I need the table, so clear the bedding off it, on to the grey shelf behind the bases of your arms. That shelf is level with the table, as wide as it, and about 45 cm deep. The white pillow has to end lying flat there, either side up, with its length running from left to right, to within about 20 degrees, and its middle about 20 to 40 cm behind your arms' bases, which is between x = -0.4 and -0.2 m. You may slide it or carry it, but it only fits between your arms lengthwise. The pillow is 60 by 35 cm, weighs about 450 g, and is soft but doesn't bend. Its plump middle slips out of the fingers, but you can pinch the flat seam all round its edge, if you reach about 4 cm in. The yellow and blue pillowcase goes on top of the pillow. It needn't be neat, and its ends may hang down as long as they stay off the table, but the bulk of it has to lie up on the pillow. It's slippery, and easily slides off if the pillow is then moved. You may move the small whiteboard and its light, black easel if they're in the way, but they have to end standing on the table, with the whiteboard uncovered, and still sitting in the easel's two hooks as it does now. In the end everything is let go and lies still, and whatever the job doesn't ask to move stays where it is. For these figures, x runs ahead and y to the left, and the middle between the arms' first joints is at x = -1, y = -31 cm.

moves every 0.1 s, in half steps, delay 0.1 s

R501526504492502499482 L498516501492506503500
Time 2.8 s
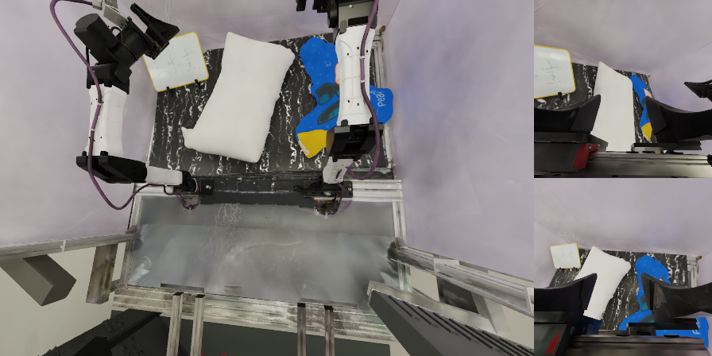C575 R512613405472530591595523521091 L399617396541522588578441479091

R500554507485502496482 L494530502487510506500
R503582510475504493487 L494546502481516508500
R504604512469506490500 L491548501480522509500
R506610513468506489500 L488542496480524509500
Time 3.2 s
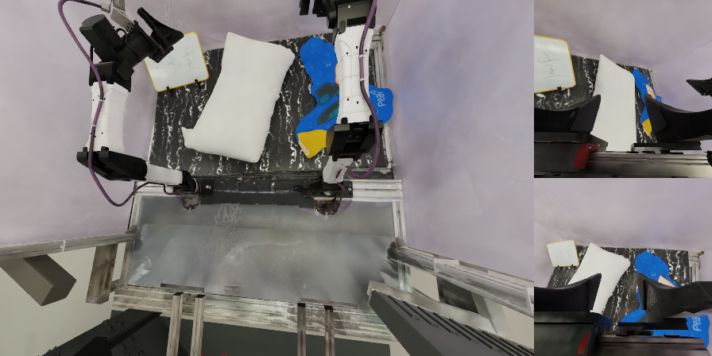C575 R512619406474536589595524518073 L400624396544531584578441481091

R502586506475504488500 L490524493487522506500
R500582503478502489500 L494524487486524505500
R498580501476502487500 L492528486485526503500
R498592501474502487500 L490534490482528503500
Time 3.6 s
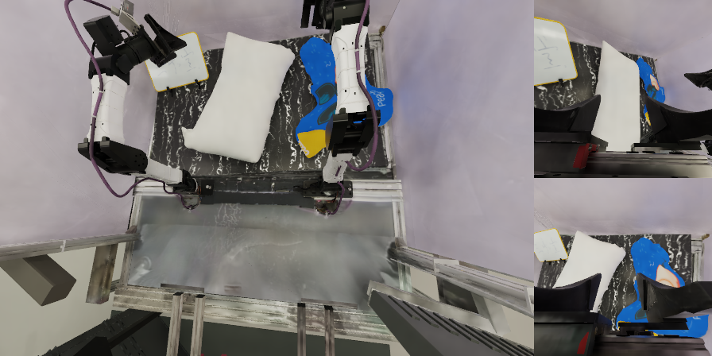C575 R514633407478549584597522513073 L398631397549541577578441481091

R498578501476502487500 L490528490487522502500
R498586497475502488500 L492532486484524499500
R499586496475502486500 L493530480484524494500
R501594494472502485500 L490532483483526493500
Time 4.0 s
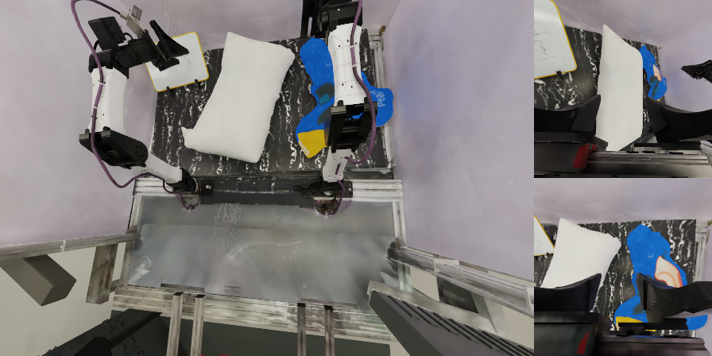C575 R514645407481560578598519508073 L396639396555549567577440481091

R499580496478500486500 L492524486485522493500
R500584493475500486500 L493528483485524489500
R500586490475500486500 L493526480484524487500
R500592490474500484500 L489530481481526484500
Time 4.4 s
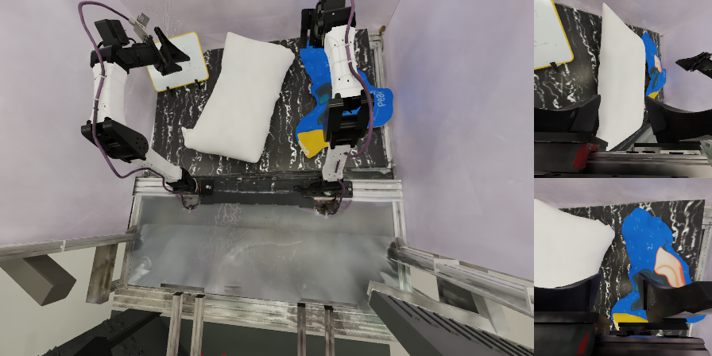C575 R515657407485570570599515505073 L394646396561554557574436482091

R499574491478498486500 L491520484487520485500
R501580487478498486500 L493524480485520482500
R502580486477498485500 L494526475482520478500
R502578486477498485500 L494526477483520475500
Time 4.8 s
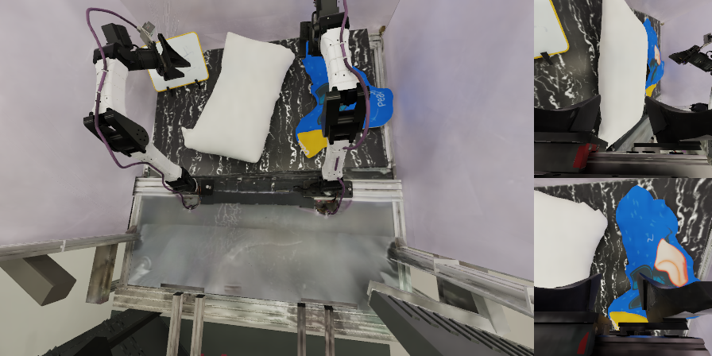C575 R515670406490579561599510504073 L392654394569556546569429484091

R501590487474498484500 L489538481476520470500
R500598483471498484500 L488542479475518464500
R500576483478498486500 L493524480480516468500
R500574483476496487500 L494528477478512462500
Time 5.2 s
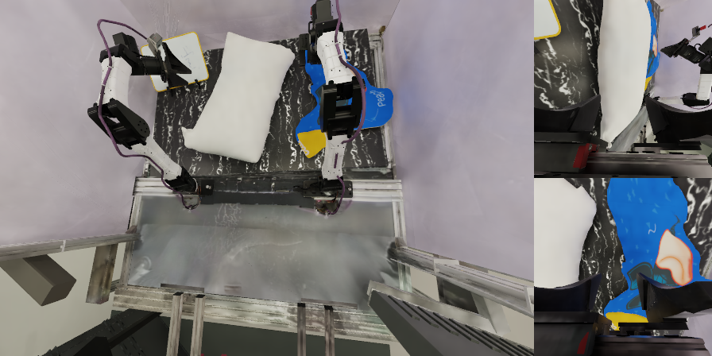C575 R516682405494585552600506503073 L389663393576555535561422490091

R503572483476496487500 L495528479477510457500
R501570487478496489500 L498540484477506453500
R500566490480496489500 L499552488474504452500
R497542495487496492500 L503538490478502459500
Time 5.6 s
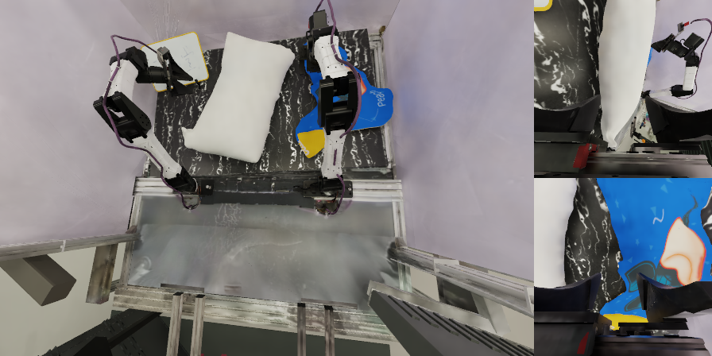C575 R517694403497591542600502503073 L387673392584548525550413499091

R494520499493498493500 L513530491486500466500
R494508502495498496500 L519520492490500473500
R495502503 L519516496497498478500
R493500505 L518512505499498481500
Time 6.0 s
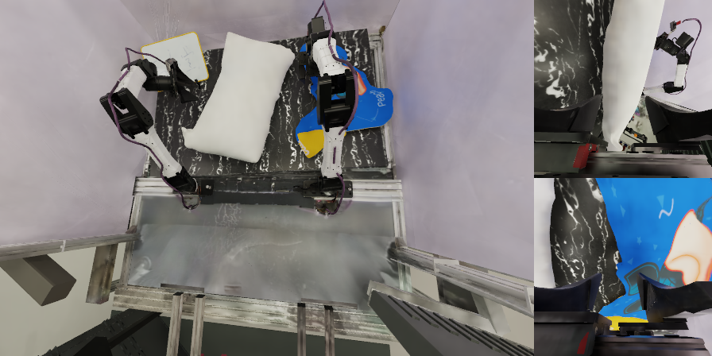C575 R517699403498593537600501503073 L388682391589542520541409507091

R495500503 L518512505499498481500
R495498503498498497500 L518506505497498482500
R495500503 L518506502497498482500
R495500503 L520504501496500483500
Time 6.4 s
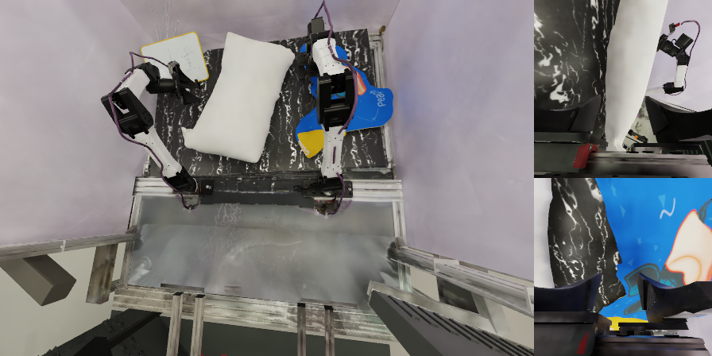C575 R517700403498593537600501503073 L389686392589540522539408508091

R495498503 L520504501496500483500
R495498503496498498500 L520504501496500483500
R495496503 L519500499496500483500
R494496502 L518494497497502485500
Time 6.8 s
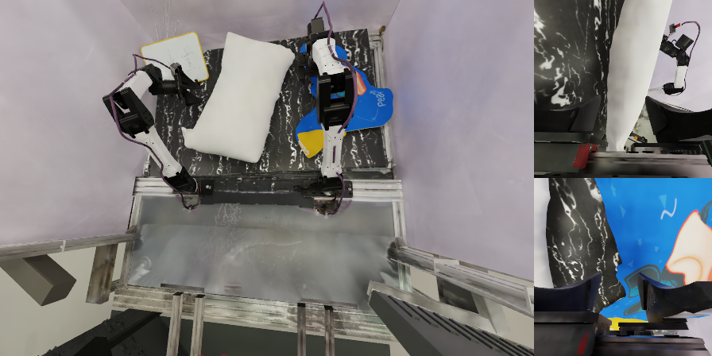C575 R517701403498593536600501503073 L390688392589539522538408508091

R496494498 L515490497497502485500
R496494498 L515486497497502485500
R496494501 L513486498497502485500
R496498501 L513484498500502486500
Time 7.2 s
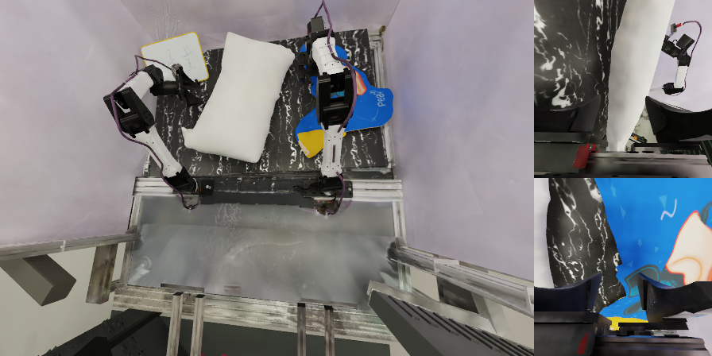C575 R517700403498594535600500503073 L390689392589539522538408509091

L512486499498502487500
L509486499500500490500
L504488499
L502490499
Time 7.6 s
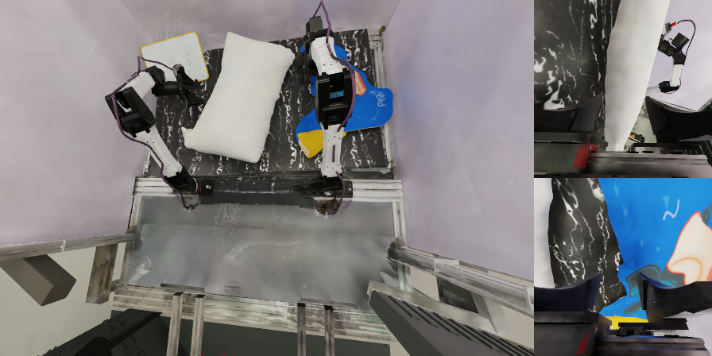C575 R516700403499594534600500504073 L391688392592534521533406510091

L499494498
hold
hold
hold
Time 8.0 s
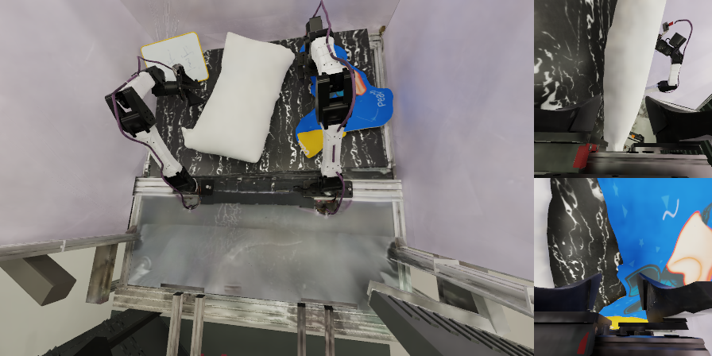C575 R516701403499594534600500504073 L392687392592533521531405509091

R501500502 L504500499
R500504500 L511502502
R500506500 L515502504502500499500
R502508499 L519498506
R502512499 L520496508
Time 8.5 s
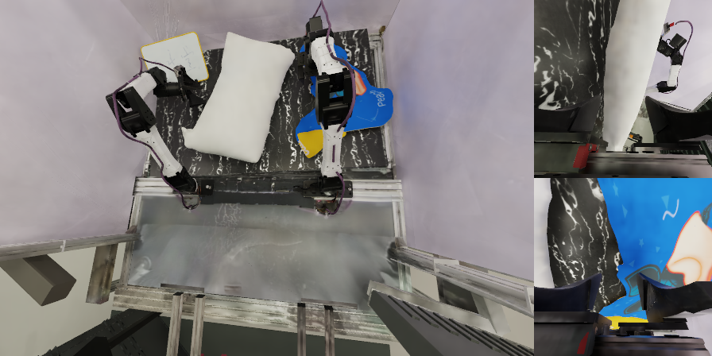C575 R516701403499594534600500504073 L393689392592533521531406512091

R502514499 L520494508
R502516499 L516492506506500498500
R502518496 L516488508508500497500
R502518496 L516484508508500497500
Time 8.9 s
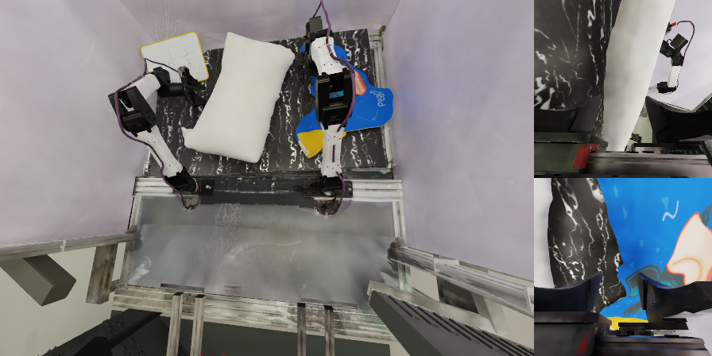C575 R516701404499594535600500504073 L396691392593532520530405513091

R504520495 L519486509509500499500
R502520496497500500500 L520486508509500499500
R502520496 L520486508509500499500
R504522495 L520484511510498497500
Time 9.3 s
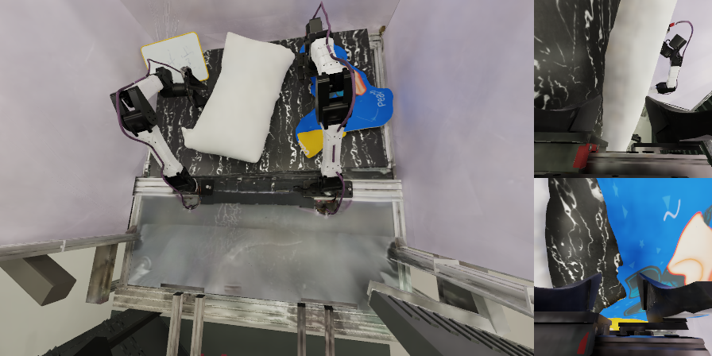C575 R516702403499594535600500504073 L398691392593531520528405513091

R504520495 L515482511510498497500
R504520495 L515482511510498497500
R504522495 L516482513510500497500
R504524495 L518484512510500497500
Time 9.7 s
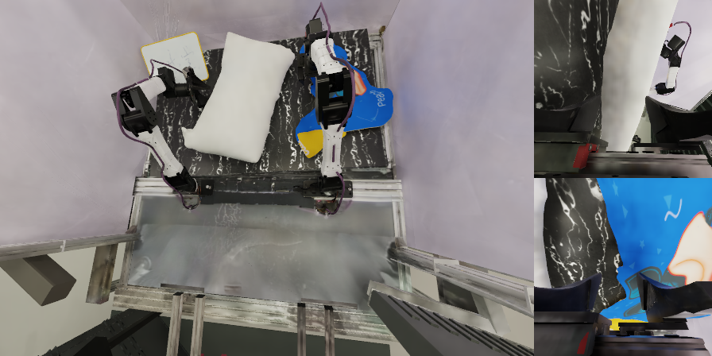C575 R516703403499594535600500505073 L401692393593529521527404513091

R504526495 L520484511510500497500
R504526495 L520484511510500497500
R505526494496500501500 L518484512512500499500
R504524495 L515480511512500499500
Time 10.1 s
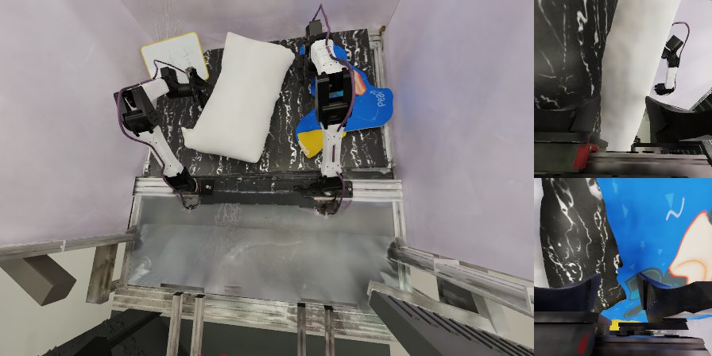C575 R516704403499594534600500505073 L404693394594527521525404513091

R504524495 L515482511512500499500
R505522497 L517482510510498497500
R505518497 L519484509510498497500
R505520497 L520482511510500497500
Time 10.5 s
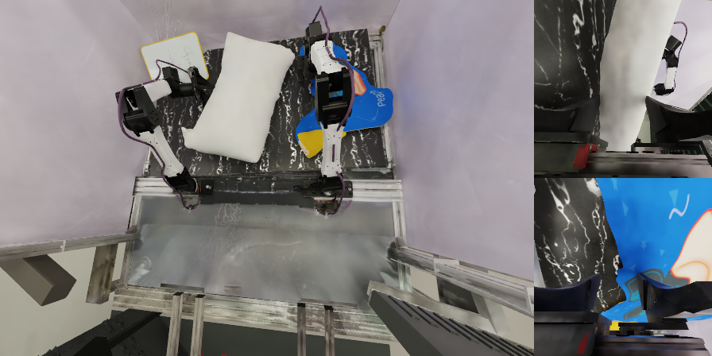C575 R516705403499594533600499505073 L406694394594526521524404513091

R505524494 L519480513512500499500
R505526494 L519480516513500498500
R504524492 L516484513512500499500
R504526495 L510484510512498499500
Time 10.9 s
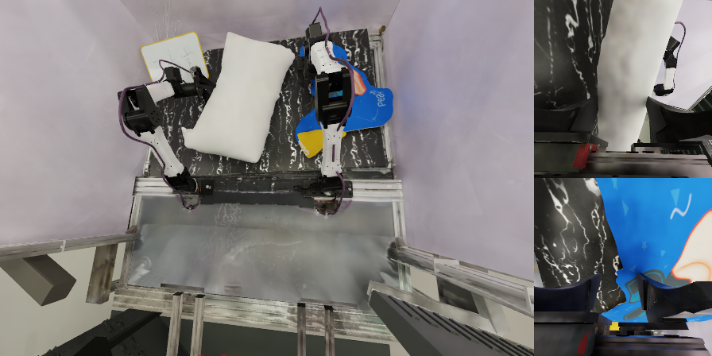C575 R516706403499594533600499505073 L409694395595525521522403512091

R504532495 L504482509510498500500
R505534494 L502484506510498500500
R505538494 L500480507511500502500
R505540494 L500482507511500502500
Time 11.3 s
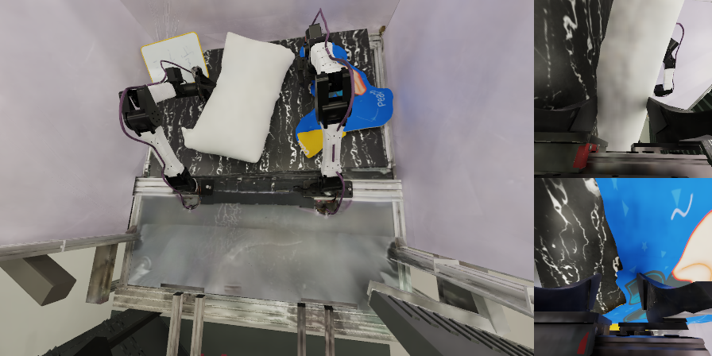C575 R516707403499594534600499505073 L410694395595524522522403512091

R504542492 L499482506510500503500
R503546490 L501486504508500501500
R505550489494502502500 L501492504506500501500
R505554487493502500500
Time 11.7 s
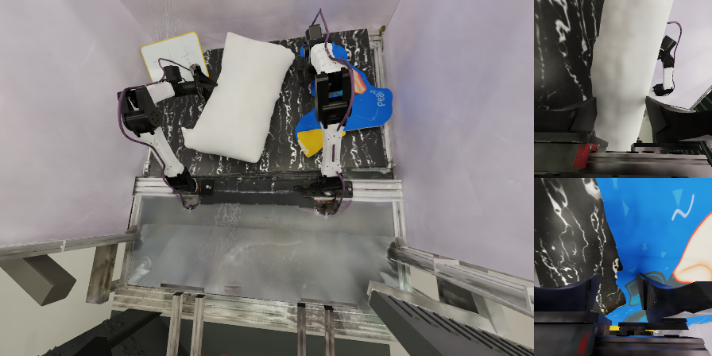C575 R516708404499594535600499505073 L410691396595523522522403509091

R504558485491502501500 L501504502
R504558485491502501500 L500506500
R504558485491502501500 L500506500
R503558483491502501500 L500504500
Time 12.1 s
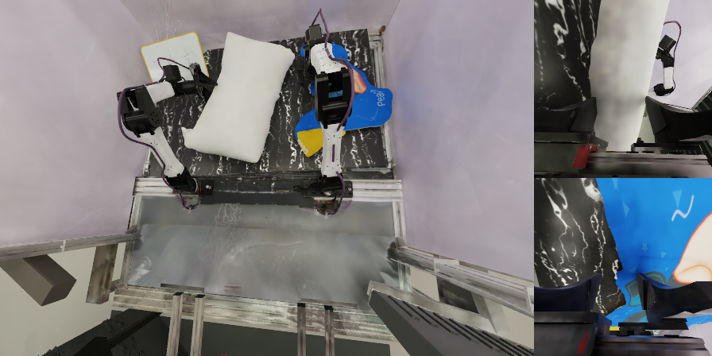C575 R516708405500593536600499505073 L410691396595523523522403507091

R503558483490500503500 L500506500
R503558480490500503500 L500506500
R503558480490500503500 L500506500
R501558480490500503500 L500504500
R501558480490500503500 L500504500
R502558482490500503500 L500504500
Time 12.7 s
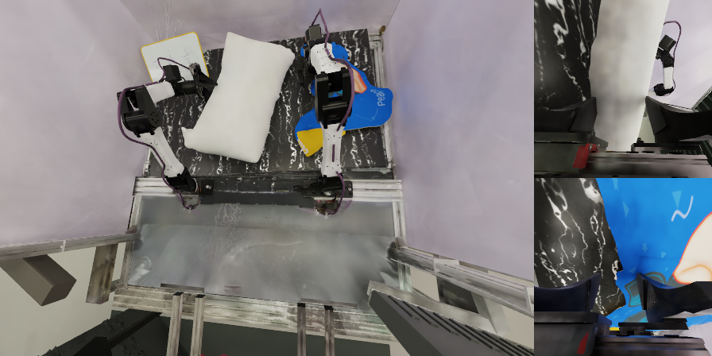C575 R516708405500593537600498505073 L410691396595523523522403507091

R503558480490500503500 L500504500
R503558480490500503500 L500504500
R502558479490500503500 L500504500
R502558479488500504500 L500504500
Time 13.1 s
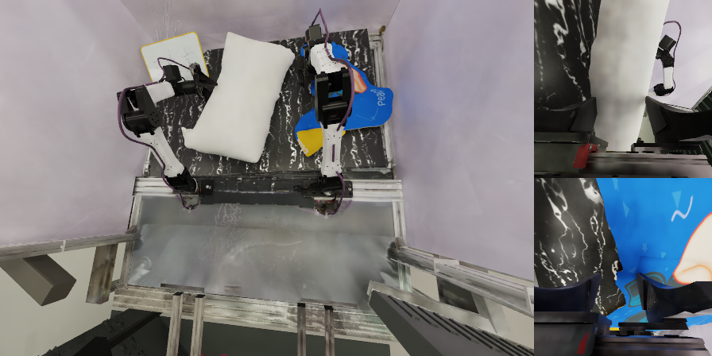C575 R516708405500593537600498505073 L410691396595523523522403507091

R502558479488500504500
R502558479488500504500 L500504500
R499558478488500504500 L500504500
R499558478488500504500
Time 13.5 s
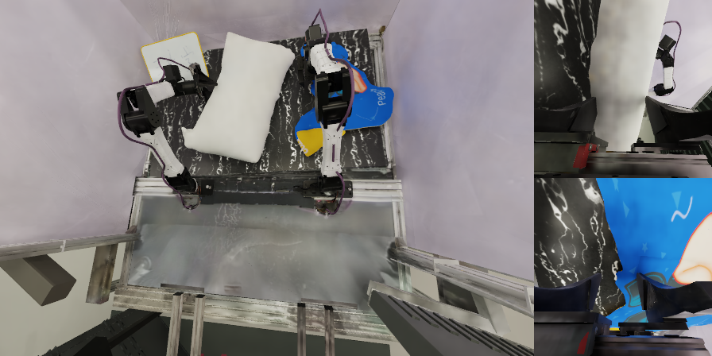C575 R516708405500593537600498505073 L410691396595523523522403507091

R502558479488500504500
R502558479488500504500
R502556479488500504500
R499558478488500504500
R501558477488500501500
R502558479488500501500
R502558479488500504500
R502558479488500504500
R507560478488500489492 L500504500498500501460
R509564479488502476492 L500502500500500500460
R509568479487502465494 L500502500500500500460
R505570477486502459500 L500500500500500500460
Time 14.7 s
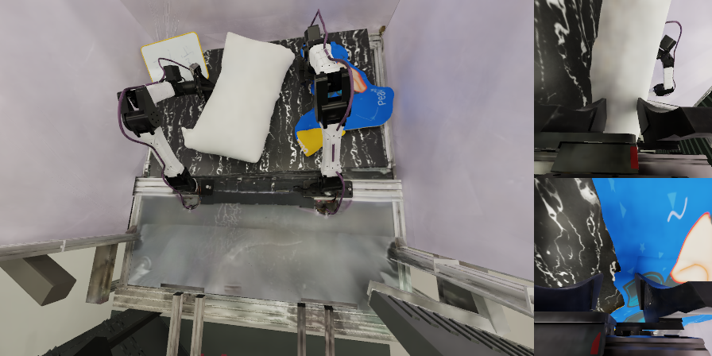C575 R517709405508592538599490504065 L410691396595523522522403508048

R507568478484502457500 L500500500500500500460
R510566476484504460500 L500496500501500502468
R512562475483504473500 L498504504499496506480
R511564470484504484500 L496504505499496506480
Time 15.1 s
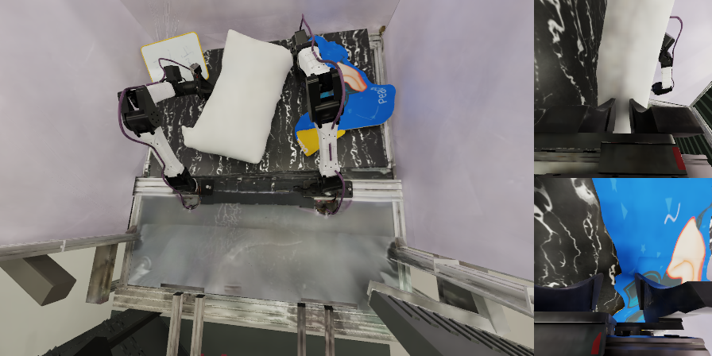C575 R517710406524589538596472505065 L410691395595521521520402507021

R511566470484504492500 L496504505501496504480
R511566470485504496500 L498504504
R511566470483504497500 L498502504
R511566470483504497500 L498502504
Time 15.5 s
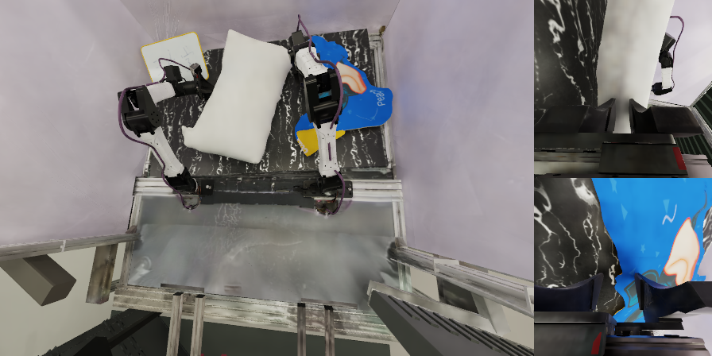C575 R517709406527588538595468505065 L410691395595521521520402507020

R511566470483504497500 L498502504
R511568470483504497500 L498502504
R511566470483504497500 L498502504
R511566470483504497500 L498502504
R511566470483504497500
R511566470483504497500
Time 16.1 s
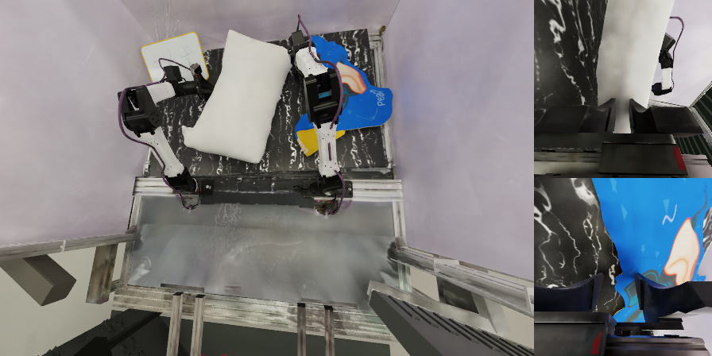C575 R517709406527588538595468505065 L410691395595521521520402508020

R518566470483504497460
R524568471483504497460
R522564469483504497460
R513564466483502504465
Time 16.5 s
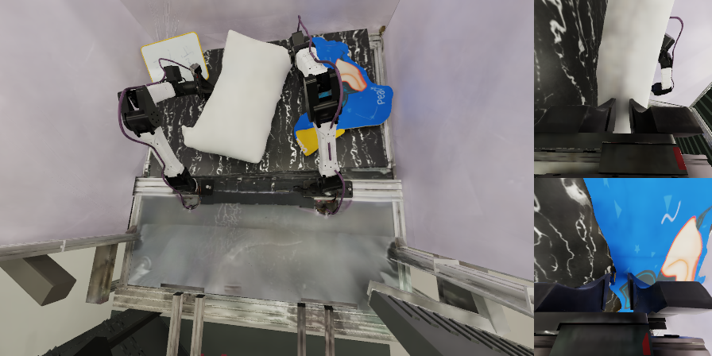C575 R519710407531587539594465504032 L410691396595521521520402508020

R516566464482502503473
R517566458479504505484
R519564455478504503490
R519562455478504503491
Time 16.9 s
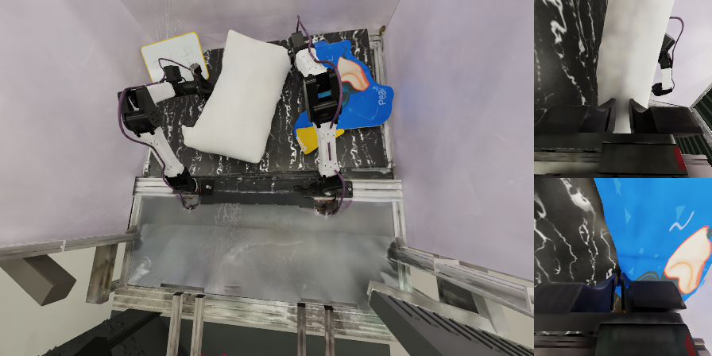C575 R518710408531586541593465504011 L410691396595522522521402508020

R519562455478504503491
R519562455478504503491
R518562456478504503491
R518562456478504503491
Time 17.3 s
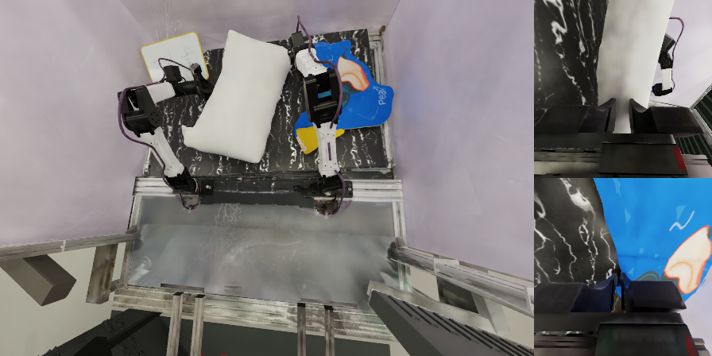C575 R518710408531586541593465504011 L410691396595522522521403508020

R518562456476504505491
R518562456476504505491
R518562456476504505491
R518562456478504503491
R519562455478504503491
R518562456478504503491
R518562456476504505491
R514538458476504505491
R509512461476504505491
R512488462478504503491
R512466462481504504491
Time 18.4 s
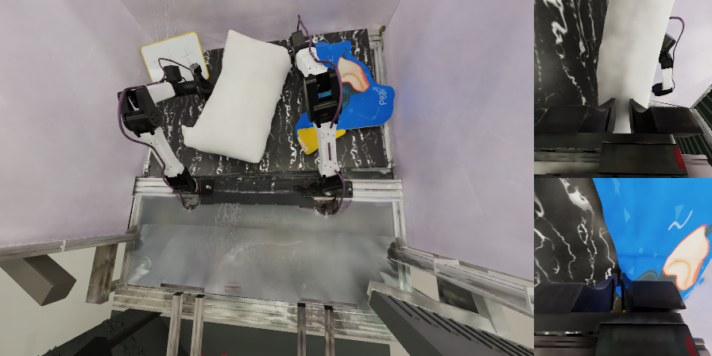C575 R519709408531587539594465505010 L410691396595522522521403508020

R518428460483502504491
R523390464488502504491
R532360463495504506492
R539342458500506507492
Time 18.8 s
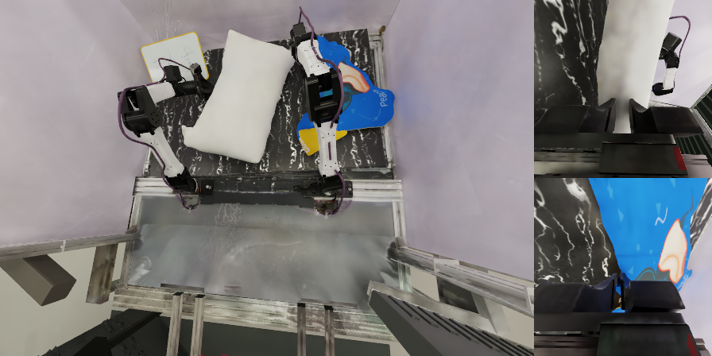C575 R520701405530589533594466506010 L410691396595522522521403507020

R544334444505508511492
R534368451504506509492
R534364451510506510492
R536364450515506514492
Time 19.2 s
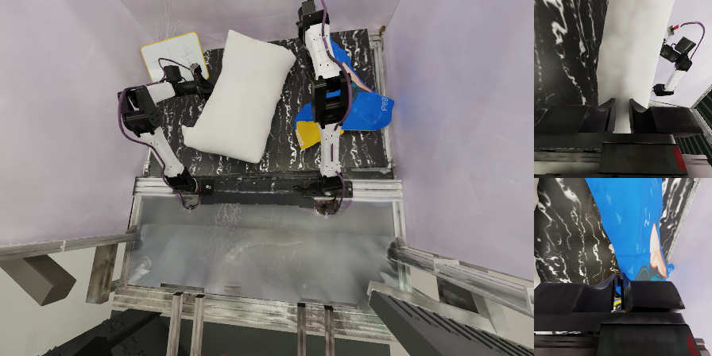C575 R525682402528590534595469503009 L410691396595522522521403507020

R541352444520508518492
R549334438527510520492
R537364452526508516492
R533368450528506515492
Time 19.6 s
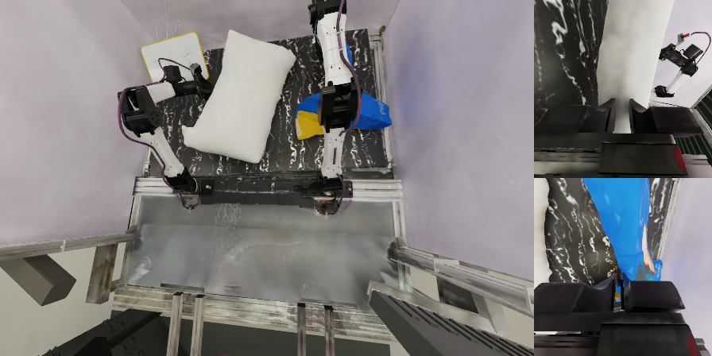C575 R531665397524589540597476496009 L410691396595522522521403507020

R530376445529506516492
R535366439530506518492
R540346432540508518492
R532374448534506513492
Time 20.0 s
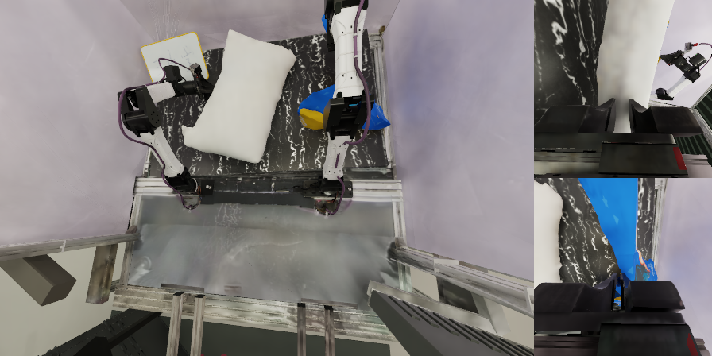C575 R536650391519585549598483490009 L410691396595522522521403507020

R526374443535504512492
R521376443539504509492
R525368438542504512492
R532350428549506507492
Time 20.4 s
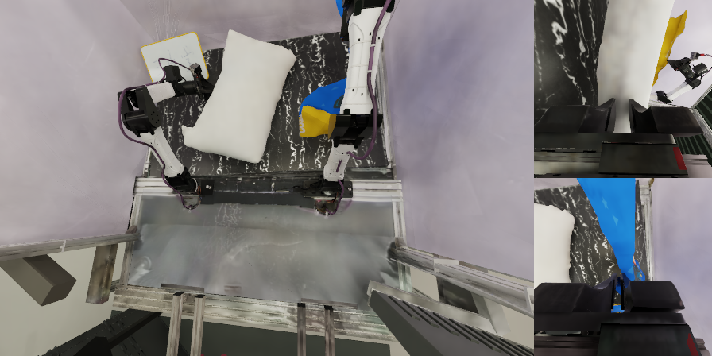C575 R542633384518577561598490484009 L410691396595522522521403507020

R532336424555506505492
R523334422557504501492
R518342421556502500492
R510388444540500498492
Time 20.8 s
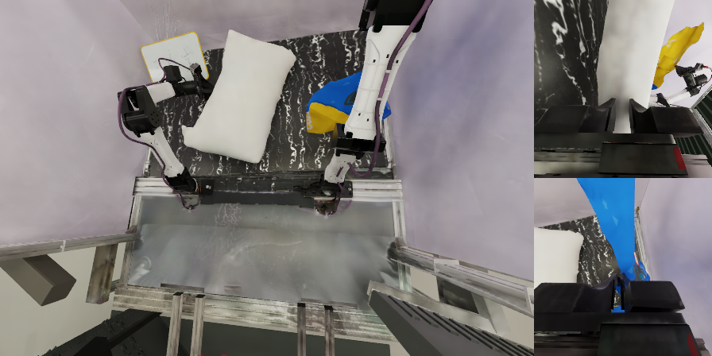C575 R548611374521561577597497477009 L410691396595522522521403507020

R500434468526498499492
R495470489513496501492
R493486500507494500492
R494486502507496500492
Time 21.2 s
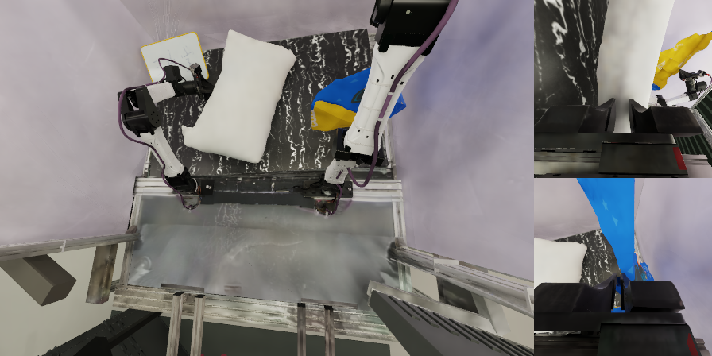C575 R550602368523552583597498474009 L410691396595522522521403507020

R497486502507496500492
R497486502507498500492
R500484503507498500492
R500482503509498499492
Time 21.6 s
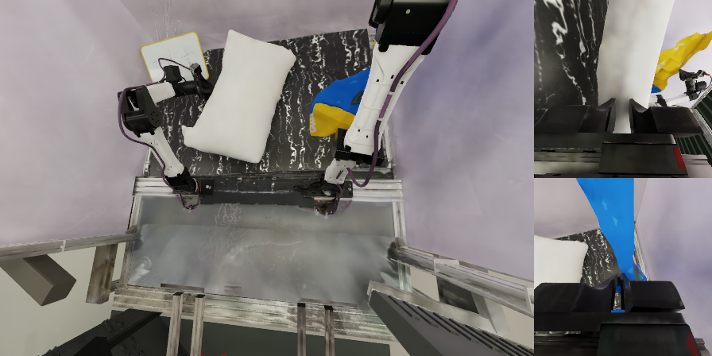C575 R549602368521552583597499476009 L410691396595522522521403507020

R502482499509500499492
R500484500507500500492
R499490498
R501496502
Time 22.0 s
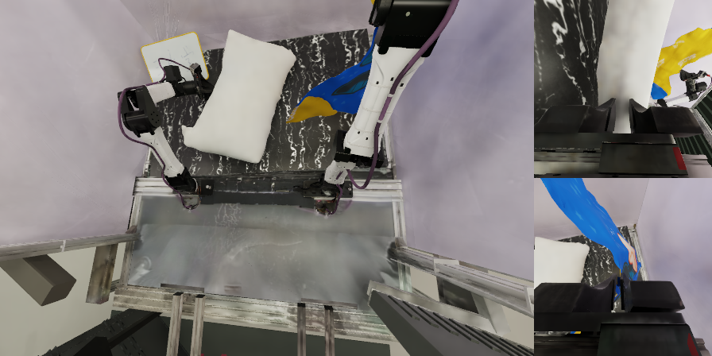C575 R549601368521549585597499477009 L410691396595522522521403507020

hold
hold
hold
hold
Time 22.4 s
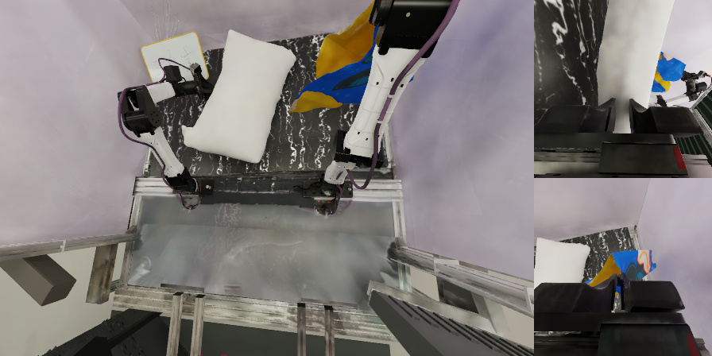C575 R548600368520549585597499477009 L410691396595522522521403507020

hold
hold
hold
hold
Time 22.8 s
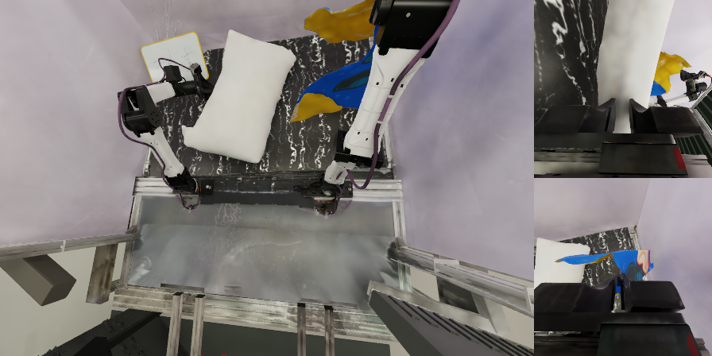C575 R549600368520548585597499477009 L410691396595522522521403507020

hold
R501504502
R501504502
R501504502
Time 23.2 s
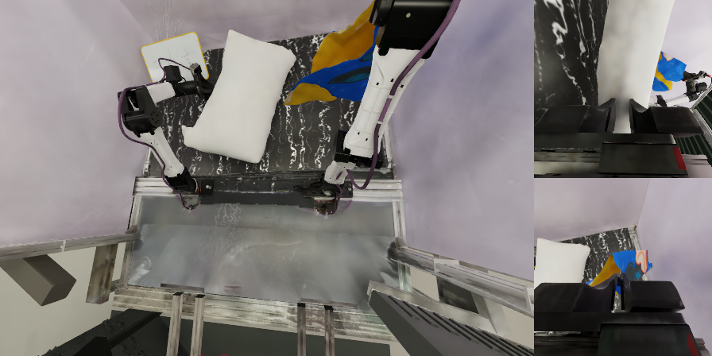C575 R549600368520548585597499477009 L410691396595522522521403507020

R500506503
R500508503
R498508501
R497506500
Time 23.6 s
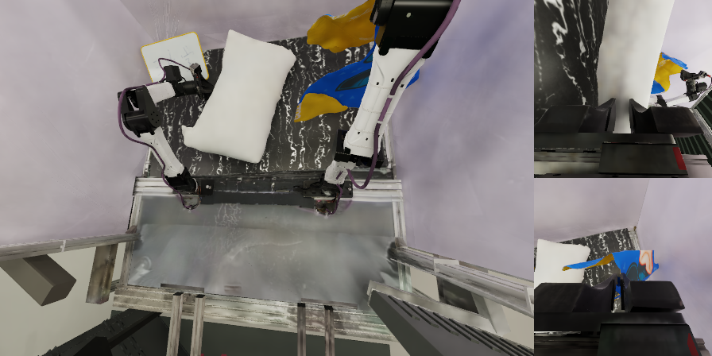C575 R549599368521548585597500477009 L410691396595522522521403507020

R497506500
R500506500
R500506500
R500506500
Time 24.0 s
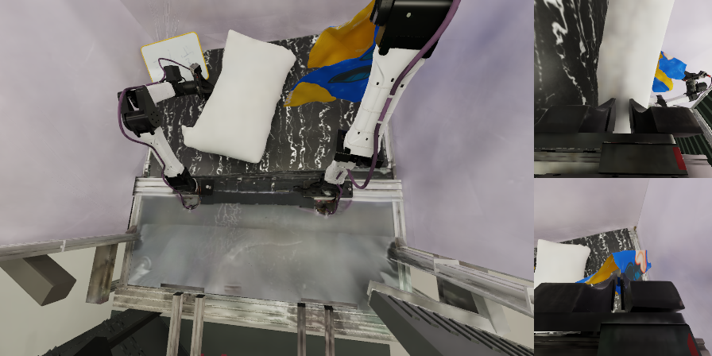C575 R549599368521548585597500477009 L410691396595523522521403507020

R499504498
hold
hold
hold
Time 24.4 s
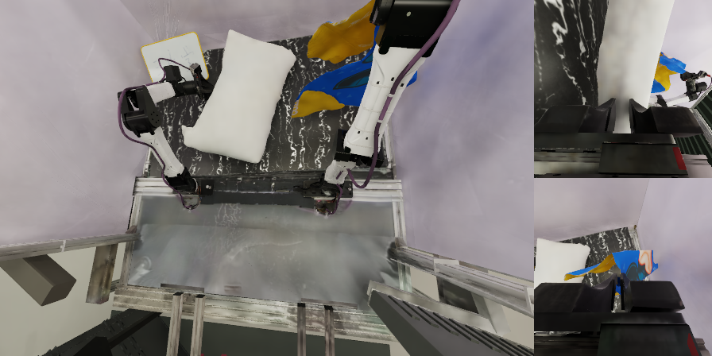C575 R549600368520549585597500477009 L410691396595523522521403507020

hold
hold
hold
hold
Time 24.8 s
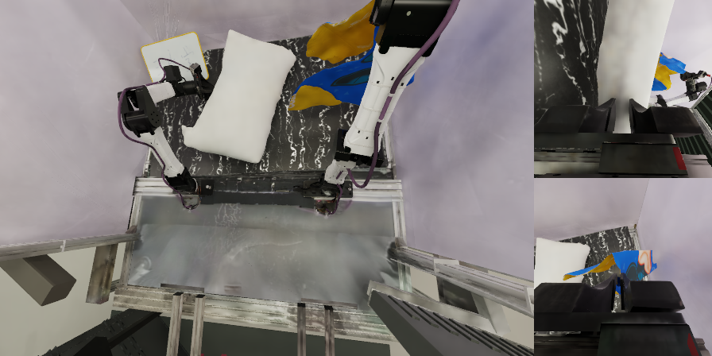C575 R549601368520549585597500477009 L410691396595523522521403507020

hold
hold
hold
hold
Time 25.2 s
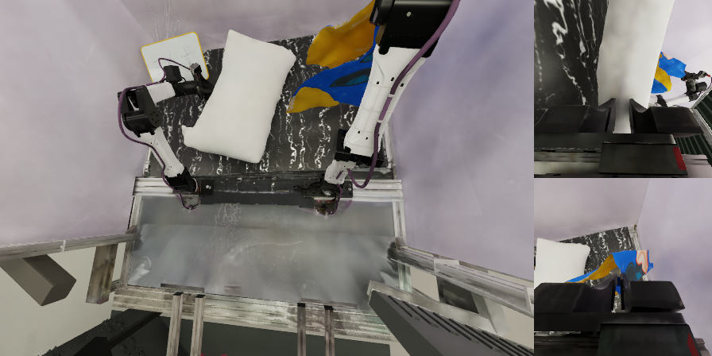C575 R549600368520549585597500477009 L410691396595523522521403507020

hold
hold
hold
hold
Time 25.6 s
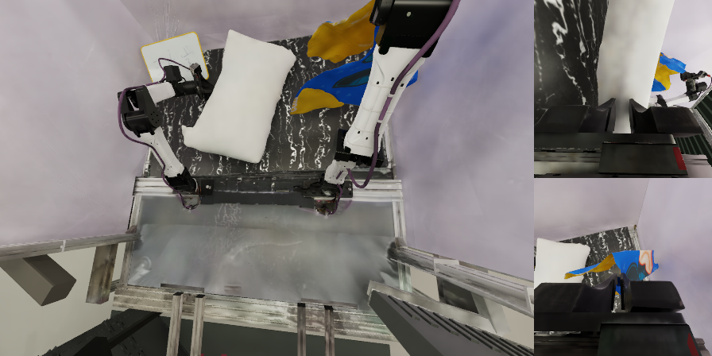C575 R549600368520549585597500477009 L410691396595523522521403507020

hold
hold
hold
hold
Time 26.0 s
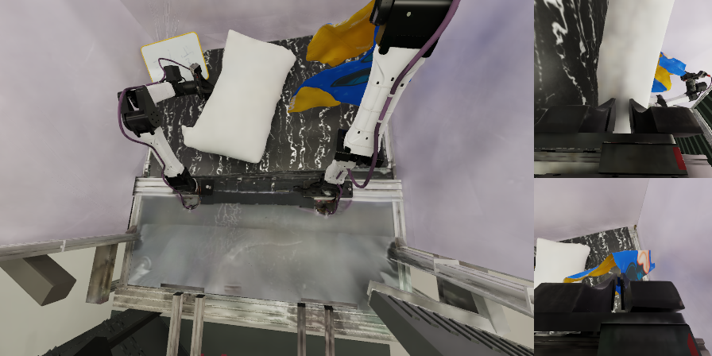C575 R549600368520549585597500477009 L410691396595523522521403507020

hold
hold
hold
hold
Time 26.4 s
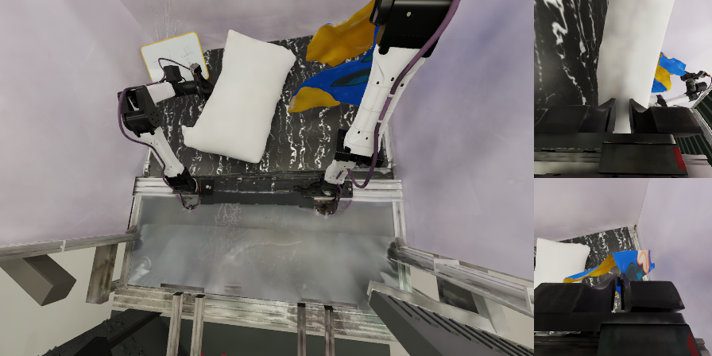C575 R549600368520549585597500477009 L410691396595523522521403507020

hold
hold
hold
hold
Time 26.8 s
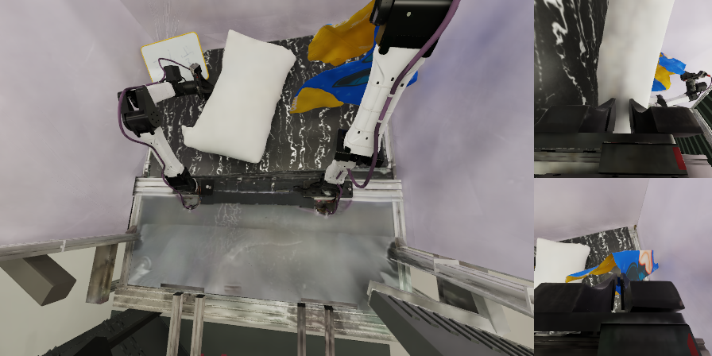C575 R549600368520549585597500477009 L410691396595523522521403507020

hold
hold
hold
hold
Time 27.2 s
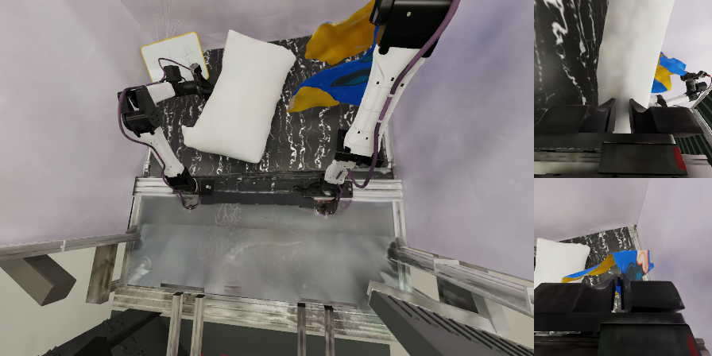C575 R549600368520549585597500477009 L410691396595523522521403507020

hold
hold
hold
hold
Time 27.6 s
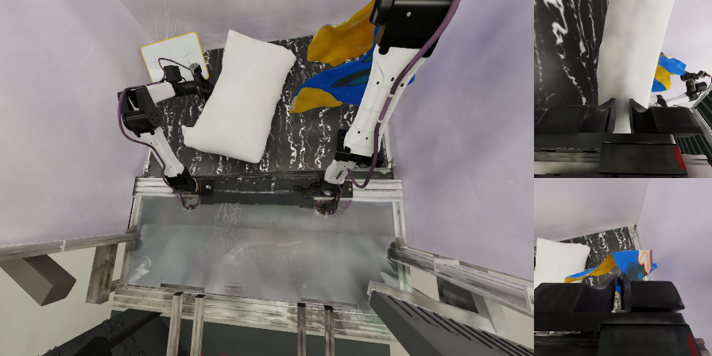C575 R549600368520549585597500477009 L410691396595523522521403507020

hold
hold
hold
hold
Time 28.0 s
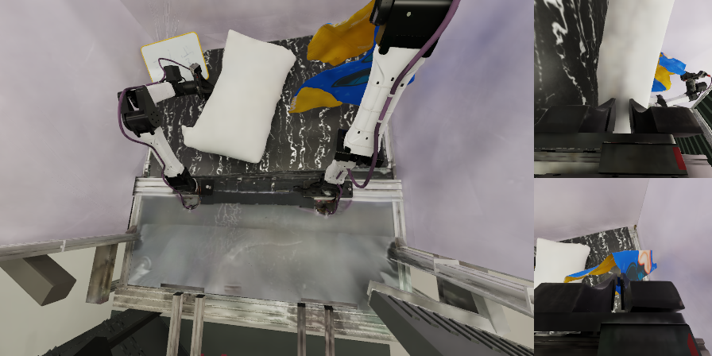C575 R549600368520549585597500477009 L410691396595523522521403507020

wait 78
R501502502502494496492 L502474499
R501502502504486495492 L502448499
R501502502504478492492 L505420494500500503490
R500490500510474490492 L509394489501500504490
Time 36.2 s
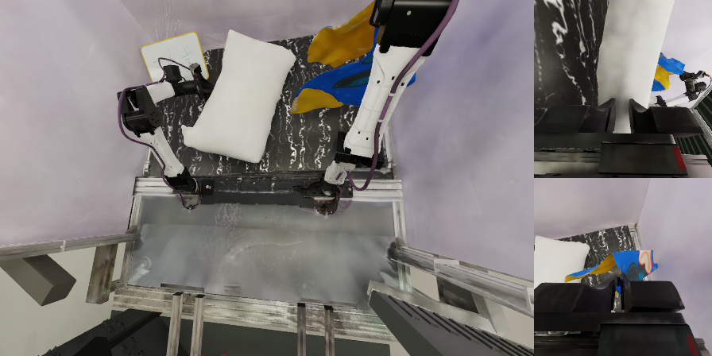C575 R549602369519550584598499479009 L410690396595524522522403508021

R497484502514468488492 L513374484501502504490
R492486503510474490492 L512390482
R492486503512472489492 L518388470498506497490
R492490506510470490492 L527386454497508495490
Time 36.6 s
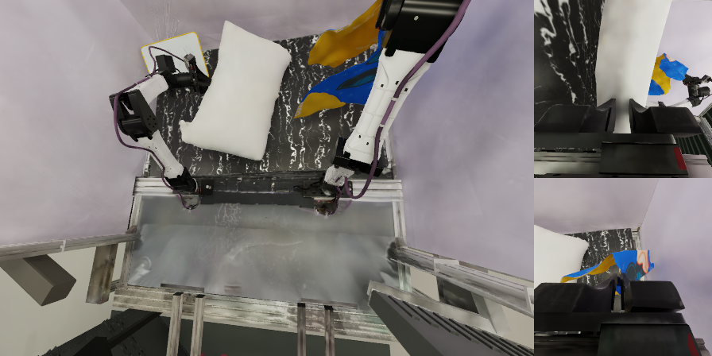C575 R550602369512547587599497489009 L410681397591532526532405506020

R492494503510468490492 L534372444495508496490
R494492502509474491492 L533378450497510492490
R488492501510472490492 L536376443497510492490
R488492501510468490492 L538376436497510492490
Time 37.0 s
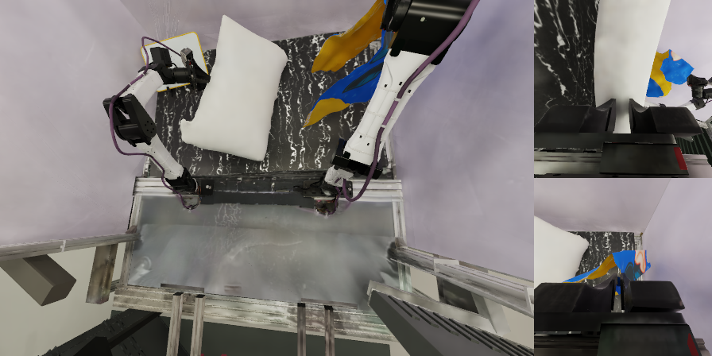C575 R551602369504544590600494499009 L413672393588540526539408506020

R492496499510466490492 L543372426497510495490
R492494499509472491492 L540382432497510492490
R487496499509470491492 L542382424497512492490
R484498499509468491492 L541386420498512494490
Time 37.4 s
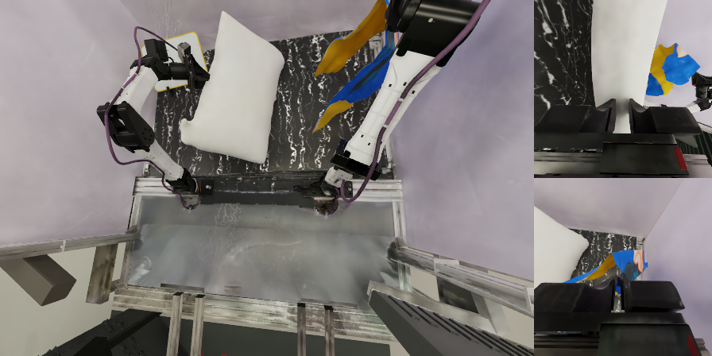C575 R552602370495541591599491510009 L416663387584547526547412505020

R487500499509466491492 L544382413499512496490
R490502500507472493492 L541390420499512491490
R486502500507470493492 L542392414500512490490
R487506502505468494492 L540394411503512490490
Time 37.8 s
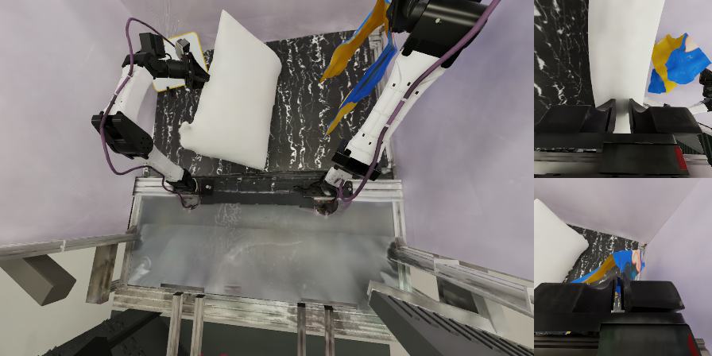C575 R552601369485537592597486521009 L420655378580555525556417505020

R490510503505466494492 L542390404505514494490
R493512505502472496492 L540396415505514489490
R489514505500474497492 L540396411505514489490
R487510502500476497492 L537400407507516490490
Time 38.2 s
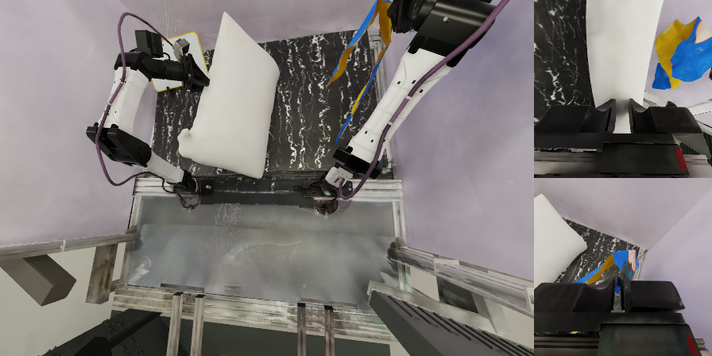C575 R552601370478535591594481530009 L423649370576561523562422503020

R485510496502476499492 L539398399509516491490
R488508494500480500492 L536402413510516486490
R488512494498486504492 L536406409510516486490
R487514495496490505492 L532410406510516486490
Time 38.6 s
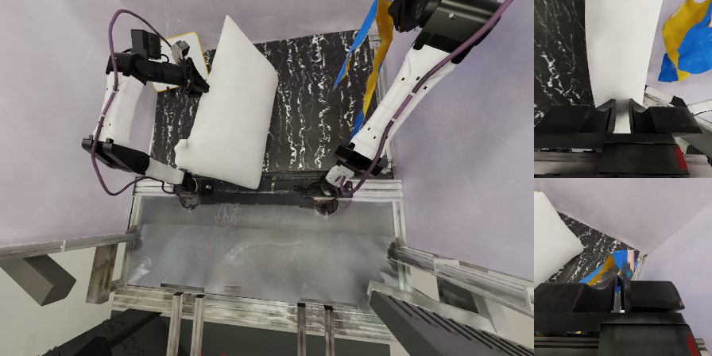C575 R552600371473533590590477536009 L425644359571567522568427500020

R487514495495492506492 L534412400511516488490
R487516495495492506492 L534416413508516484490
R488516494495492506492 L531416409509516481490
R489516495495494506492 L527420407507516483490
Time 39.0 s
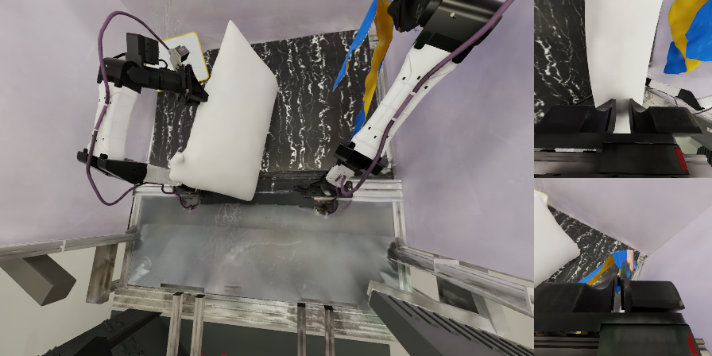C575 R552600370471533590590477538009 L427640347568571520573431494020

R492514496493496505492 L527424400507518485490
R496510498495498503492 L528428414505516482490
R498504497 L524428409503518480490
L523434408503518480490
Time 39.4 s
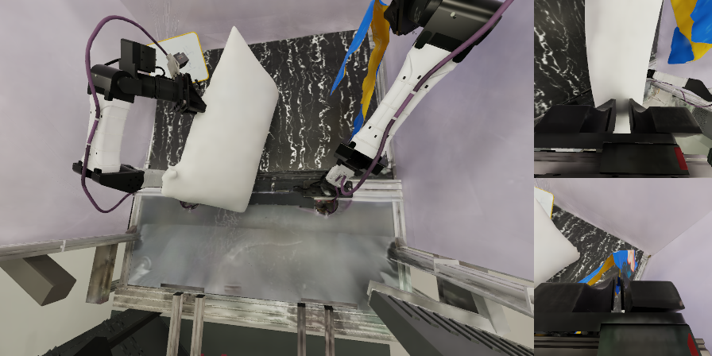C575 R551602370468535588589480541009 L427636335566573518575435488020

L521436397505520482490
R502498503 L524438412502518479490
R504498502 L519440408499520478490
R502498503 L517444410499520478490
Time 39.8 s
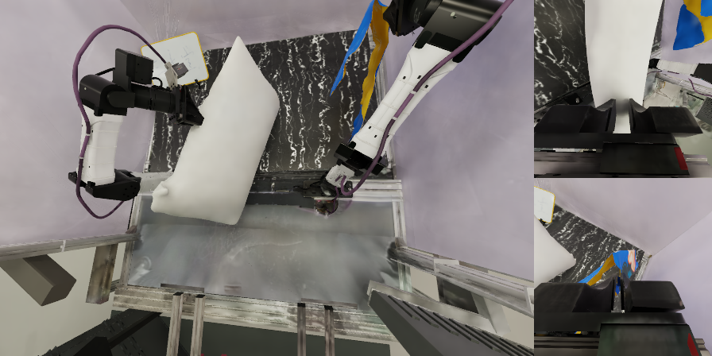C575 R550602370467535588589480541009 L427634323564575514576438481019

R503496500 L517448400499524478490
R500494500 L518448414498522477490
R500494500 L513452410495524476490
L511460409491526477490
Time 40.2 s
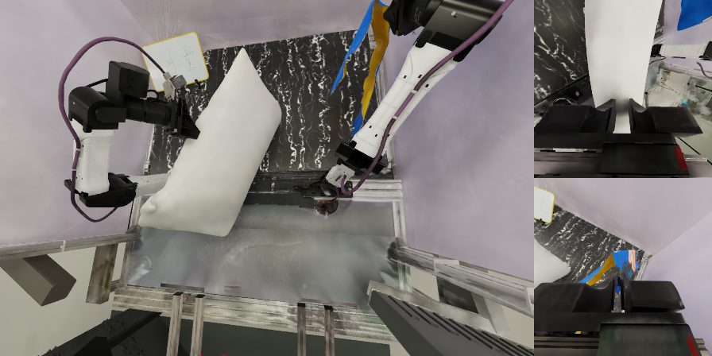C575 R551602370467535588589480541009 L425632312564576510575440473019

L513464398489532478490
L516464412489528478490
L511470409485530479490
L509478408481534479490
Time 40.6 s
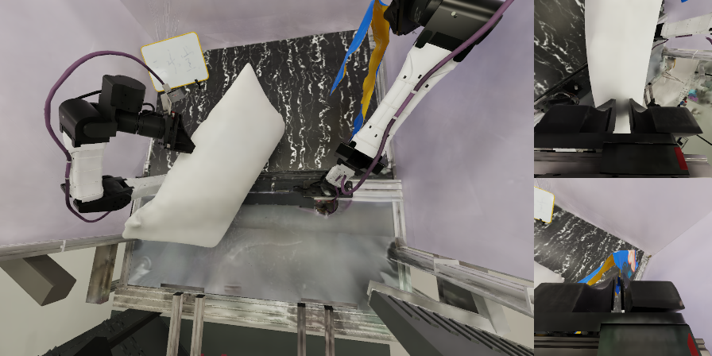C575 R551602370468535588589480541009 L423630300565576502571440464019

L512480406479536478490
L508482394474544477490
L507480385470550475490
L514474405470542475490
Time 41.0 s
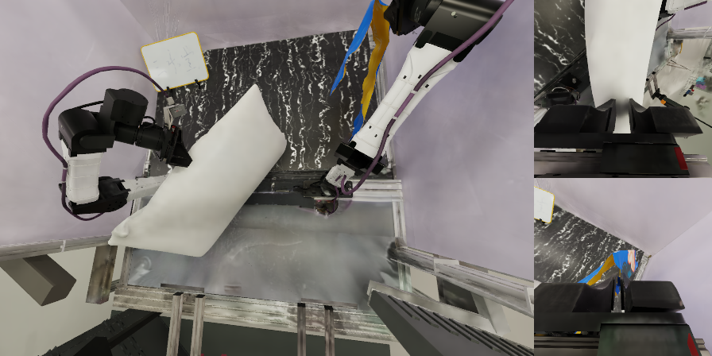C575 R551602370468535588589480541009 L421632290563577492567440456019

L517474402465548471490
L520472400461550469490
L525478394459558466490
L530474386455562461490
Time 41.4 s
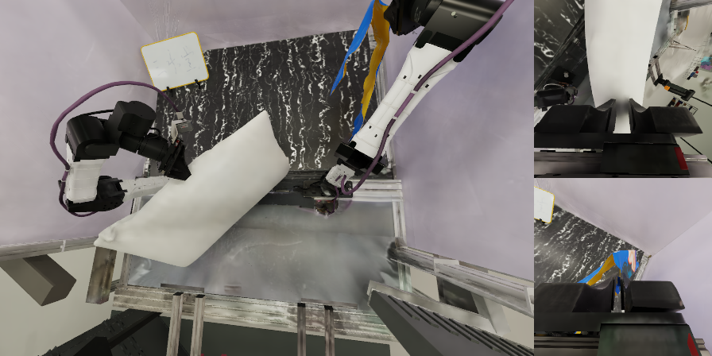C575 R551602370468535588589480541009 L419636280561576476559437450019

L539472389450560457490
L547472393446558455490
L559478397442552456490
L565482398436550457490
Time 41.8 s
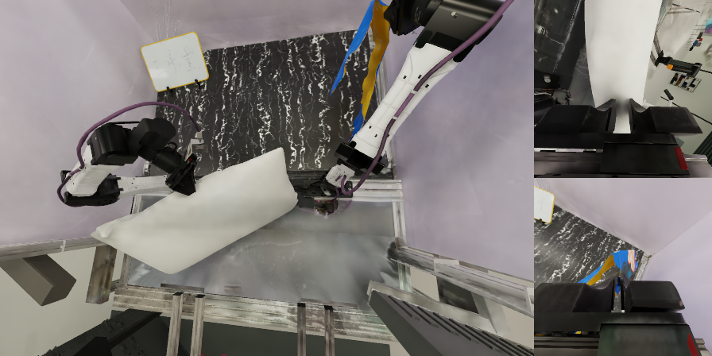C575 R551602370468535588589480541009 L421642268556569454542428445019

L555468415441540461490
L553468423441536466490
L552470424443534467490
L554484420441538468490
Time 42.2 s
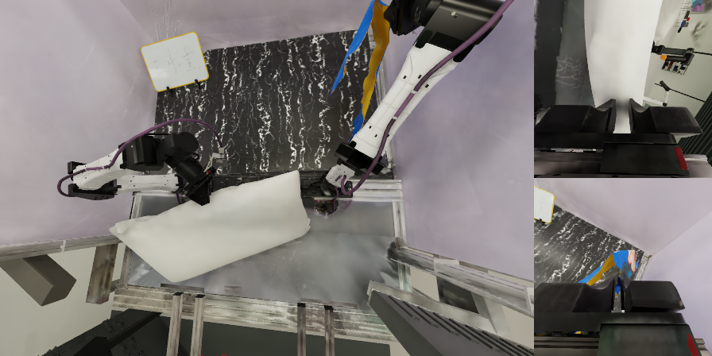C575 R551602370468535588589480541009 L429650260555557439530418451019

L549492421440538471490
L546494430443536474490
L541498437447534476490
L524482447453530479490
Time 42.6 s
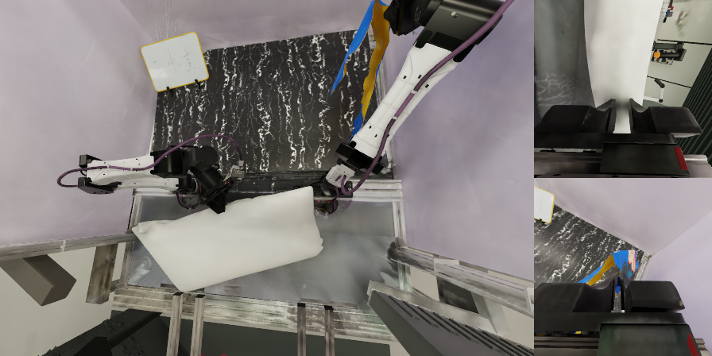C575 R551602370468535588589480541009 L439660253553544428522410461019

L514488451457530481490
L508498455460528484490
L509516454460530484490
L500504461464530487490
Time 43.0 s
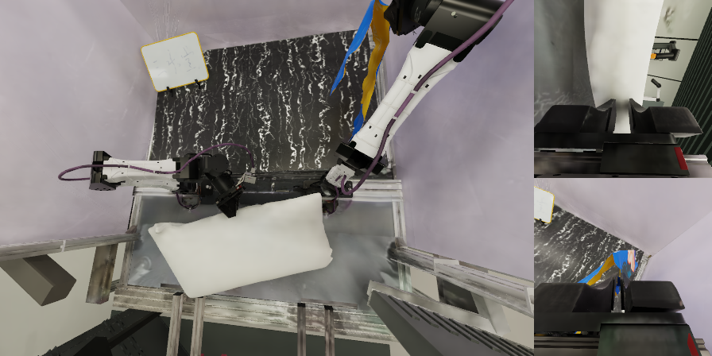C575 R551602370468535588589480541009 L446670249553533422516406471019

L492512464469528490490
L487520468471526494490
L484534467474526494490
L480528472475524496490
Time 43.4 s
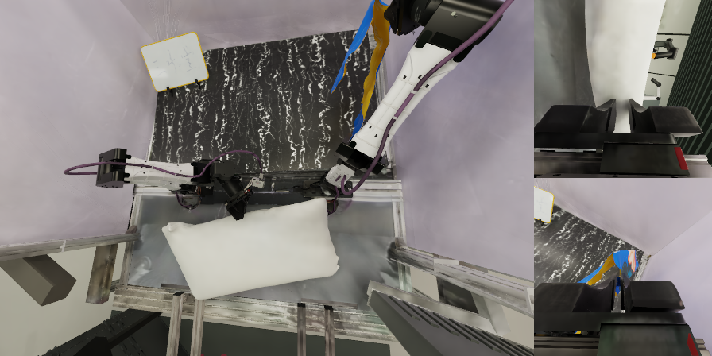C575 R551602370468535588589480541009 L449678246552525418511403477019

L475528476479522498490
L471530479484520499490
L472532481487518499490
L470532482490518500490
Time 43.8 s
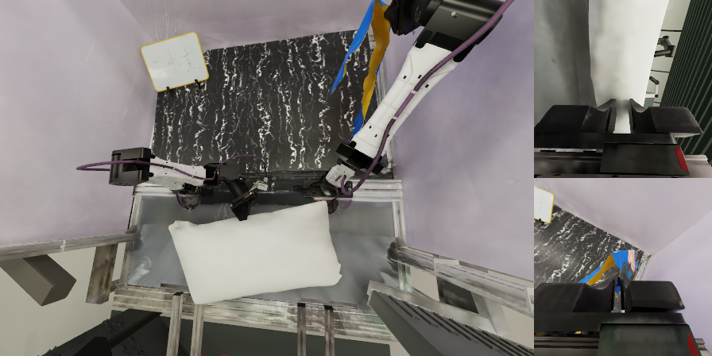C575 R551602370468535588589480541009 L450683245550520416510402482019

L468528483493518500490
L470522485493516500490
L470520485493516500490
L468524486494516502490
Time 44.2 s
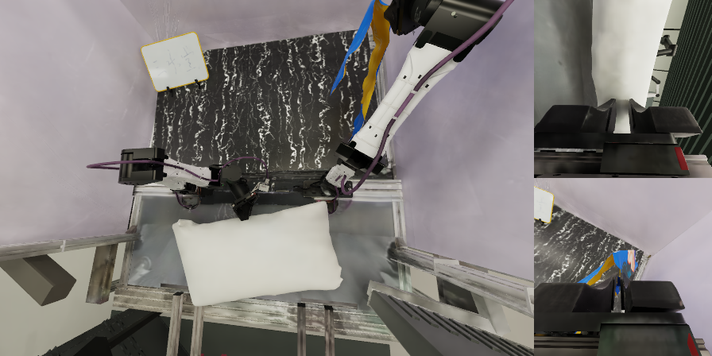C575 R551602370468535588589480541009 L450687245550519415509402484019

L468524486494516502490
L468526486495516503490
L467522484495514503490
L465518485495514503490
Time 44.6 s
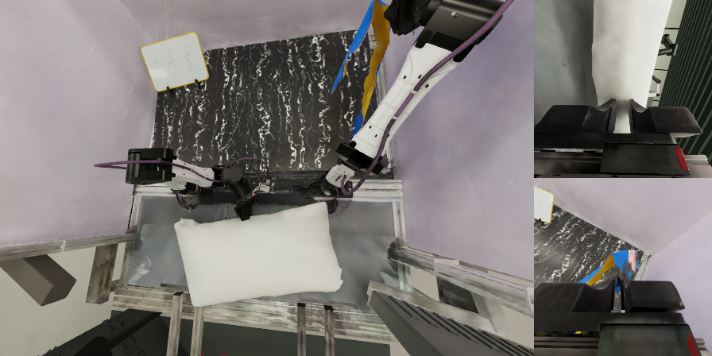C575 R551602370468535588589480541009 L451689245550517415508402485019

L465514485496514505490
L466514487496514505490
L468512486498514504490
L468512486498514504490
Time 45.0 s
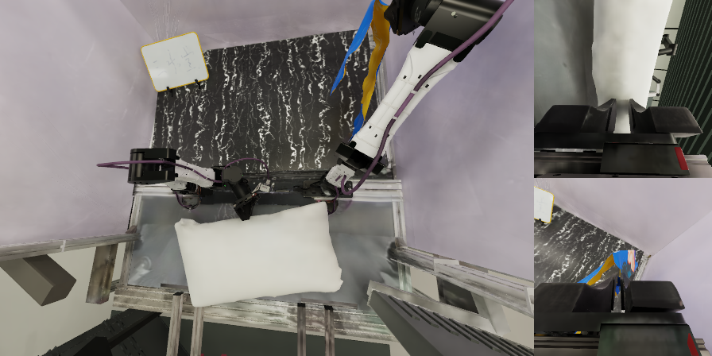C575 R551602370468535588589480541009 L450689245550517415508401485019

L469512488498514504490
L470510489498514504490
L474508491498512504490
L481506494498510504490
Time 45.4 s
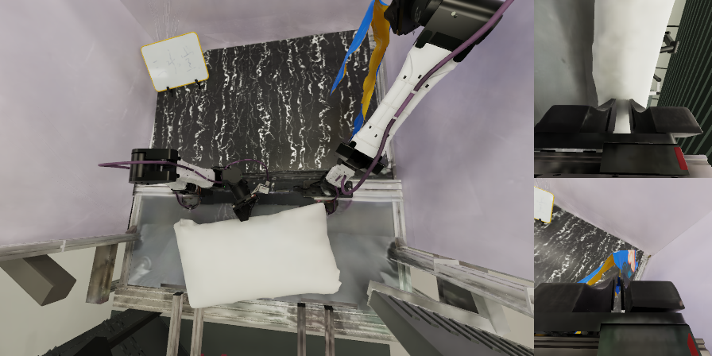C575 R551602370468535588589480541009 L448690244547517413509401486020

L488502496498506501490
L494502499
hold
hold
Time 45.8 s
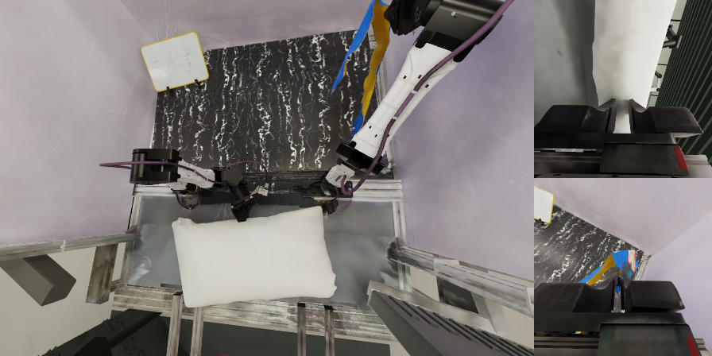C575 R551602370468535588589480541009 L446691243544517412509401486020

L504498502
L504498502
L504498502
L506498501
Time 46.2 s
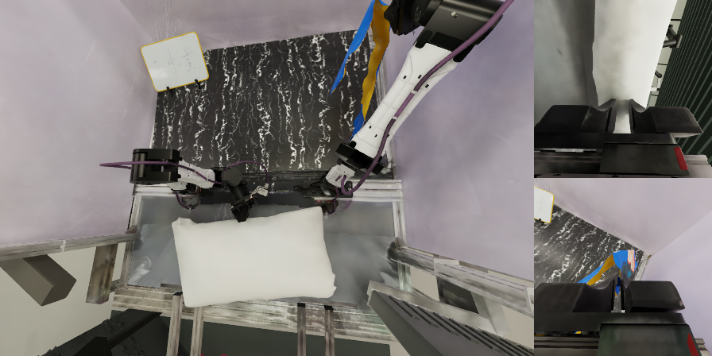C575 R551602370468535588589480541009 L446691243544517412509401486020

L506498501
L506498501
L504496502
L504496502
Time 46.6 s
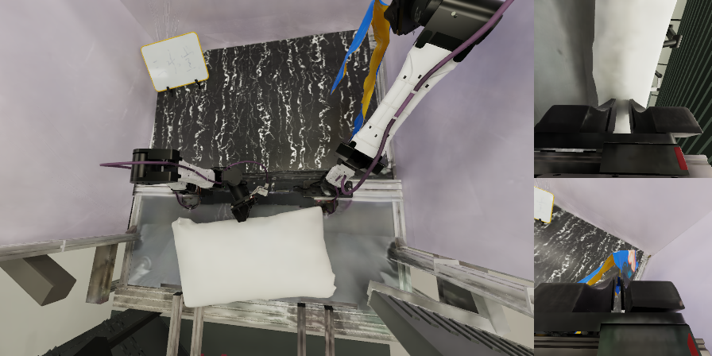C575 R551602370468535588589480541009 L446691243543517412509401486020

L504496502
L504496502
L504496502
L504498502
L504498502
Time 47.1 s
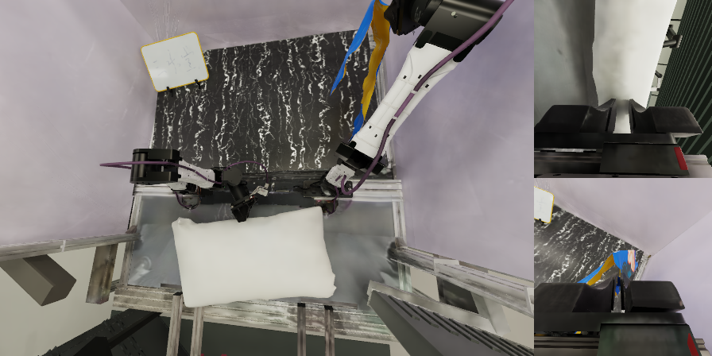C575 R551602370468535588589480541009 L446691243543517412509401486020

L504498502
L503498500
L503498500
L503498500
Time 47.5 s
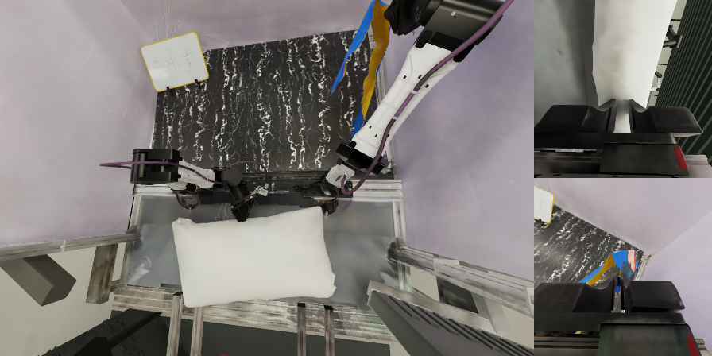C575 R551602370468535588589480541009 L446691243543517412509401486020

L503498500
L503498500
L503498500
L503498500
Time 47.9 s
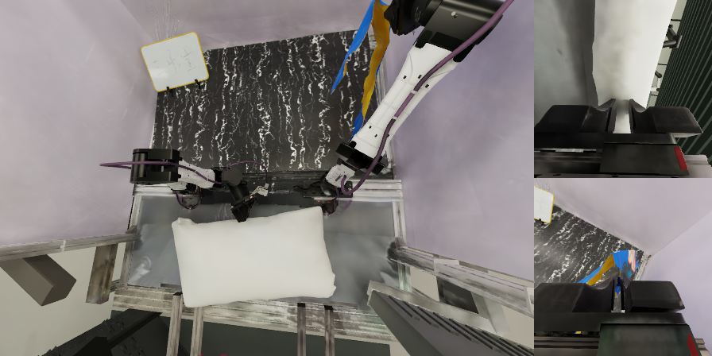C575 R551602370468535588589480541009 L446691243543517412509401486020

L503498500
hold
hold
hold
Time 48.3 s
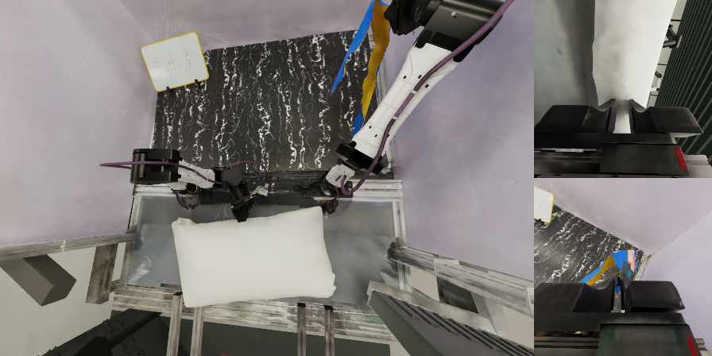C575 R551602370468535588589480541009 L446691243544517412510401486020

hold
hold
hold
hold
hold
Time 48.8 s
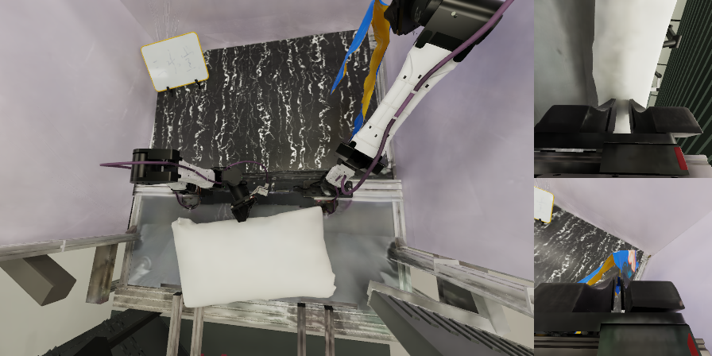C575 R551602370468535588589480541009 L446691243544516412509401486020

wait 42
R492500499498498501492 L500500503500500500540
R480500497498496501492 L498498504500500500540
R464500494498492501492 L498498504500502500540
R449504490497488502492 L495498503500502500534
R426502486497482502492 L485494520503502505531
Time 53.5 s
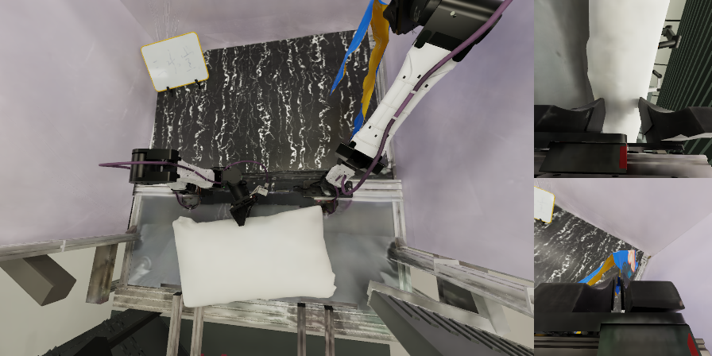C575 R549601370466534588588479542009 L446690243544516412508401486065

R413502478496480501492 L475488537509502509520
R407502473496478501492 L462482561511502512500
R409504469494480502492 L451484573514506517500
R415508470492482503492 L444492576513510525500
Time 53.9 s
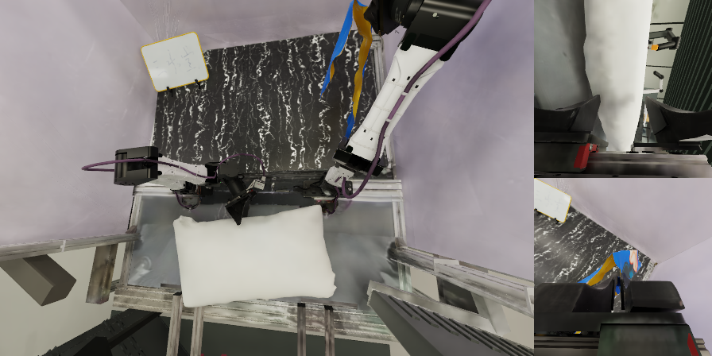C575 R536600369456534583582478553009 L446685251549521416504403478090

R441512476492488503492 L444504549505512528500
R435514475491488504492 L426492540507514524500
R429514472490486503492 L412470535510514517500
R409512469490480503492 L407446534513514508500
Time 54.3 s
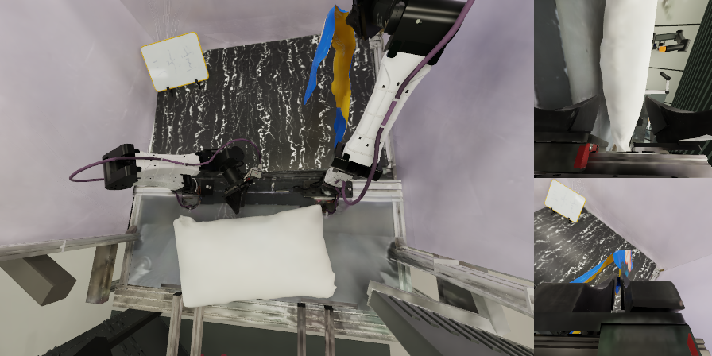C575 R526601367449535578577479560009 L442684261548533419509406467090

R430508471492486503492 L422454518506512508500
R434510466491486504492 L424458510507514507500
R433512464490486503492 L426460503509516506500
R415512462490482503492 L430450508513516501500
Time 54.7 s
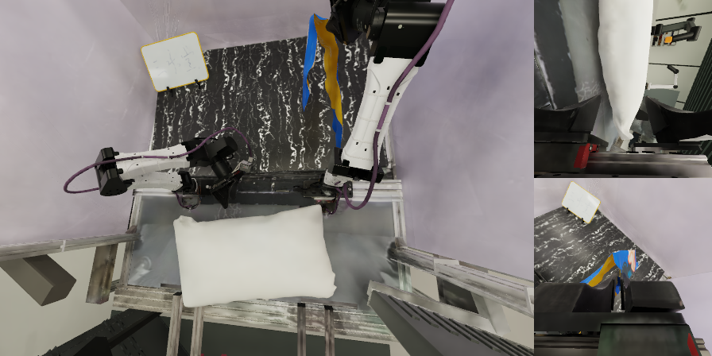C575 R516600365442535573571479567009 L434678265545539420504409458090

R434514469490486503492 L446456504508512501500
R439514465490488503492 L449458497508514501500
R437512463491488501492 L449460494508516501500
R418514457490482500492 L453452496512518496500
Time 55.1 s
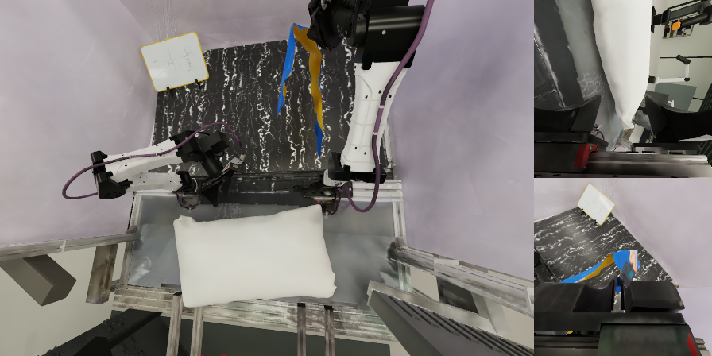C575 R504601361434537566564481575009 L429672267542545421495414449090

R437510463493486500492 L463460497506512498500
R446510465493488500492 L464462494507512500500
R445512463493488500492 L464464494508514501500
R428514453493482500492 L467454494512516496500
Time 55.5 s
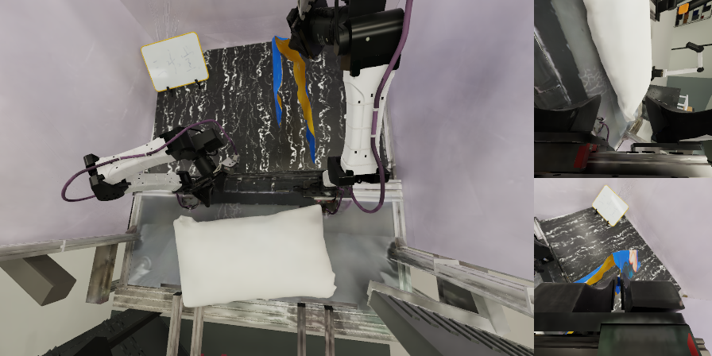C575 R493602356428539557555483581009 L425668267539550423486420441090

R443510462496486501492 L473462492506514498500
R448508461497488500492 L471464486507514500500
R448506461497488500492 L470466485508516501500
R430510449497482500492 L471458484512520499500
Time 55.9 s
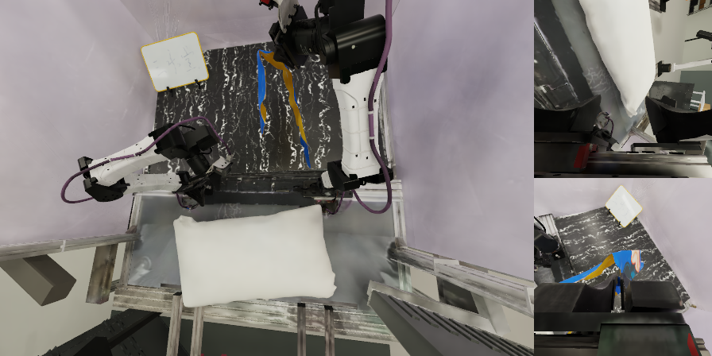C575 R483604350423541548547485587009 L423663268538555426477428435090

R448508461497486500492 L475464486506516501500
R453510462497488500492 L476468483506516501500
R453510457499488498492 L475470481508516501500
R436514445498480497492 L478462479510520497500
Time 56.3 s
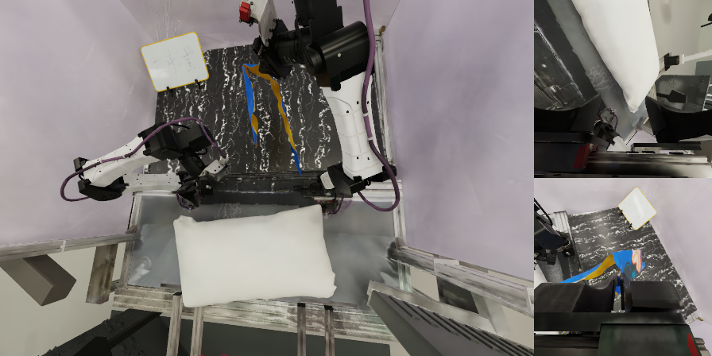C575 R472606343418543538536486592009 L421658267534561428466437430090

R453510455499486498492 L480466482507514500500
R460510457500486500492 L482466481507514500500
R459518456499486498492 L482468478511514502500
R446522438500478497492 L482460474513518498500
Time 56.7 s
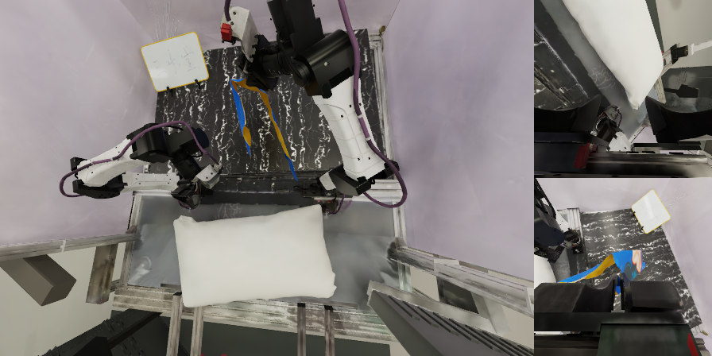C575 R465608336415545529526487596009 L420654266533564431457445429090

R458512451502484499492 L483468480508512501500
R465512451502484499492 L484466477508508504500
R467516447503484498492 L485464472511508505500
R458524430503476498492 L486454463516512501500
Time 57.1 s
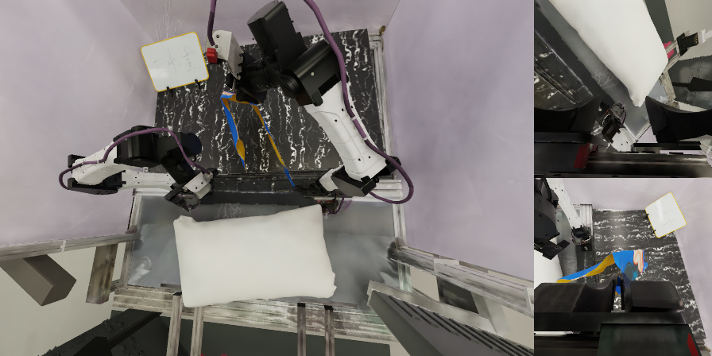C575 R457612328413547518514487598009 L419649263532568434446455428090

R468518444503482498492 L489466474510506503500
R476518448504482499492 L494462470511502502500
R476520446506480498492 L497458461512500499500
R471530428508474497492 L498440445514504492500
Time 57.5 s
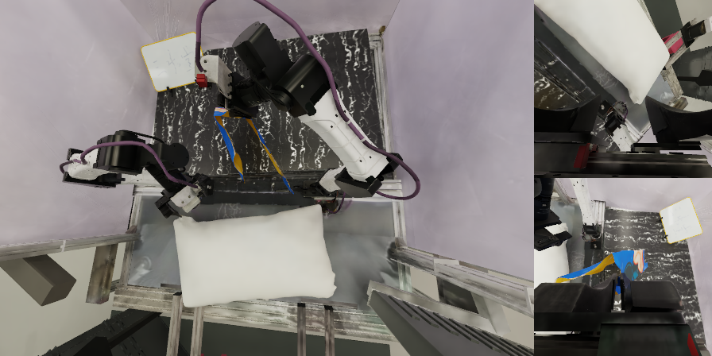C575 R451616318413549507502488599009 L417642258530572438438465430090

R471532420509470496492 L502434437509498489500
R476530424512470496492 L511438439506490491500
R481530428513470498492 L515442438504484492500
R490520451512480499492 L518460456502482496500
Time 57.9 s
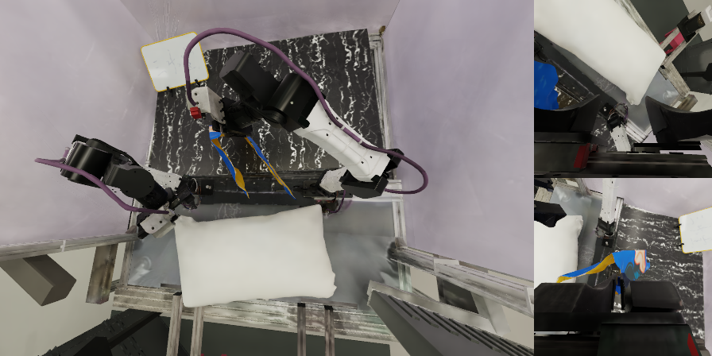C575 R446621305415552493484487598009 L415631248533572439429477433090

R494522450512480499492 L518458453497478495500
R495522447513478501492 L514456451493476493500
R494530433514472500492 L510440434489478488500
R497524448512478499492 L514452446489482491500
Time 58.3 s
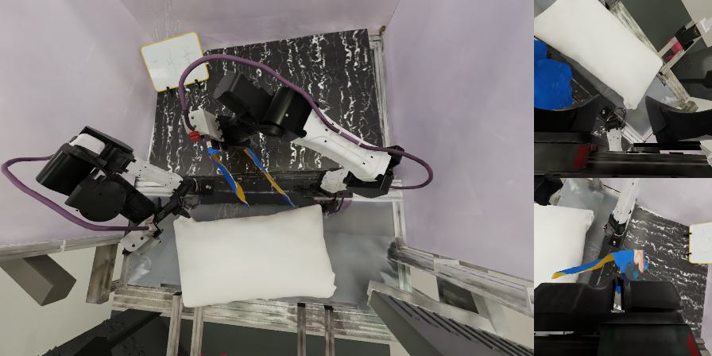C575 R445626295418555483470484594009 L413623239541569440429482432090

R499524447513476501492 L521472468492480496500
R502526440514474500492 L525494487495482503500
R504530433514470500492 L519500489498486504500
R509532425514466500492 L515498487496492505500
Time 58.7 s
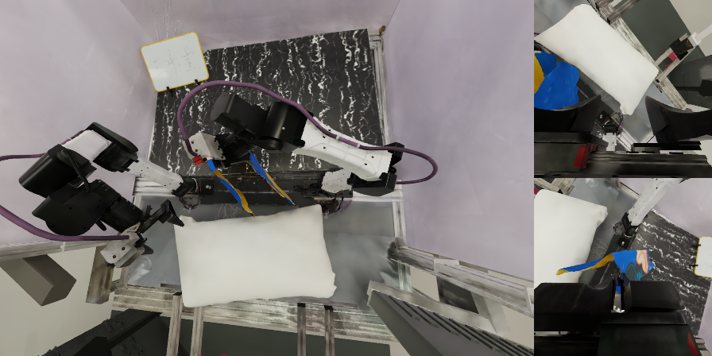C575 R444630286421557475458482589009 L414620237546566440432482429090

R510532427516466498492 L512498486498494504500
R511530436514470500492 L511498488
R515528431516468501492 L506498491
R522532431517468500492 L500498497
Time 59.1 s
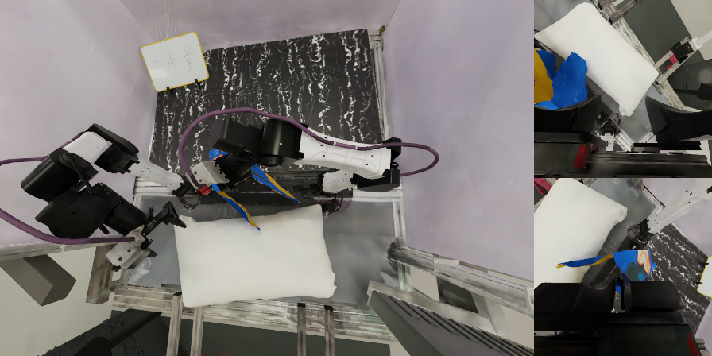C575 R445635273429560463441478578009 L416620235547567442435481426090

R522528438516470501492 L497496500
R526526433516468501492
R527530434516468501492
R527528437516470501492
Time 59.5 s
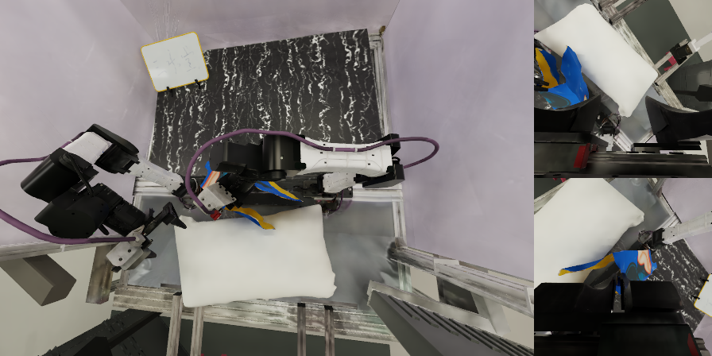C575 R448638263436563456430475567009 L416619235547566442436480426090

R529530433516470501492
R531528434516470501492
R531528439516474501492
R532526438514472502492
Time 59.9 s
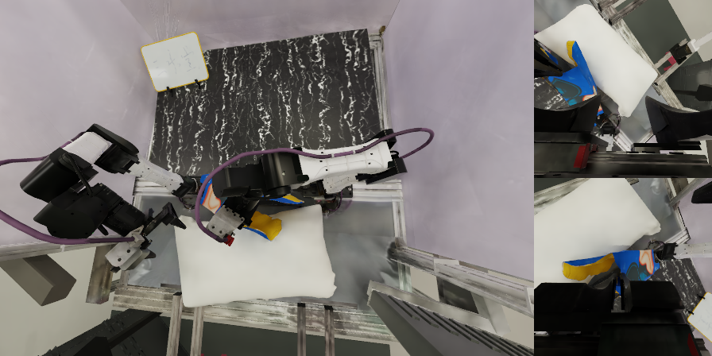C575 R452642251444566449419472552009 L416619235547566441435480426090

R533528435514474502492
R528526443512478504492
R529528438512478504492
R528528436512480504492
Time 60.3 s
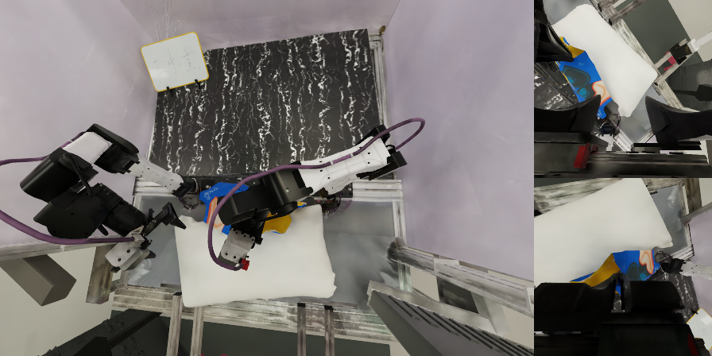C575 R457645240453569445412469537009 L416619235547566441435480426090

R523528442510482503492
R522530438510484503492
R519536433508486501492
R515534438507488500492
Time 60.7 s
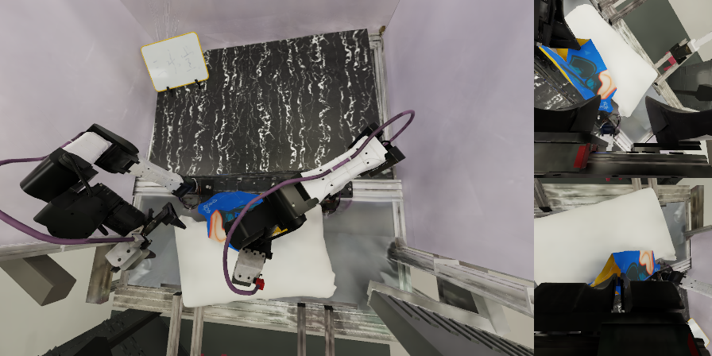C575 R462648229458570442409465524009 L416619235547566441435480426090

R516536430506490498492
R515534428504492499492
R517532434504492499492
R520532425502490499492
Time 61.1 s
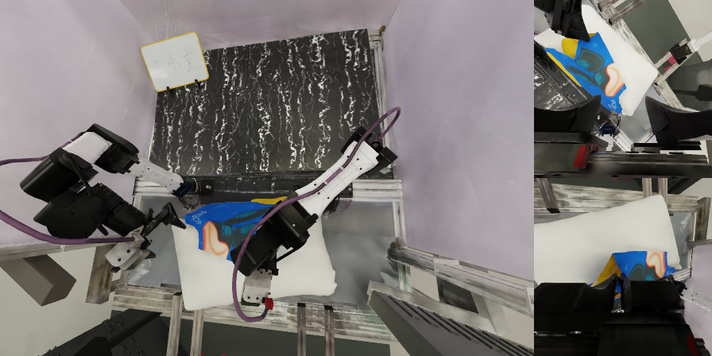C575 R465651220462572442408465517009 L416619235547566441435480426090

R519530420500490500492
R519528430499494498492
R521530426500494497492
R520526425499494498492
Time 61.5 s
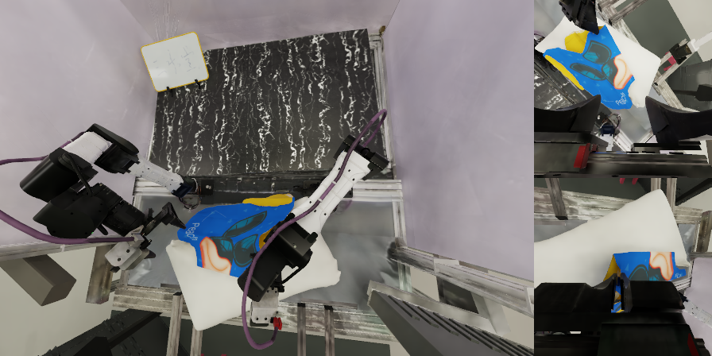C575 R468655209465573442407464511009 L416619235547566441435480426090

R517522434
R517514434496496498492
R514506436492496499492
R513506439493496497492
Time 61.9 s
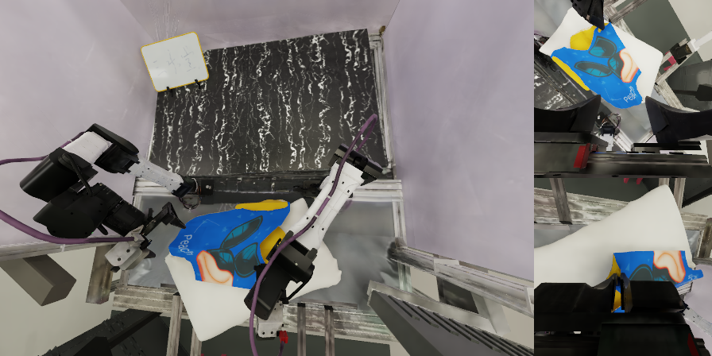C575 R470659202467575443407464507009 L416619235547566441435480426090

R516508442493496497492
R515508452495496496492
R516510457494496495492
R515510462494498495492
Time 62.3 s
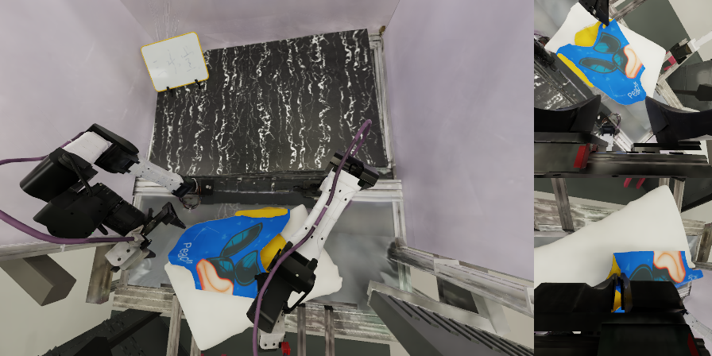C575 R470659196467574442407463506009 L416619235547566441435480426090

R517510461494498495492
R518510460495496496492
R520510459495496493492
R518510463495496493492
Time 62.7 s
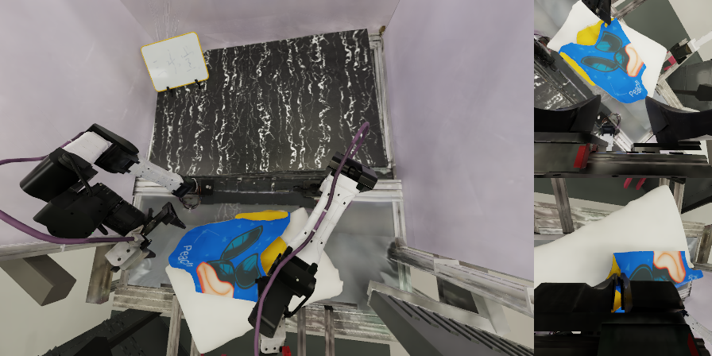C575 R471660193467574442407463506009 L416619235547566441435480426090

R517508468495496493492
R517508476495496493492
R517508478495496493492
R517508478495496493492
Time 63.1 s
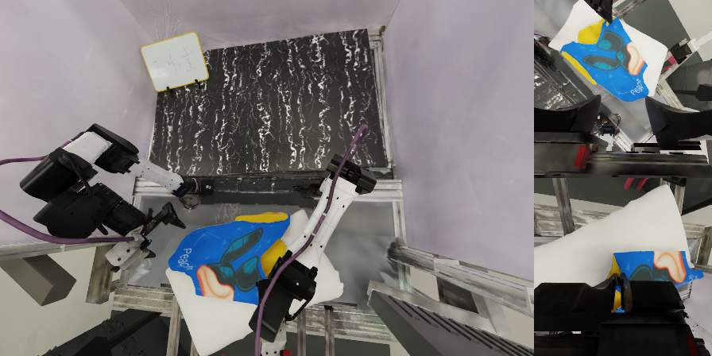C575 R471660192467574441407463506009 L416619235547566441435480426090

R517508478497496495492
R515506480497496495492
R511506485497498495492
R509504491
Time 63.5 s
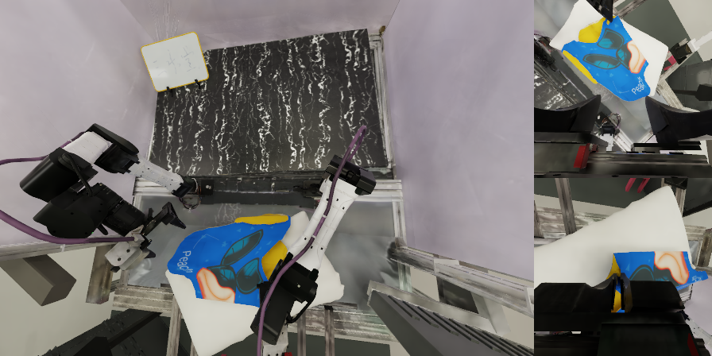C575 R472661190468574440407464505009 L416619235547566441435480426090

R503502498
hold
R501504504
R499502506
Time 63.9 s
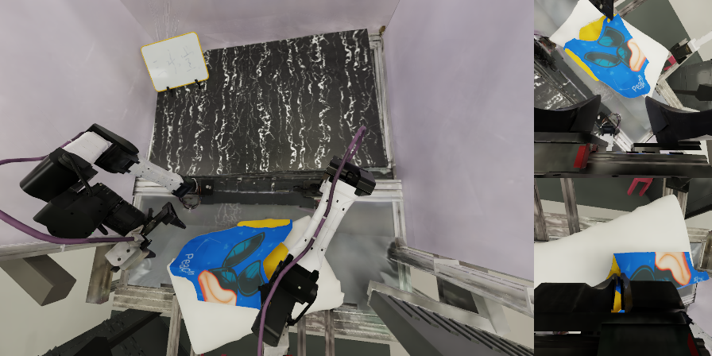C575 R473661189470573439406466506009 L416619235547566441435480426090

R497504507
R497502507
R497504507
R497502507
R496502505
R497502507
R496502505
R498502504
R498502504
R498502504
R498502504
R498502504
R498502504
R498502504 L506518513499496508473
R498502504 L511536526499492516473
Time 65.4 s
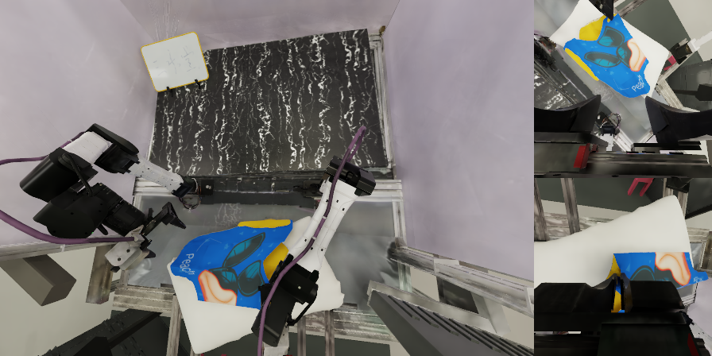C575 R473661188470573439406466506009 L416620235547566441435481426083

R498502504 L517558544497488527481
R498502504 L517566549493486532500
R498502504 L512558538490490531500
R500502503 L506558533484492533500
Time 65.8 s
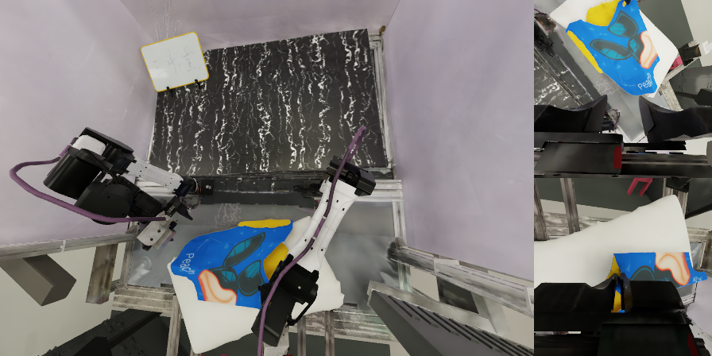C575 R473661189470573439406466506009 L420628243545572448447475419063

L505560531478490535500
L500548524481492528500
L502548523474490526500
L505548521468488525500
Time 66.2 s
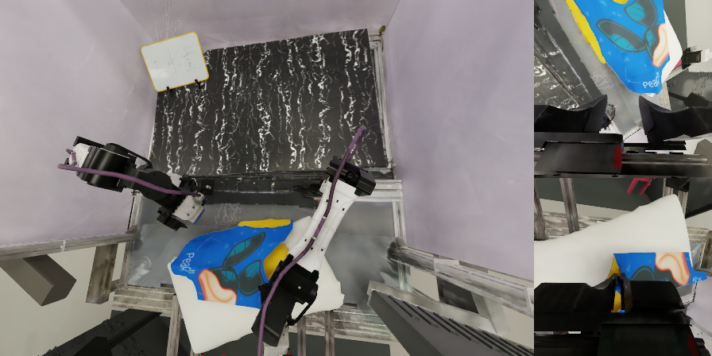C575 R473661189470573439406466506009 L422638250538577448460463416063

L512560531462480529500
L517560527459478529500
L522554517455480522500
L522550511452478519500
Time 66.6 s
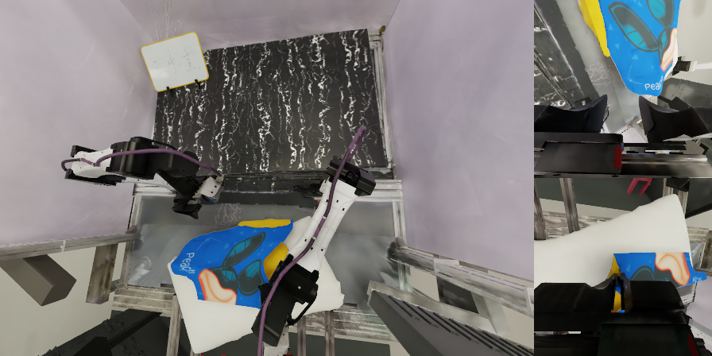C575 R473661189470573439406466506009 L424651258533575443484445418063

L527550508449478514500
L532548504448478513500
L536548499444476510500
L541548496441476510500
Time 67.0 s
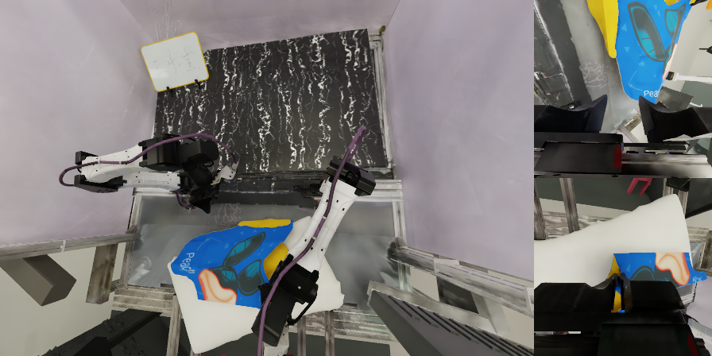C575 R473661189470573439406466506009 L427662262535567435501430429063

L548554488438478509500
L552558483438482509500
L543534484451488503500
L541530478453492499500
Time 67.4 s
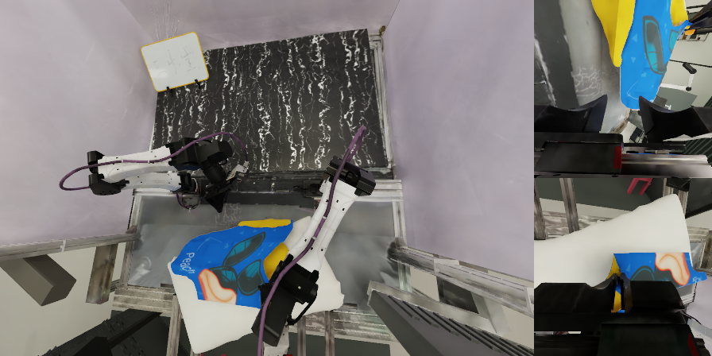C575 R473661189470573439406466506009 L432673261537556426513418445063

L539530472453494496500
L535544466452496497500
L525528473460500499500
L520512469468504493500
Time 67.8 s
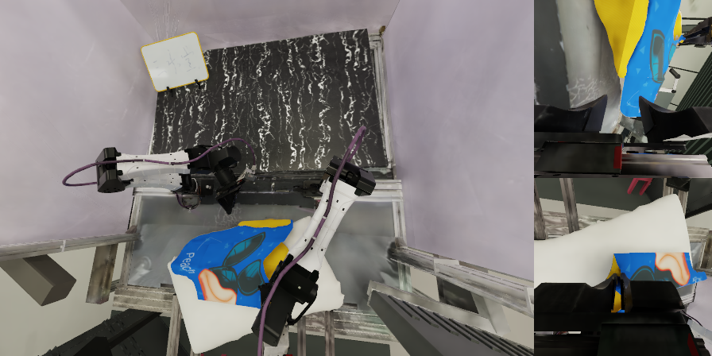C575 R473661189470573439406466506009 L436685257540543419520410462063

L514500468474508487500
L503508463476510490500
L496512466477510495500
L498506472479508495500
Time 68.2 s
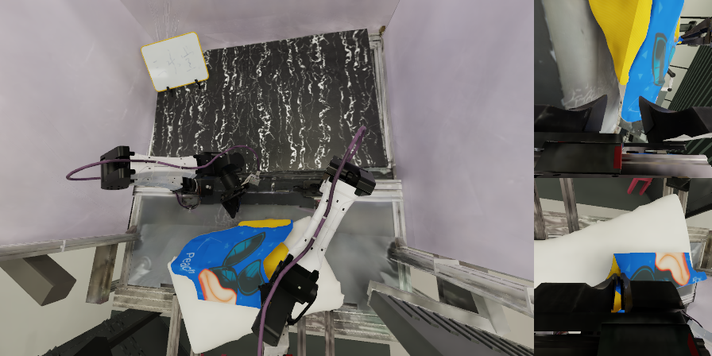C575 R473661189470573439406466506009 L438687254540536416515407467063

L497500478482508495500
L496498481483508497500
L493500480484508499500
L489504481483508500500
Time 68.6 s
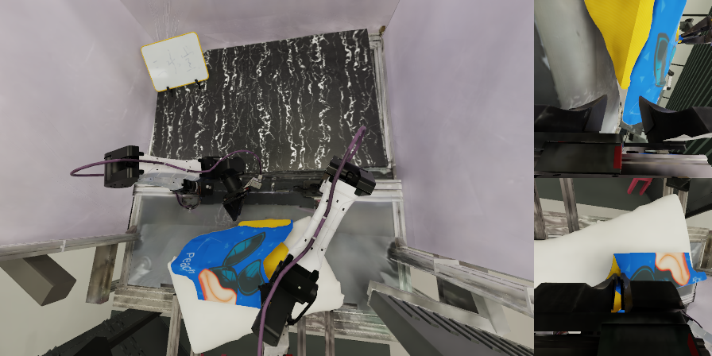C575 R473661189470573439406466506009 L440689251540532414512405471063

L486506480484508502500
L487500485486508500500
L489494488488508501500
L490490493490508500500
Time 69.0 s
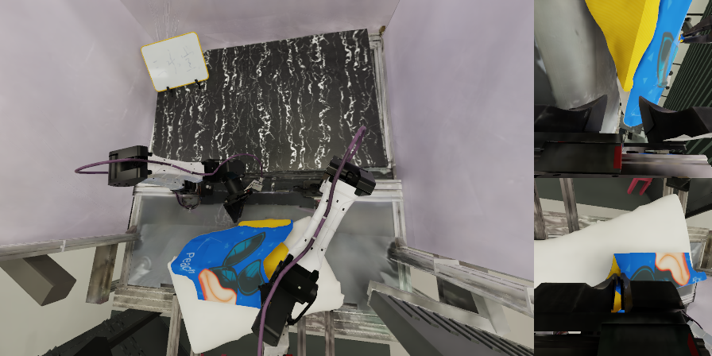C575 R473661189470573439406466506009 L440691249540529413512404473063

L485492493490508503500
L485494493491508504500
L484494494491508504500
L487496495491506504500
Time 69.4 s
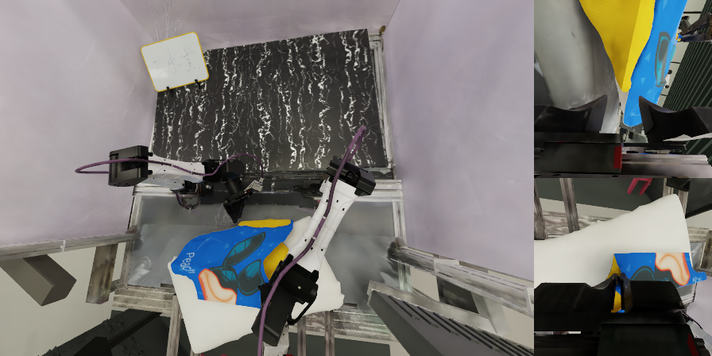C575 R473661189470574439406466506009 L440690249539527412510404475063

L489498495495504503500
L493500497
hold
hold
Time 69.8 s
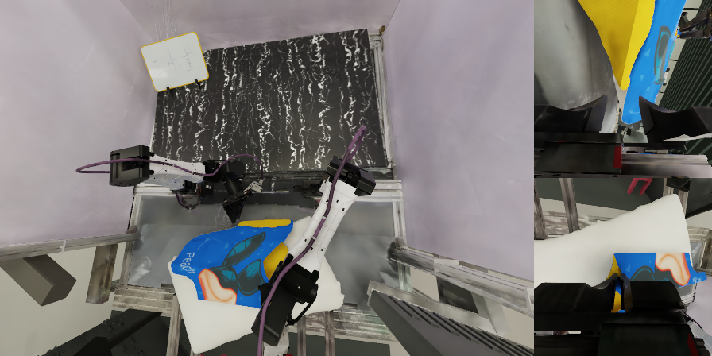C575 R473661189470574439406466506009 L438690248537525410511403477063

hold
L492510499500500500460
L487520495500500500460
L476530483500502500460
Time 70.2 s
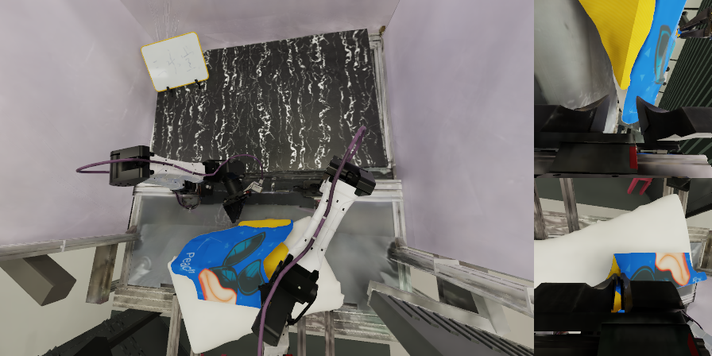C575 R473661189470574439406466505009 L438691248536525410511403477039

L473532472499502498485
L480524461499502496489
L489516454501500492500
L503504452502496489500
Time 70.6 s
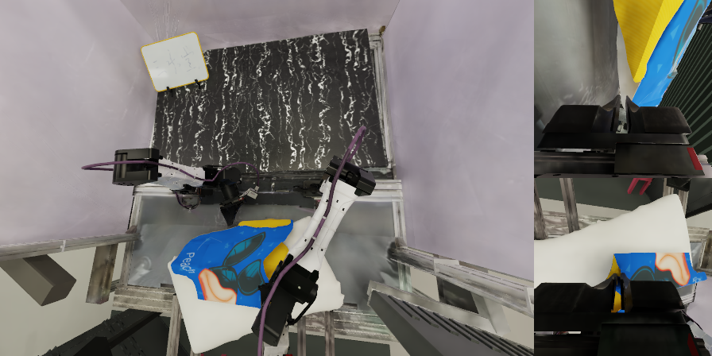C575 R473661189470574439406466505009 L430696243530525408515403479010

L509500450504492488500
L519496467504488488500
L521494471502486489500
L523494474502486489500
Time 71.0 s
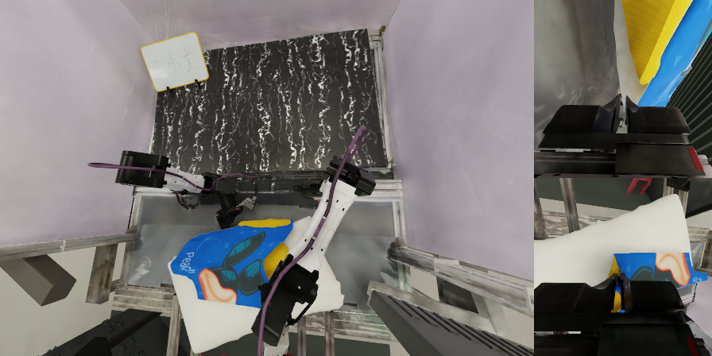C575 R473661189470574439406466505009 L426697235527524407512403478010

L518498470501488492500
L519496479501488492500
L525492483500488490500
L524492485500488490500
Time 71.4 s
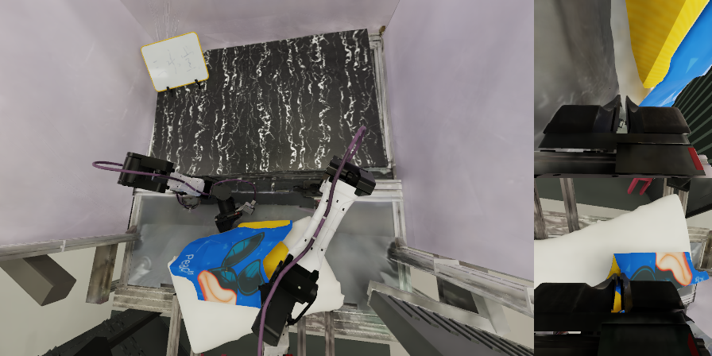C575 R473661189470574439406466505009 L425697230528524407513403478009

L520494483501490492500
L518494485501490492500
L518494485500490490500
L518494485500490490500
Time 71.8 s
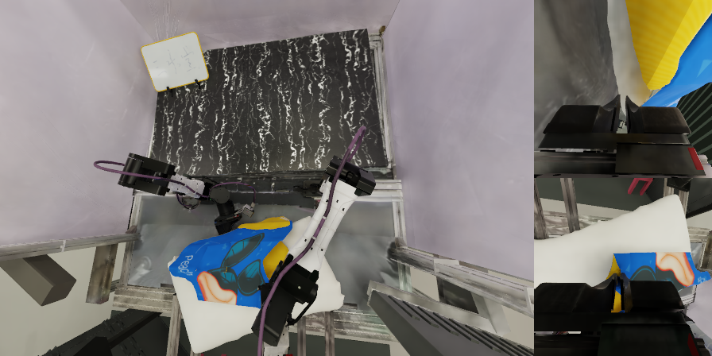C575 R473661189470574439406466505009 L425697228527525407513403478009

L520496486500490490500
L523494494500490490500
L523492498500488490500
L524492500500488490500
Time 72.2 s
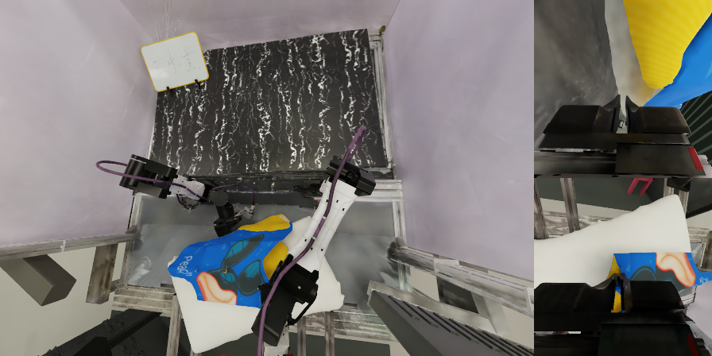C575 R473661189470574439406466505009 L424698226527525407512403478009

L523492501500490490500
L523492501500490490500
L520492501501492492500
L516494501500494493500
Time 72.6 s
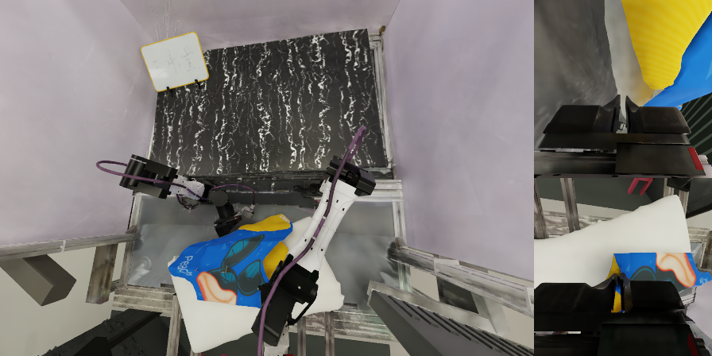C575 R473661189470574439406466505009 L425697226530525408512403478009

L512494499501496494500
L507494500
L504494499
L502494499
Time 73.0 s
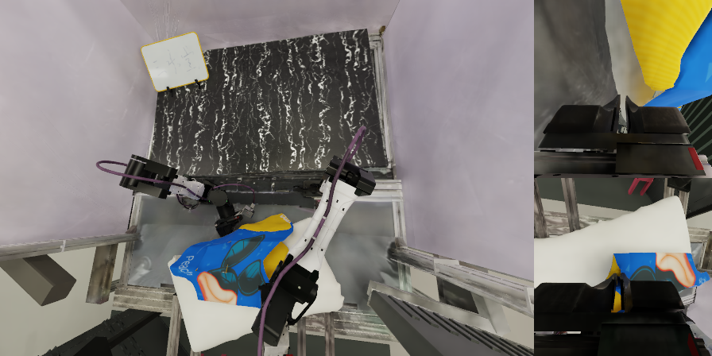C575 R473661189470574439406466505009 L427697226532525409511403478009

L502494499
L502496499
hold
hold
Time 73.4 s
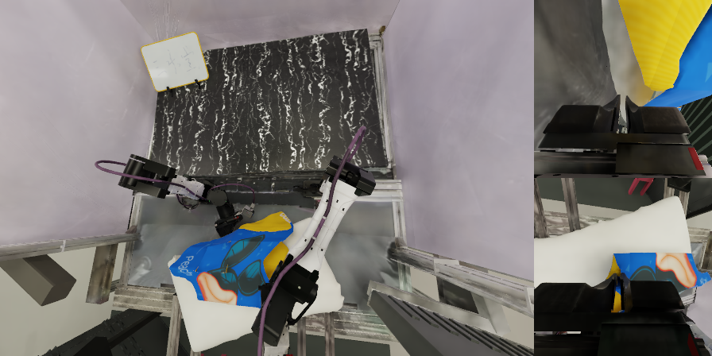C575 R473661189470574439406466505009 L427697226533524409510403478009

hold
hold
hold
hold
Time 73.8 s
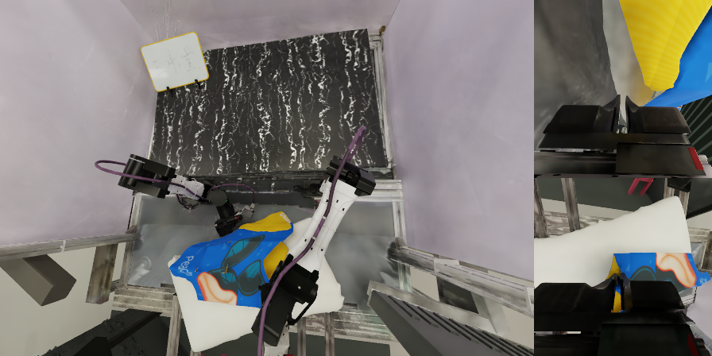C575 R473661189470574439406466505009 L427697226533524409510403478009

hold
hold
hold
hold
L499492498497500500540
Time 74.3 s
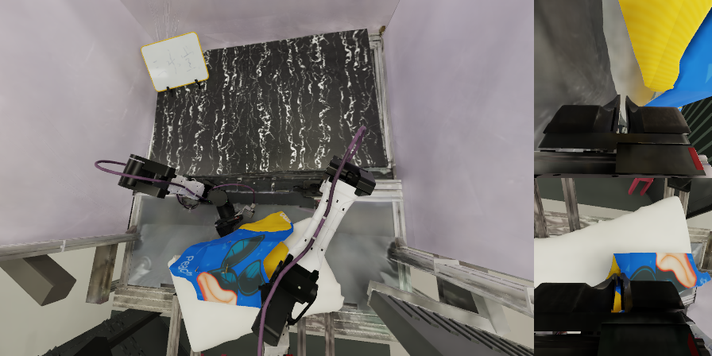C575 R473661189470574439406466505009 L427697226533525409510403477009

L498486497497500500540
L498480494497500500540
L496476491498500501525
L495482482498498504521
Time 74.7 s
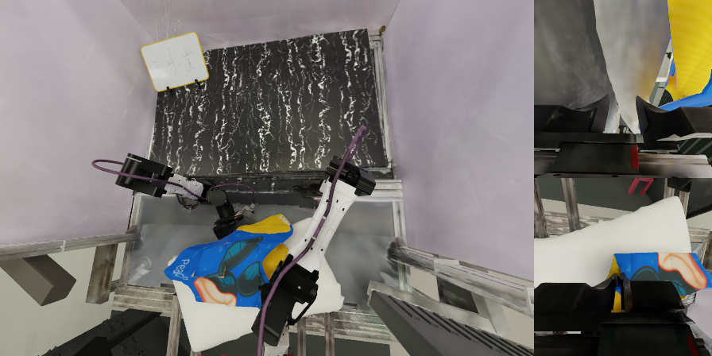C575 R473661189470574439406466505009 L427694225533523408507403478057

L494490475499494508509
L496500463500492510500
L500500458499488508500
L508500455496486505500
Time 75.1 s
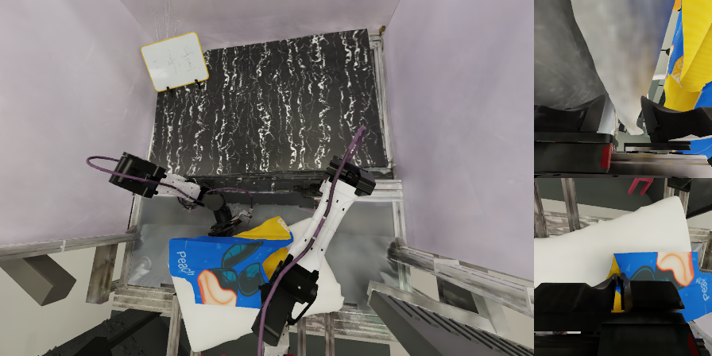C575 R473661189470574439406466505009 L424692220531522407506402479072

L512500458495484503500
L516502464495484503500
L518500477497484502500
L519498482496486501500
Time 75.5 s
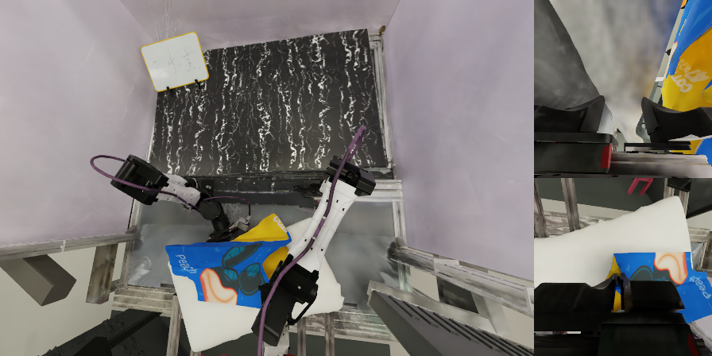C575 R473661189470574439406466505009 L423692214532521408507402480072

L518500485497488502500
L515504482497490502500
L512504482497490502500
L509502481497490502500
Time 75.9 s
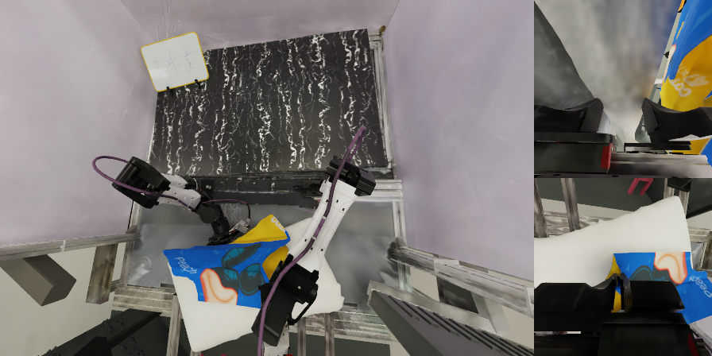C575 R473661189470574439406466505009 L424692211535520409507402481072

L509502481497490502500
L511500488497492502500
L510502493497492502500
L510506500498494504500
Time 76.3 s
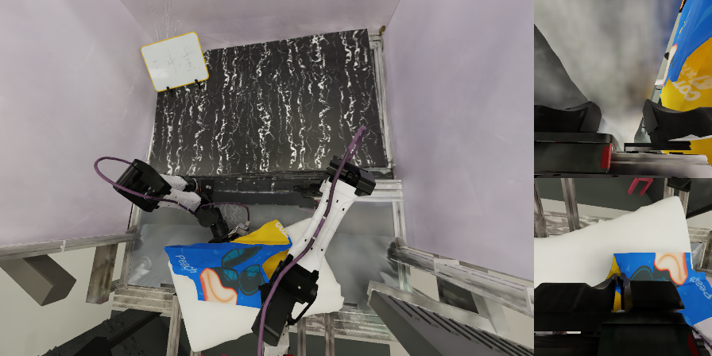C575 R473661189470574439406466505009 L424691208536519409507402482072

L507508503498494504500
L506508501500494503500
L506508501500494503500
L504506502
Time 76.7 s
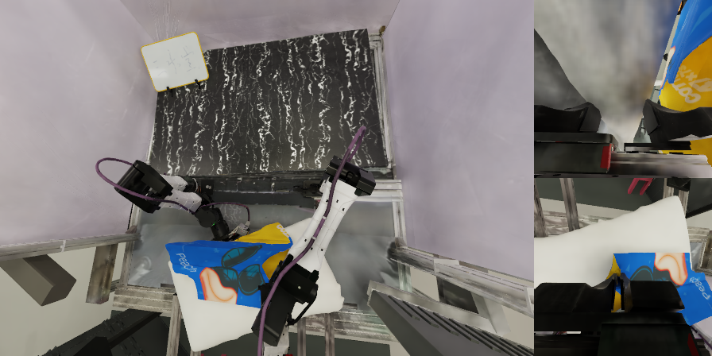C575 R473661189470574439406466505009 L425691208537519409507402483072

L505506504
L505506504
L503506505
L503506505
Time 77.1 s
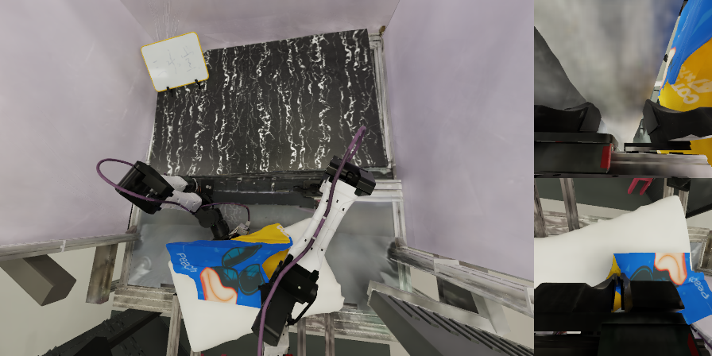C575 R473661189470574439406466505009 L425691208538518409508402484072

L502506503
L501506504
L500504503
L500504503
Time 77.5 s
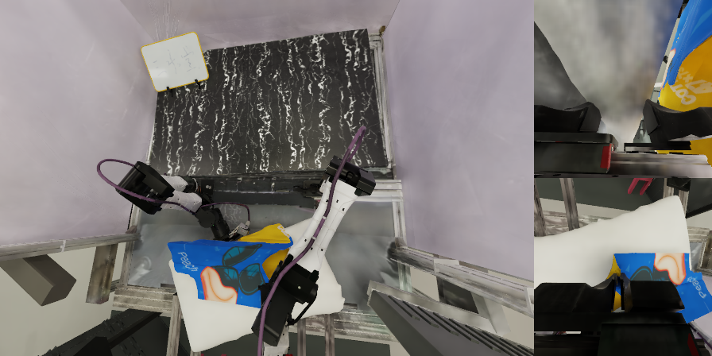C575 R473661189470574439406466505009 L426691208539518410508402484072

L498504501
L497504502
L497502502
hold
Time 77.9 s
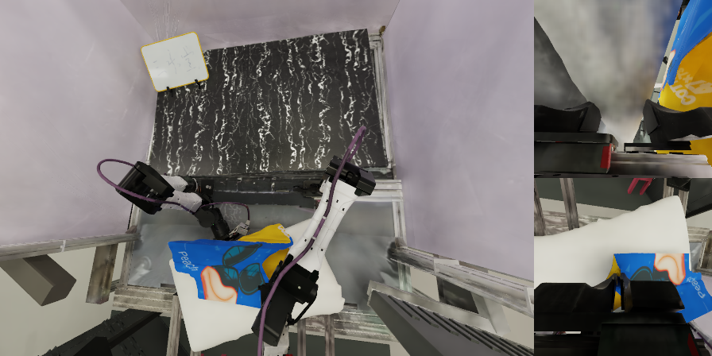C575 R473661189470574439406466505009 L426692208540519410508402483072

hold
L497502500
L497502500
L497502500
L494502499
L494502499
L497502500
L497502500501502502460
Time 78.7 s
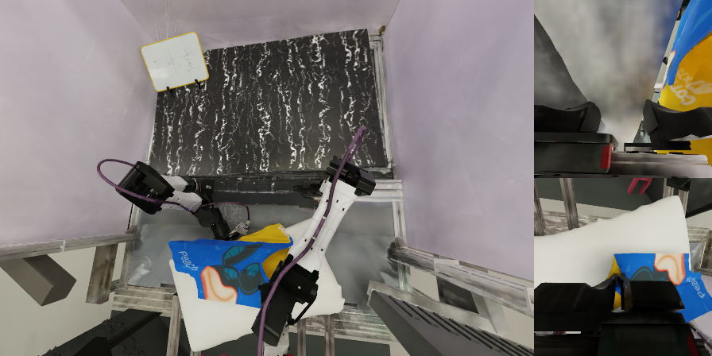C575 R473661189470574439406466505009 L426692208540519410508402483072

L497502500501502502460
L497502500501502502460
L500502500500502500465
L500500500500500500470
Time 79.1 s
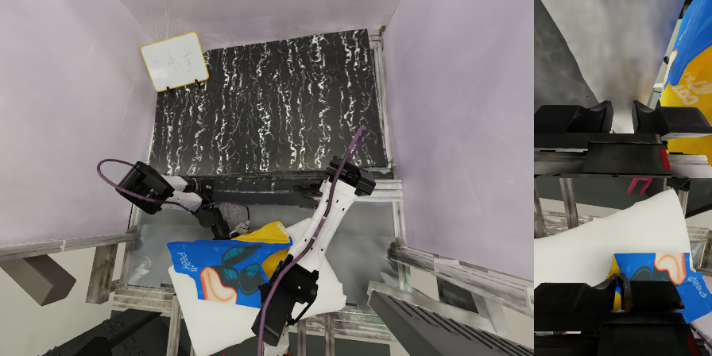C575 R473661189470574439406466506009 L425692208539519410509402483025

L502500499502500499482
L502498499500500497483
L503498500499500496483
L503496500499500496484
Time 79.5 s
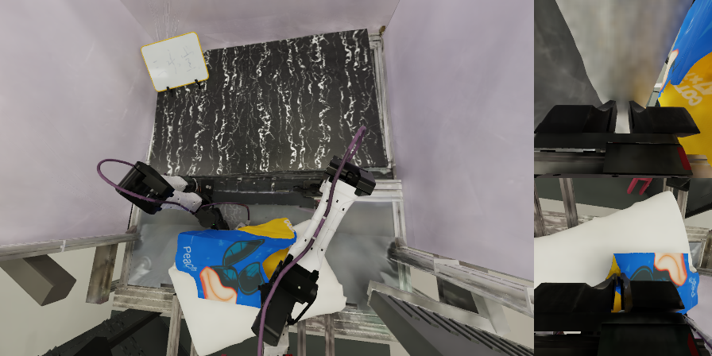C575 R473661189469574439406466506009 L425692208538520410511402483017

L502496499
hold
hold
L502496499
L502496499
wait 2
L503496500
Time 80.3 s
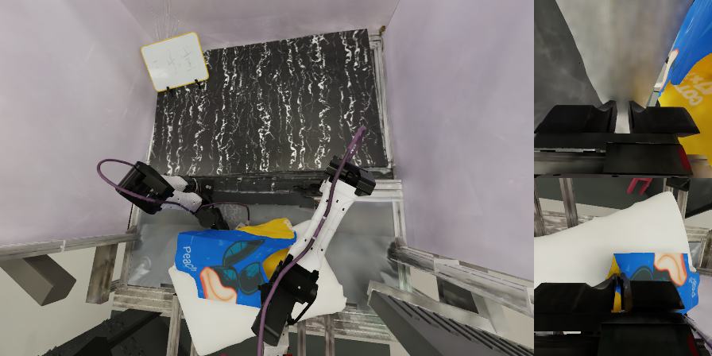C575 R473661189469574439406466506009 L425692208538520410510402483017

L502496499
L502496499
hold
L503496500
L503496500
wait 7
L501498512499504498490
L502498523499508498490
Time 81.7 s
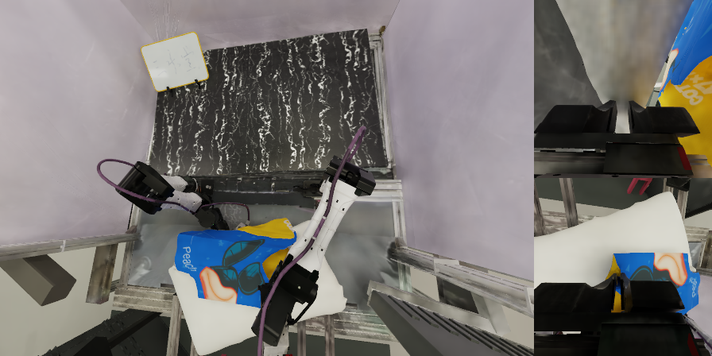C575 R473661189470574439406466506009 L425692208538520410510402483017

L502498545499514498490
L501500560499520498490
L498502570499524498490
R498498497 L493502573500526500490
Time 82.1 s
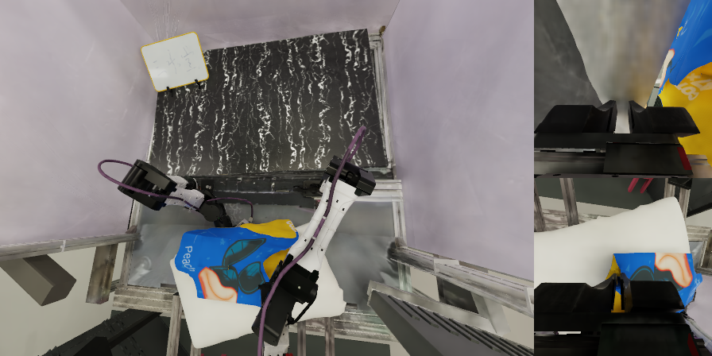C575 R473662190470574440406466505009 L426692214533518407508402484017

R497496495 L488504552500520500490
R498494494 L485504548501520502490
R500496493 L486502542501520502490
R500496493 L488502545501520502490
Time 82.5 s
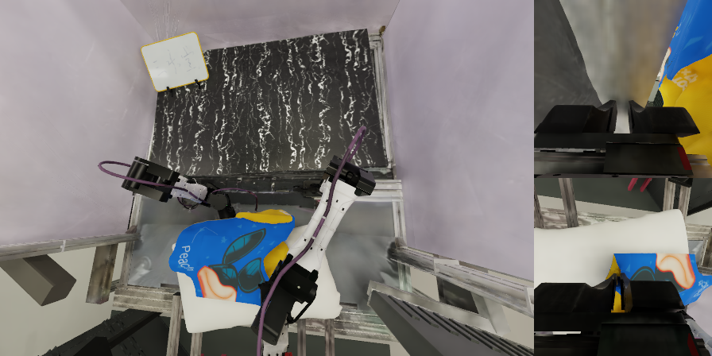C575 R473662190470575441406466506009 L427692222526517405506401484017

R500496493 L489500532501516502490
R500496493 L490500527500514503490
R501496494 L490498524500514503490
R502498496 L491496526500514503490
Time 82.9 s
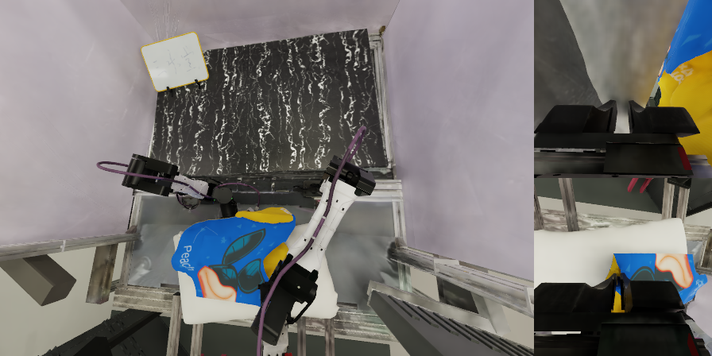C575 R473661189470574440406466506009 L427692227521517404504401483017

L490496524500514503490
L490496524498512504490
R502502503 L490496524498512504490
R502502503 L491494521498512504490
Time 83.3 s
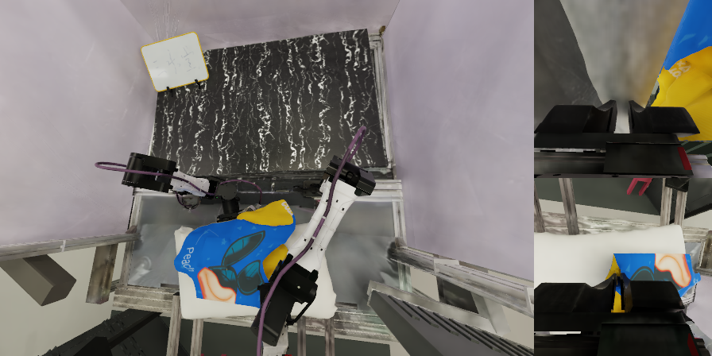C575 R472661189469573439406466506009 L427693230517517403504401483017

R502502503 L490494514498510504490
R502502503 L490494510498508504490
R502502503 L489492505498506504490
R502502503 L491492504498506504490
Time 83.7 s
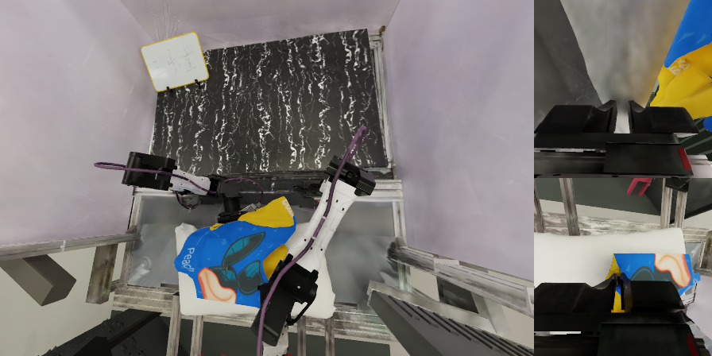C575 R473661189470573439406466506009 L427693232515517403503402483017

R502504503 L491492504498506504490
R501502504 L491490504498506504490
R501502504 L491492504498506504490
R498502504 L491492501498506504490
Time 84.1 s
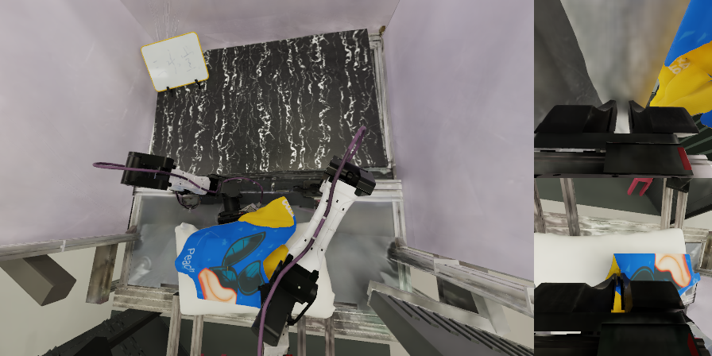C575 R473661189470573439406466505009 L427693232515518403504402483017

R498502504 L493492500497506502490
R498502504 L493494500497504502490
R498502504 L494494499
R498502504 L494494499
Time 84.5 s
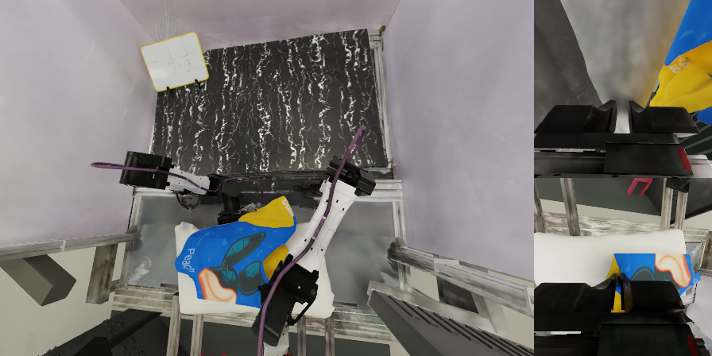C575 R473661189470573439406466505009 L427693232514518403504402482017

L494494499
L494494499
L494494499
R500502503 L496494498
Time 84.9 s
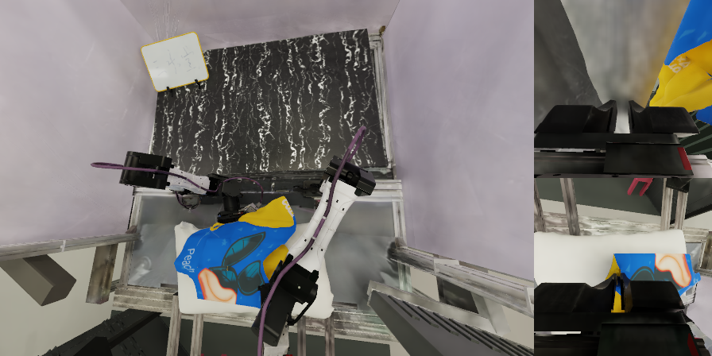C575 R473661189470573439406466505009 L427693232513518402504402483017

L497496500
hold
hold
hold
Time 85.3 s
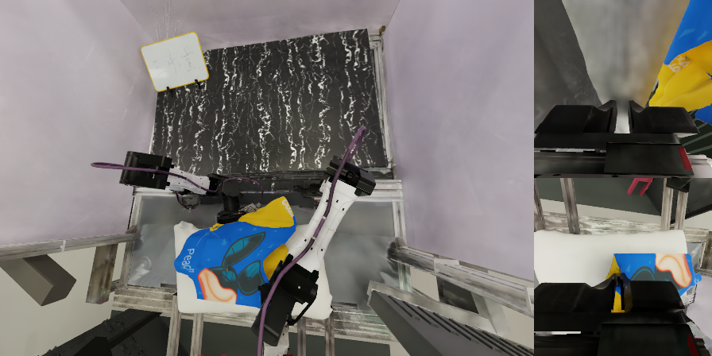C575 R473661189470573439406466505009 L426692232513517402505402483017

hold
hold
hold
hold
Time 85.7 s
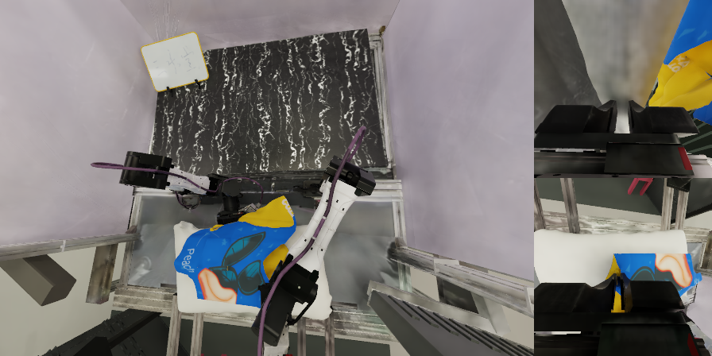C575 R473661189470573439406466505009 L426692232513517402505401484017

hold
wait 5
L501502512
L503504522500496500490
L505506528
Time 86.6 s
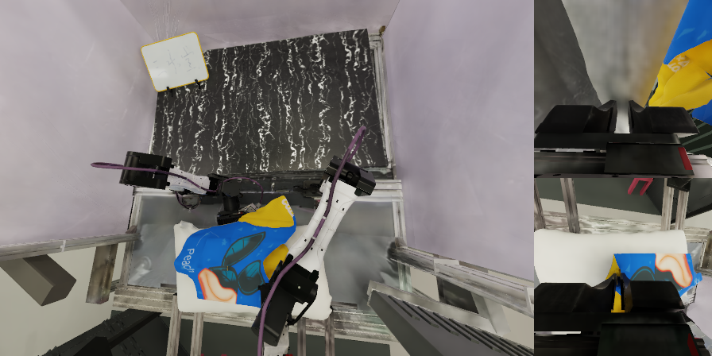C575 R473661189470574440406466506009 L426692233512516402505401484017

L505508524
R499496496 L507510520503494500490
R498496494 L508510519504492499490
R498496494 L509510520504492499490
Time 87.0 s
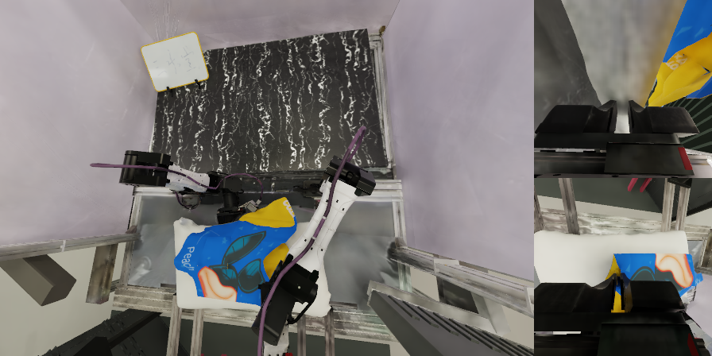C575 R473662190469575441406466506009 L426692236513515402505401486017

R499496496 L512512524504490499490
R499496496 L512514524504490499490
R499496496 L511514519504492499490
R499496496 L510512515504492499490
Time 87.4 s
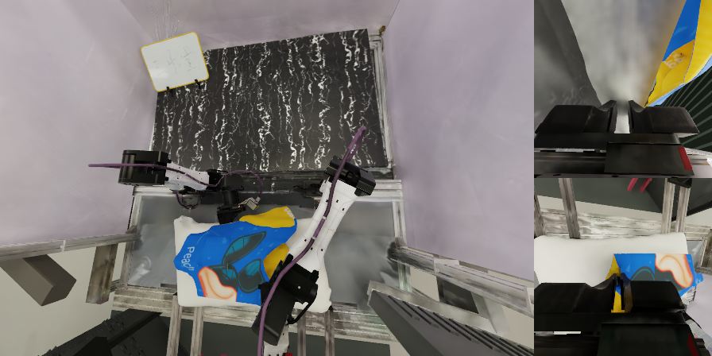C575 R473662190469575441406466506009 L426692238514514402505401486017

R499496496 L511512509506492501490
R499496496 L510512507506494501490
R499496496 L512510506506494501490
L512510506506494501490
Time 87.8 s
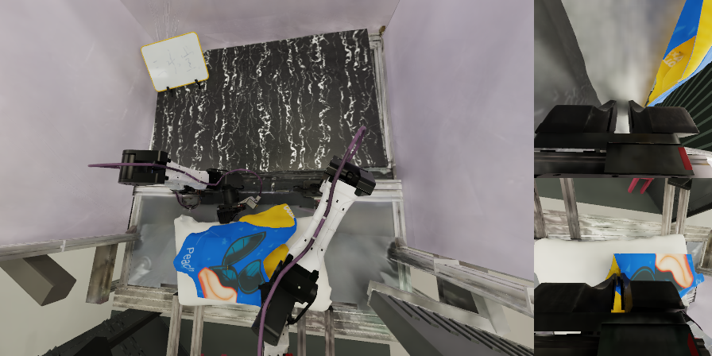C575 R473662189470574440406466505009 L426692239515514402504401486016

L512510506506494501490
L512510504506494501490
L511508502506494501490
L511508502506494501490
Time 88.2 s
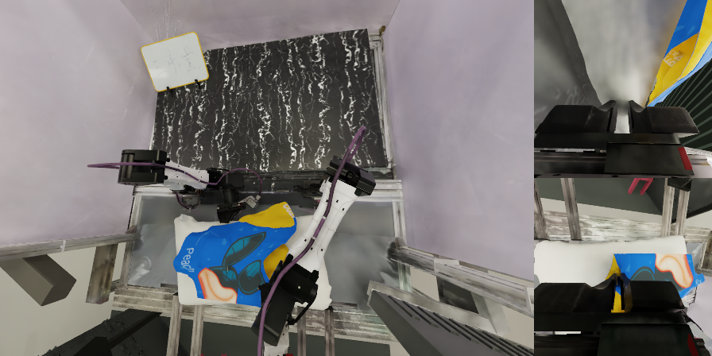C575 R473661189470574439406466505009 L426692239515515402505401486016

L511508502503494500490
L510506500503494500490
L510506500503494500490
L510506500503494500490
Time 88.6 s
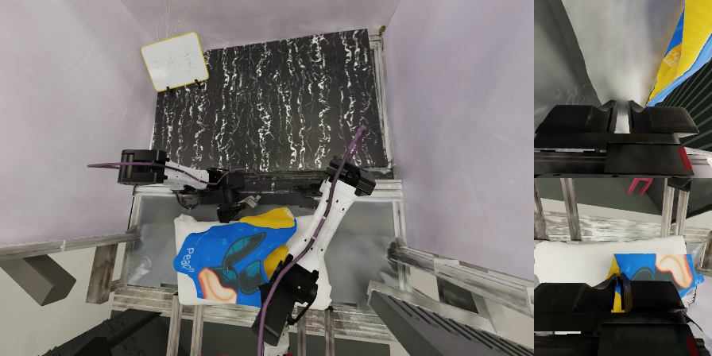C575 R473661189470574439406466505009 L426692239515515402505401486016

L508506501
L507506500
L506506501
L503506500
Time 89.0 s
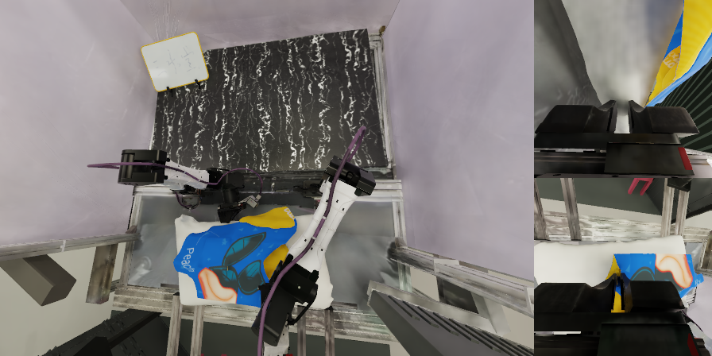C575 R473661189470574439406466505009 L427692239516515402505401486016

L500506500
L500506500
L498506501
L498506501
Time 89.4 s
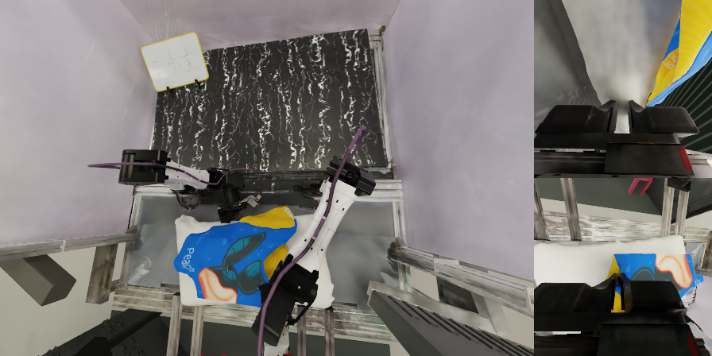C575 R473661189470574439406466505009 L427692239516515403505401486016

L498504501
L497504500
L497504500
L497504500
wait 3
L498500501500502500540
L500500503500502500540
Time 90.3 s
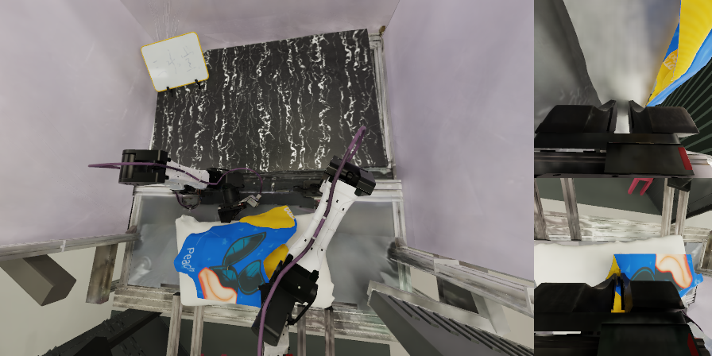C575 R473661189470574439406466505009 L427693240518516403504401485018

L498498504500502503540
L488488504493506515510
L488482518491502521506
L490478531491494526500
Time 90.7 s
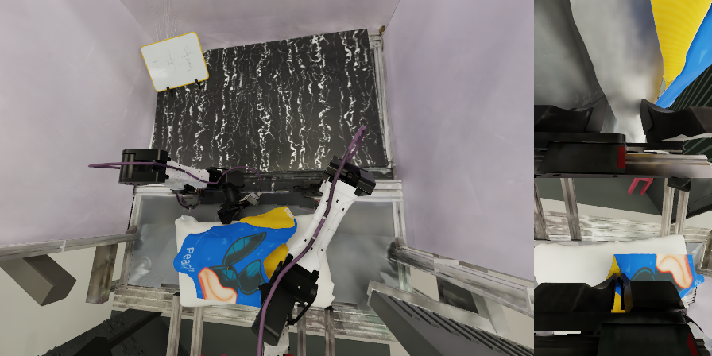C575 R473661189470574439406466505009 L430696241524520405495403478062

L501466553494482529500
L503456564495474531500
L493458546490482531500
L487456544493480535500
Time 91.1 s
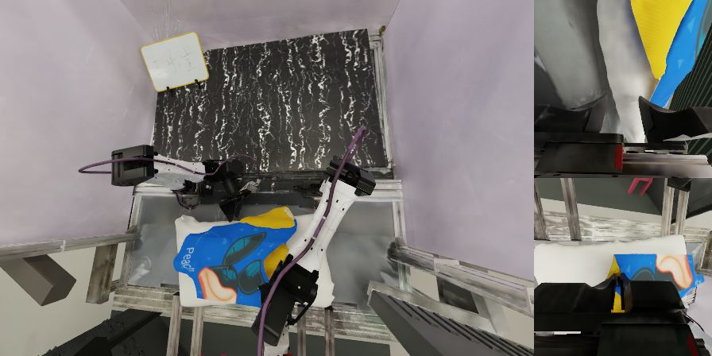C575 R473661189470574439406466505009 L435694251539525411496404472063

L481456543492478537500
L482442557498470536500
L482430562500468532500
L470424551505472531500
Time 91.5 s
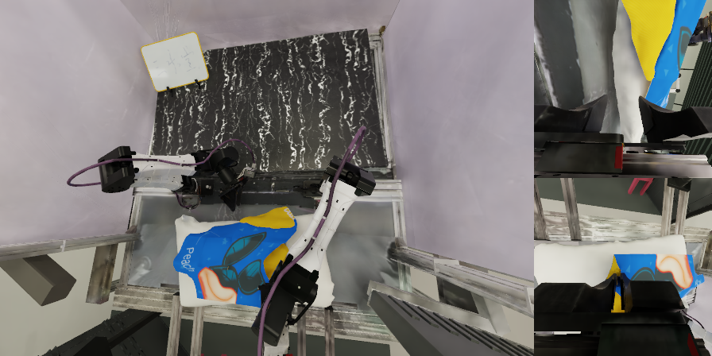C575 R473661189470574439406466505009 L438690263553534422503408462063

L459424539509476533500
L449418519511484534500
L445414505515490531500
L441412486515500528500
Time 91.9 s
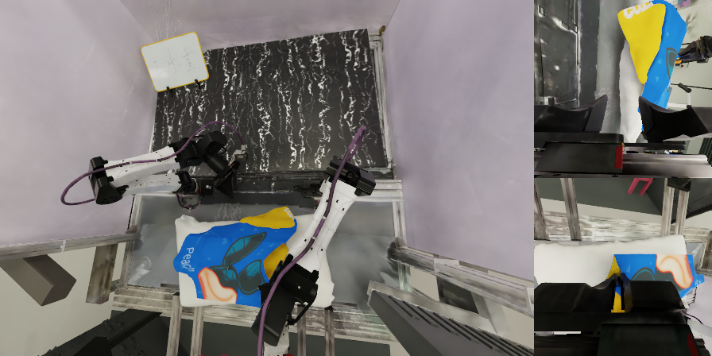C575 R473661189470574439406466505009 L438679275564548440510418444063

L439414472517506527500
L436416455516514526500
L437418439515520524500
L436420427512526521500
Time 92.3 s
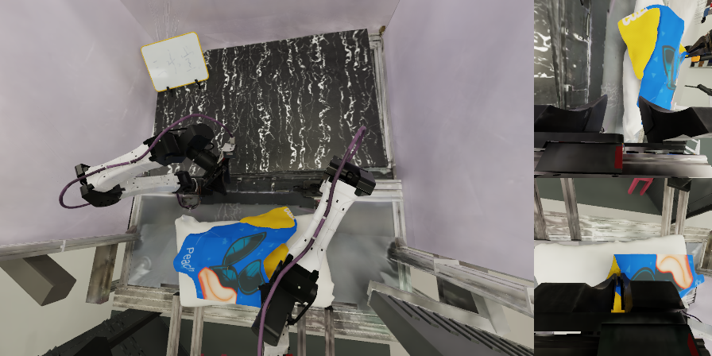C575 R473661189470574439406466505009 L436666277562562452508433426063

L437422425512528516500
L439422423510528515500
L440424422509530513500
L441424419507530510500
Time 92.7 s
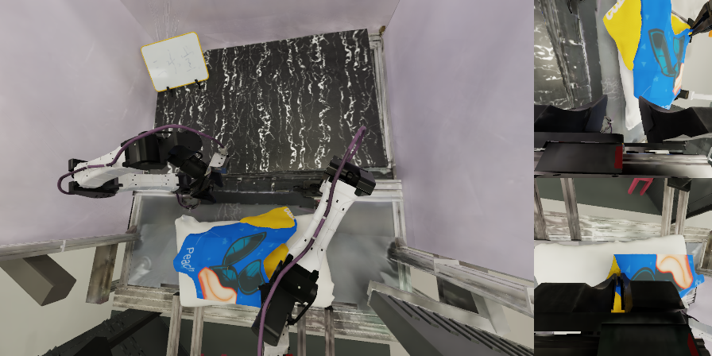C575 R473661189470574439406466505009 L432654270557569455492449414063

L442430421507532510500
L441432419506532508500
L440432422506532505500
L439432421505532504500
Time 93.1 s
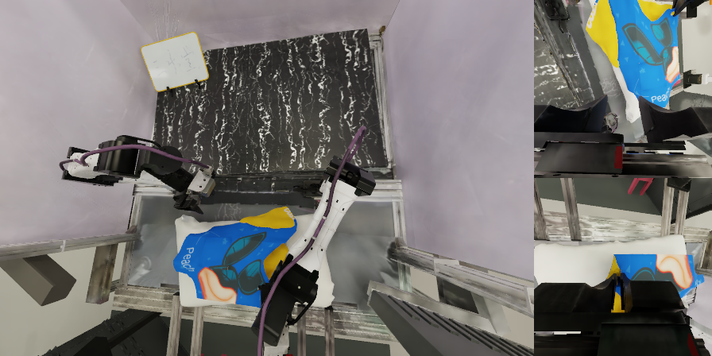C575 R473661189470574439406466505009 L429641260554570453470464412063

L437434422504530502500
L436434423503530500500
L435436426502530499500
L434434427500528497500
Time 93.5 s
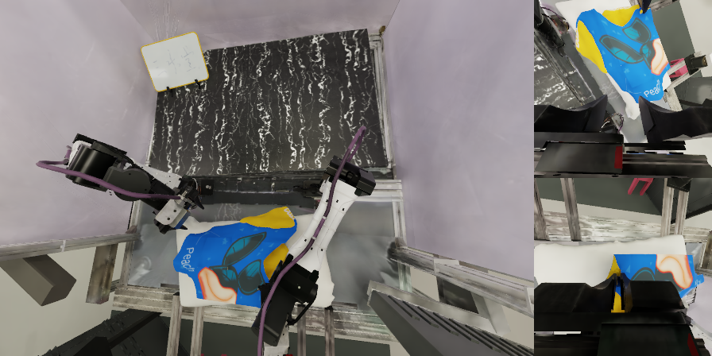C575 R473661189470574439406466505009 L425629248552568448448477418063

L432434428499528496500
L441458451498518504500
L452486477495506513500
L462508498496496522500
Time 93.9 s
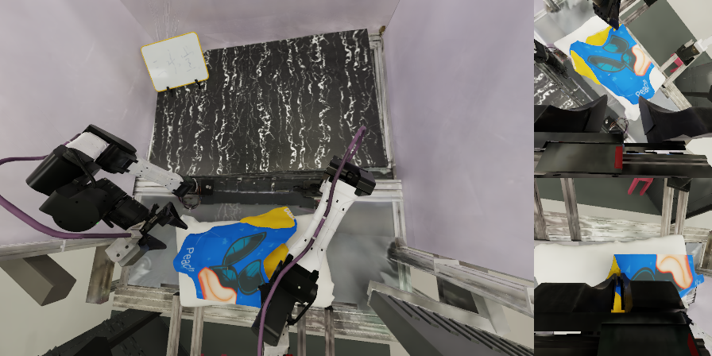C575 R473661189470574439406466505009 L420618237552562441432489428063

L462514498495496523500
L459512494493498525500
L460510492491500526500
L461508491490500524500
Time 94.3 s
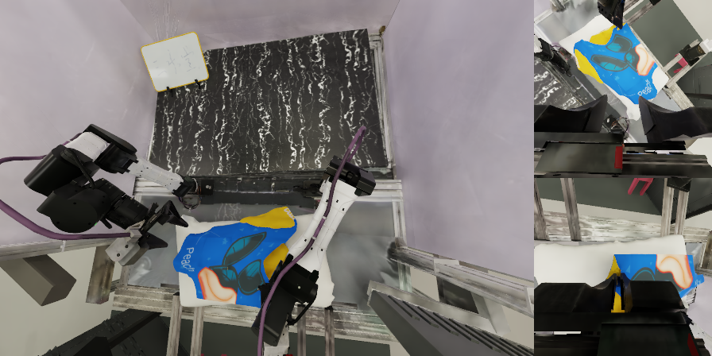C575 R473661189470574439406466505009 L420619239553563444434490426063

L469504490489500520500
L478500489490500514500
L487498492493500510500
L494496495493498505500
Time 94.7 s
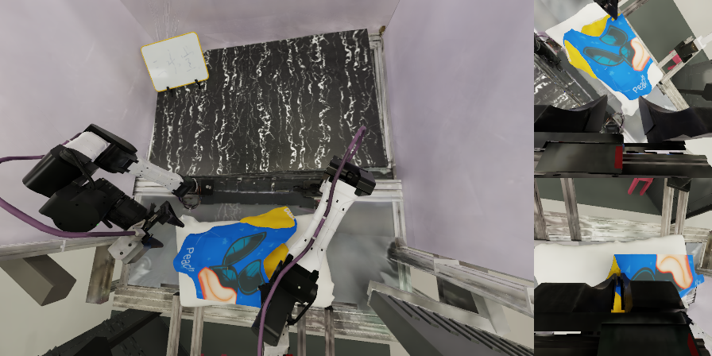C575 R473661189470574439406466505009 L417620238548566442435483426063

L498496497
hold
L504500499
L506498501
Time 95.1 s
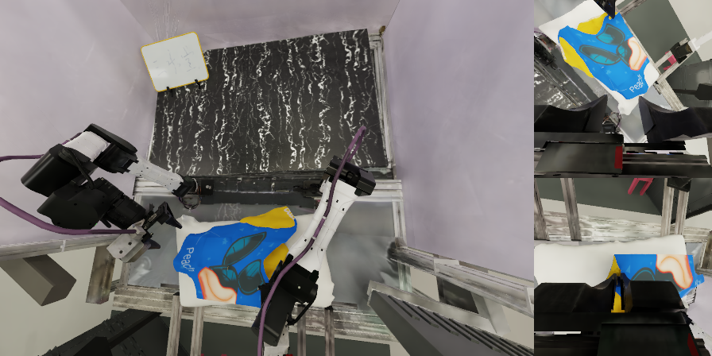C575 R473661189470574439406466505009 L416620238547566441436480426063

L504500499
L504500499
L506500501
L503500500
hold
L503502500
L503502500
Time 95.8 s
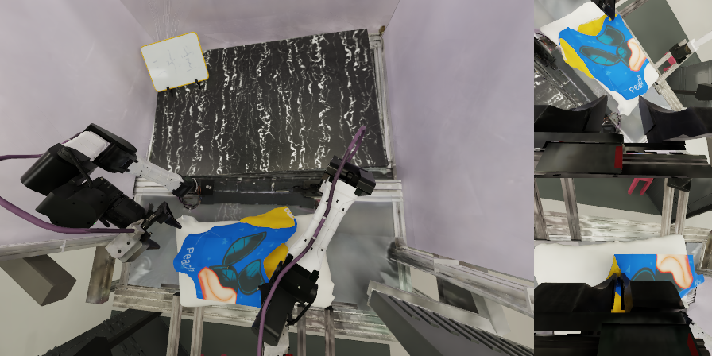C575 R473661189470574439406466505009 L416619237547565441436479426063

L503502500
L503502500
hold
R501498502500500500540
R501498502500500500540
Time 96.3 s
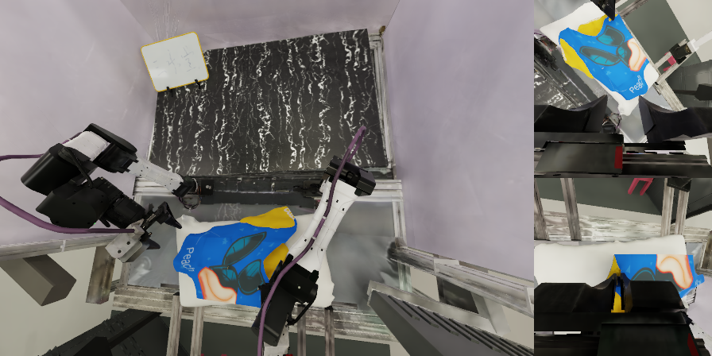C575 R473661189470574439406466505011 L416619237547565441435480426063

R502496503500500500540
R502494503500500500517
R507480510500500500514
R510468517500500500508
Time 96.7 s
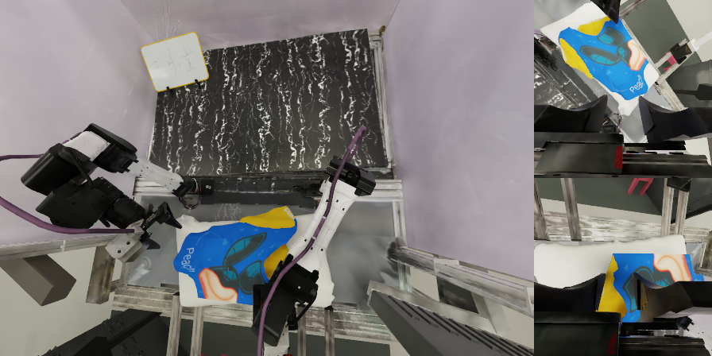C575 R473661189470574439406466505059 L416619237547565441435480426063

R518436529
R523410540
R524386544
R526382548
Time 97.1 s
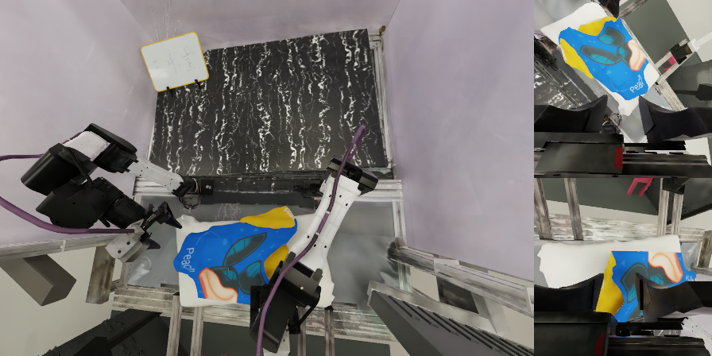C575 R474651190470573439406466506063 L416619237547565441435480426063

R523426543
R519478533509498496500
R513524525514498492500
R510528517513498494500
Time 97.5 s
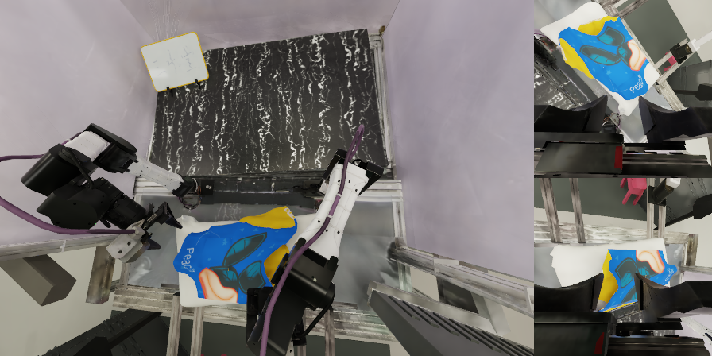C575 R476636194468570436407464507063 L416619237547565441435480426063

R505522511509500496500
R505518507508500497500
R502516506506500498500
R500514503
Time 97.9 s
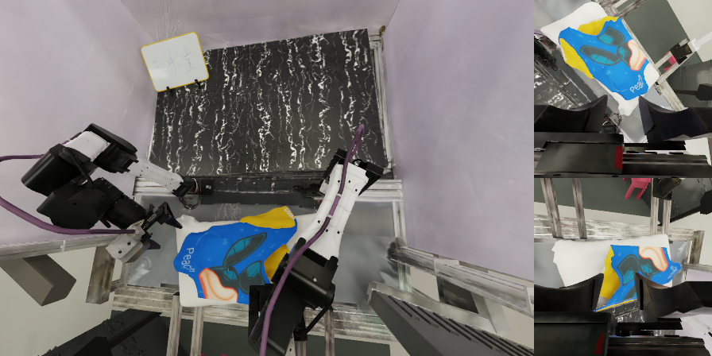C575 R477637196469572438406466506063 L416619237547565441435480426063

R498512501
R500506500
hold
hold
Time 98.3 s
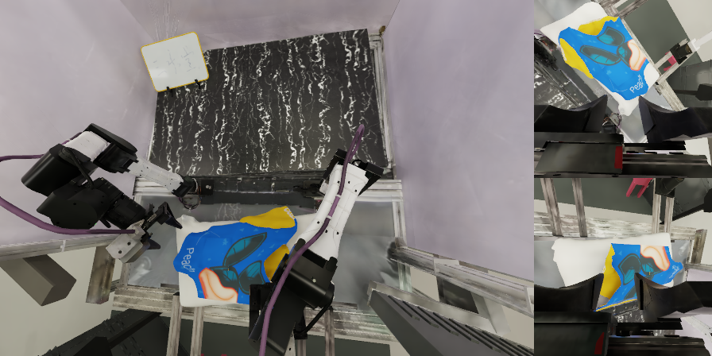C575 R477639196470573439406466505063 L416619237547565441435480426063

hold
hold
hold
hold
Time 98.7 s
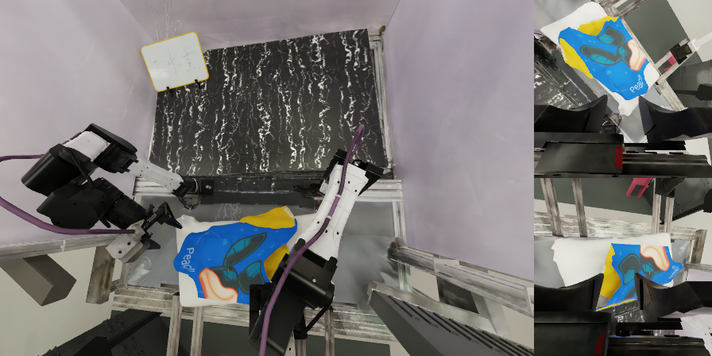C575 R477639196470573439406466505063 L416619237547565441435480426063

hold
hold
hold
hold
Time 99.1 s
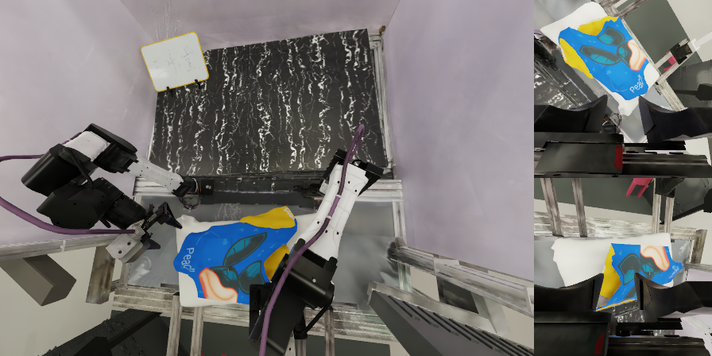C575 R477639196470573439406466505063 L416619237547565441435480426063

hold
hold
hold
hold
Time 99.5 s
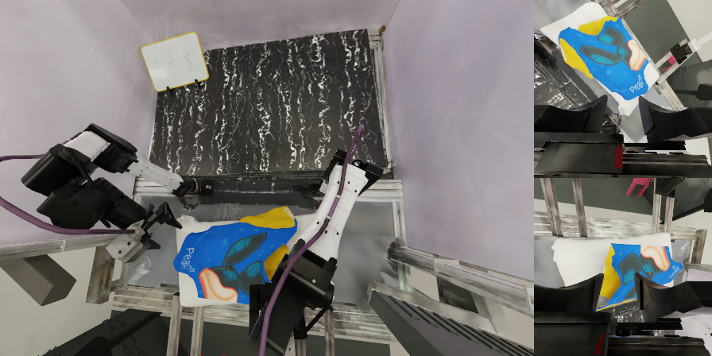C575 R477639196470574439406466505063 L416619237547565441435480426063

done
